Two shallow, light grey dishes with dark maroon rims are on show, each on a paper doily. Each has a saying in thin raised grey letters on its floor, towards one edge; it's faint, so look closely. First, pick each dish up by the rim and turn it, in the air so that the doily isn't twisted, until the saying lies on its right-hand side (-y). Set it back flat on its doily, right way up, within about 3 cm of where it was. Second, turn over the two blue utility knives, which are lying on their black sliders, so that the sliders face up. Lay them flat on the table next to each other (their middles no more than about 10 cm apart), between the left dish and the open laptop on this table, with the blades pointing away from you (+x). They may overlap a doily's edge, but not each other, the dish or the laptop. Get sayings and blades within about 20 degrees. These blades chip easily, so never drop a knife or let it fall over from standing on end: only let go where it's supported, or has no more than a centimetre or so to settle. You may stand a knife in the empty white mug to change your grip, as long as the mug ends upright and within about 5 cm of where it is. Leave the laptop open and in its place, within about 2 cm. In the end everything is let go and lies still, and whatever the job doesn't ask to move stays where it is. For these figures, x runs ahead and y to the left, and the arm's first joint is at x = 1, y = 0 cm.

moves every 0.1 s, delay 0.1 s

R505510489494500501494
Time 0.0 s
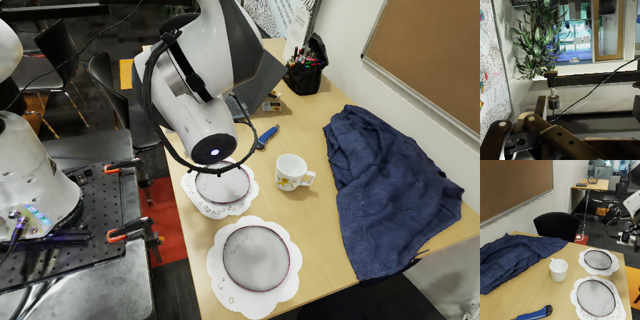C545 R471568403471504596405492471088e417472336

R509520479487501501494
R509519479487500501500
R513521473485501502494
R515524469482501502494
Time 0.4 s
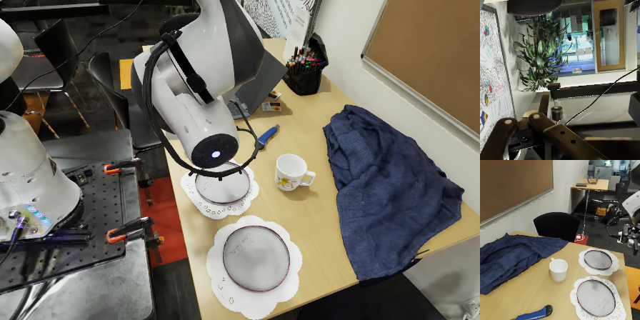C545 R472573399472512595404489473081e417472336

R514523470483501502495
R515524468481501502493
R516526466480502502493
R514523469482502502493
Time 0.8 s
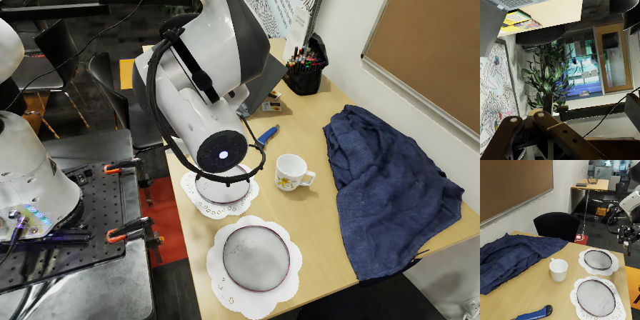C545 R476582391473528592404483477072e417472335

R515524468481502501493
R516526466480503501493
R514523469482502501495
R515524467482503502493
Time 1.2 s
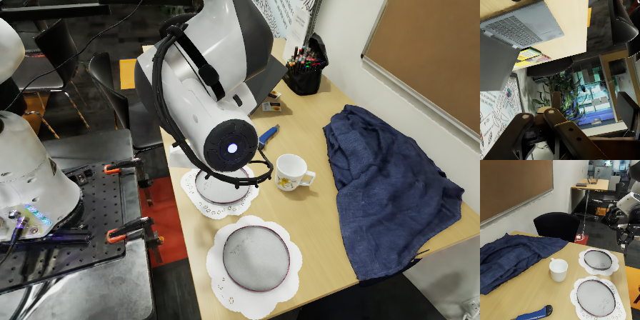C545 R480590383474544586404478483061e417472335

R515526465480504502493
R514524468482504501495
R515526468482504501493
R516528466481505501493
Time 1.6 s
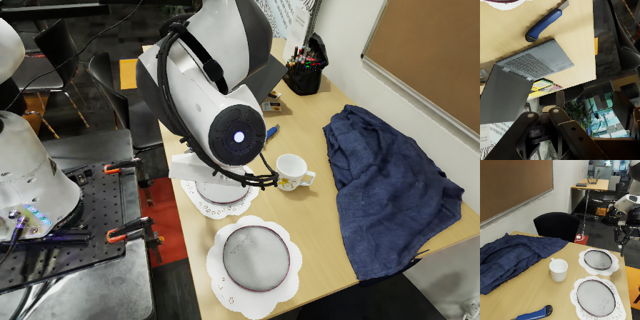C545 R484598374477559577404475490053e417472335

R514526469483504501495
R515528469482504501493
R515531468481505501493
R514528472483505501495
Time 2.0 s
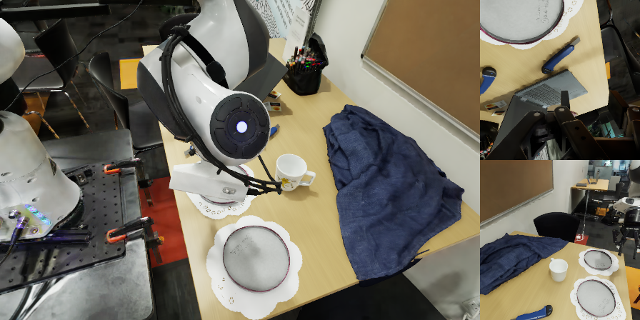C545 R488606364481572567403475500043e418472335

R514530472482505501494
R515532470481505501494
R513529474482505500495
R514531473482505500500
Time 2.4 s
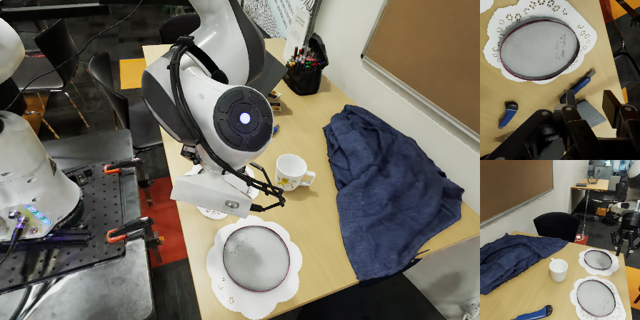C545 R492616354485584552403476511034e422473335

R514533471481506499500
R512530474483506499500
R511532473482506499500
R512534472481507499500
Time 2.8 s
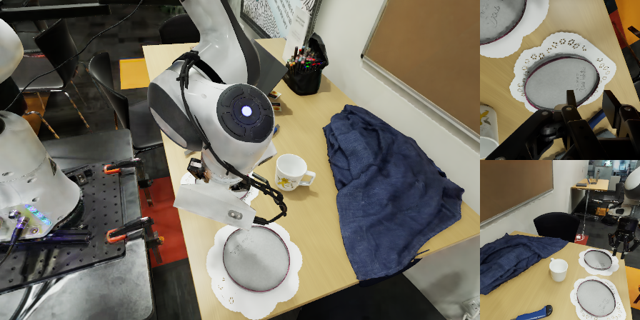C545 R496623347489591540404480519034e427475336

R510530475483506499500
R510533475483506498500
R510533475483506498500
R509532475484506498500
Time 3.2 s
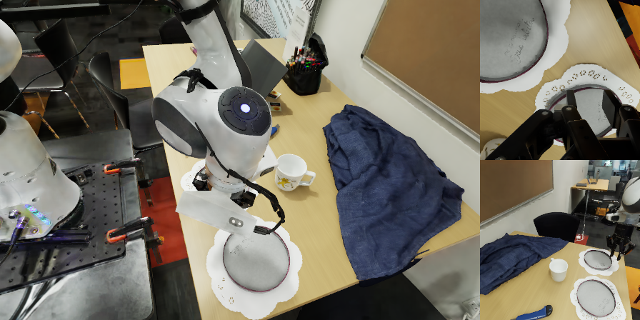C545 R500632340493597524405487528034e433477337

R506523482489505498500
R506520485490504498500
R506517486491504498500
R505516487491504498500
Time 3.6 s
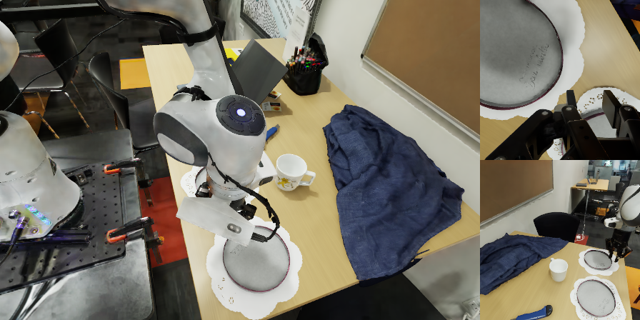C545 R502640335496599513406492533034e439481339

R504516489492503498500
R504514491493503499500
R503512491494503499500
R504511492494502499500
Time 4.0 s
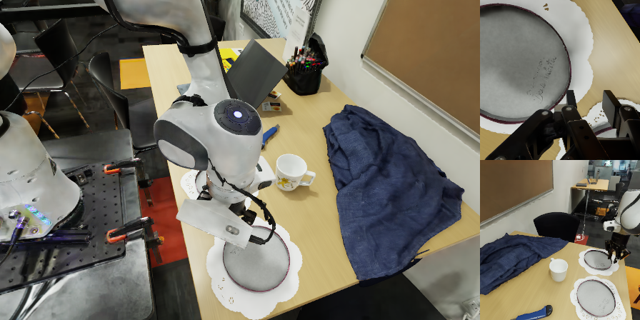C545 R502644333498600507407496536034e443483341

R505510491494502499500
R505510492494502499500
R505508493496502499500
R505506495497501499500
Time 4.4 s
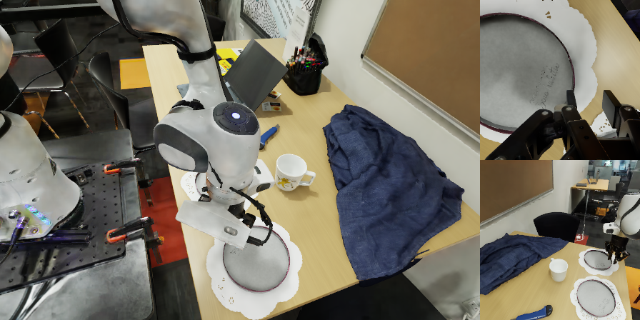C545 R502646331499600502408498538034e445485342

R505503495
R505502496
R505501496
R504501497
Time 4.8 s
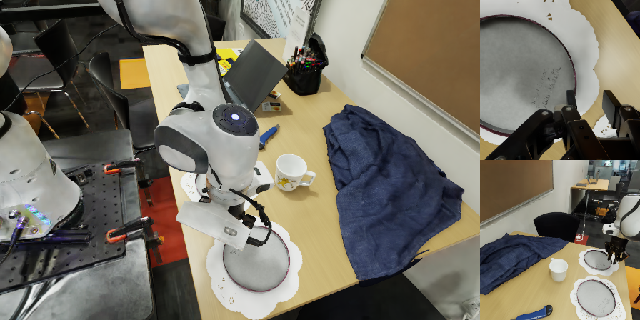C545 R503647331499600501408499539034e446485343

R503501497
R502502498
hold
hold
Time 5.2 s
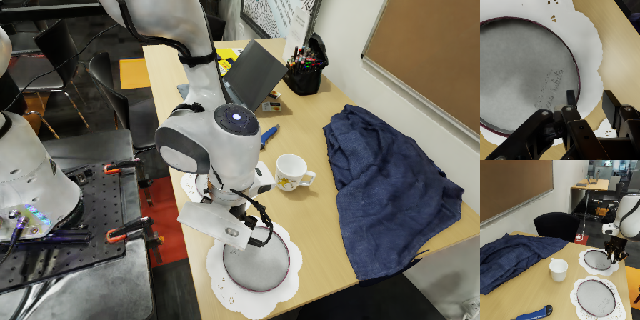C545 R504647330500600500408500539034e446486343

hold
hold
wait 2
R502514502
R503528503
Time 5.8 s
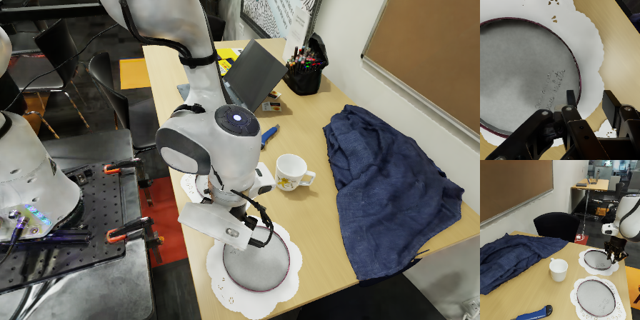C545 R504648330500600500408500539034e448487343

R504531504
R503534503
R503533502
R503527501
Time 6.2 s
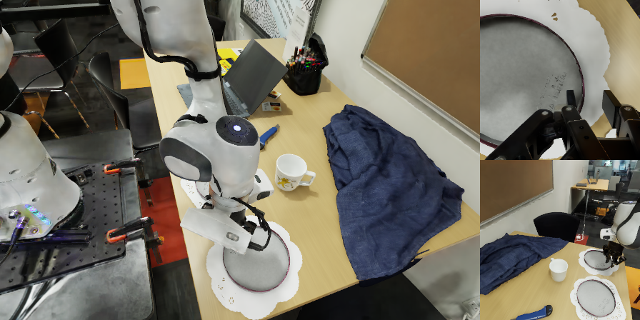C545 R504656330500600498408500539034e454492344

R503521501
R502513501
R502507502
R502504502
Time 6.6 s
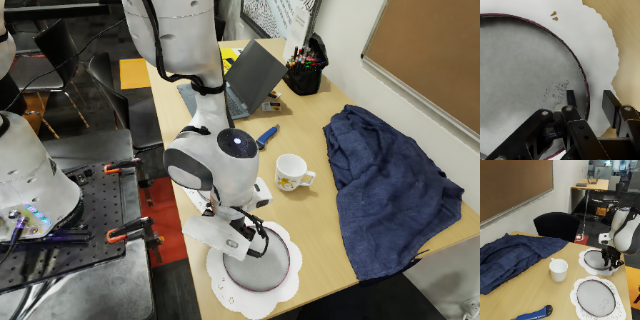C545 R504661330499600498408500539034e458496343

R501502502
R501501502
hold
R500501502502499500467
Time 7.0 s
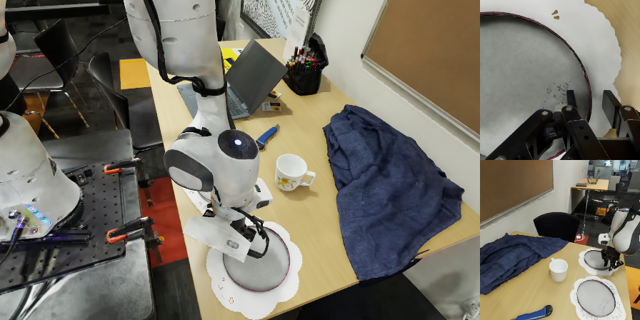C545 R505662330499600498408500540034e458497343

R500501501502499500467
R500501500501499500470
R500500500501500500481
R500500501500500500491
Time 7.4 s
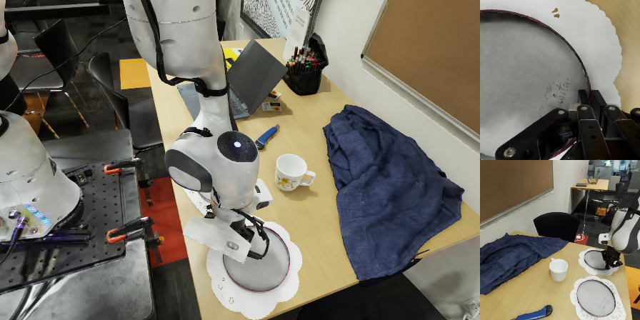C545 R505662331500600500408500539002e459497342

hold
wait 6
R499493500
R499486499
R499480498
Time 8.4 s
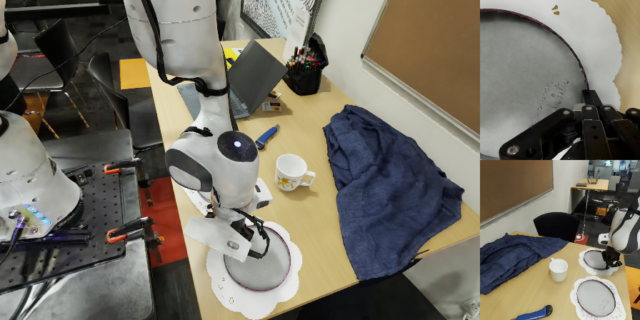C545 R505662331500600500408500538002e458497342

R499473499
R497476500
R493480501
R491485501
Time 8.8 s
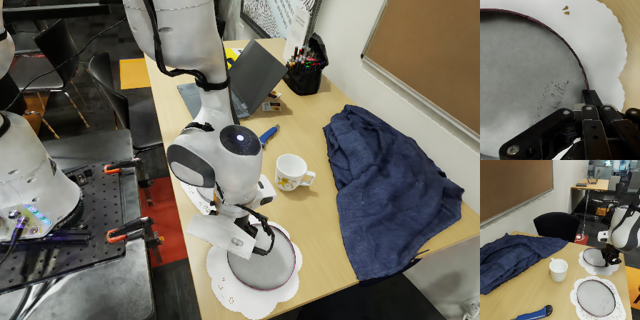C545 R507658330501600499407502538002e457495344

R490489501
R490491501
R491491501
R493491501
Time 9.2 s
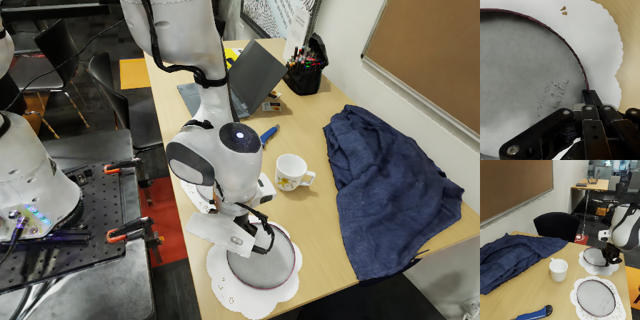C545 R506657331500600499408501538002e455493344

R495493501
R497495500
R499498500
hold
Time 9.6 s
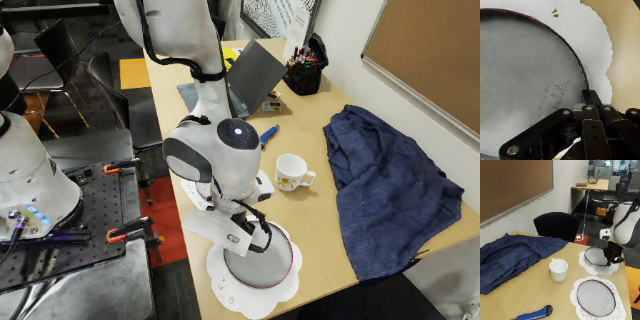C545 R505655331500600500408500539002e453491344

R501502499
R501503499
R501503499
R501503499
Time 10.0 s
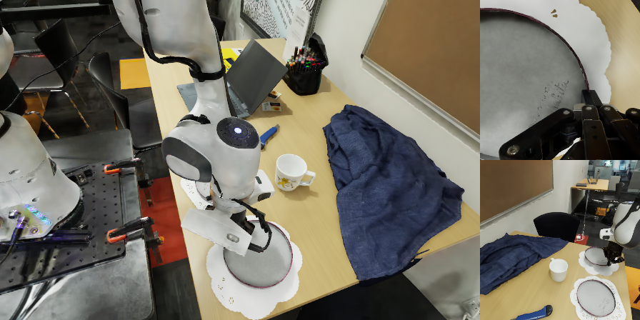C545 R505654331500600500408500539002e453491344

R501503499
R501503499
R501503499
R501503499
R504502504500509500498
R508502510500517500498
R512501515500523500498
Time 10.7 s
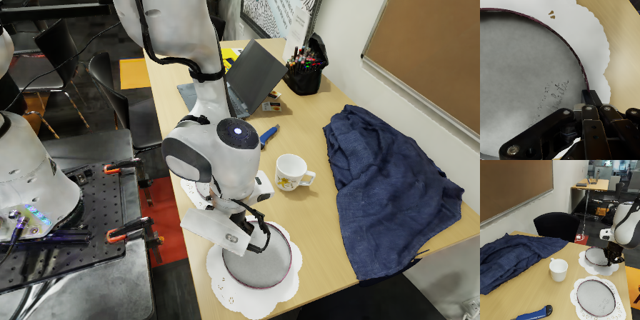C545 R504655331499600500410499543002e453491344

R515501519500526499498
R517501520500528499498
R517502519501529500498
R519503516501529500498
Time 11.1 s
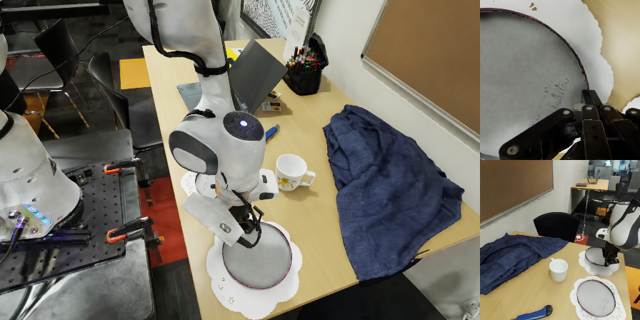C545 R507654336500600499423500564002e453492349

R520503514501529500498
R521503512500529500498
R522503512500530500498
R523503512500530499498
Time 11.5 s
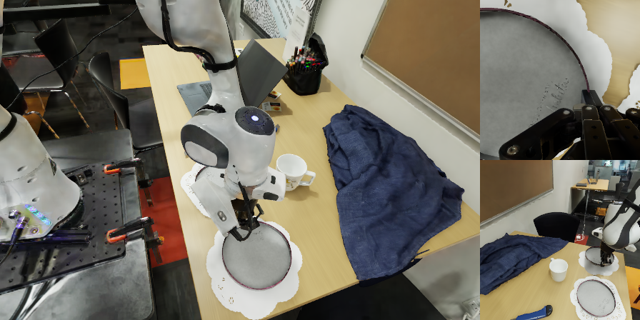C545 R513654340499600499448500586002e453494355

R523504511501529499498
R524504509501529499498
R524504507501529500498
R525504506501529500498
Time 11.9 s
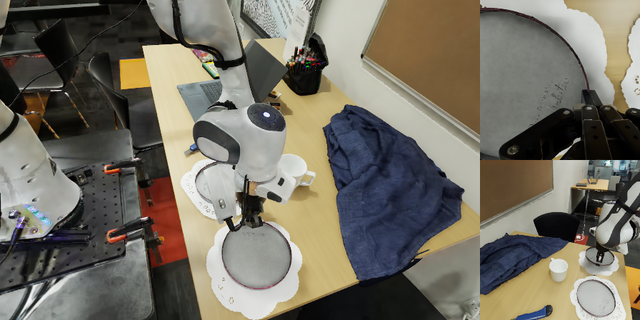C545 R518654342500600499472501596002e454496360

R525504505501529500498
R525505504501529500498
R525505503500529500498
R525505501500529499498
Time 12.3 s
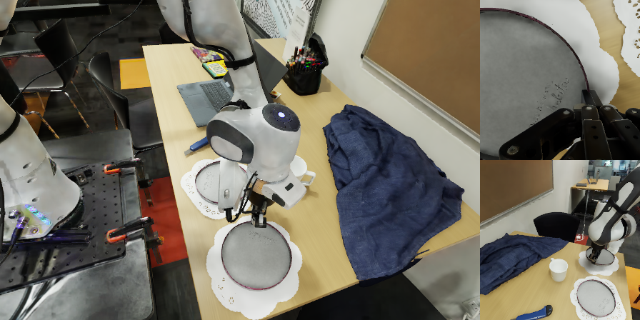C545 R524654342499600499501501600002e455499363

R525505500501529499498
R524505499501529499498
R524505498501529500498
R523505496501529500498
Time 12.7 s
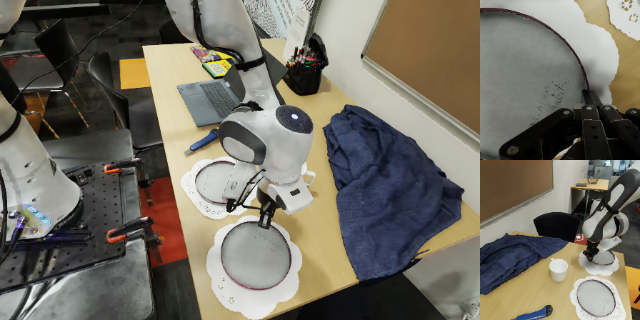C545 R530654341500600499530501595002e457503366

R523505495501529500498
R522506494501529499498
R521506493501529499498
R520506492501529500498
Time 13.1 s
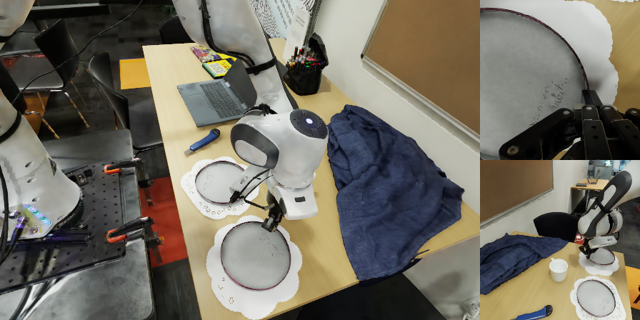C545 R535654338500600499557501582002e459506368

R519506492501529500498
R518506491501529500498
R518506490501529499498
R516506489501529499498
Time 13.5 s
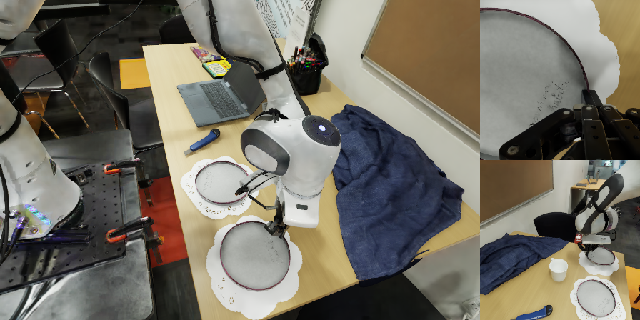C545 R540654334499600498578501562002e460510369

R515506488502529499498
R513506488502528499498
R512506487502528499498
R510506487502529500498
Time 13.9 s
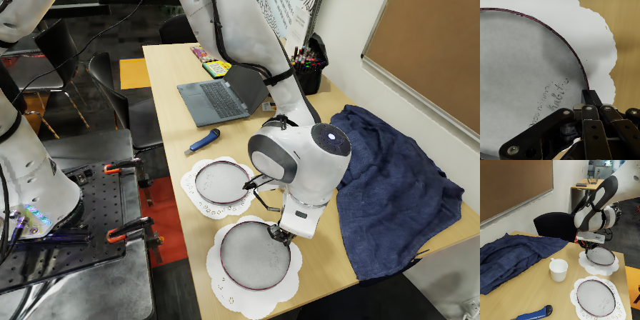C545 R543654328500600498594501533002e463513369

R509506486502529500498
R508505486502529499498
R507506485502529499498
R504506486502529499498
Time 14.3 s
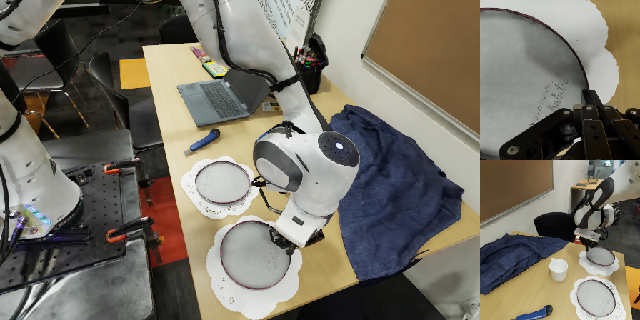C545 R544654323499600498600501508002e464516370

R503506486503528499498
R502506486503528499498
R501505486503529499498
R499505486503529499498
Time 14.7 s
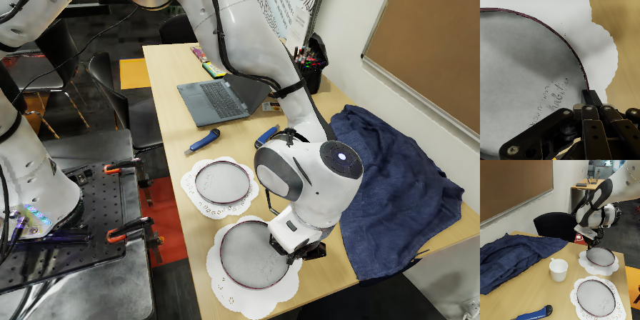C545 R543654317499600497598500479002e465517369

R498505486503529499498
R496505487503529499498
R494505488503529499498
R492506490503527499498
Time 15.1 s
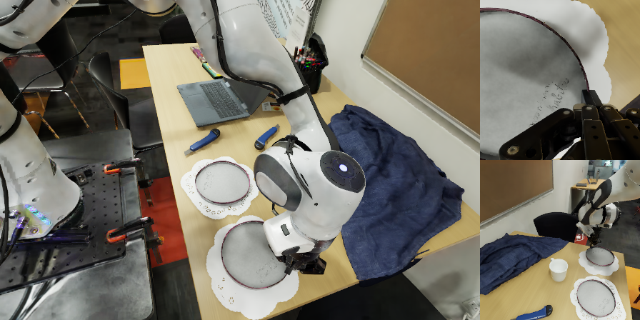C545 R542654311499600497587500451002e466519369

R490506492503525499498
R491506494503521499498
R493508498503515499498
R496510500503510499498
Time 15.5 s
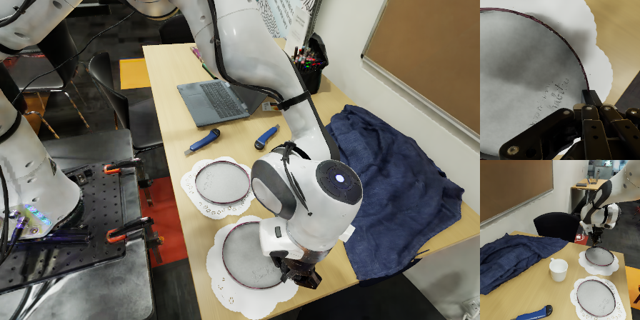C545 R539655306499600498572499431002e466520369

R498512502503507499498
R499513502502506499498
R500513502503505498498
R501511503503503498498
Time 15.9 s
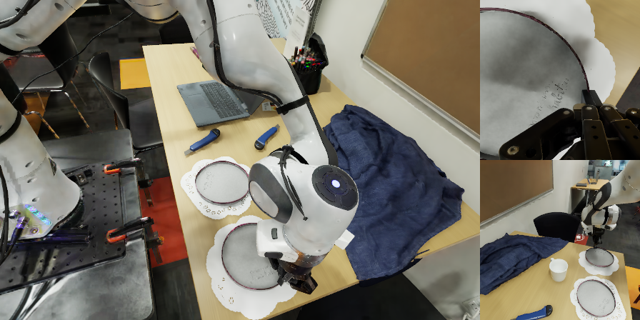C545 R538656306498600497568499427002e467521369

R503508504503502498498
R504507505503501498498
R504506505503501498498
R504506505503501498498
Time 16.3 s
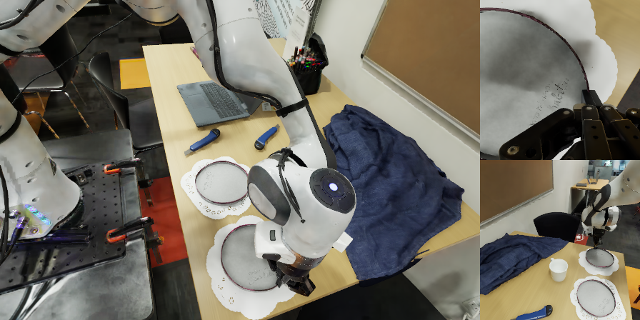C545 R537657305498600497567499426002e467522369

R504506505503501498498
R504505504502501498498
R504504502
R503502501
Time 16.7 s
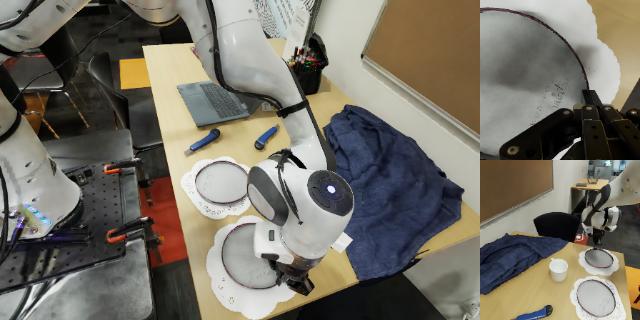C545 R538658307499600500566500425002e467522369

R502501500
hold
hold
hold
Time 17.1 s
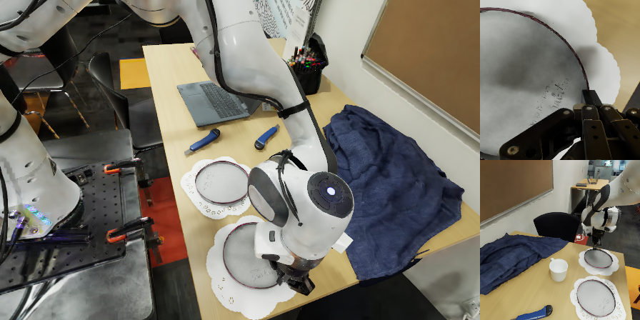C545 R538659307499600500566500425002e467522369

hold
hold
hold
hold
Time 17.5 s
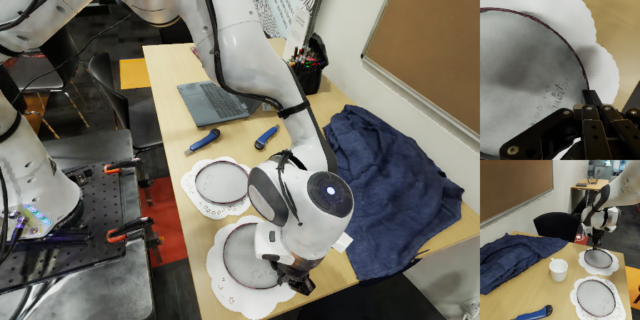C545 R539659307500600500566500425002e467522369

hold
R499503500
R499507500
R499509500
R500510499
R501507499
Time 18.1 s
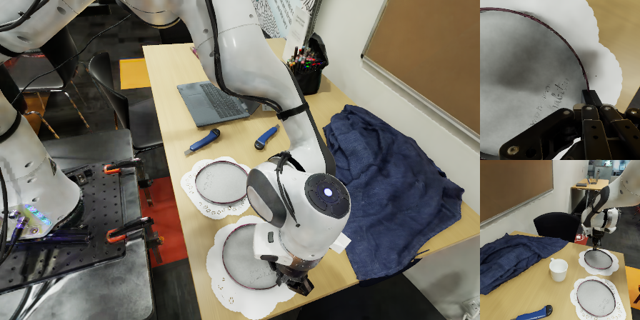C545 R538660307500600499566500425002e468523369

R502504499
R503502499
R503501499
R502500499501500500531
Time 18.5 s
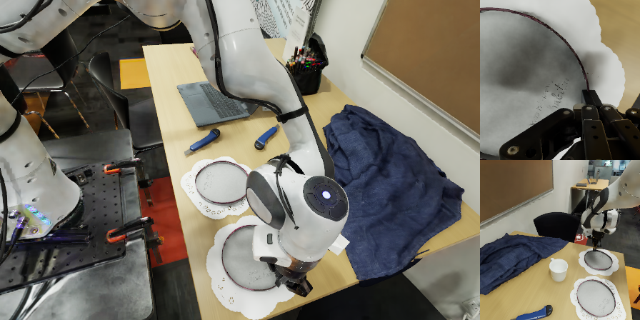C545 R538662307500600499567500425002e468524368

R501499499500500500531
R501497500500500500527
R499495501500500500518
R498480503500499501508
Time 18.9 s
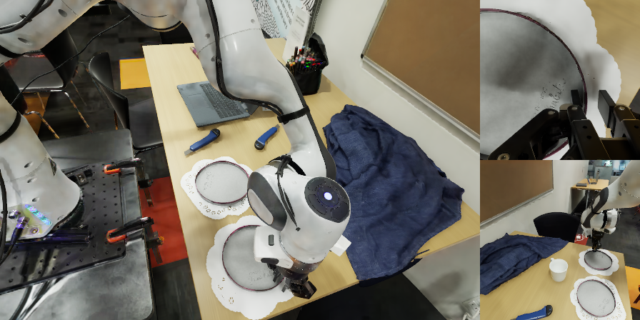C545 R539661306500600500567499425029e468524368

R497465505
R493462519501493501500
R486465536502489502500
R478471549502485503500
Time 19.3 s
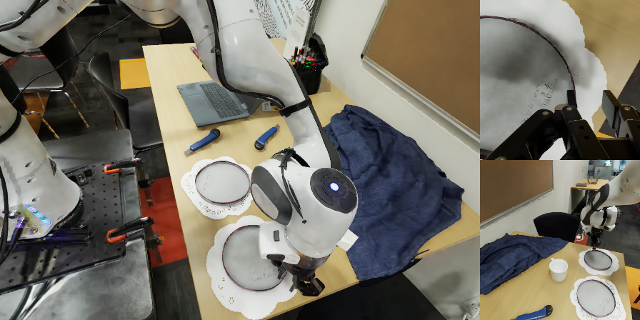C545 R542655308503600498570497429033e466521370

R472478554502483504500
R471482554501483503500
R471485551500482503500
R475487535500487502500
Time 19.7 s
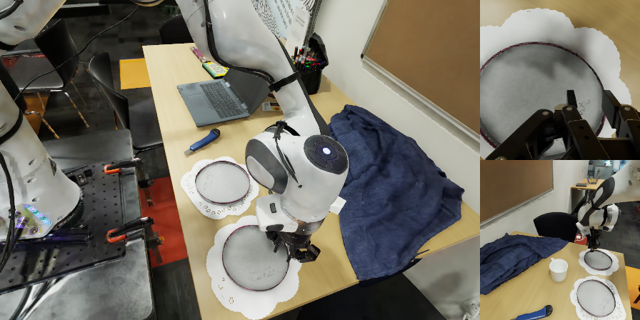C545 R539652322502600500580499440033e461516376

R475488534500487502500
R476489536500486502500
R476489542500484502500
R478489534500488502500
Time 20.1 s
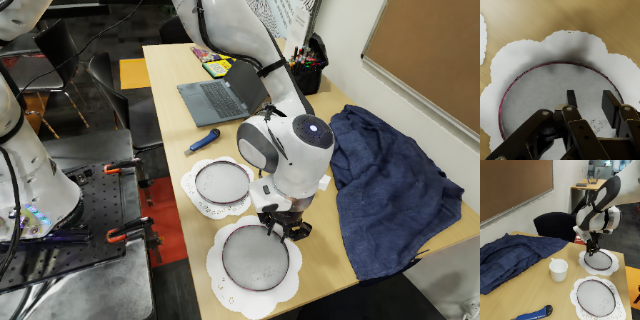C545 R536651335501600500588499453033e455513381

R477490536500487502500
R477490538500486502500
R476490543500483502500
R478490533500487502500
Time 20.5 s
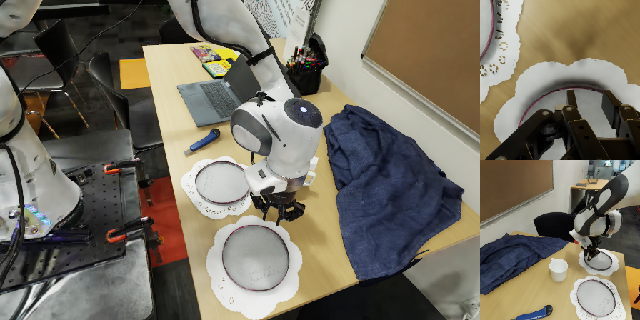C545 R533650346501600500594499465033e450510385

R478490535500487502500
R477491536500486502500
R476491541500484501500
R478491532500487501500
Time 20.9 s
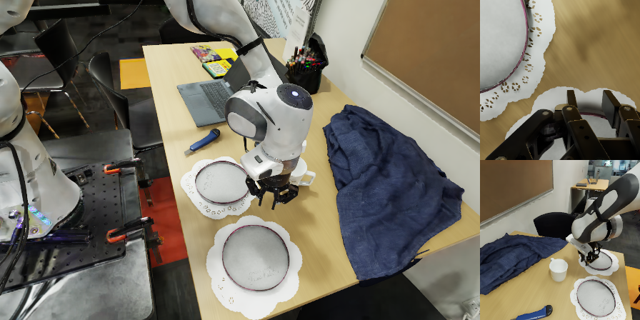C545 R531650356501600500597499476033e447509387

R478491533500487501500
R477492535500485502500
R477492537500484502500
R479492530499487502500
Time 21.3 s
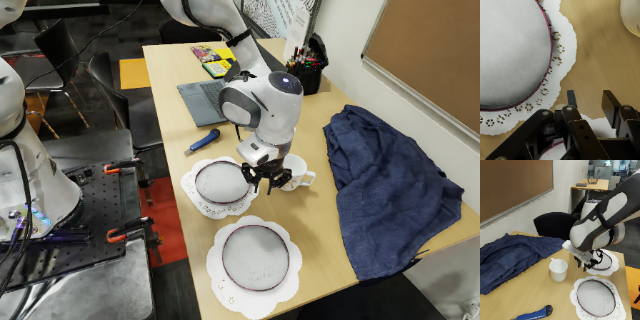C545 R528650368501600500599499490033e442507390

R480492526499489502500
R481492522499490502500
R482492519499491501500
R483492517500492501500
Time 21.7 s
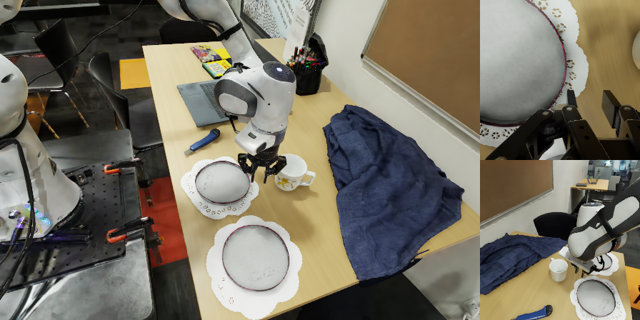C545 R526650377501600500600499500033e439507392

R484493514500493501500
R484493510500493502500
R485493508499494502500
R486493507499495502500
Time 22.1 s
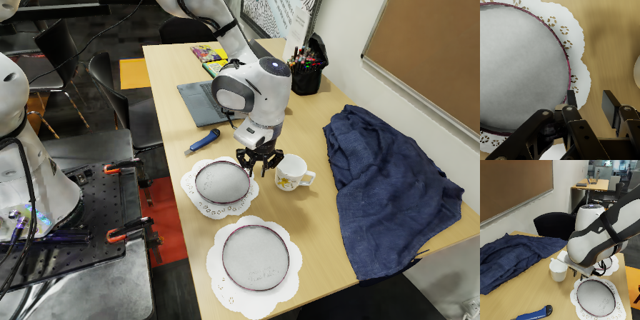C545 R524650382501600500600499507033e437506393

R486493508499495502500
R486493509499495502500
R487493506500496501500
R488493504500497501500
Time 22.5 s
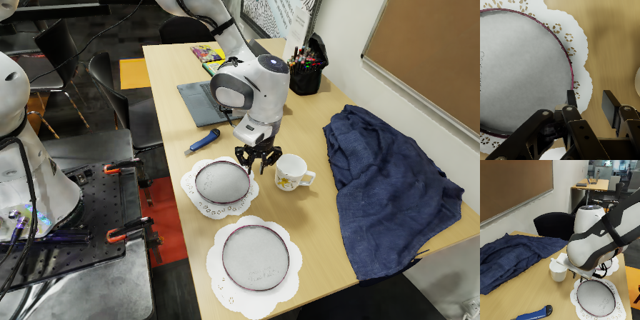C545 R524649384501600500599499510033e436506393

R489493501
R489493499
R489493499
R489493499
R489494499
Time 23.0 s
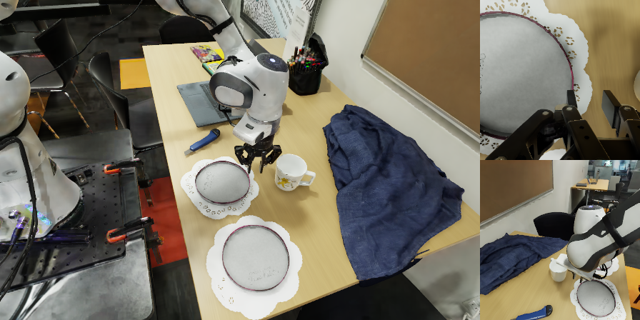C545 R523649385501600500599499511033e436505393

R491495499
R494497499
R497499499
hold
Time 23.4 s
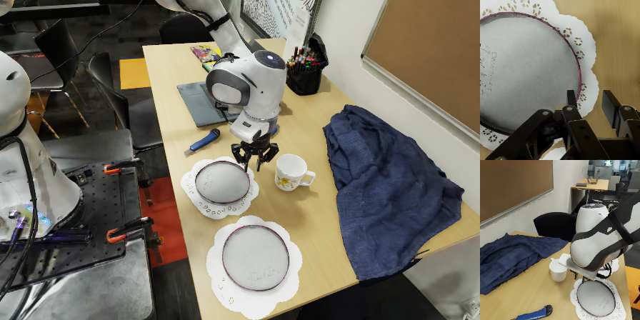C545 R521648385500600500599500513033e435503392

hold
R502501499
R502501500
R502501500
R502501500
R502501500
R502501499
R502501499
R502516500
R501530501
R502531501
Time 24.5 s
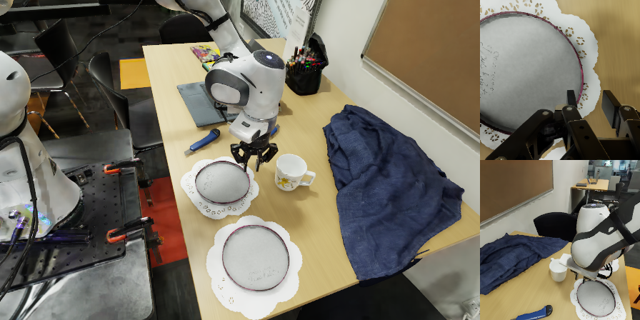C545 R520648385500600500599500513033e435503392

R503535501
R506534501
R507529502
R507524502
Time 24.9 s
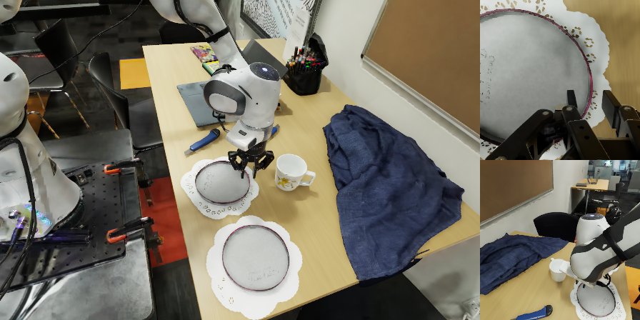C545 R519656384500600498599501512033e437508395

R507517503
R506512503
R506509504
R505508504
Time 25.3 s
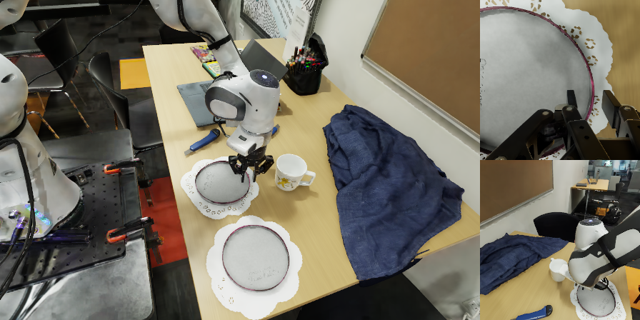C545 R519660384500600497599501511033e439511396

R504507503
R504507503
R504507502503499500467
R504507502503499500467
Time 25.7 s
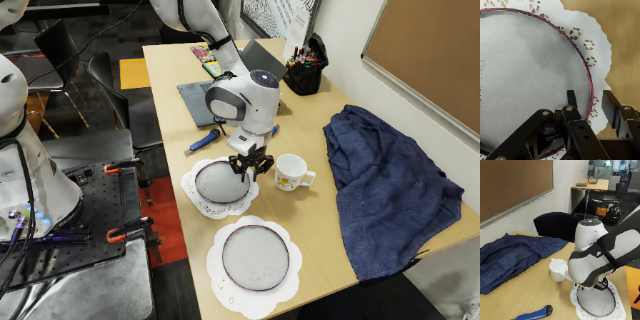C545 R519660384500600498599500511031e439512396

R504506501502499500471
R503504501501499500481
R501502501500499500491
R499501502
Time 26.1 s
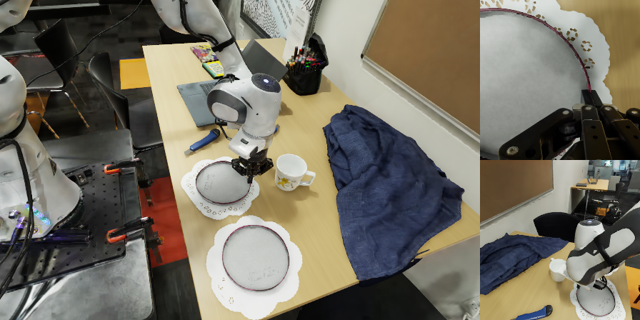C545 R521661385500600500599500512003e441513395

R498501501
R498501501
R498501501
R498501501
R498501501
R498501501
R498494500
R498488500
R499481499
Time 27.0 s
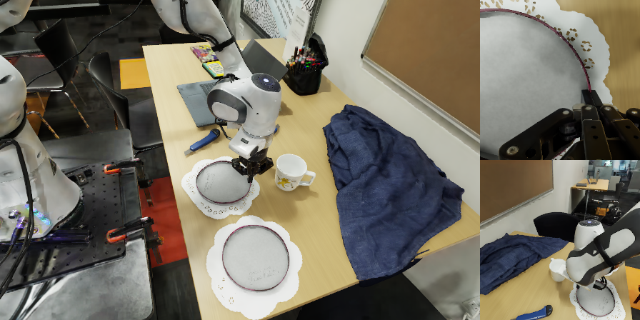C545 R521661386500600500599500513003e440513396

R499474498
R498476497
R495479497
R493483496501502502497
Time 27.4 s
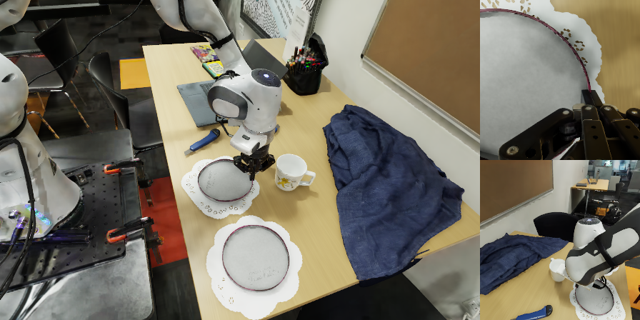C545 R522659386502600499599498514003e439512396

R492484495501502503497
R492485495501502503497
R494486497501502502497
R495489500
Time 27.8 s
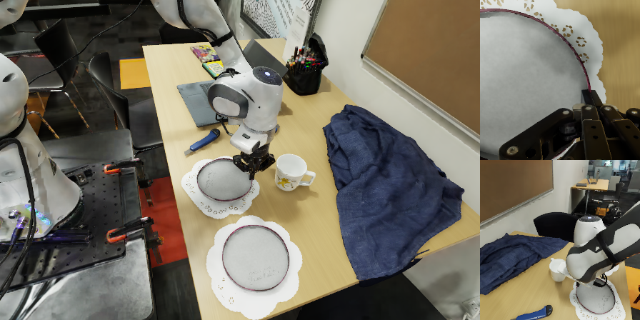C545 R521656385500600499599500513003e438510395

R496494501
R498498501
hold
R502503499
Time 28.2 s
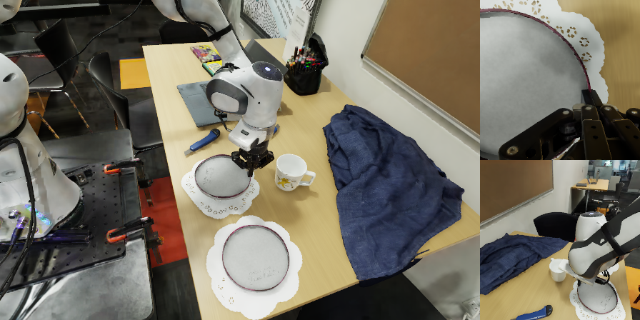C545 R520654385500600500599500512003e437507394

R502503499
R503503499
R503503499
R503503499
R503503499
R503503499
R503502499
R503502500
R504501501
R503500501
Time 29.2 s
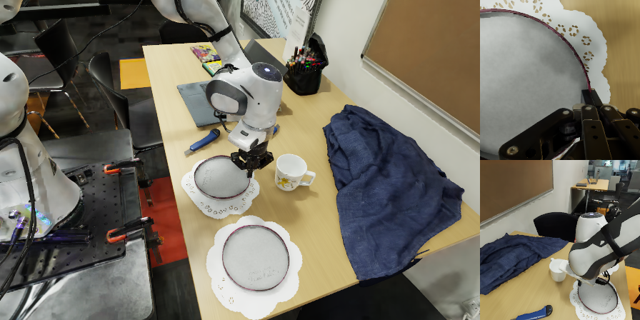C545 R520655385499600500599501512003e437508394

R502500501
hold
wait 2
R499500506500492500497
R498500511500484500498
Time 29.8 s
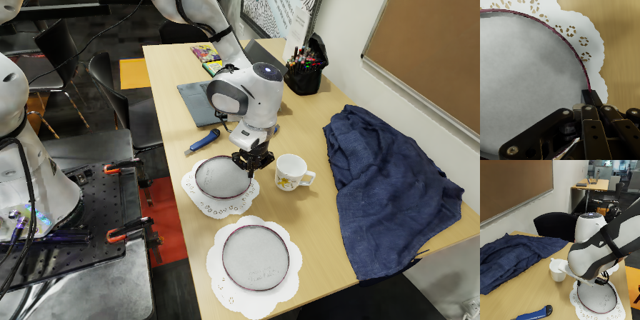C545 R520655385500600500599500513003e437508394

R495500516500477500498
R493501519500473500498
R491501520500471500498
R491499519501470500497
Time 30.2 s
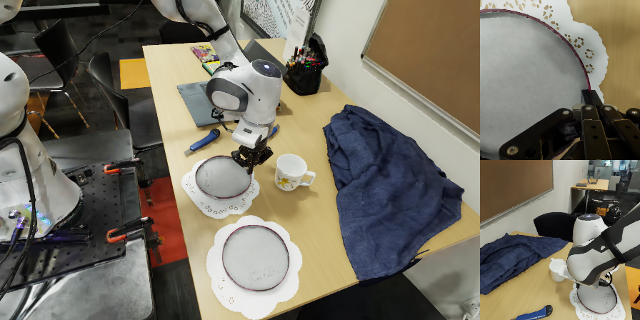C545 R519655389499600499595501532003e437508395

R490498518501470499498
R489497518501470499498
R486495518501470499497
R484494518502469500498
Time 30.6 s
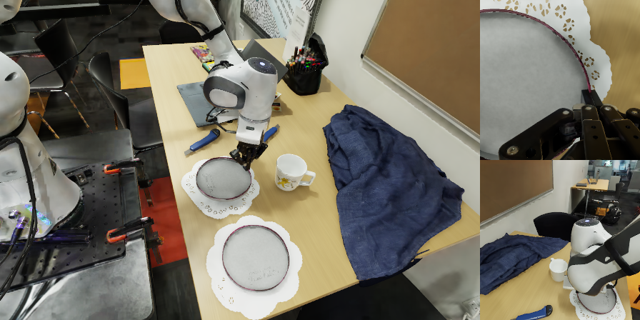C545 R517657394500600498582501557003e436509396

R482493516502469500498
R480493513502470500498
R478492511502470500498
R476492510502470500498
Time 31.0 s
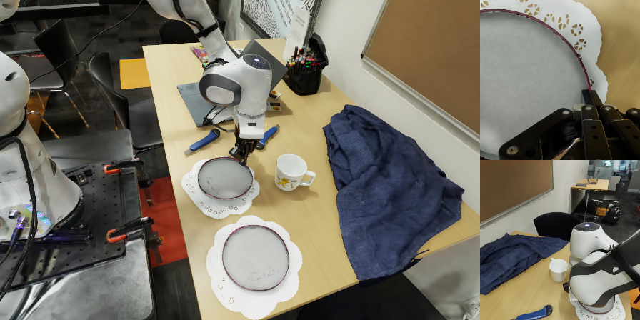C545 R514657399500600498563502578003e435507396

R475492508502470500497
R474491507502470500498
R474491506502469500498
R474491504502469500498
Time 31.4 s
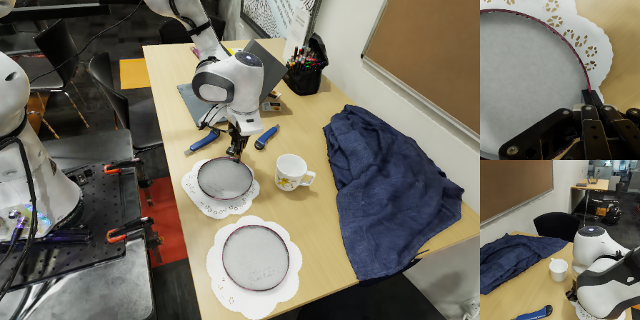C545 R509657402499600498539502592003e433505395

R473491503502470499498
R473491501502470499498
R473491499502470500498
R474491498502469500498
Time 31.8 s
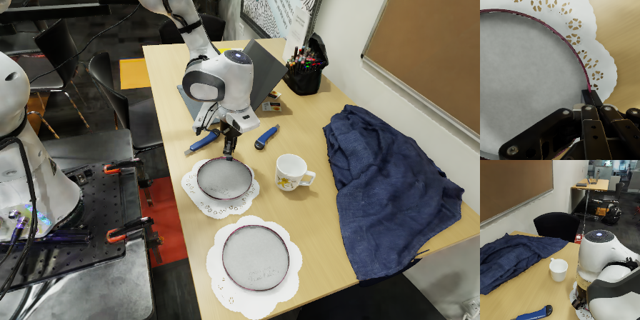C545 R503657404500600498511502599003e432503394

R475490496502470500498
R475490495502470500498
R475490494502470500498
R475489493502469500498
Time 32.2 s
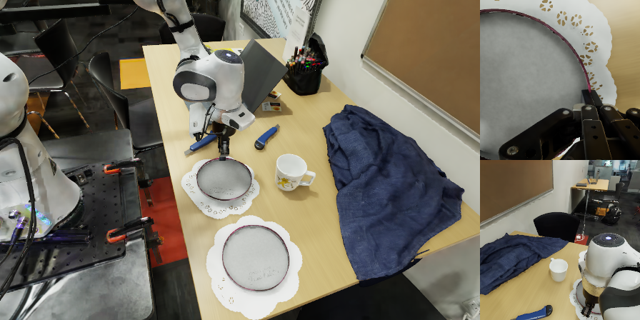C545 R497658403499600498483502599003e432500391

R477489492502471500498
R480489491502474499498
R483490492502477499498
R487490494502484499498
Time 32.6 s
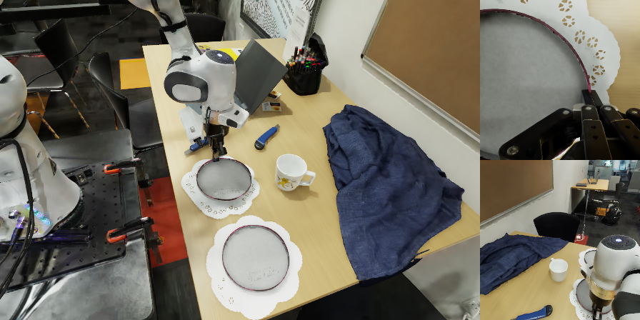C545 R491657402499600498459502591003e432498389

R490493495502488499498
R493495495502490499498
R494498495502491499498
R495500494502491499498
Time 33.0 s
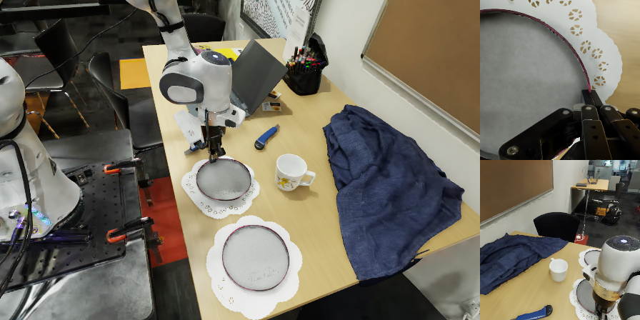C545 R489658401499600498450501586003e433497387

R496499495502493499498
R497498496501495499498
R497496497501496499498
R497496498501496498498
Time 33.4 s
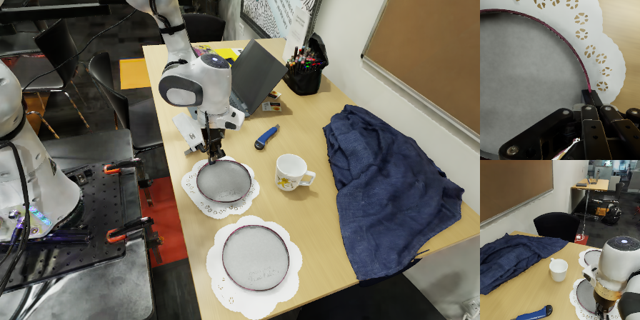C545 R489659400499600499446500584003e434497386

R497496498501497498498
R497496498501497499498
R497496498
R498495499
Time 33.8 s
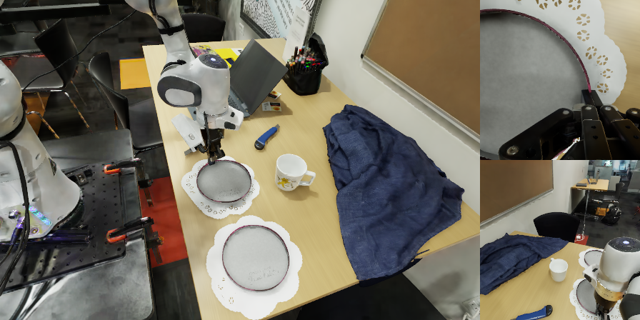C545 R488659399499600499444501583003e434497386

R499495500
R499496501
R499497501
hold
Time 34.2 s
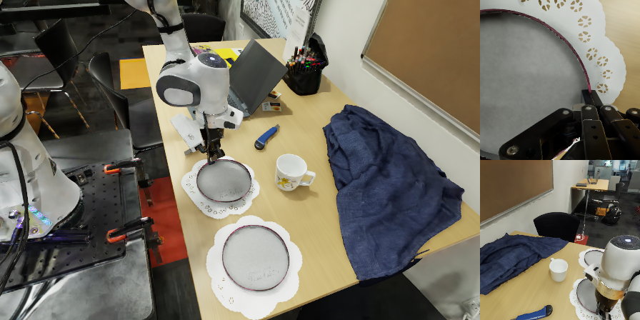C545 R488658399500600500443500582003e434496385

hold
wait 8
R500505501
R500509501
R500512500
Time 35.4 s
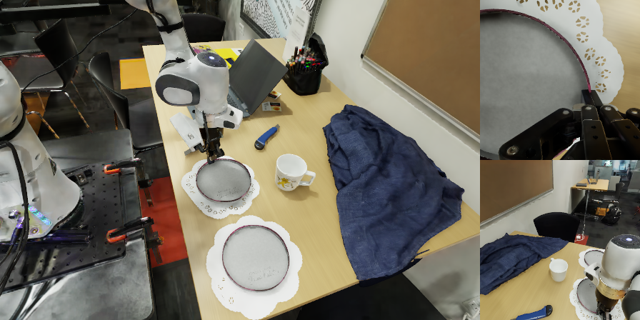C545 R488658399499600500444499583003e434495385

R502514500
R505512499
R507509500
R507507501
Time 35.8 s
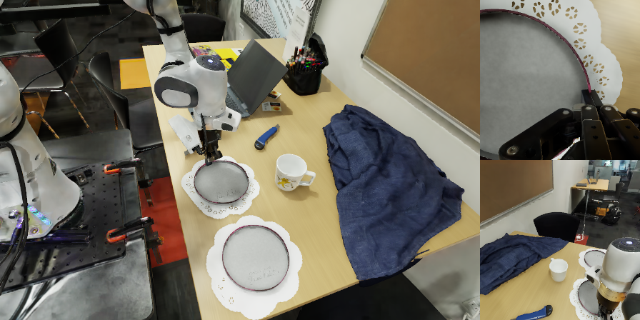C545 R486660399499600500444499583003e435496385

R507505502
R507504502500500498531
R507503502500500498531
R505501501500500499527
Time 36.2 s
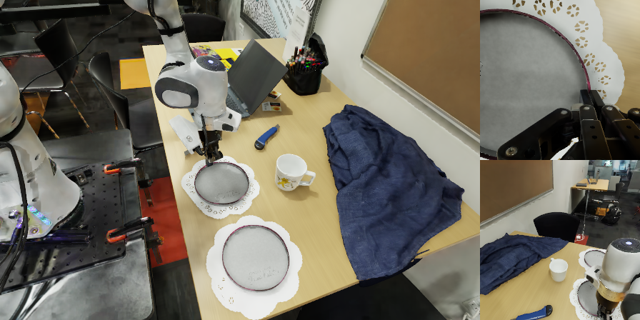C545 R487660399499600500444500583011e435497385

R503499500500500500518
R502487500500500500508
R501475500
R491471512503496497513
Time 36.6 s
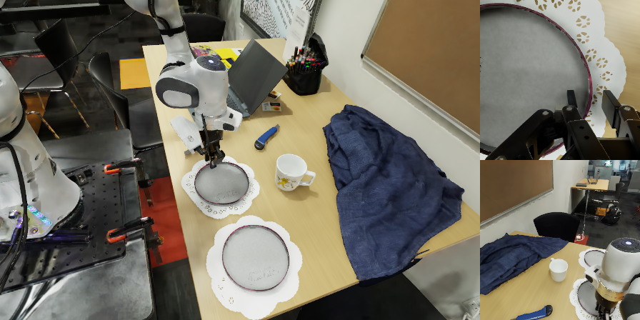C545 R489659399501600500444500583033e435496385

R478470524505492496513
R473475522505492496510
R469481524506491494513
R470487523506491493512
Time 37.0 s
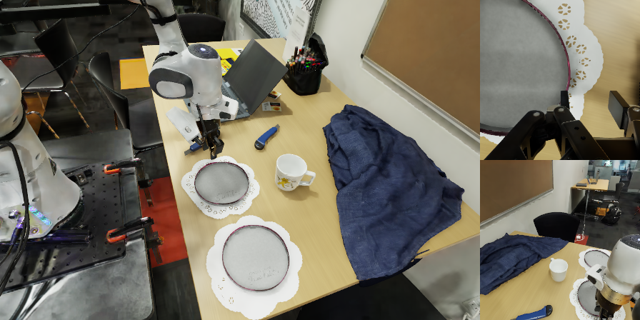C545 R485653407506600506438499579049e432493383

R472490522506491494509
R482492513504493496500
R487492509504494496500
R490493508503495496500
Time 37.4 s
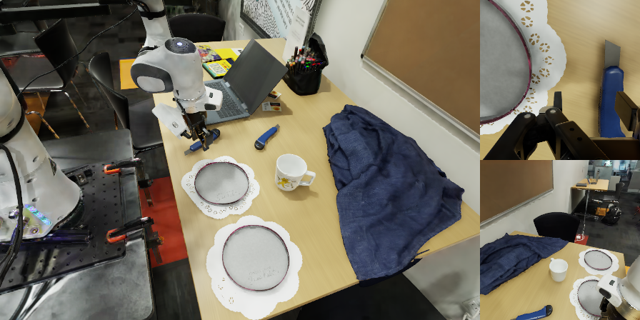C545 R478652414511599511433499574059e433491381

R489494508503495497500
R489497508502496497500
R490499506502496497500
R491501505501497498500
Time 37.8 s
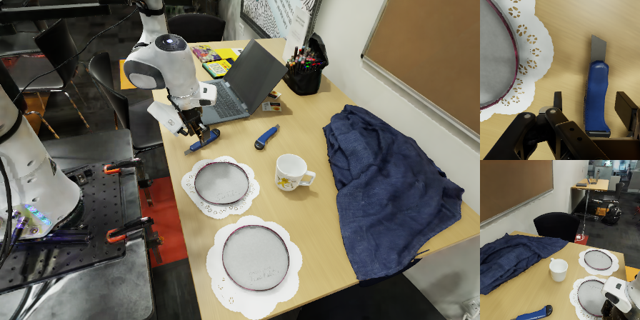C545 R476650418514598515429499571059e437491377

R491503504501497498500e513506494
R492503505501497498500
R491502506501497498500
R492502504
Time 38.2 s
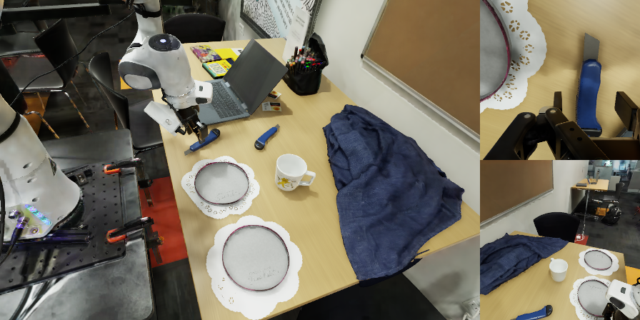C545 R474650419516597517427500568059e441493375

R494502503
R496502501
R497502501
R497502500
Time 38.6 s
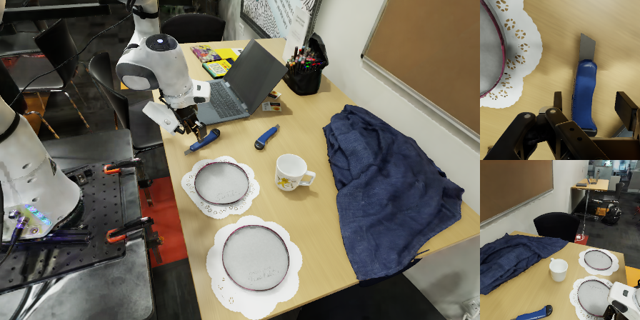C545 R473650420517597518426501567059e442493374

R497501500
R497501500
R497501499
hold
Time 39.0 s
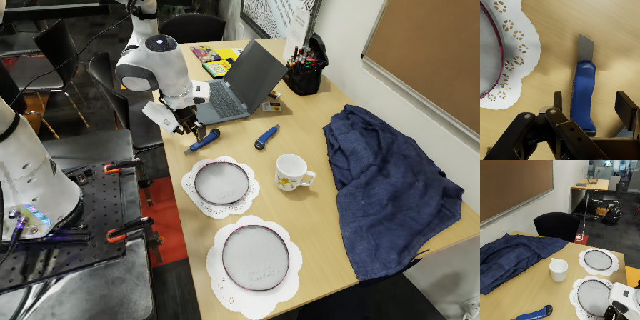C545 R473650420517597518426500568059e442493374

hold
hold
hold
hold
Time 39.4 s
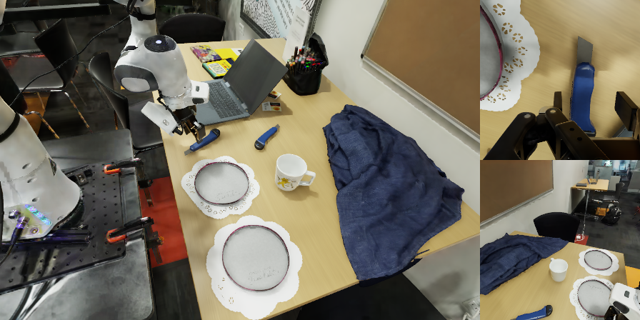C545 R472650420517597518427500568059e443494374

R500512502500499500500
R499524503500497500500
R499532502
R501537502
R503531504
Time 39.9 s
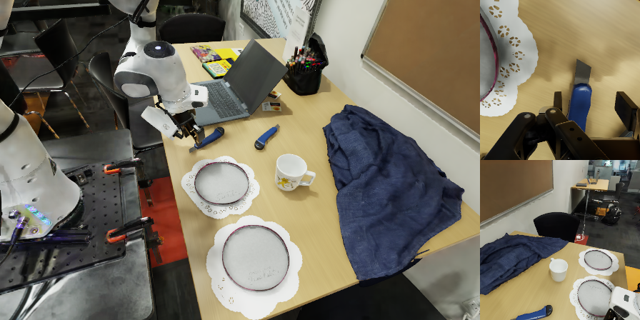C545 R471655420516597518425501566059e447498375

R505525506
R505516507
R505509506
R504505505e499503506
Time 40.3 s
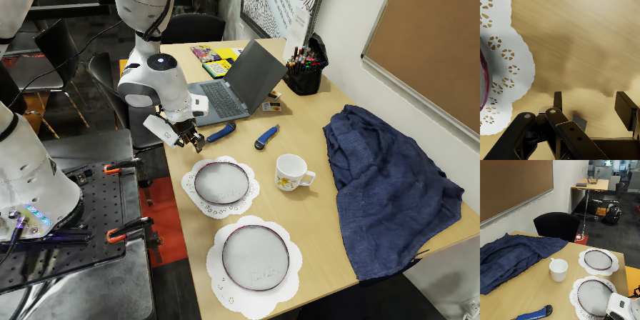C545 R471662420516597518425500566059e453505376

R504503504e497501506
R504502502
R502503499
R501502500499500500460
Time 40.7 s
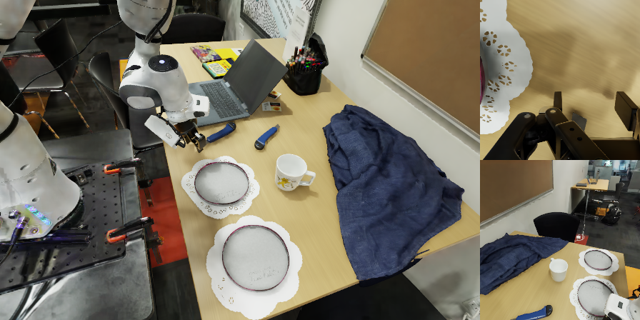C545 R472662421516597519425500566059e453505376

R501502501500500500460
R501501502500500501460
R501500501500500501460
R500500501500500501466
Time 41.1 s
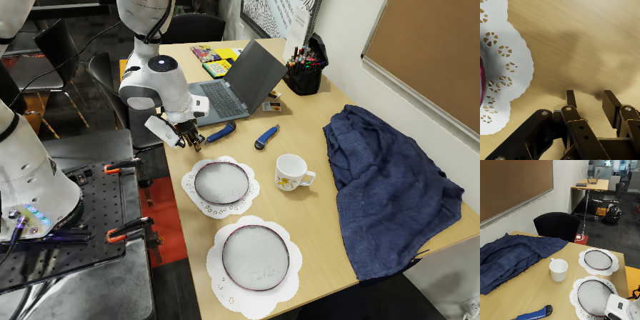C545 R472663421517597518425500566024e452505377

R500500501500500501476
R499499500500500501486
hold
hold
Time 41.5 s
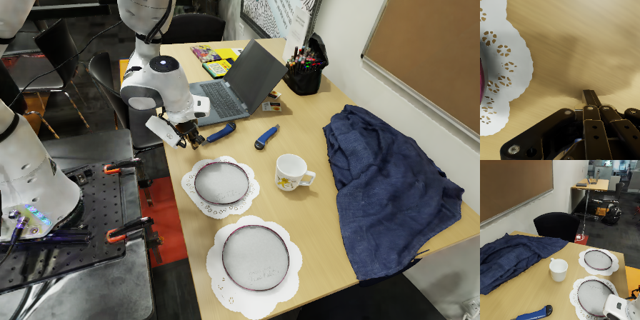C545 R472663421516597518425500566000e452505377

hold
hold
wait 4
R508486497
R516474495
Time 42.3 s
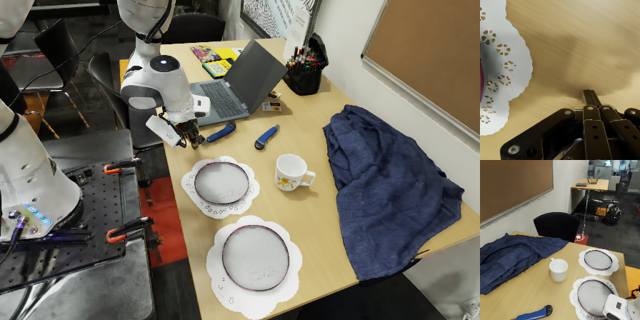C545 R473662421515597518425499566000e451503377

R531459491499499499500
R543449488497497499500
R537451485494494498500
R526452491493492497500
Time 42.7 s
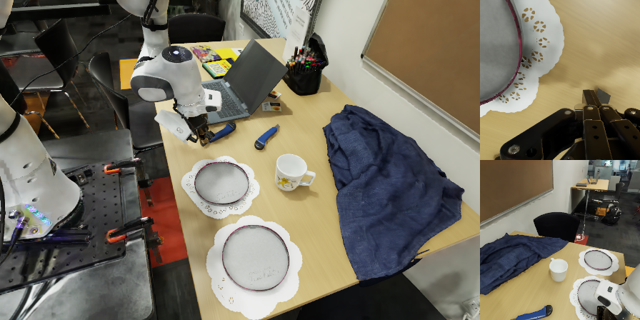C545 R485652417515598515425501566000e441495377

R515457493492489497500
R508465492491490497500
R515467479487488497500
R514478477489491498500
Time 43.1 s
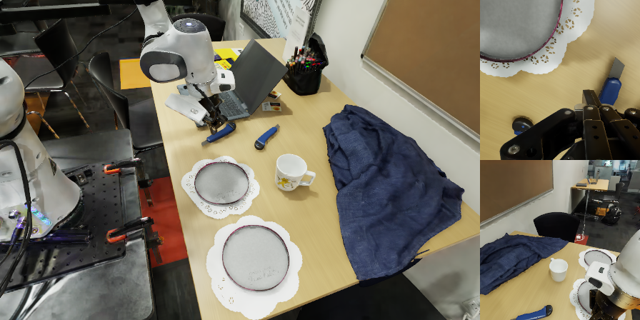C545 R490640417516598511419507559000e424486379

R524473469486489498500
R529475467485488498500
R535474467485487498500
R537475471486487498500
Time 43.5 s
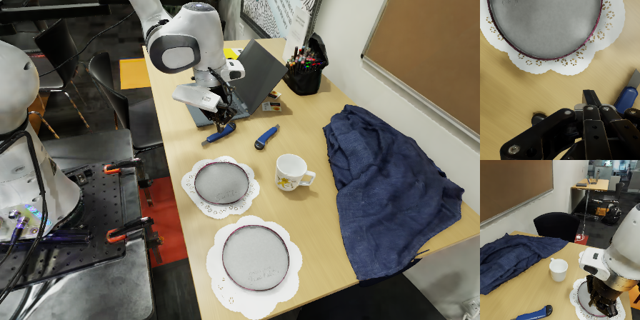C545 R496631409517599500414515548000e416483378

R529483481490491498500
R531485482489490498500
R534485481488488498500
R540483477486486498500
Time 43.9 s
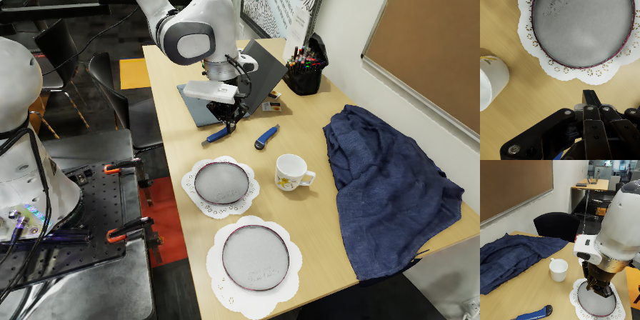C545 R504625402517598491410519540000e415482377

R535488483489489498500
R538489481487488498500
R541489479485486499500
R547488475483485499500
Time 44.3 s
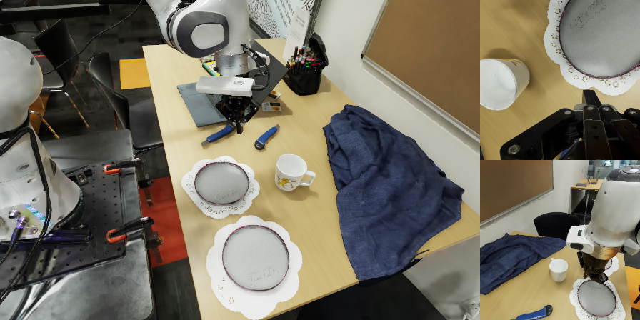C545 R511620396517597484407521530000e416482377

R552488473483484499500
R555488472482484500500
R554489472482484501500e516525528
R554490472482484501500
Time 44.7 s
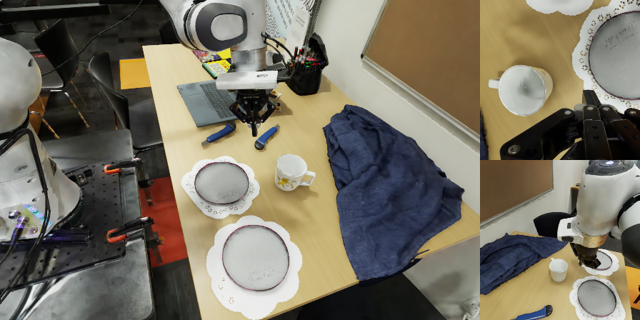C545 R523615387518594472404523515000e419485380

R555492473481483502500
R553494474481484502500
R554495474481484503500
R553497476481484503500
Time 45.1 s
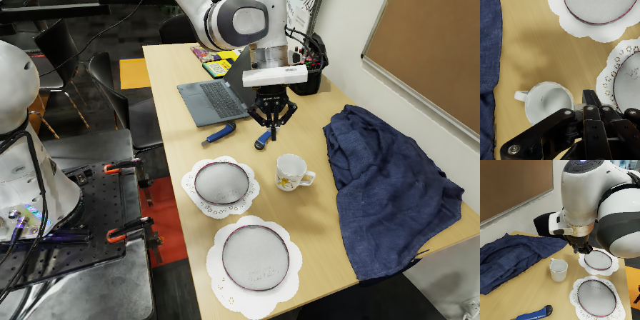C545 R533612380519591462402522502000e423489384

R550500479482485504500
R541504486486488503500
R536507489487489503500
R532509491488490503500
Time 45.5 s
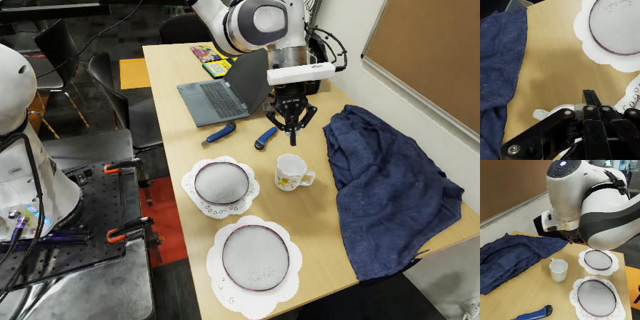C545 R544609373521586453402518490000e428495388

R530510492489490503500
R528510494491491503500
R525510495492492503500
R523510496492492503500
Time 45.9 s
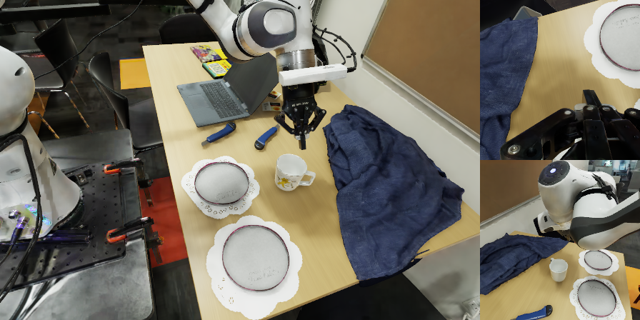C545 R549609370522582448402516484000e431499390

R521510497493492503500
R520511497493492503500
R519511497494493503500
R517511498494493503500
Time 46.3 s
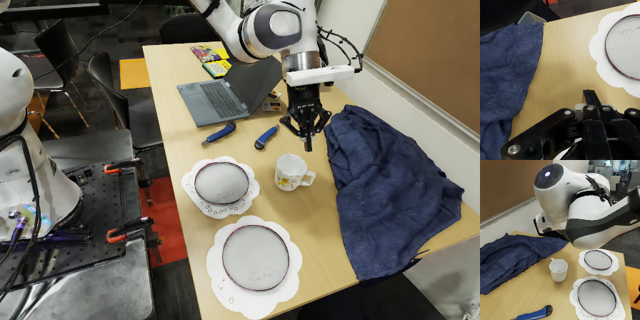C545 R553609369522580445403513481000e433501391

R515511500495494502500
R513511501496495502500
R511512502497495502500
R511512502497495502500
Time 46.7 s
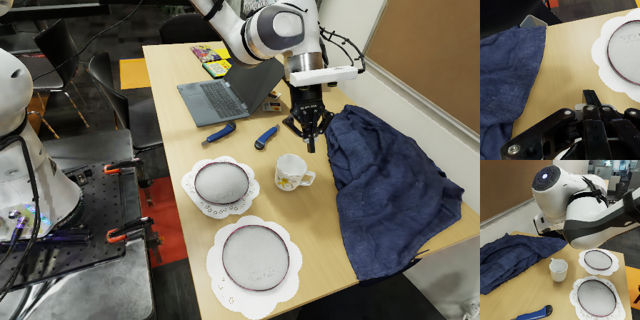C545 R554609368522579443403512480000e435503392

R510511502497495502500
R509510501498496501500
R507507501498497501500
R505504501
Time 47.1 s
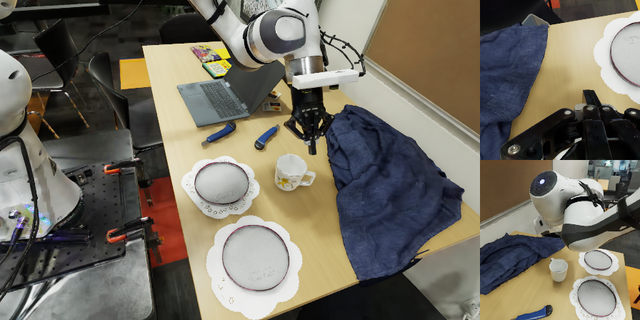C545 R556611368522579442403510477000e436504392

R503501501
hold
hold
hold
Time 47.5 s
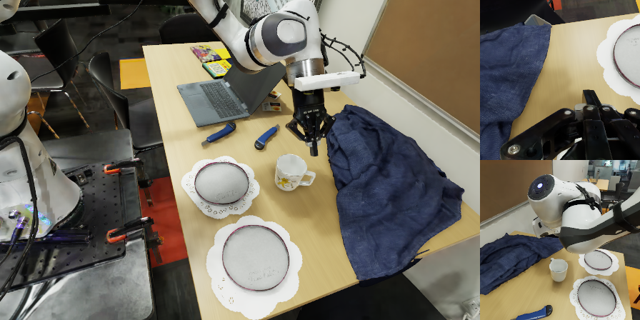C545 R557612368523578442404510475000e437506393

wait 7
R488503509506504497514
R477508519511507494508
R475508519511508495500
R466511526514510495505
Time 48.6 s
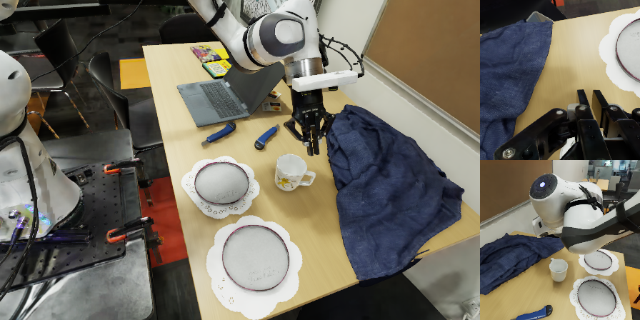C545 R556613370524579444404513477010e436504392

R462513529517512494509
R465513527516512494506
R462514528517513494509
R460515530518514494509
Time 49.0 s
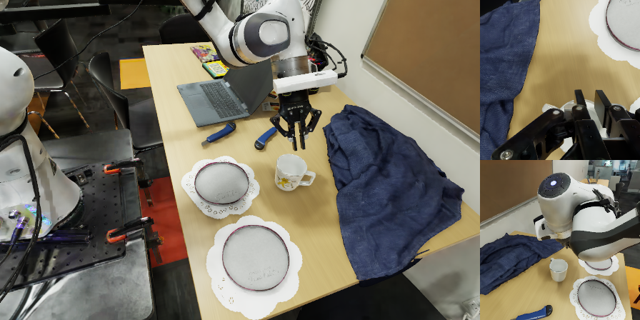C545 R547616379525585454403522489019e430500392

R463514526517513495507
R461514528517513496509
R460515529518515496509
R464513526517514496506
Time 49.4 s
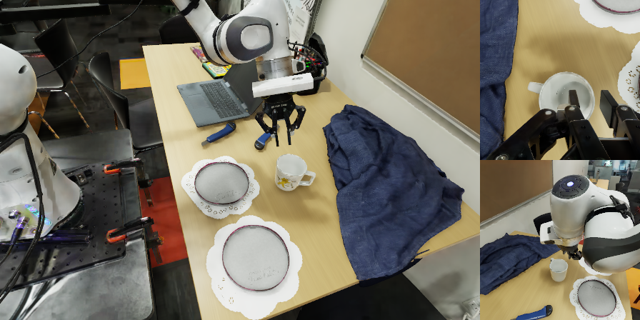C545 R539620386525590464404528501032e427496391

R463514527517514497508
R462514528518515497509
R466512524516514498507
R464513525517515498509
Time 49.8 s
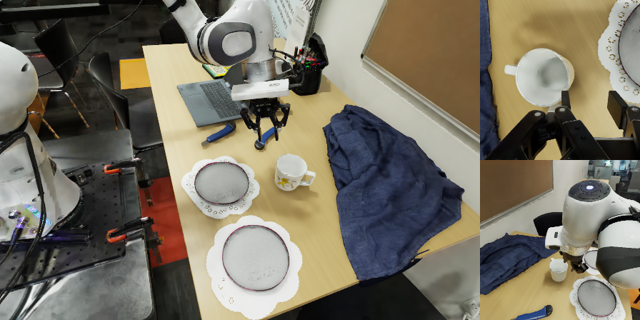C545 R530624394525593475406530516044e423493389

R463514526518516498509
R467513523516514498506
R465514523516515499506
R465515524517516500506
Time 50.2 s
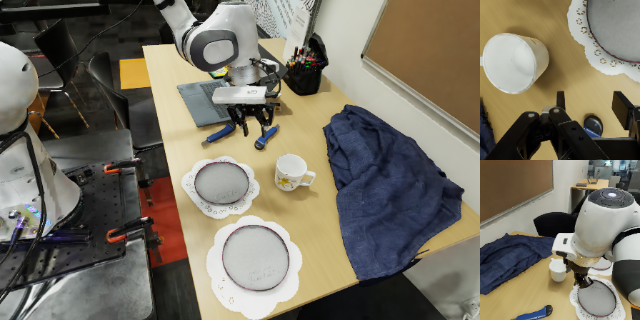C545 R521628403526596487409528531054e422490387

R469514521516515500500
R469515520516515501500
R468516520517516501500
R472515517515515501500
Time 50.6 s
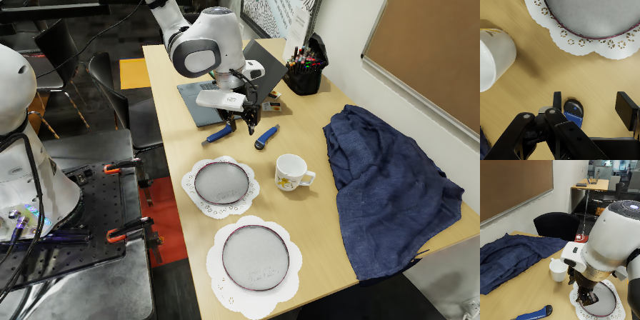C545 R512633411526597500414523546059e422489385

R471518517515515502500
R470520517515515503500
R474519513513513503500
R475523511512511503500
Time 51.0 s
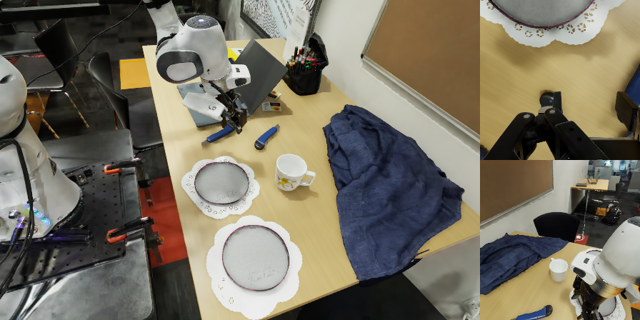C545 R503638420526596512421513560059e428489381

R483519504508508503500
R480526506508509503500
R479531506508509504500
R474532509505508504500
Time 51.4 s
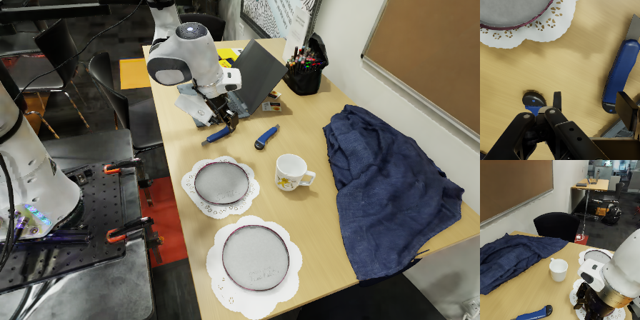C545 R498640425526594522426505567059e437491375

R474530509503506504500
R476526510500504503500e518521509
R478522511500504503500
R481520509500503503500
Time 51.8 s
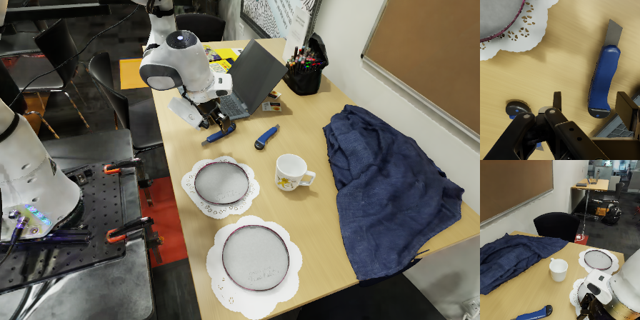C545 R492644429526593525428502570059e445495373

R486519506499503503500
R489519502499503503500e505512511
R490519501499503503500
R489518502499503503500
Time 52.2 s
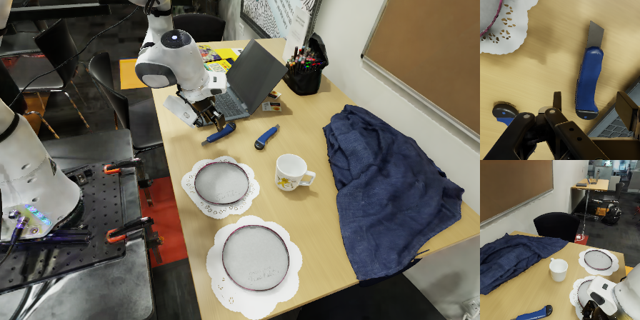C545 R489645432526593526428501570059e446496374

R488519503499503503500
R489518502499503503500
R492517500499503503500
R494517498498504503500
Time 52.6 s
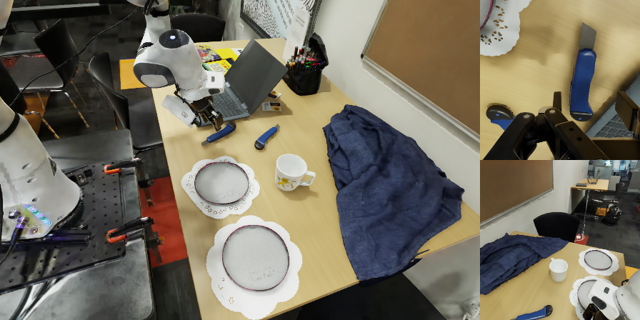C545 R487646433526593526428501569059e445497375

R495516497498504502500
R495516497499504503500
R494516497499504503500
R496515496499503502500
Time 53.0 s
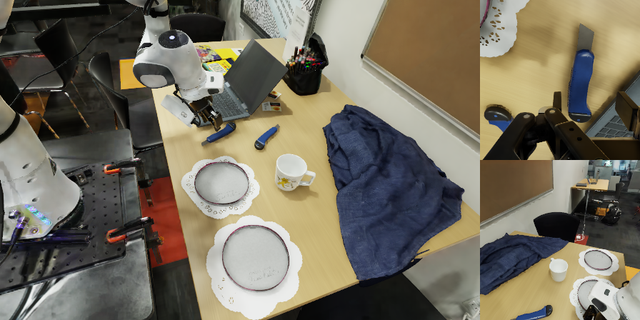C545 R486647434525593525429500570059e445497376

R498511497499502502500
R499506499
hold
R500498501
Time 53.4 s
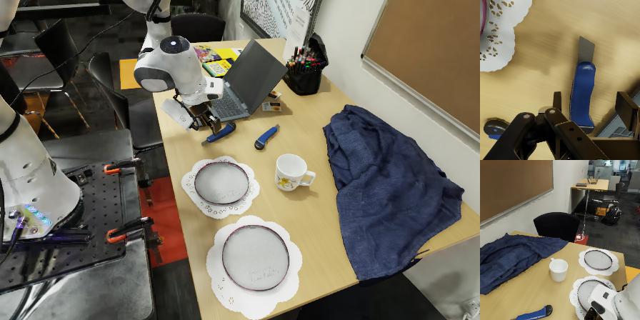C545 R486651433524594524430500572059e447500378

R500497501
R499497500
R499498499
R499498499
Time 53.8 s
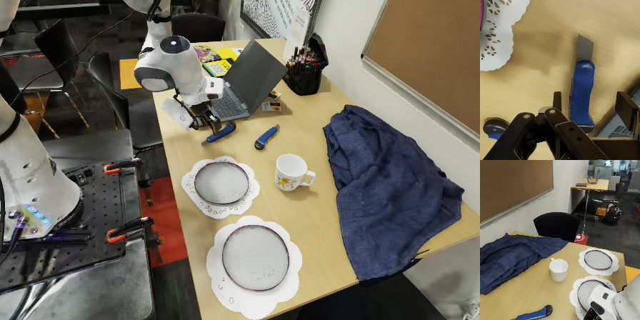C545 R486651433524594524431500572059e447500378

R499498499
R499498499
R499498499
R499498499
R500508500
R500516501500498500500
R500522502
R501521502
R503522503
R505521505
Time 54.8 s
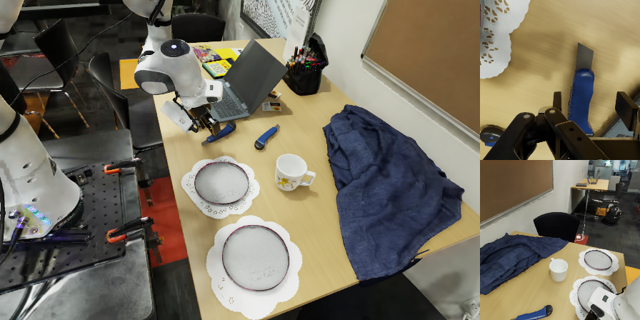C545 R485654432523595523430500571059e448502379

R505520506
R505519506
R505516506e511518505
R505516506e510517505
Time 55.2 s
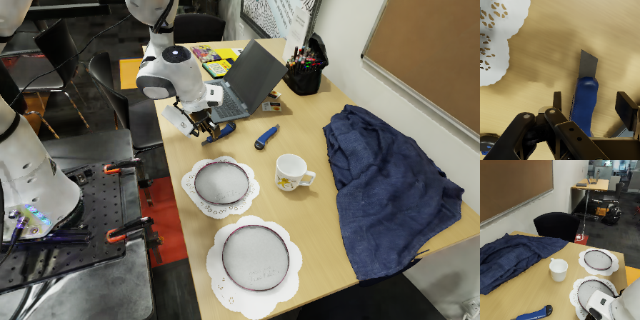C545 R485658433523595523429500570059e451505380

R505515505
R503514505
R503512506
R503510506
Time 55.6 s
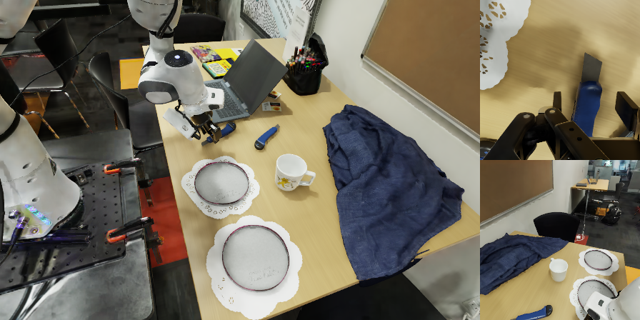C545 R486660433522595523429499570059e452507380

R503509506
R503508505
R503508505
R502508504
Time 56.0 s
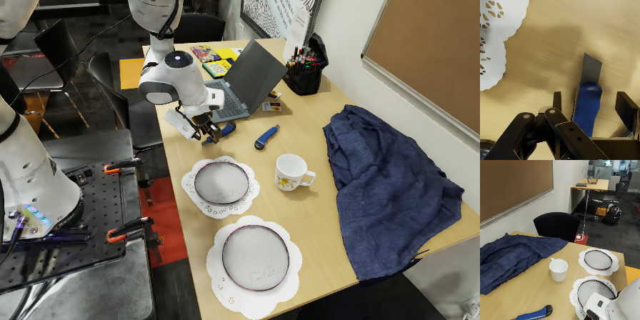C545 R486661433523595524429499570059e452508380

R501507503501500498460
R501506502500500499460
R501503501500500500460e499502503
R501500502500500500460
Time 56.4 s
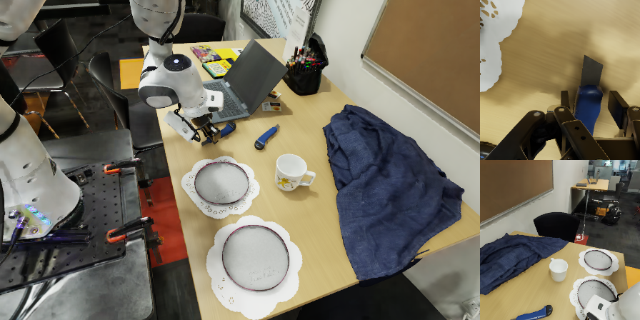C545 R486663434524594524429500570040e453510381

R501498501500500500465
R499498500500500500473
R499498500500500500473
R499498499500500500473
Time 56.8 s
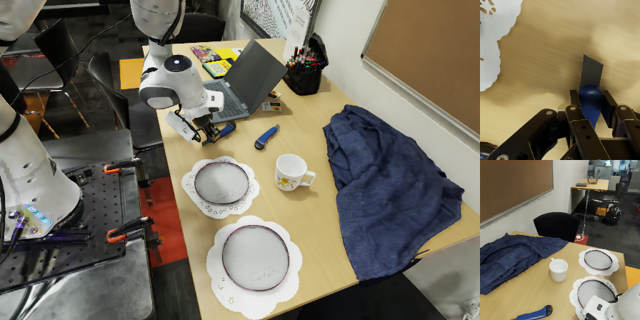C545 R486663434524594524429500571028e453511382

R499498499
R499498499
R499498499
R499498499
R499498499
R499498499
R500498499
R500498499
R500498499
R499498499
R499498499
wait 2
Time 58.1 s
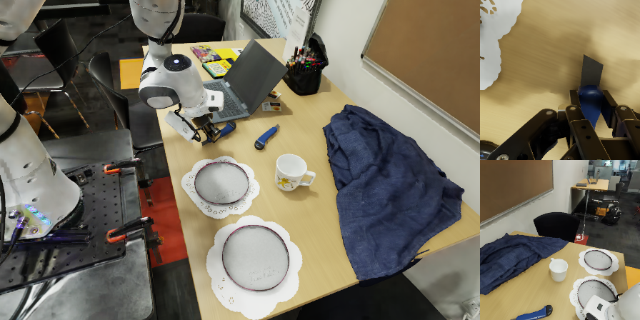C545 R486662434525594524429500571028e453510382

hold
hold
R507487495
R514474490
R526459480499499501490
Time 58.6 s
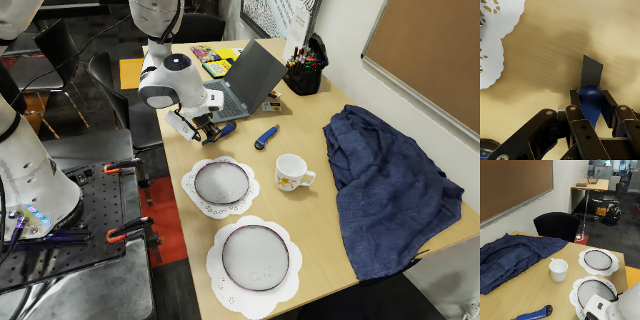C545 R487661433525594524429501571028e452508381

R535449471498498501490
R533446468493493501490
R522453475492492500490
R511457483490490500490
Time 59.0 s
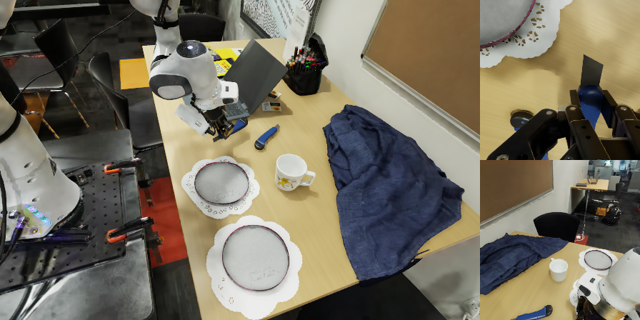C545 R500647424525595520428505569028e442496378

R501464493492490499490
R506466486489488499490
R508475485490490500490
R519471474487488500490
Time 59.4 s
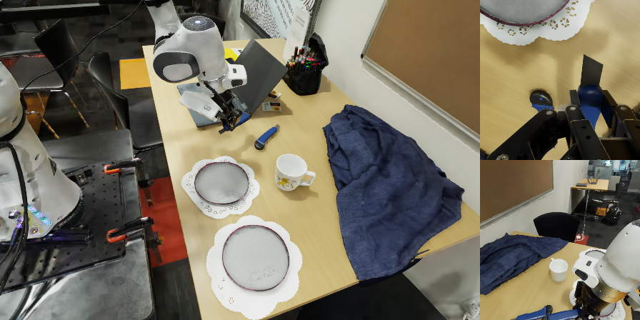C545 R503636421524596513421512561028e427488380

R529469465484485500490
R537466458481483500490
R537469461482483500490
R537473467484484501490
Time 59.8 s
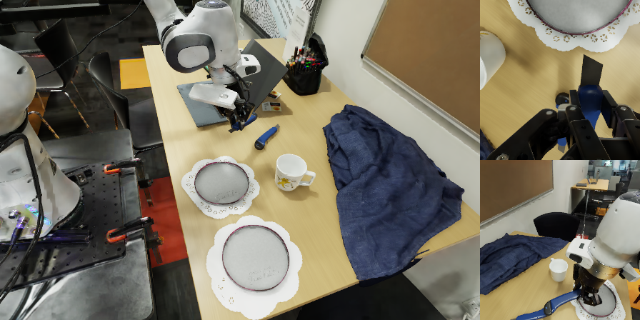C545 R510628410523597501414520548028e421485379

R536478474485485501490
R538480476485484501490
R540481476485483501490
R541483476485483501490
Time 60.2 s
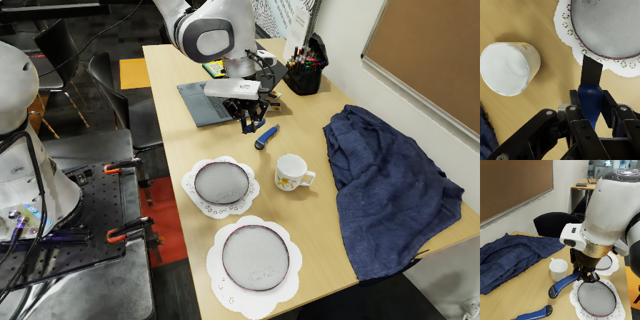C545 R519620398522597489409524532028e420483377

R544485475484483502490
R546487474483482502490e513518520
R547488475483483502490e515520522
R549490474483483503490
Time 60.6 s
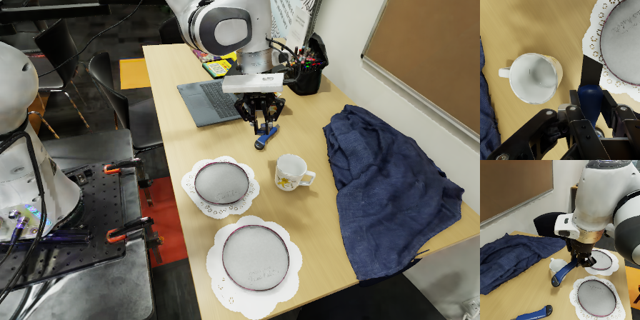C545 R526616391522596480405525519028e422484378

R550491474482483504490
R548492475483483504490
R549493475483483505490
R548495476483483505490
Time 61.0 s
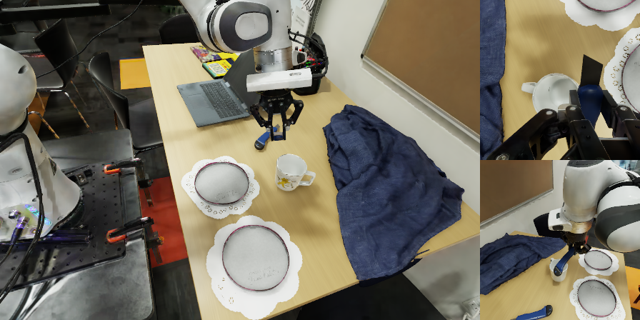C545 R536612381521593470403523503028e426488381

R545497479484484505490
R537500488488487504490
R532503492489489505490
R529505495490489505490
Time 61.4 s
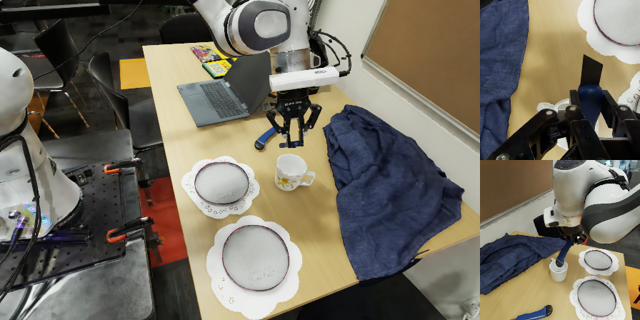C545 R546610373521589460402519490028e430492383

R528506496491490505490
R526507497492490504490
R524508498493491504490
R522508500494492504490
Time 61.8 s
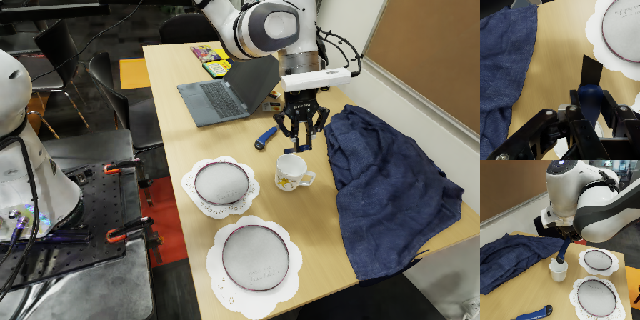C545 R550610370521587455403516485028e433495385

R520508501494492504490
R520507501494492504490
R520508501495492504490
R517508503496493504490
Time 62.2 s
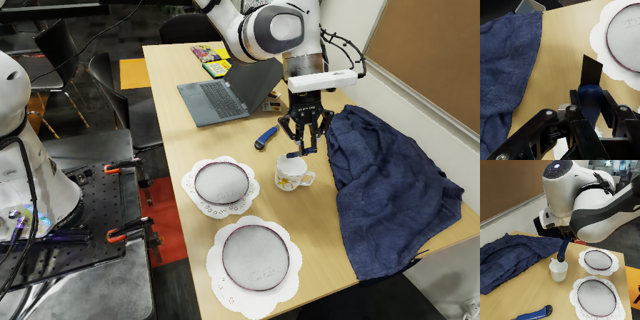C545 R552610368522585452403514481028e435497386

R515508505497494503490
R513507506497495503490
R512507507498495503490
R511507507498495503490
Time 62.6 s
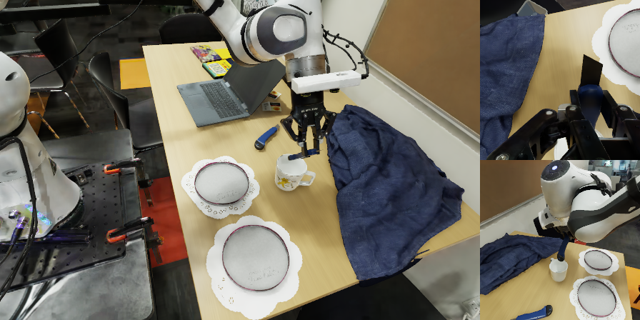C545 R554610367521585451403513480028e436498386

R511508507498495503490
R510507506499496502490
R508505504499497501490
R504502502
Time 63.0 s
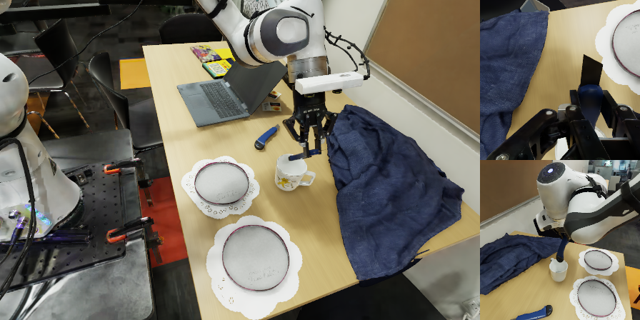C545 R556611368521584451404510476028e437500387

hold
hold
R498499501
R498499500
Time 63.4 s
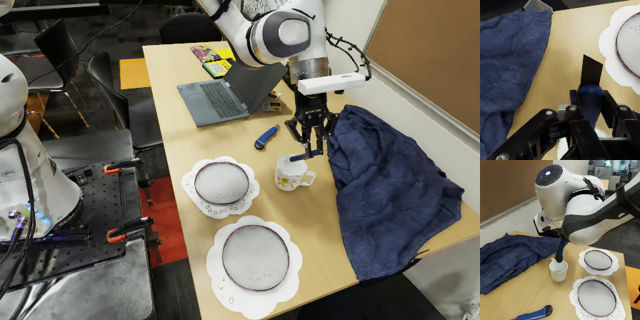C545 R557612369522584450404510474028e438501388

R498499500
R498499500
R498499500
R498499500
R498499500
R498499500
R497511503
R496522506500501499490
R495536509
R496546511498501498490
R499552511498501496490
R502555511498501495490
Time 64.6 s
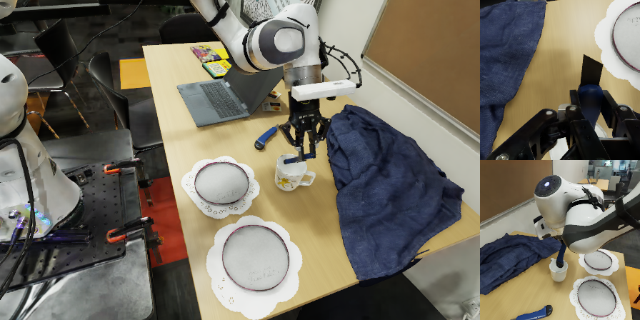C545 R554619371520584450404508474028e439504390

R505549509498501495490
R507542508499501495490
R509531507500501496490
R510524505500501496490
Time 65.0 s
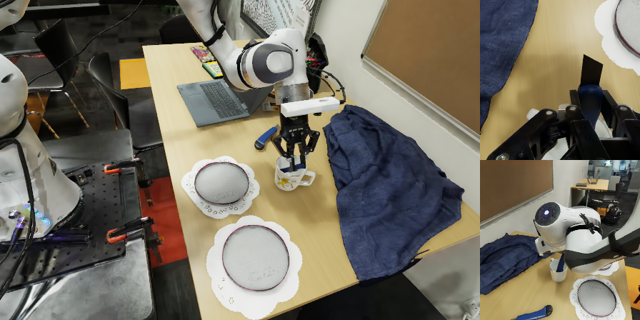C545 R552632374521583448404509474028e441511394

R510517504501501496490
R509513503501501496490
R509510503501501497490
R508509502501501497490
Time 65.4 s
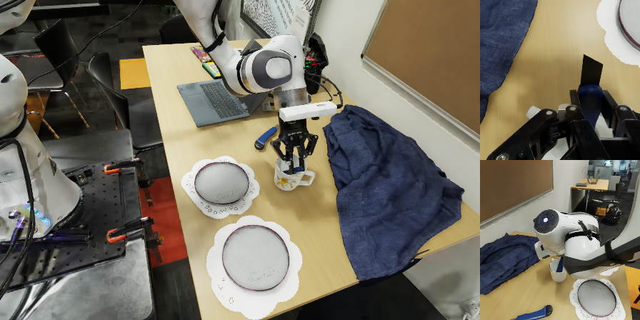C545 R552635374522582447404509474028e441514395

R508509502501501497490
R507509501501501497490
R506509501501501497540
R505507501500501498540
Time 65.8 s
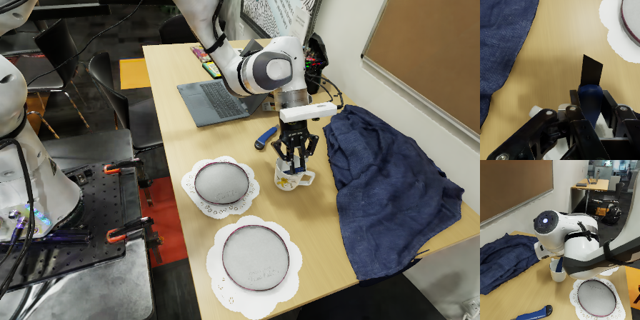C545 R553636375523582448404511475028e442515396

R503503501500500499540
R501501501500500500532
R500499501500500500523
R499499500500500500513
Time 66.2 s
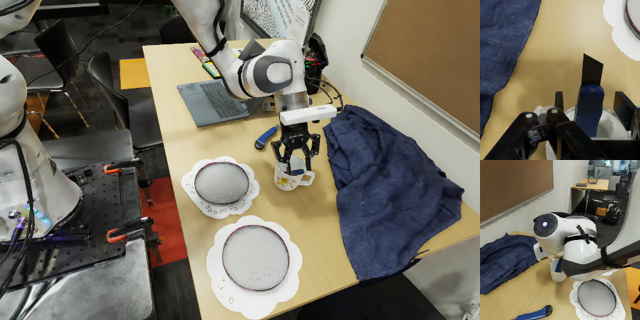C545 R554638375524582448404512475061e443517396

hold
hold
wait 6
R499499499508499503500
R499499499516498505500
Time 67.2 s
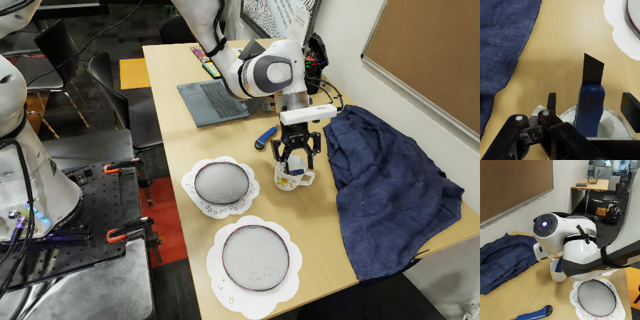C545 R555638375524582448404512476069e443516395

R499499499522497507500
R498495498526496508500
R497491500528495509500
R495490502528494509500
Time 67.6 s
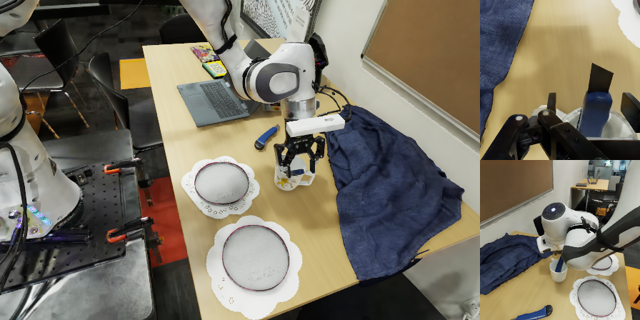C545 R556640374519591464403512477069e449511387

R494489504528494508500
R494490505528494507500
R494492505527494507500
R494493504527494506500
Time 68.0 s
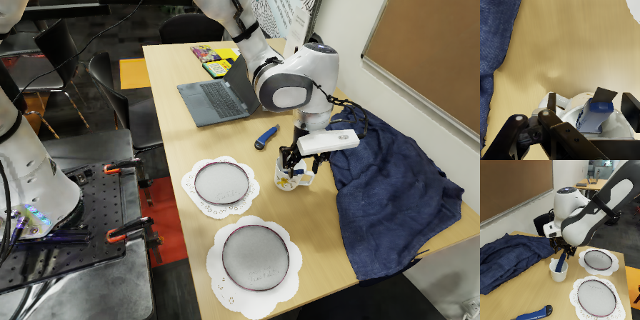C545 R557638374512599492403510478069e455504370

R493494503526494506500
R492495503526494507500
R492494503526493508500
R495494504527493507500
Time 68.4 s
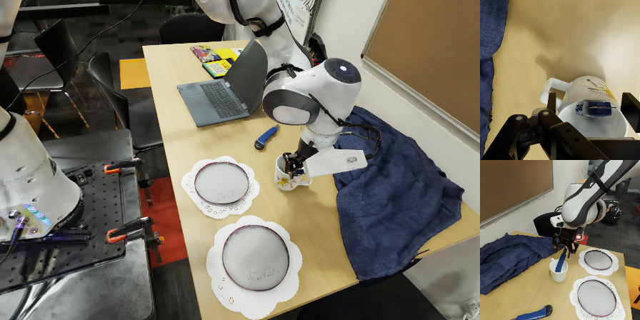C545 R556637374507598519403511479069e460501355

R498494505527493507500
R500495505528493506500
R501499506528494506500
R502503506528494506500
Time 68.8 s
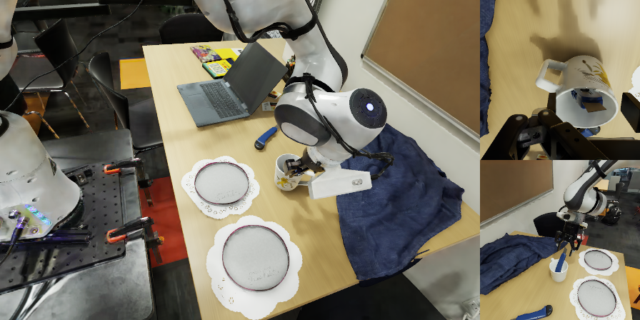C545 R555634373499590544403510478069e463502343

R502506507528494506500
R503508507528494506500
R503510508528494505500
R503511508528495505500
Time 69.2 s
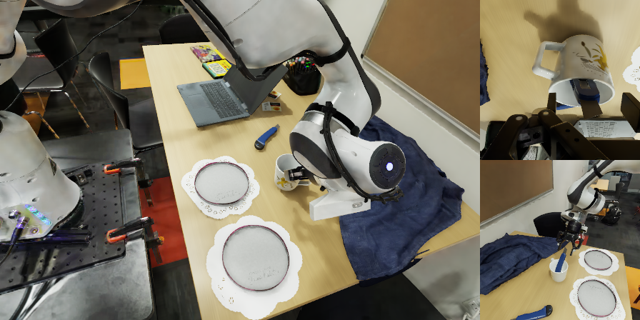C545 R554634374491574566403508477069e467509332

R503511508528495505500
R503511507529495505500
R503511506529495505500
R503511505529495504500
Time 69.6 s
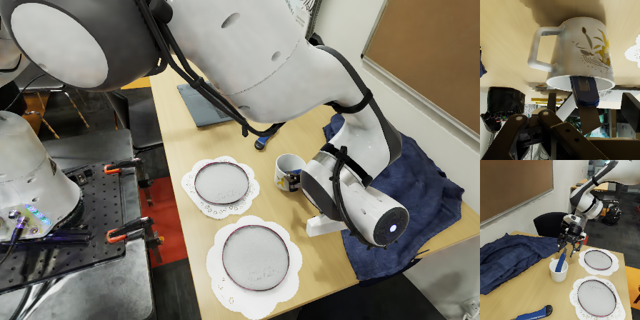C545 R553635375484554583403508477069e472522324

R503511505529496504500
R503511505529496504500
R503510504521497503500
R503510503514497501500
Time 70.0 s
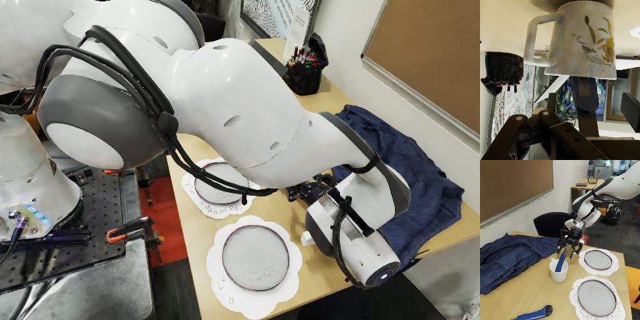C545 R553636376479526594403508477069e475539316

R503507503507498499500
R502503504504497499500
R500501504503497499500
R498501503502497500500
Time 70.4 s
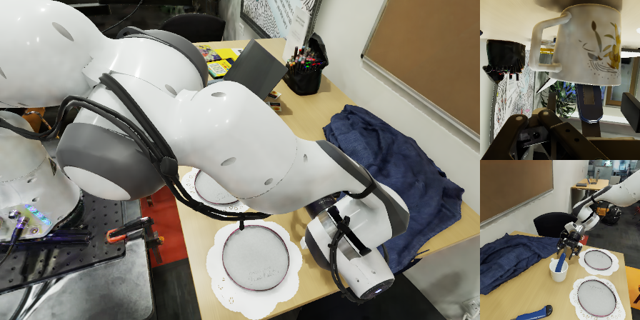C545 R555637376479522595403510477069e476547315

R497505503
R496506502
R497505501
R498503499
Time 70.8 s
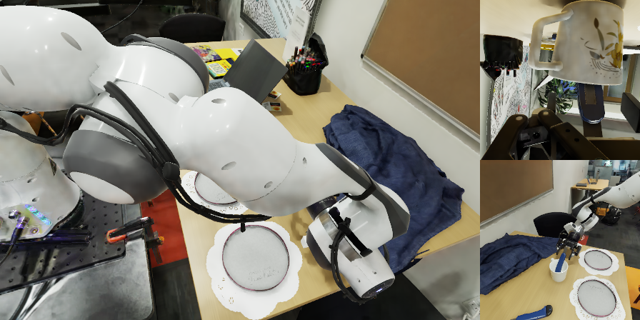C545 R554638377478520595404510475069e476549316

R499501498
R499499498
hold
hold
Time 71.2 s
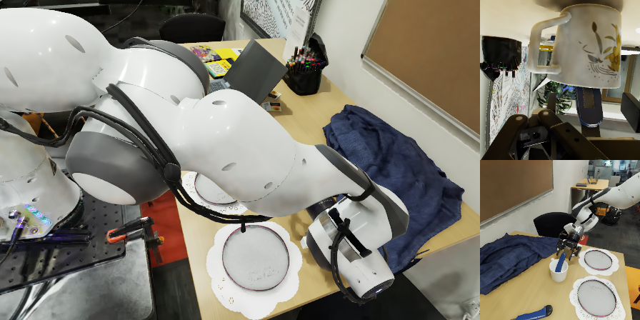C545 R554639376477520595404510475069e476550316

hold
hold
hold
hold
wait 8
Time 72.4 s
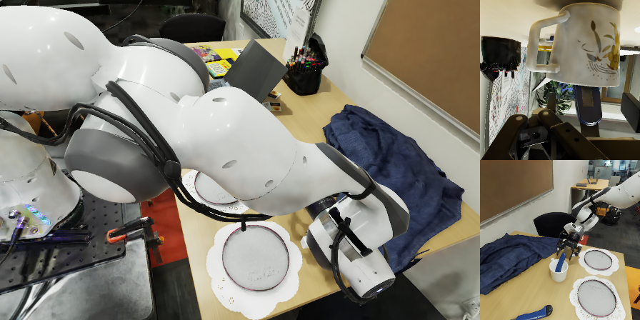C545 R554638376477521595404510474069e476549316

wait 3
R501501501
R500502502
R500502502
R501501501
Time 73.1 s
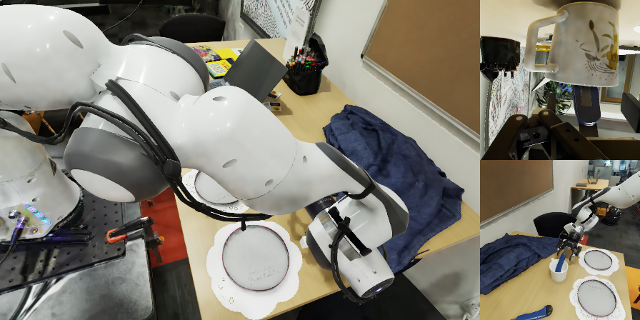C545 R553638377477520595404509474069e476549316

R501501501500501499460
R502501501500501499460
R501501501500501499460
R501502500500501499460
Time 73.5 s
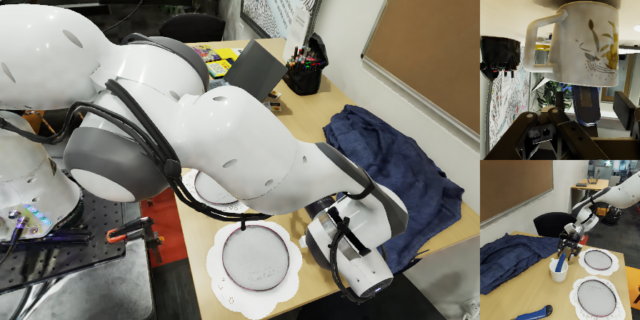C545 R553638377477520595404509475050e476549316

R501501500500500499460
R501501500500500499465
R501500500500500499472
R501500500500500499473
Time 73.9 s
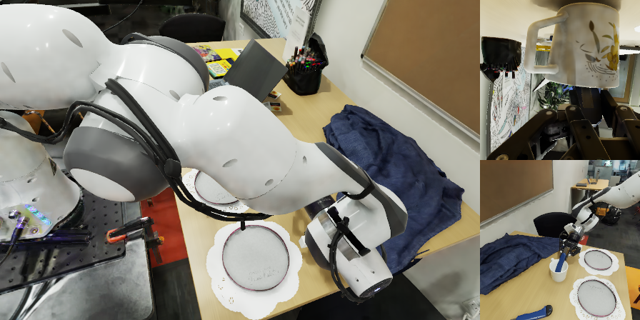C545 R553638377477520595404509475028e476549316

R500500500500500499473
R500500500
hold
hold
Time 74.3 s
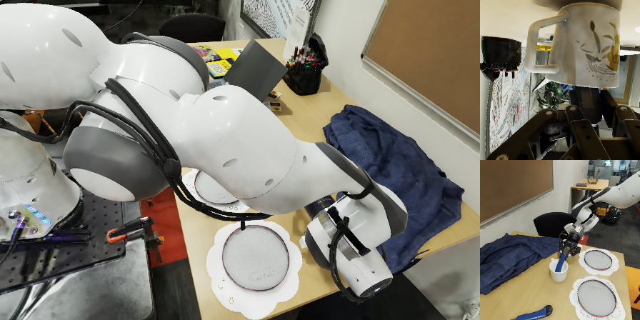C545 R553638377477520595404510475028e476549316

hold
R501486497
R503472493
R504455489
R504443486
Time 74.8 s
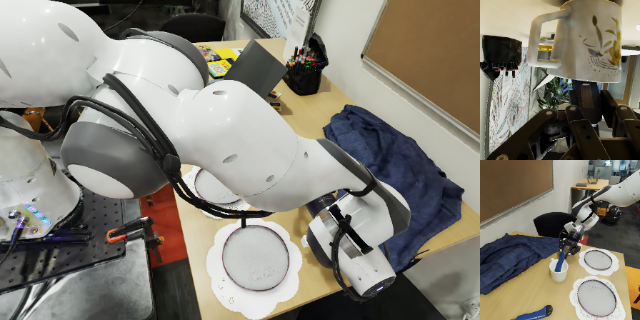C545 R554636376478521595404511475028e476546316

R501435485
R497432486500499504490
R488439499494500510490
R480448512488500515490
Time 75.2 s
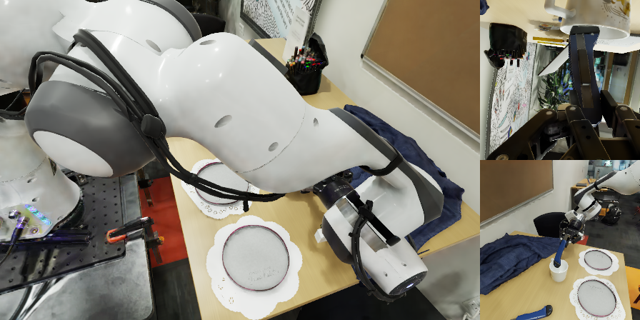C545 R557617371479524595404512476028e474532315

R472461526483500518490
R468473532479501519490
R465483536476501519490
R463489535475502519490
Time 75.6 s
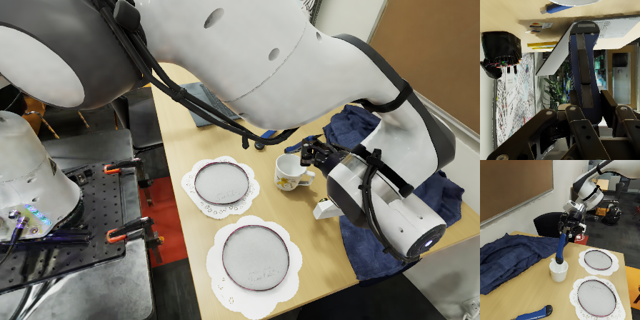C545 R552607380475535591403492476028e469516321

R462493533474502519490
R463495531474503518490
R464497530474504518490
R465498530474505517490
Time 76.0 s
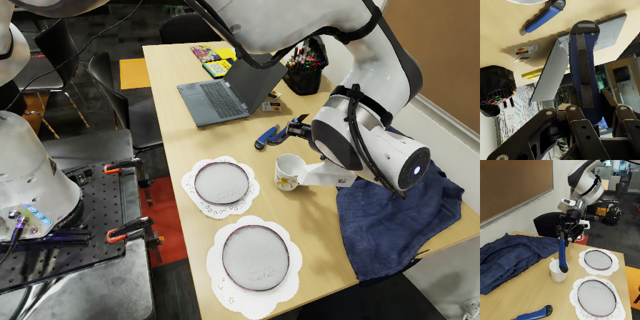C545 R543605391471548582405474482028e464505331

R466500530474506516490
R467502530474506516490
R468503530474507515490
R469504530474507515490
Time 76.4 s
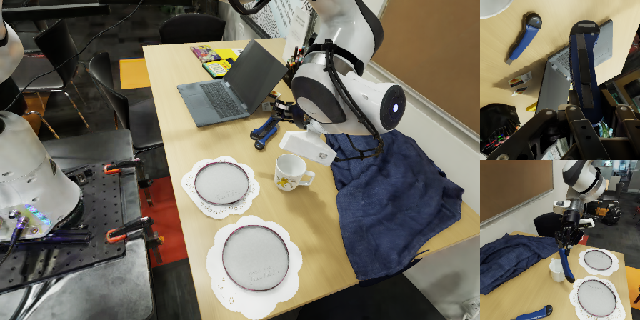C545 R534606401466562571410457495028e458496340

R470506529473508514490
R471507529473508513490
R472509529473509512490
R473511529473509511490
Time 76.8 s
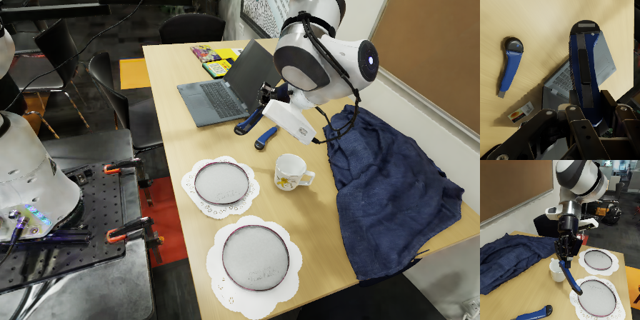C545 R523609413461574555418446516028e453492350

R474513528473509511490
R475514528473510510490
R476516528472510509490
R477519528472511508490
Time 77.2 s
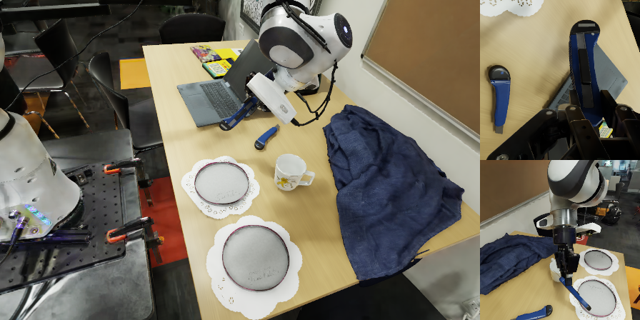C545 R513613422457582539425444536028e450492358

R479522528472511507490
R481526528472511507490
R484531527472511506490
R487534527471511506490
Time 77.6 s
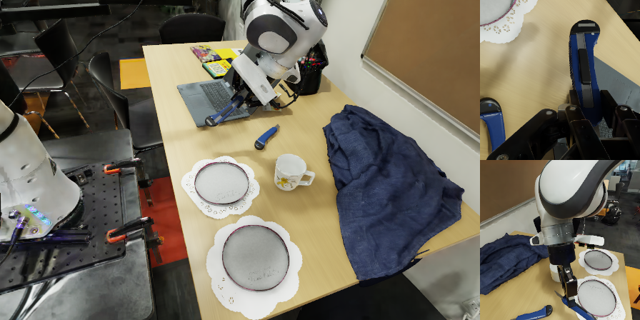C545 R503619430455586521434451557028e448494367

R489537526471511505490
R490538525471511505490
R492540522470511505490
R493542520470511504490
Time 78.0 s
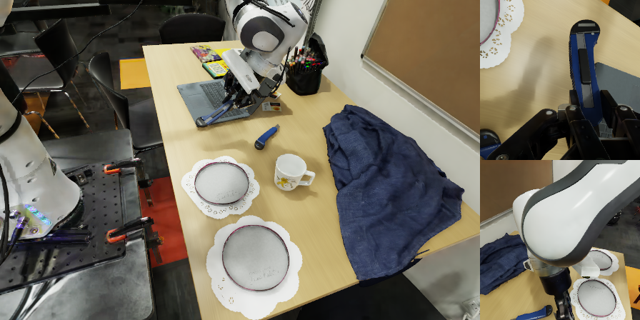C545 R497627436453588507441463572028e448500375

R497546517469511503490
R500549514469510502490
R503551511470509502490
R506551508473508501490
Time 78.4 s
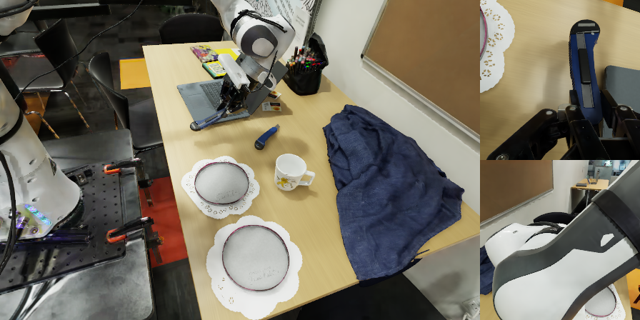C545 R493639440450586489451482585028e450512386

R508540506479506500490
R510533504485504500490
R510527502490502500490
R509522501492501500490
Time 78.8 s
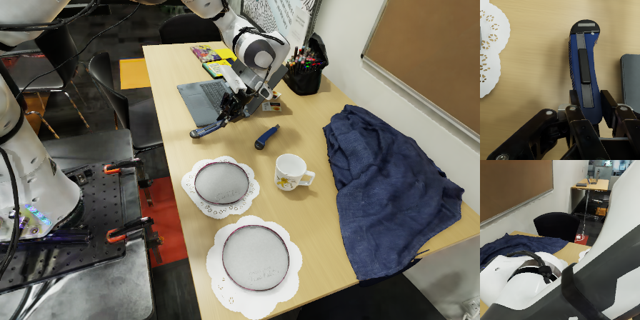C545 R493652442448583479456495590028e452527393

R507520501493501500490
R506519501494500500490
R505518501494500500490
R505517501494501499490
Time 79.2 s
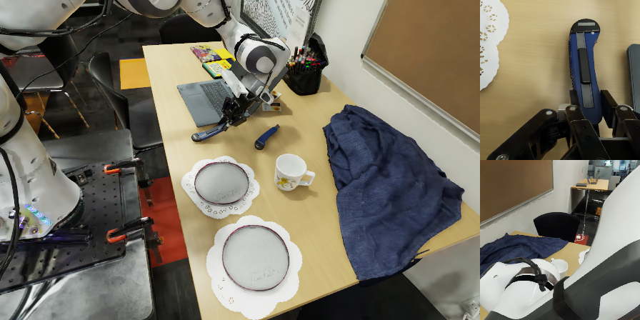C545 R494655442448583478456496590028e453531394

R505518500494501499490
R505519500495501499490
R504520500495501499490
R504518500495501500490
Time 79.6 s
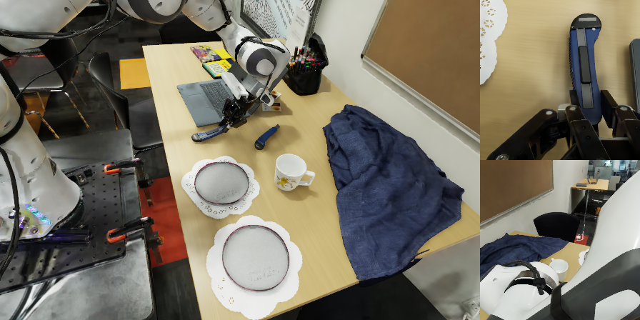C545 R495657443448583478456496590028e454534394

R504517500495501500490
R503516499495501500490
R503512499495501500490
R503509499495501500490
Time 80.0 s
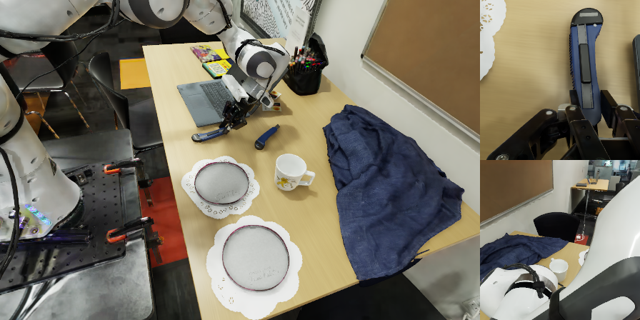C545 R495659443448583478455496589028e454536394

R502507499495501500490
R502506499495501500490
R502506499495501499490
R502506499495501499490
R502506499495501499490
R502506499495501499490
R502506499495501500490
R502505499496500500490
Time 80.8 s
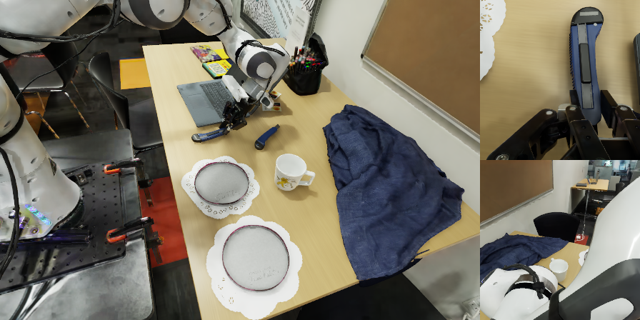C545 R495660443448582477456497590028e454537394

R503504501
R504503502
R503501502
R503501502
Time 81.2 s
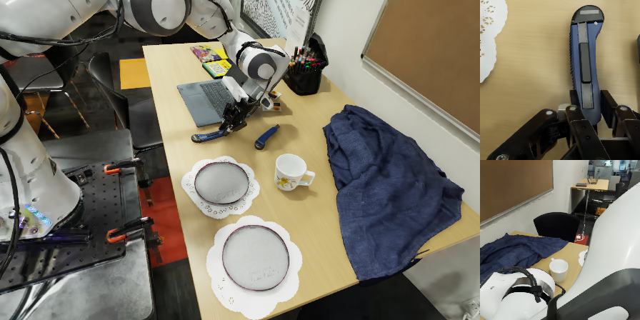C545 R495661442448581474456500590028e454540395

R502500502
hold
hold
hold
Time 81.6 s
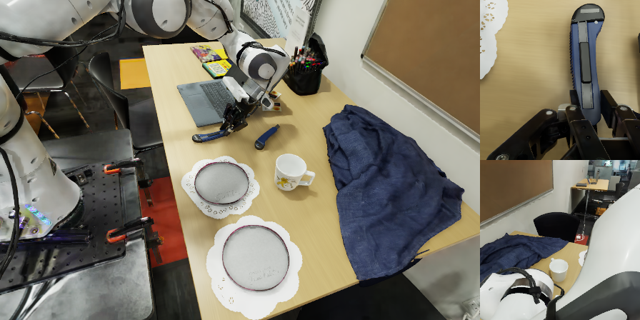C545 R496661442448581474456501590028e454541395

hold
R500499501500501500516
R500499500500501500516
R500499500500501500516
R499499500501500500508
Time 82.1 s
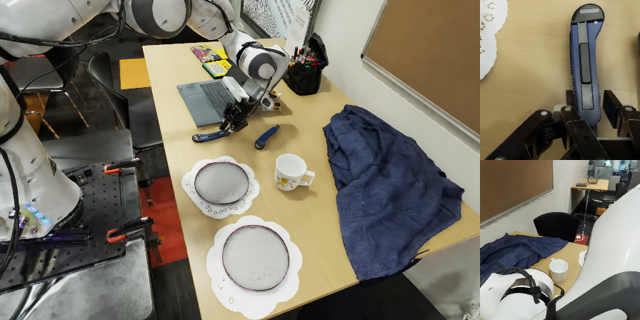C545 R496661443448582474456501590044e455541395

hold
hold
R498499500
R498499499
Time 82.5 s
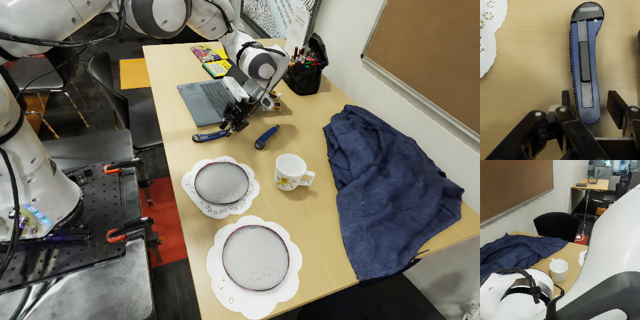C545 R496661443449582474456501590044e454540395

R498499499
R498499499
R498499499
R501484501
R504469503
R517461505504497497500
R528458505507494495500
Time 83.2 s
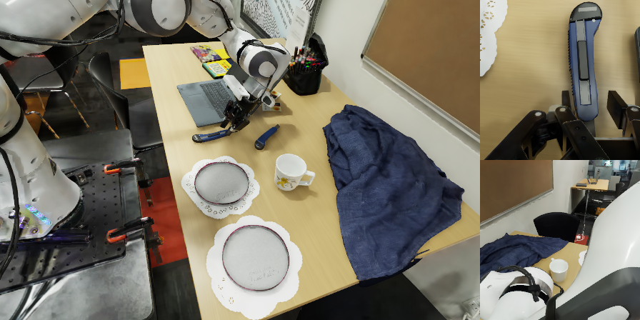C545 R498659444450583475456500590044e454539395

R538469502509490492507
R545482501511488489507
R534494498509490491507
R534500498508489490505
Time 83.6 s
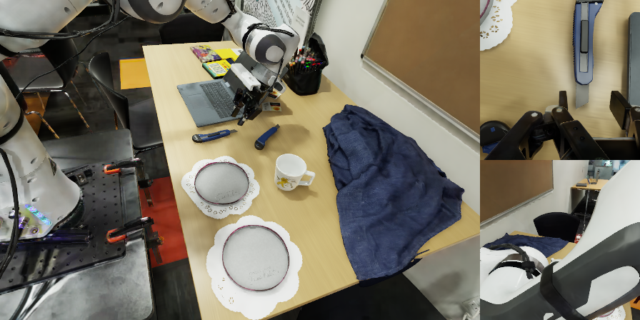C545 R509649447459589481449495586050e454533393

R538502499509487489500
R531500499507489491500
R535499500507488490504
R540498501508487488500
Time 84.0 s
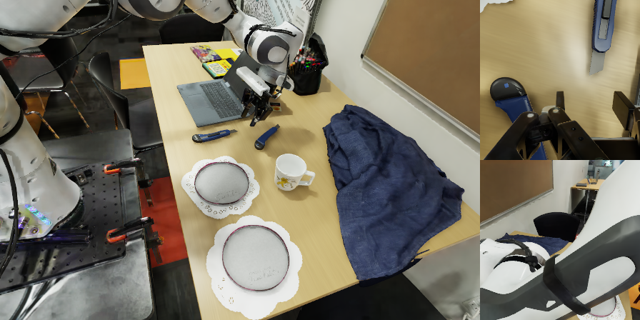C545 R519651448470594487441492580055e455532392

R533498500507488490500
R533498500506488489500
R532498500505488489500
R531498500505489490500
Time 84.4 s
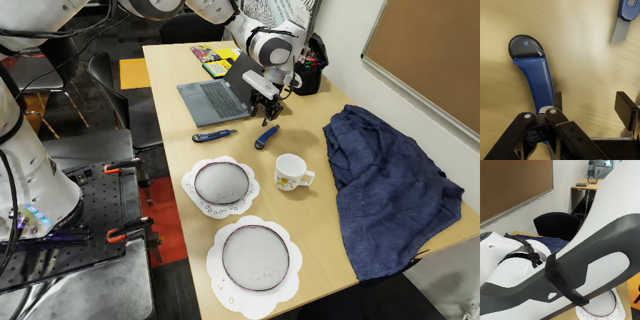C545 R530651450482598492432493573058e456531391

R522498498503491493500
R519499498502492494500
R518500498502493494500
R517500499502493494500
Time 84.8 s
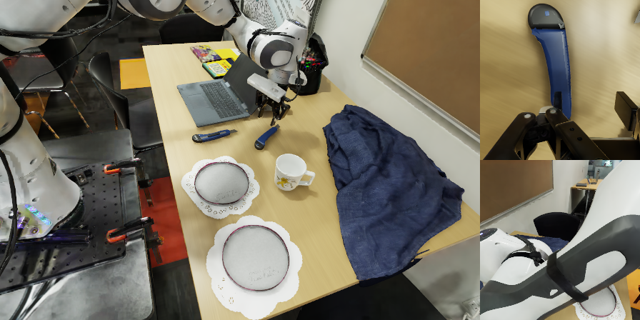C545 R537651451490599496426495567058e456531391

R515501498501494495500
R514501497501494495500
R513501497501494496500
R513502498500495496500
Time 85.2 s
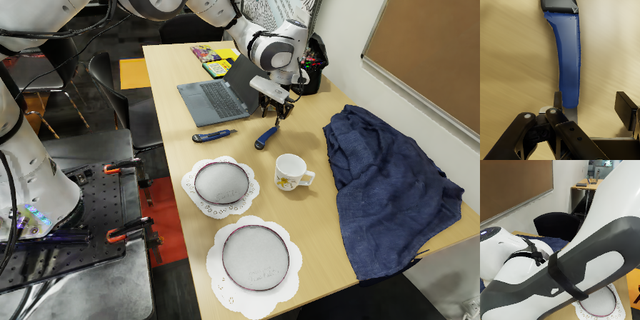C545 R541651452496600499423497564058e456531391

R513502498500495496500
R511502498500495496500
R508503498500496497500
R506503497499497498500
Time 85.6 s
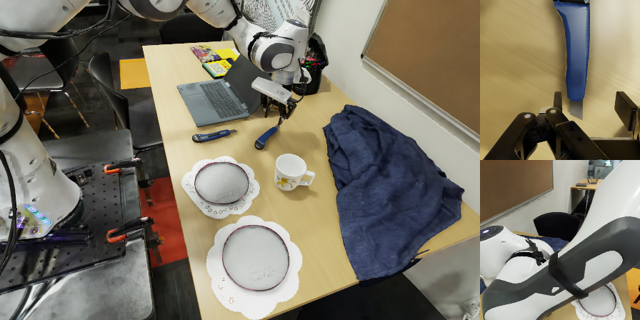C545 R544650452499600500421499561058e457531390

R504503497
R504502497
R504502497
R504502498
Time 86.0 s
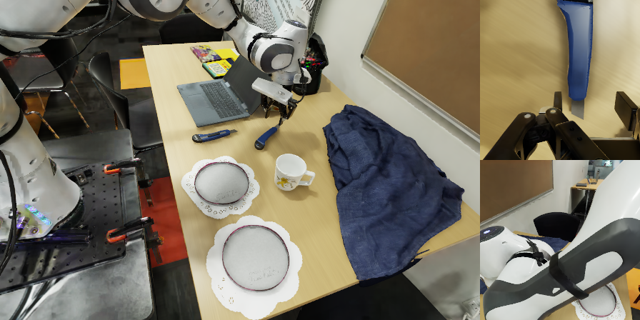C545 R544651452499600500420499561058e457531390

R503502499
R502503500
R502502501
R502501501
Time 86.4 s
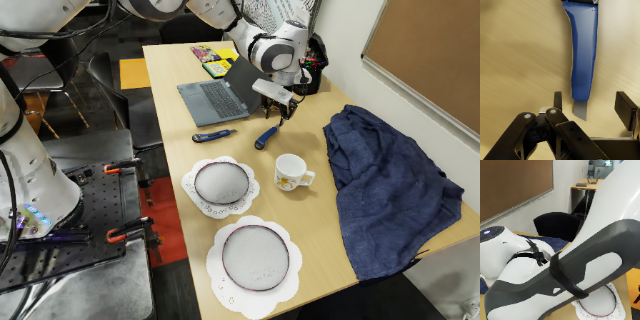C545 R544651451500600500420500560058e457532390

R502500502
R502500502
R501500502
hold
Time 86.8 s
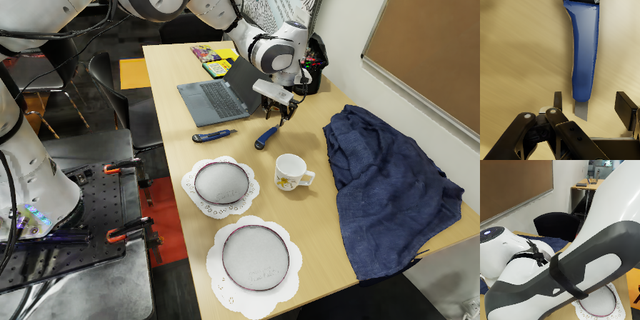C545 R545651451500600500420500560058e457532390

hold
hold
hold
hold
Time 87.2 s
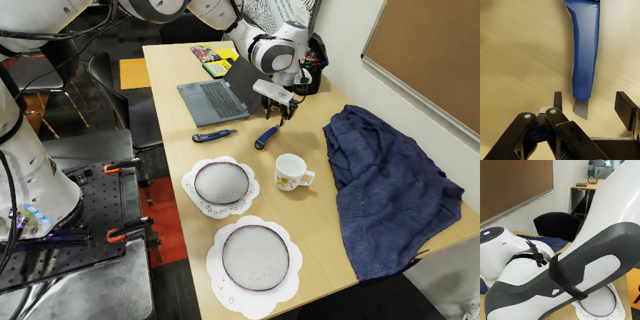C545 R545651451500600500420501559058e457533390

hold
R499510501
R500518501500501501500
R500523501
R501519502
R502517503
R503513503
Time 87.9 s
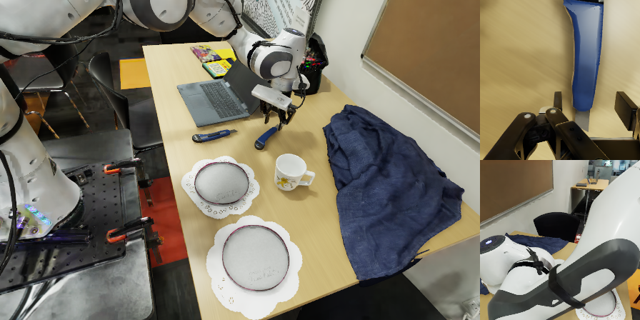C545 R544657451500600498419501559058e457537391

R503512503502502500500
R503511502502502500500
R503509502502503500500
R503509502503503500500
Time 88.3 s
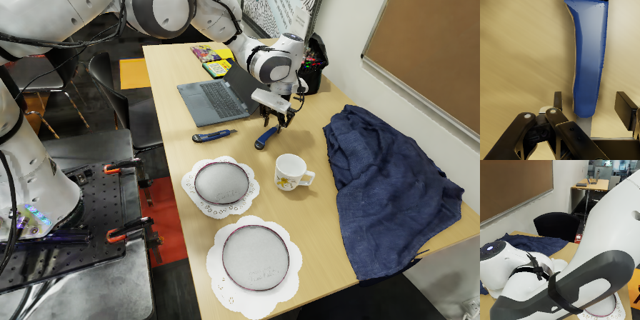C545 R544661451500600498419501559058e458540391

R503509503503503500500
R502507503503503500500
R502505503503503500500
R501504503503503500500
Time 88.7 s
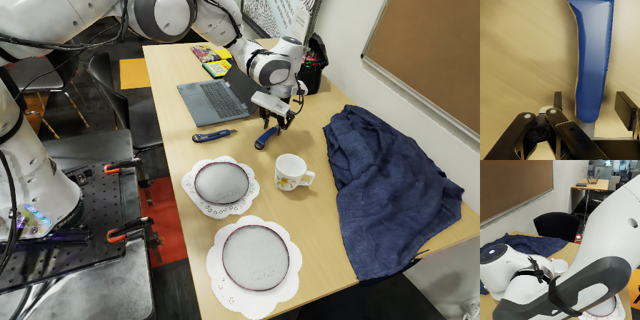C545 R545663451500600498419501558058e458541391

R501502503503503501500
R501502503502503501500
R501501503502503501500
R500501503502503501500
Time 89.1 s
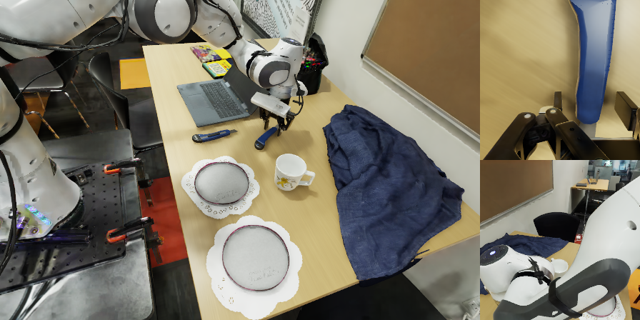C545 R545664451501600498419502558058e458542392

R500501502502503501460
R500500502502503501460
R500500502502503501460
R500500502502502501460
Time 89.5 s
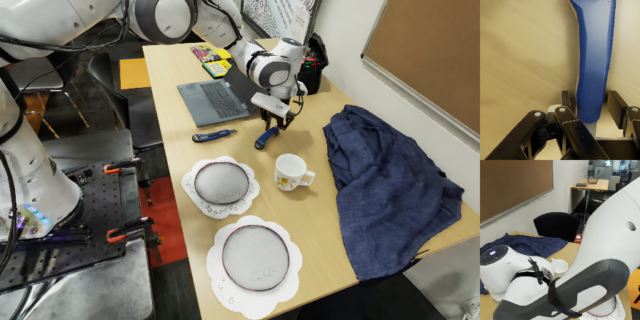C545 R545664451501600499419501559039e458542391

R499500501501501501466
R499500501501501501472
R498500502501500500472
R498500502501500500472
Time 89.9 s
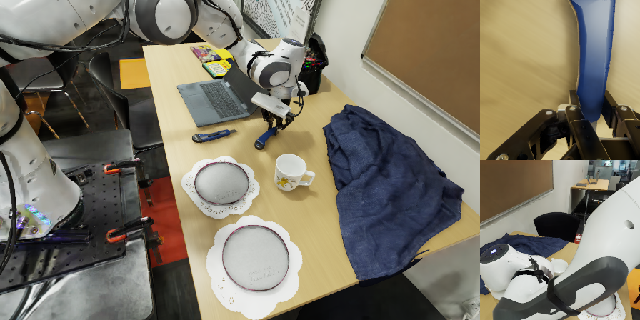C545 R545664452500600500420500560028e458543391

R498501501
hold
hold
hold
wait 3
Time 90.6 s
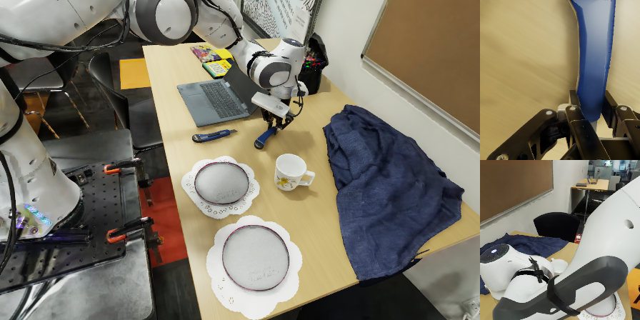C545 R545664452500600501420500561028e458543391

R499500498
R499500498
R499500498
R499500498
R499500498
R499500498
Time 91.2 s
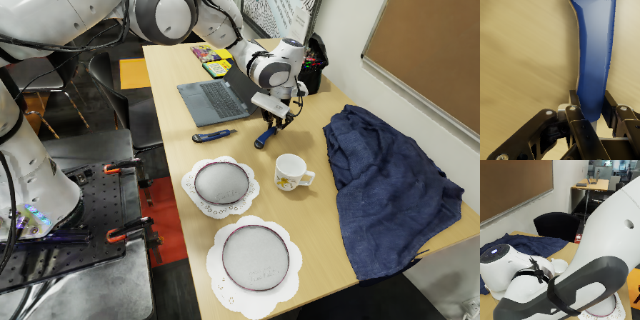C545 R545664452500600501420500561028e458542391

R499500498
R499500498
R499500498
R499500498
R500485497498502500490
R501471496497505500490
R505462491495512499490
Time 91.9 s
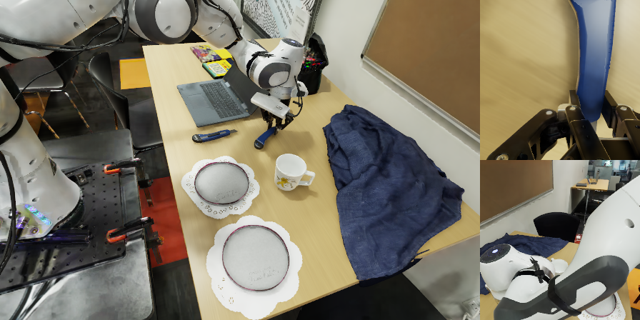C545 R545664452500600501421500561028e458541391

R508455488492519497490
R509455484490523496490
R508457482490525496490
R508461478490526495490
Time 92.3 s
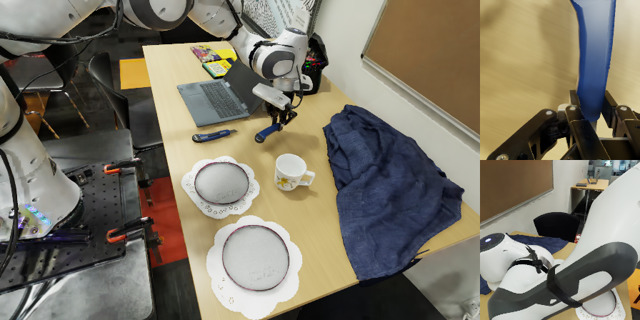C545 R548655448503600495432506573028e456536392

R509463475490527494490
R509465472490527493490
R508465470490527493490
R507466469490526492490
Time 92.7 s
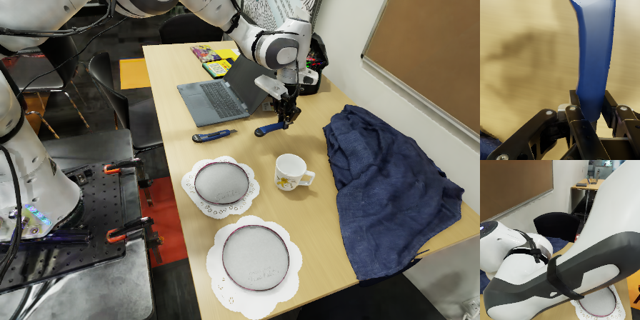C545 R552647440506599485454516588028e454532393

R507466468490526492490
R506466467490525491490
R506466467491525490490
R505466467491525489490
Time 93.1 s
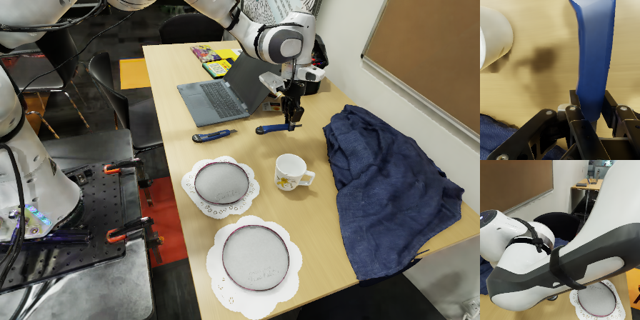C545 R555640429509597476480526595028e451529395

R504466466491525488490
R502466466491524488490
R501467466491524487490
R501467467491524487490
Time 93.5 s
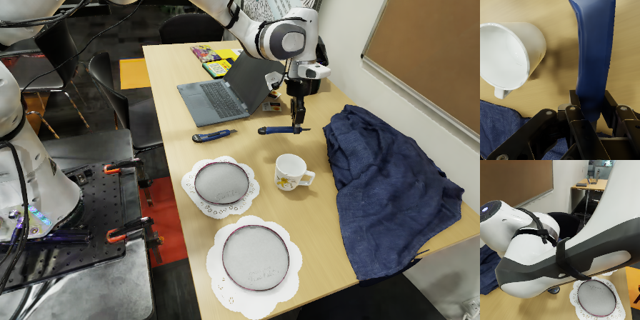C545 R558634416513593465511533594028e448525396

R501467467491523486490
R500468468491523485490
R499468469492523485490
R499469470492522484490
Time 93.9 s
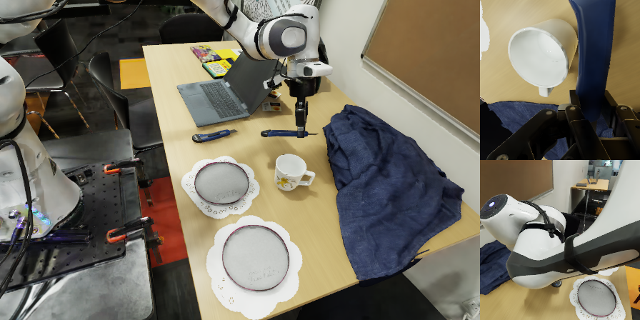C545 R559629406515589457534536587028e445523398

R499469471492521483490
R499469472493521483490
R500470473493520482490
R501472475493519481490
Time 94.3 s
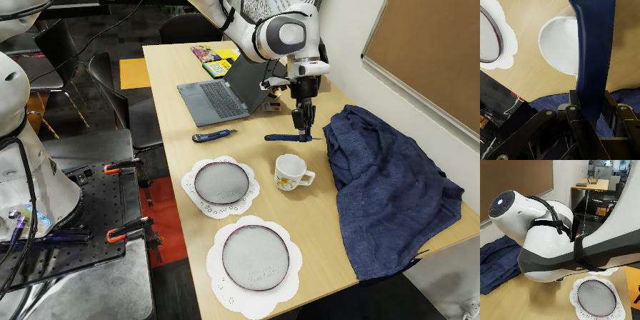C545 R558623394516584448559534573028e440521400

R501473475493519480490
R502475477493518478490
R504477477493517478490
R505478478492516477490
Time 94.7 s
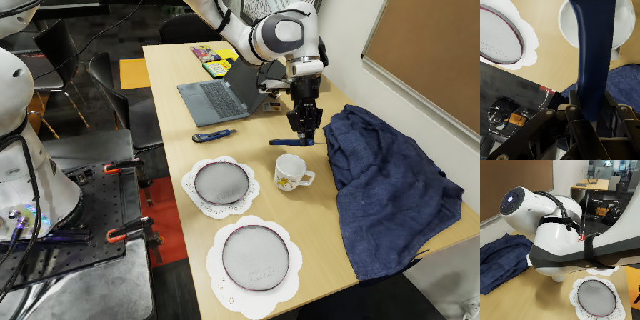C545 R557618383517578440579526556028e436520402

R505480480492515477490
R507483490493510482490
R507485493494508483490
R508486495495508484490
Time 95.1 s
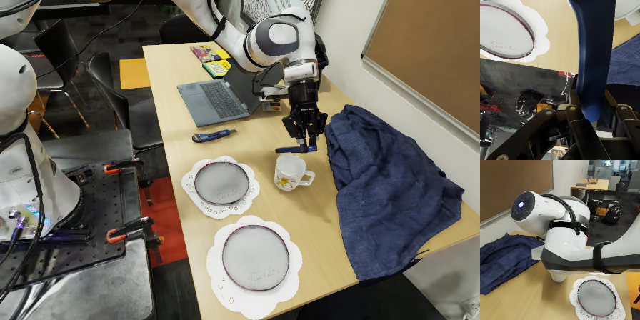C545 R555615374520572433590513541028e432522406

R508487496495507484490
R509488501496505487490e490516511
R509489504497504488490
R509491506497503489490
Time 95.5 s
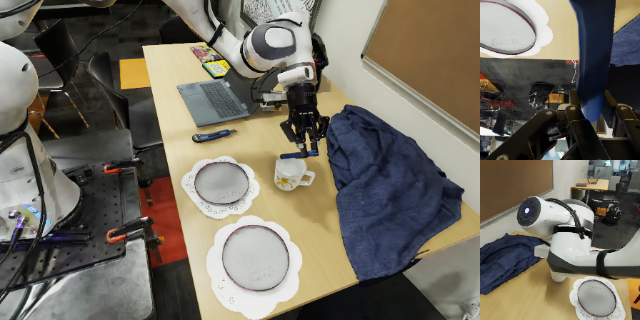C545 R555614368521567429595503531028e429525408

R509492507497503489490
R508492507497503489490
R509492507498503489490
R509492508498502490490
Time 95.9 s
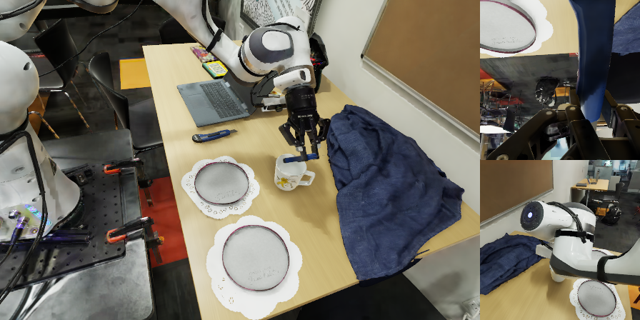C545 R554613365522564426597497526028e428528409

R509492511498500492490
R510492514499499494490
R510492516499498495490
R510492517499498496490
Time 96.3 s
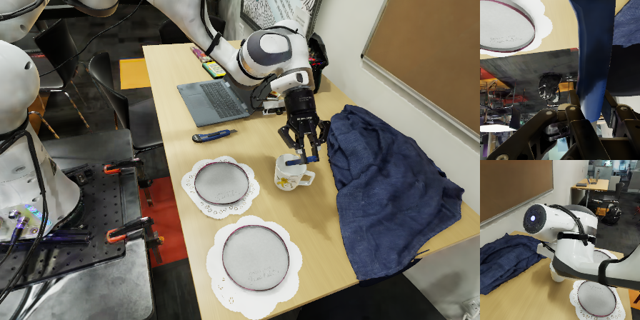C545 R554613363522562425597493523028e427529410

R510492517499498496490
R510493518499498497490
R509494516499498497490
R508496512
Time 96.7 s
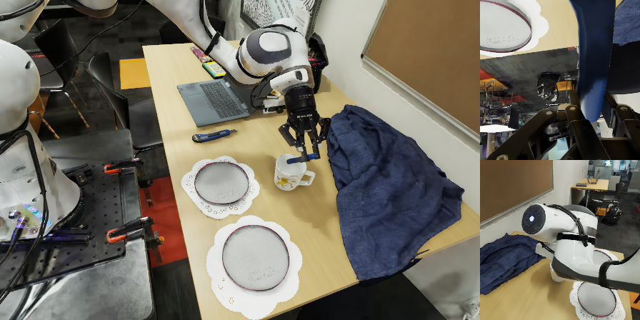C545 R555612365524562425597491524028e426530411

R505498505
R503500501
hold
hold
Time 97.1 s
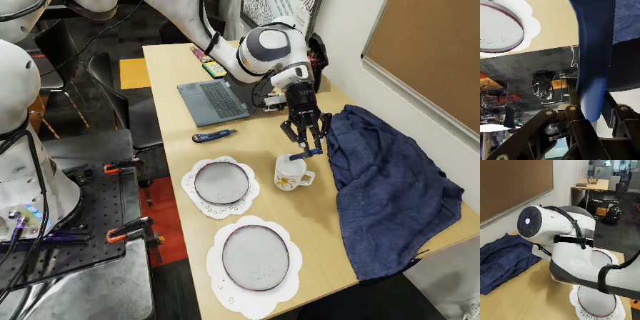C545 R557611368527560425596489526028e426531411

hold
hold
hold
hold
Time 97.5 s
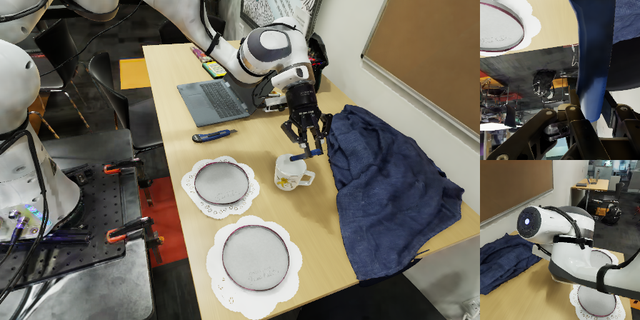C545 R557611367526560424596489525028e426532411

hold
hold
hold
R497512503
R496523506500501501490
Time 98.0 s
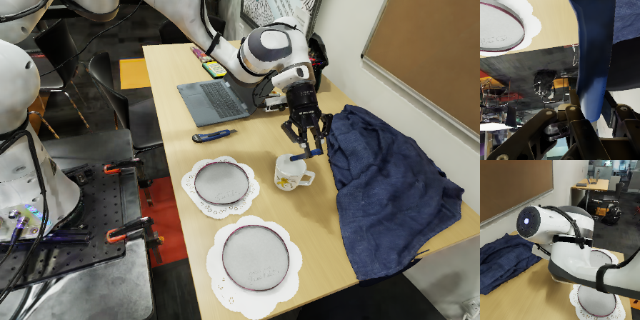C545 R557612367526560424596489525028e427532411

R494535508
R495542509498502501490
R496546509497502500490
R498547509496502500490
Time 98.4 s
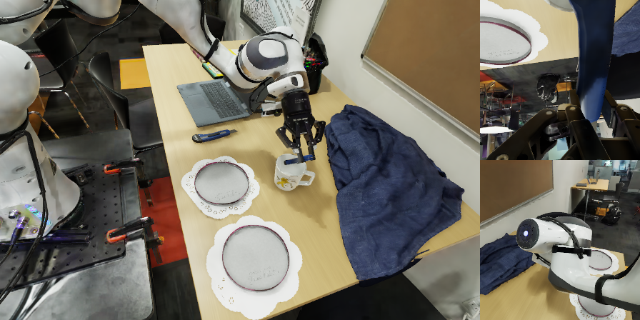C545 R554621370524561425597491523028e428535412

R500541507497501499490
R502535506
R503525504
R503518502
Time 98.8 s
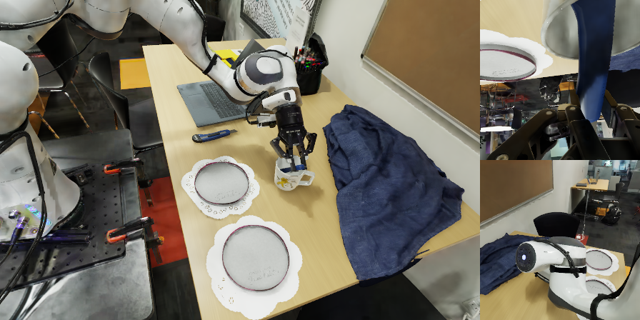C545 R553633373523560423597492522028e429542412

R502511501
R502507500
R501505499
R501504499
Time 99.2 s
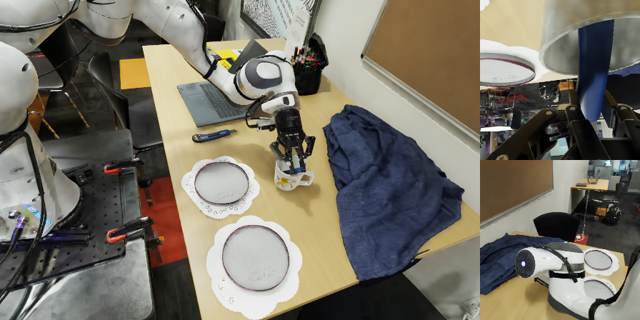C545 R553636374523559423597491522028e430545412

R500504499
R500504498
R500504498499500500540
R500503498499500500540
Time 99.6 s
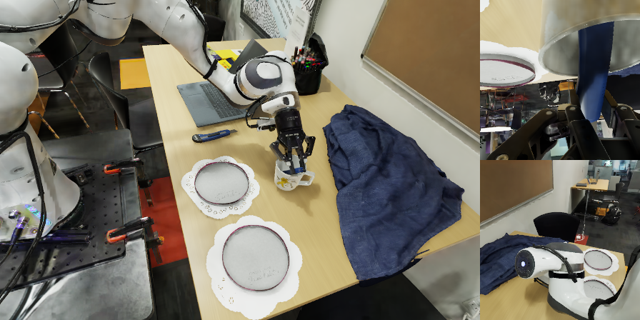C545 R553636374523559423597491522028e430545412

R501502499499500500540
R501501500500500500532
R500500500500500500523
R500500500500500500513
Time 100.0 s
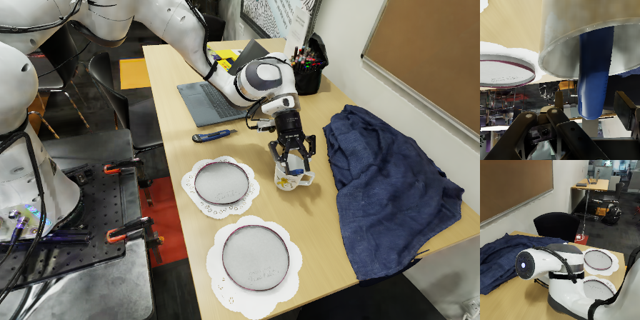C545 R553637373523559423597491522061e430546412

hold
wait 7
R500500500508499502500
R500500500516499503500
R501500500524498505500
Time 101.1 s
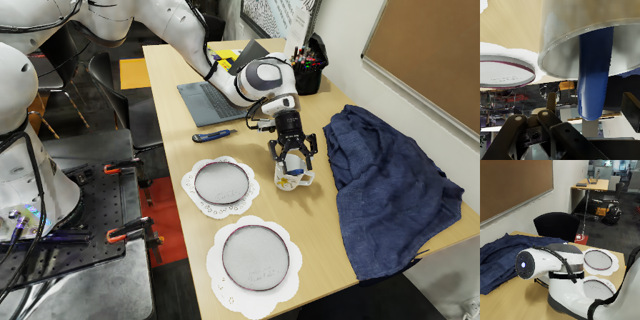C545 R554637373523560423597491522070e431545411

R499499500529497507500
R496497501532496508500
R493496503533496508500
R491496505533495507500
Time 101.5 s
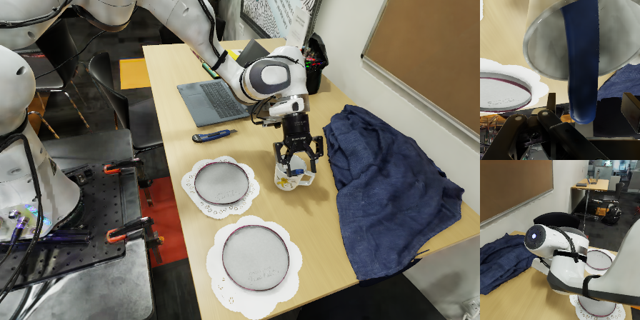C545 R556638372521577440597490520070e436535407

R489496506532495507500
R489496506532494507500
R489495505531494506500
R490494505531494505500e519450450
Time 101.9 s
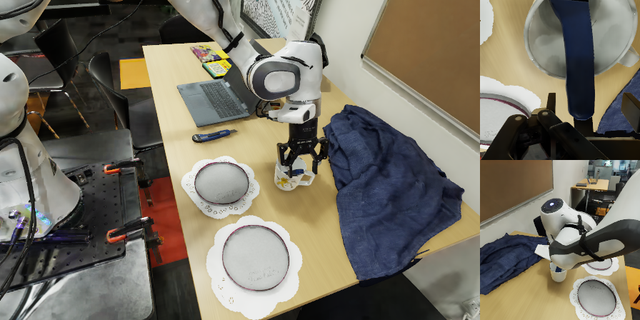C545 R557638373516593465598491519070e444520397

R490493504531494505500
R489494504530494505500
R489494502529494505500
R488495502528495505500
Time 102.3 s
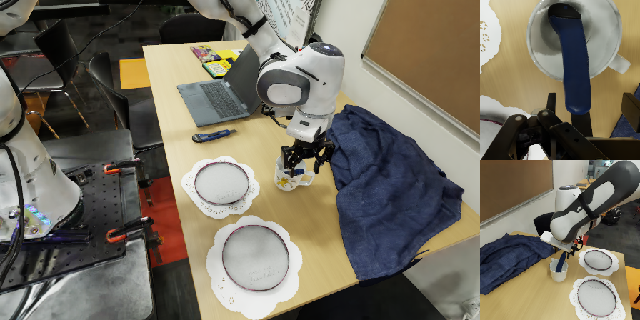C545 R557638374511599495598490520070e451509383

R487495502528495505500
R488496502528495505500
R489497503528495505500
R491498502528495505500
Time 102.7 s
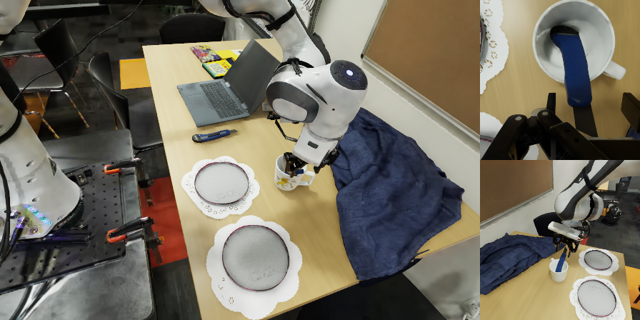C545 R556636374505597524598490520070e457504368

R492499502528495505500
R494501502528495505500
R495503501527496505500
R496508501519478491500
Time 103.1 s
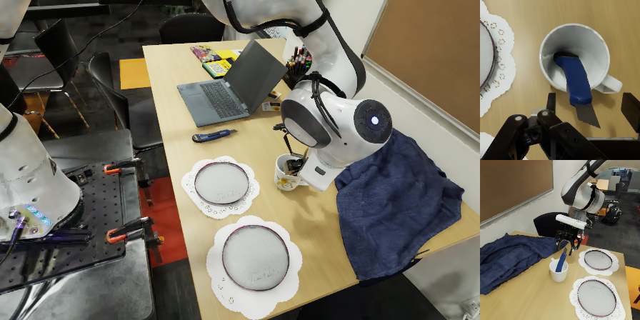C545 R555632374498586552597490521070e462504356

R497513501511462476500
R496516503506450464500
R495516505504445459500
R493516503503442456500
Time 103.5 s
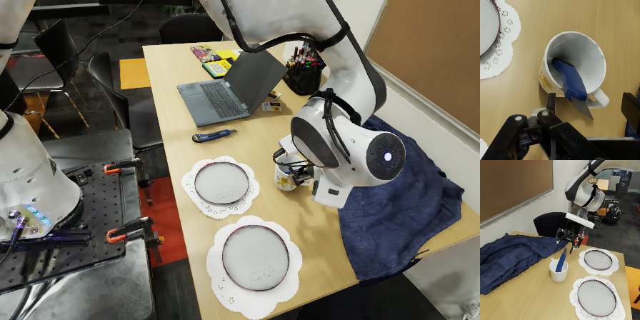C545 R556631374496578562578464551070e465506349

R493516499502441455500
R492517495501441454500
R493517494500441454500
R493517494500441453500
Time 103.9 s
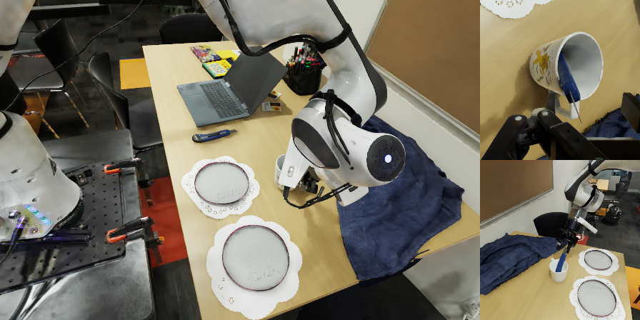C545 R556631376495576565513436576070e466507347

R493517494499441453500
R493517495500441452500
R492516495500441452500
R492515495500441452500
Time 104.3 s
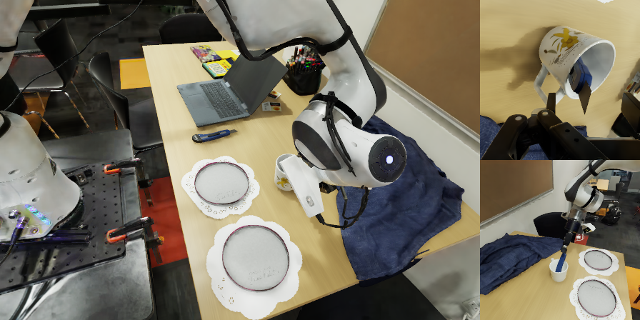C545 R556631376495576565432450554070e466507344

R492514494500441452500
R491514495500441452500
R491513495500441452500
R490514496507458467500
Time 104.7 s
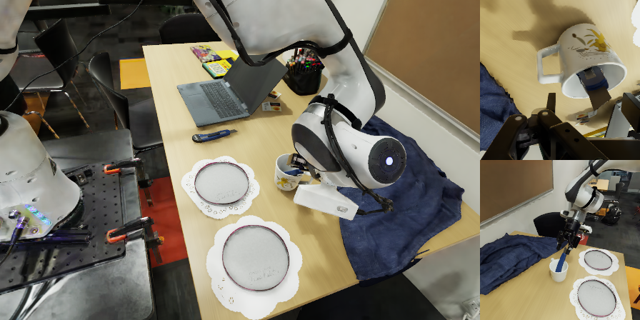C545 R557632376495576565400494500070e467507340

R489516497513475483500
R489518498519487495500
R491522498523492501500
R494524501526495503500
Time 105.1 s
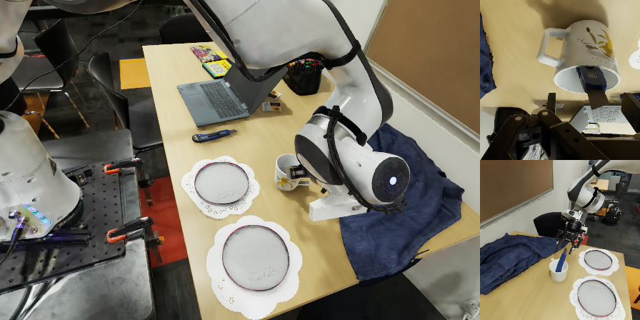C545 R555631375491568573402509480070e468510334

R496525504527496504500
R498525507527497505500
R499525508527497505500
R499524509527497505500
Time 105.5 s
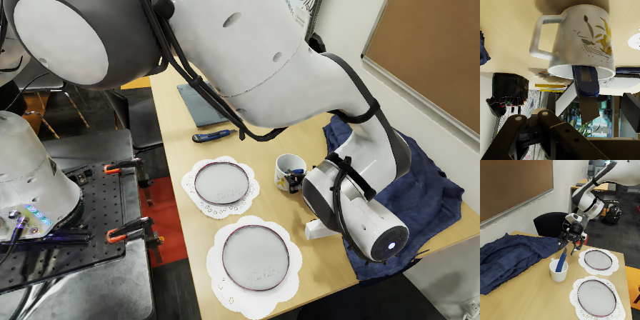C545 R553632374485546588403509479070e473523324

R499524509527497505500
R500524508519498503500
R500523507511499501500
R499520508505499501500
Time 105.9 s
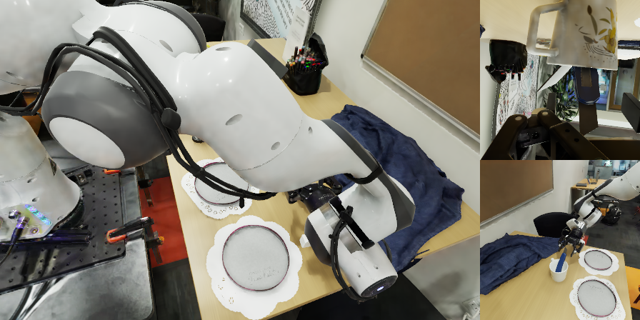C545 R554634374482522596403510479070e476539318

R498515510
R496514510
R494515510
R493516508
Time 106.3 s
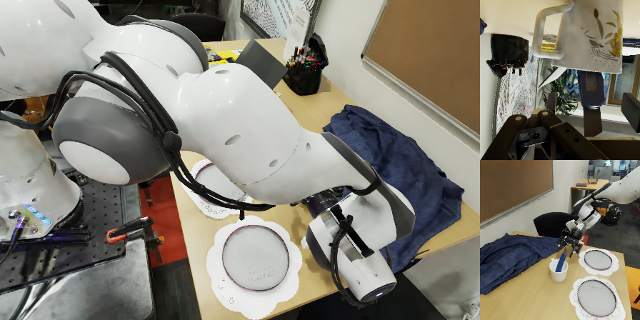C545 R555635374481521596403511479070e476543317

R495513506
R498508502
R500503499
R501500497
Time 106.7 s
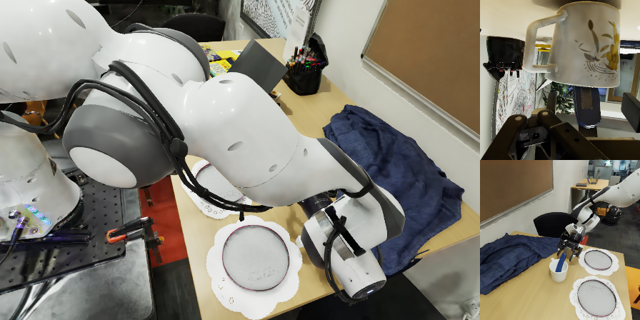C545 R553638377480520596403509478070e477546318

R501499498
R499499499
R498499500
R498499500
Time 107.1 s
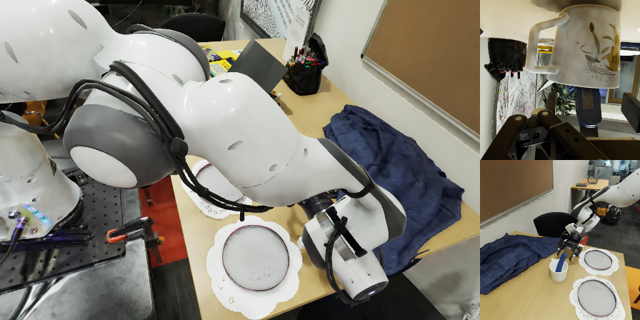C545 R554639376481520596403510478070e477546318

R498498500
R498498500
R498498500
R498498500
R498498500
R498498501
R498497503
R498498502
R499498502
R499499501500500500460
R499500500500500500460
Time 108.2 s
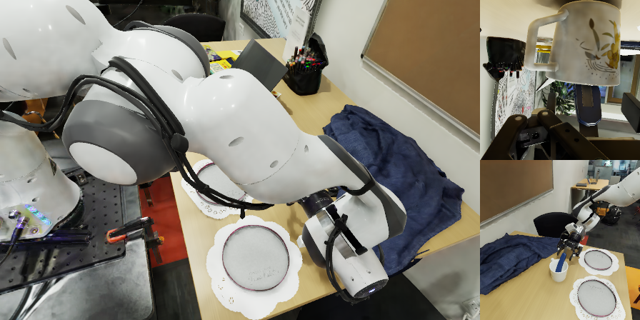C545 R553638377480520596403510478068e477545318

R500501500500500500460
R500501500500500500460
R500501500500500500460
R500501500500500500465
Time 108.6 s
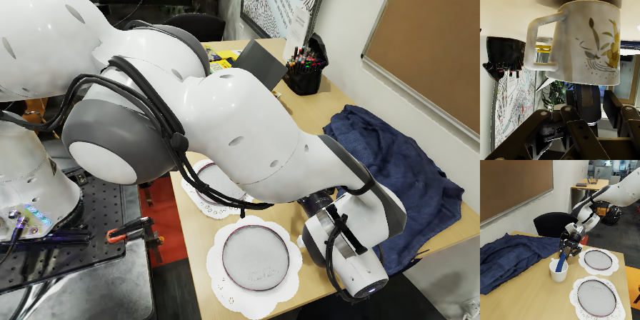C545 R553638377480520596403510478032e477545319

R500501500500500500472
R500501500500500500472
R500501500500500500472
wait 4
R501486497
R502471493
R503453489
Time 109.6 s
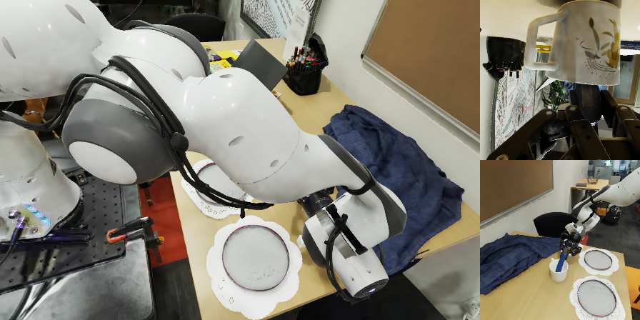C545 R553637377480521596403510478028e477544318

R504439485
R502431484499501502490
R500429485498501504490
R491439497492501509490
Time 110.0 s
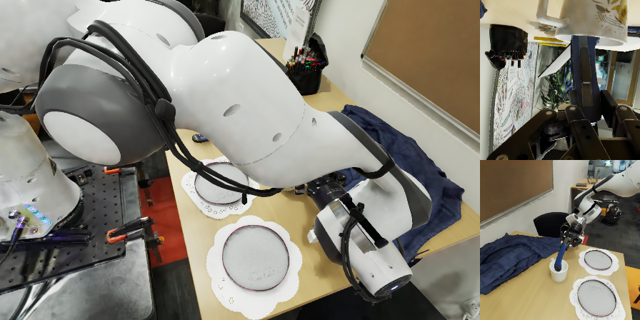C545 R556622373480521596403512478028e475535318

R484450510486501514490
R475464522481502518490
R471476529476502519490
R468486531474502519490
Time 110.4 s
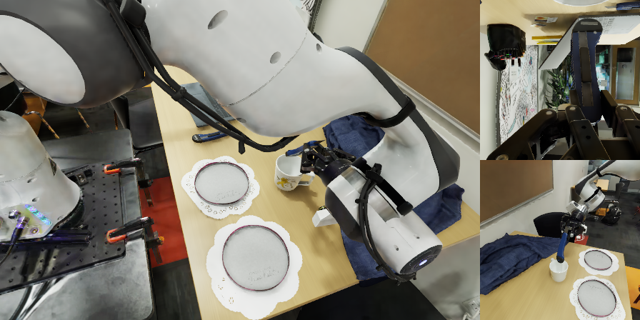C545 R553608375479528593402499478028e471519321

R466491530473503519490
R466495528473504518490
R466497527473505518490
R467499526472506517490
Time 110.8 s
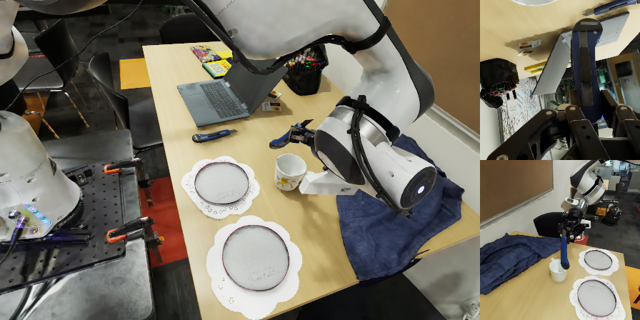C545 R545605386473545585404477482028e465505331

R468501526472506516490
R470502526472507515490
R471504526472508515490
R472506525472508514490
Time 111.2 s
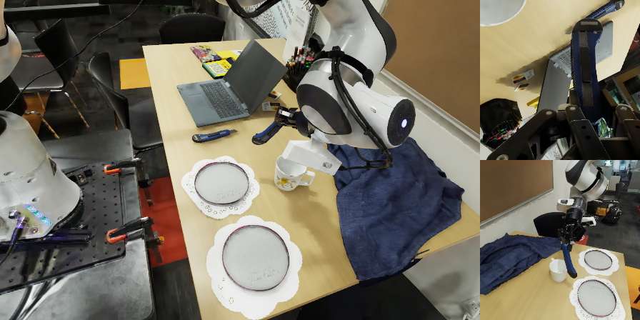C545 R535605395468560573409458495028e459497340

R472507524472509513490
R473509524472509512490
R474511524472510511490
R476513524472510510490
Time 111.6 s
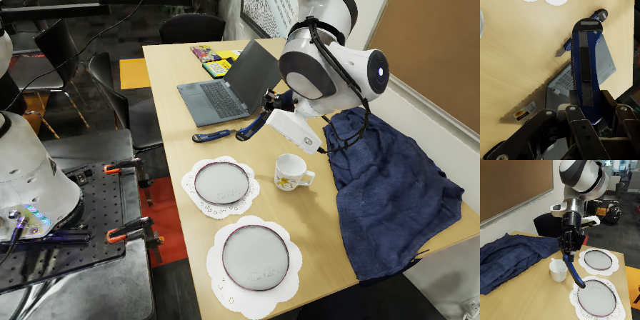C545 R526608404463572558416447513028e453492349

R477514523472510510490
R478516522472511509490
R480518522472511508490
R482521522471511507490
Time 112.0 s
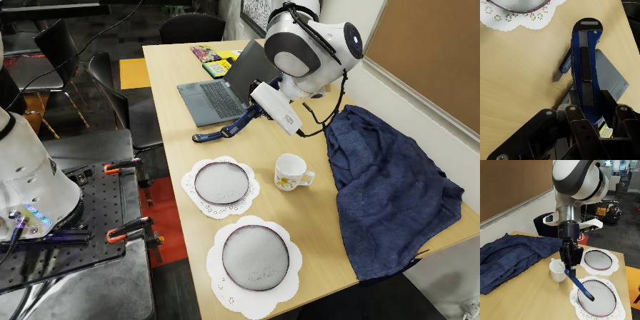C545 R516614413457581539426443536028e450491357

R483524522471511506490
R486529522471512505490
R489533522471512504490
R493536521471512503490
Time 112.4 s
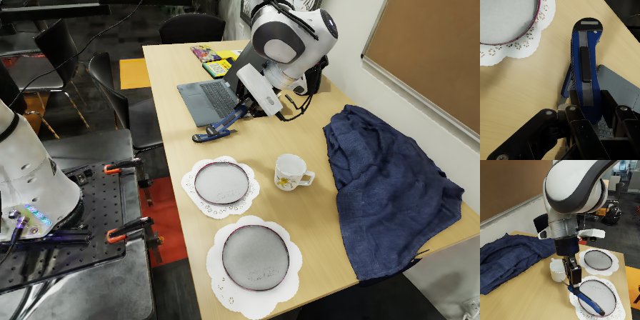C545 R506620419453586521435450557028e448493365

R496538520471511503490
R499541519471511502490
R500542518470511502490
R502544515470511502490
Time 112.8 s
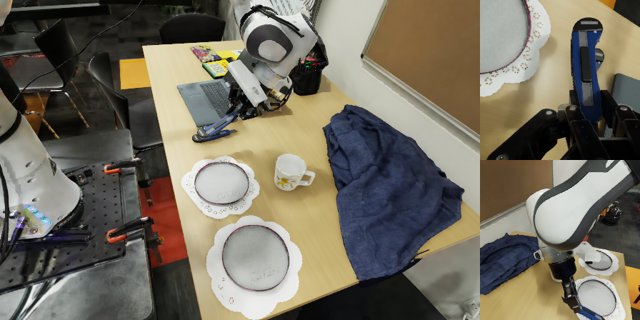C545 R502629423452587505442464573028e449499374

R503545514470511502490
R506547511470510501490
R509549509469510500490
R511548507476507499490
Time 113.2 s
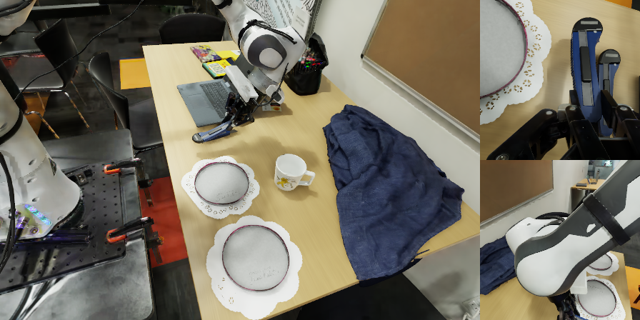C545 R498641425448585487451484586028e452511384

R513544507483505498490
R513532505489503498490
R513523504492502499490
R512517504494501499490
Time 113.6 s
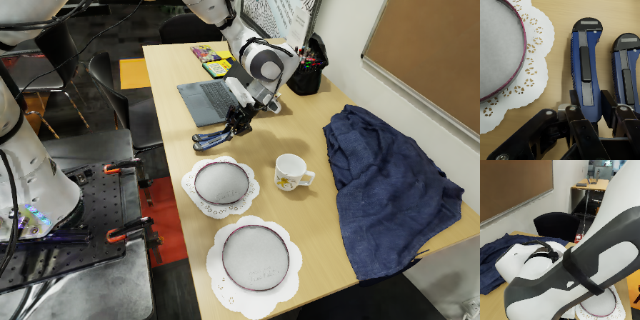C545 R499653426448582478455496589028e454524390

R511516505495501499490
R509517504496501498490
R508514504496501498490
R508516503497501498490
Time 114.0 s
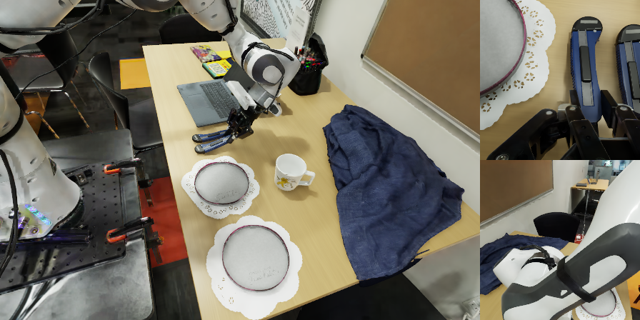C545 R500656427447582476456497590028e455528391

R508518503497501498490
R508519503497501498490
R508518503497501498490
R508517503497501498490
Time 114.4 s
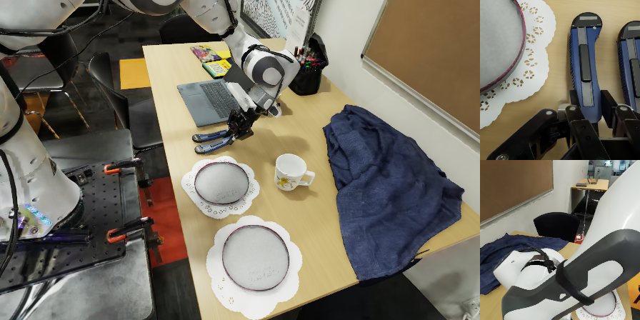C545 R500658427447582476455498589028e455530391

R508516503497501498490
R508513503497501498490
R508510503497501498490
R507508503497501498490
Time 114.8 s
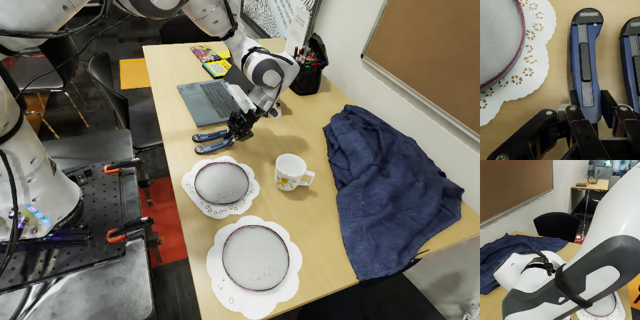C545 R500659427448582476455498589028e456532391

R507506503497501498490
R507506503497501498490
R507506503497501498490
R507506503497501498490
R507506503497501498490
R506506503
R505506503
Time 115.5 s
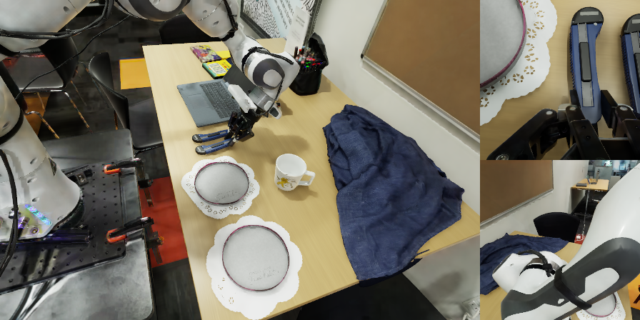C545 R501660427448582474455500590028e456533391

R503505503
R502503502
R501501501
hold
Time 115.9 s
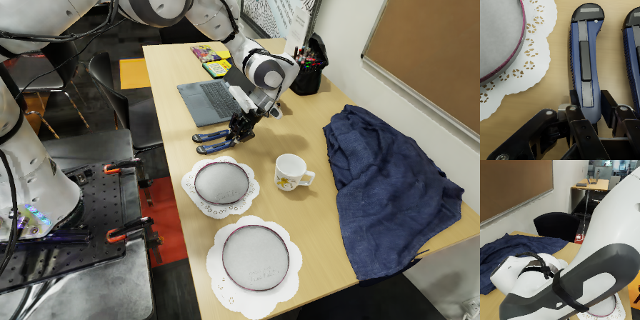C545 R502661427449582474456501590028e457535391

hold
hold
hold
R499499501501500500516
R499499500501500500516
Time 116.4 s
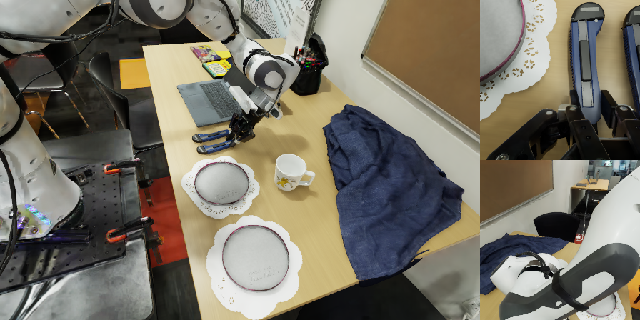C545 R502661428449582474456501590028e457535391

R499499500501500500516
R499499500500500500508
R498499499
R498499499
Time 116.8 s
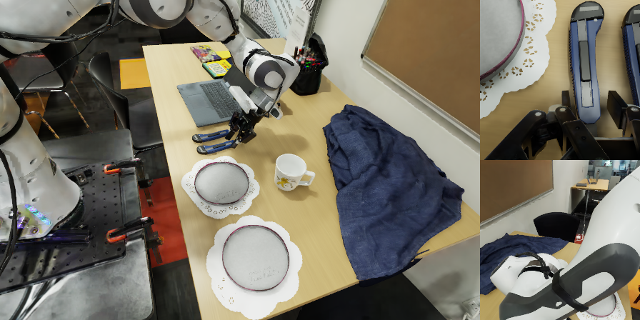C545 R503661428449582474456501590044e457534391

R499499499
R499499499
R499499499
R499499499
R499499499
R502482501
R505465503
R506442503
R505424501
R502438498
R498460495
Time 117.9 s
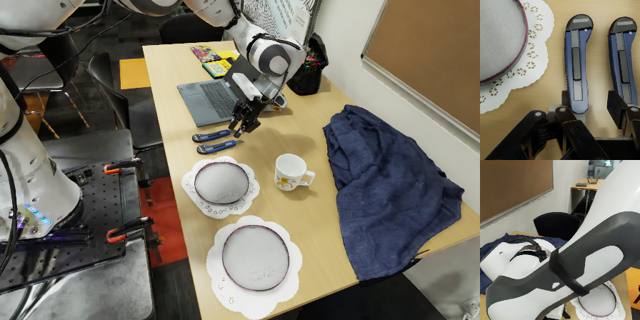C545 R505648430449583475456500590044e456529390

R495482493
R494496492497500502500
R495500492497500502500
R497499494
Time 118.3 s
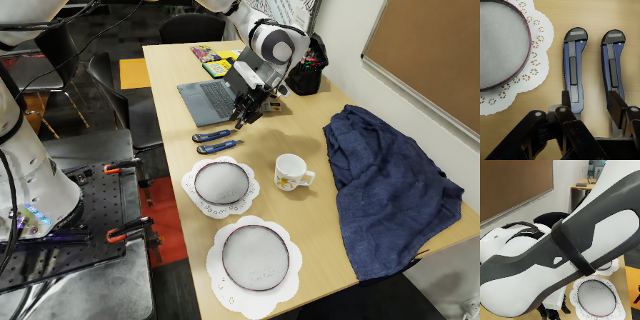C545 R505641430449583476456499590044e455523389

R499498496
R500498499
hold
R501499501
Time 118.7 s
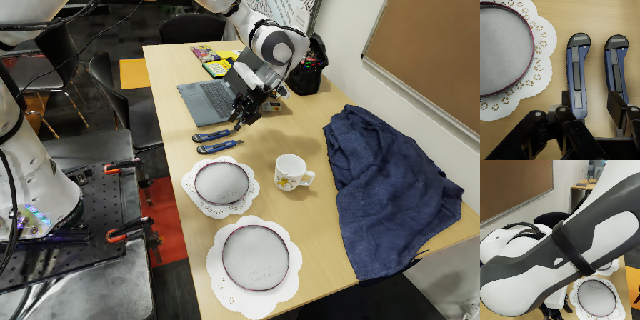C545 R504641428448581474456500590044e455523389

R502499502
R502499501
R502500501
R502500501
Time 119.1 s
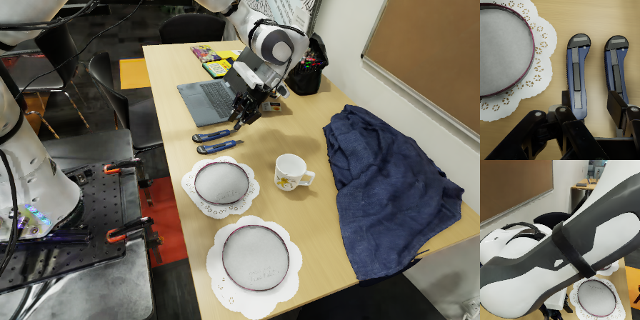C545 R504640429448581474456501590044e454523389

hold
hold
hold
hold
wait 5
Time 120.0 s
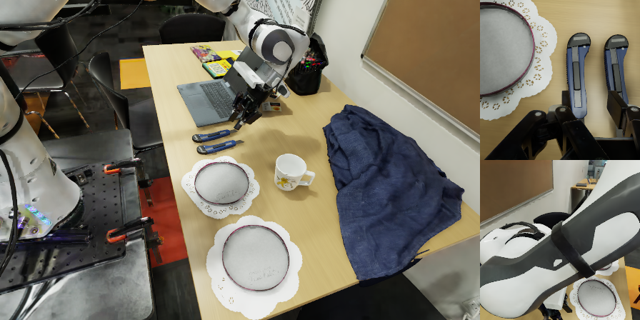C545 R504640429448582474456501590044e454524389

hold
hold
hold
hold
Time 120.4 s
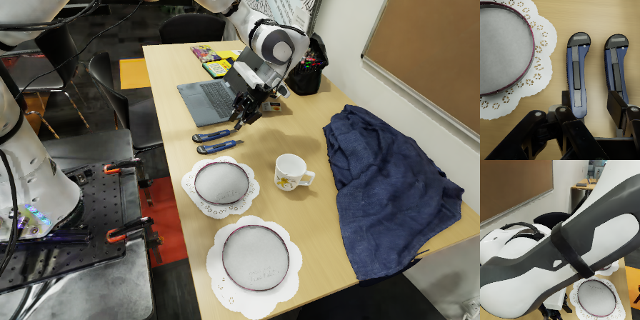C545 R505641429448582474456501590044e454524389

hold
hold
hold
hold
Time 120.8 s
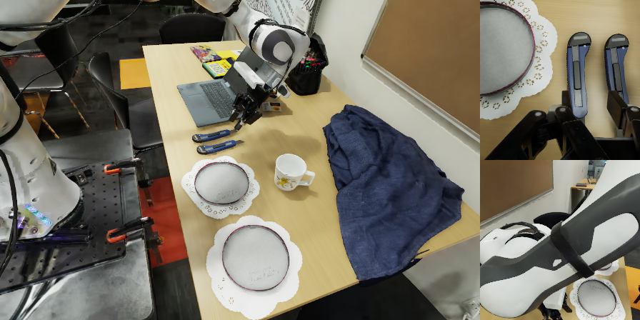C545 R505641429448582474456501590044e455524389

done
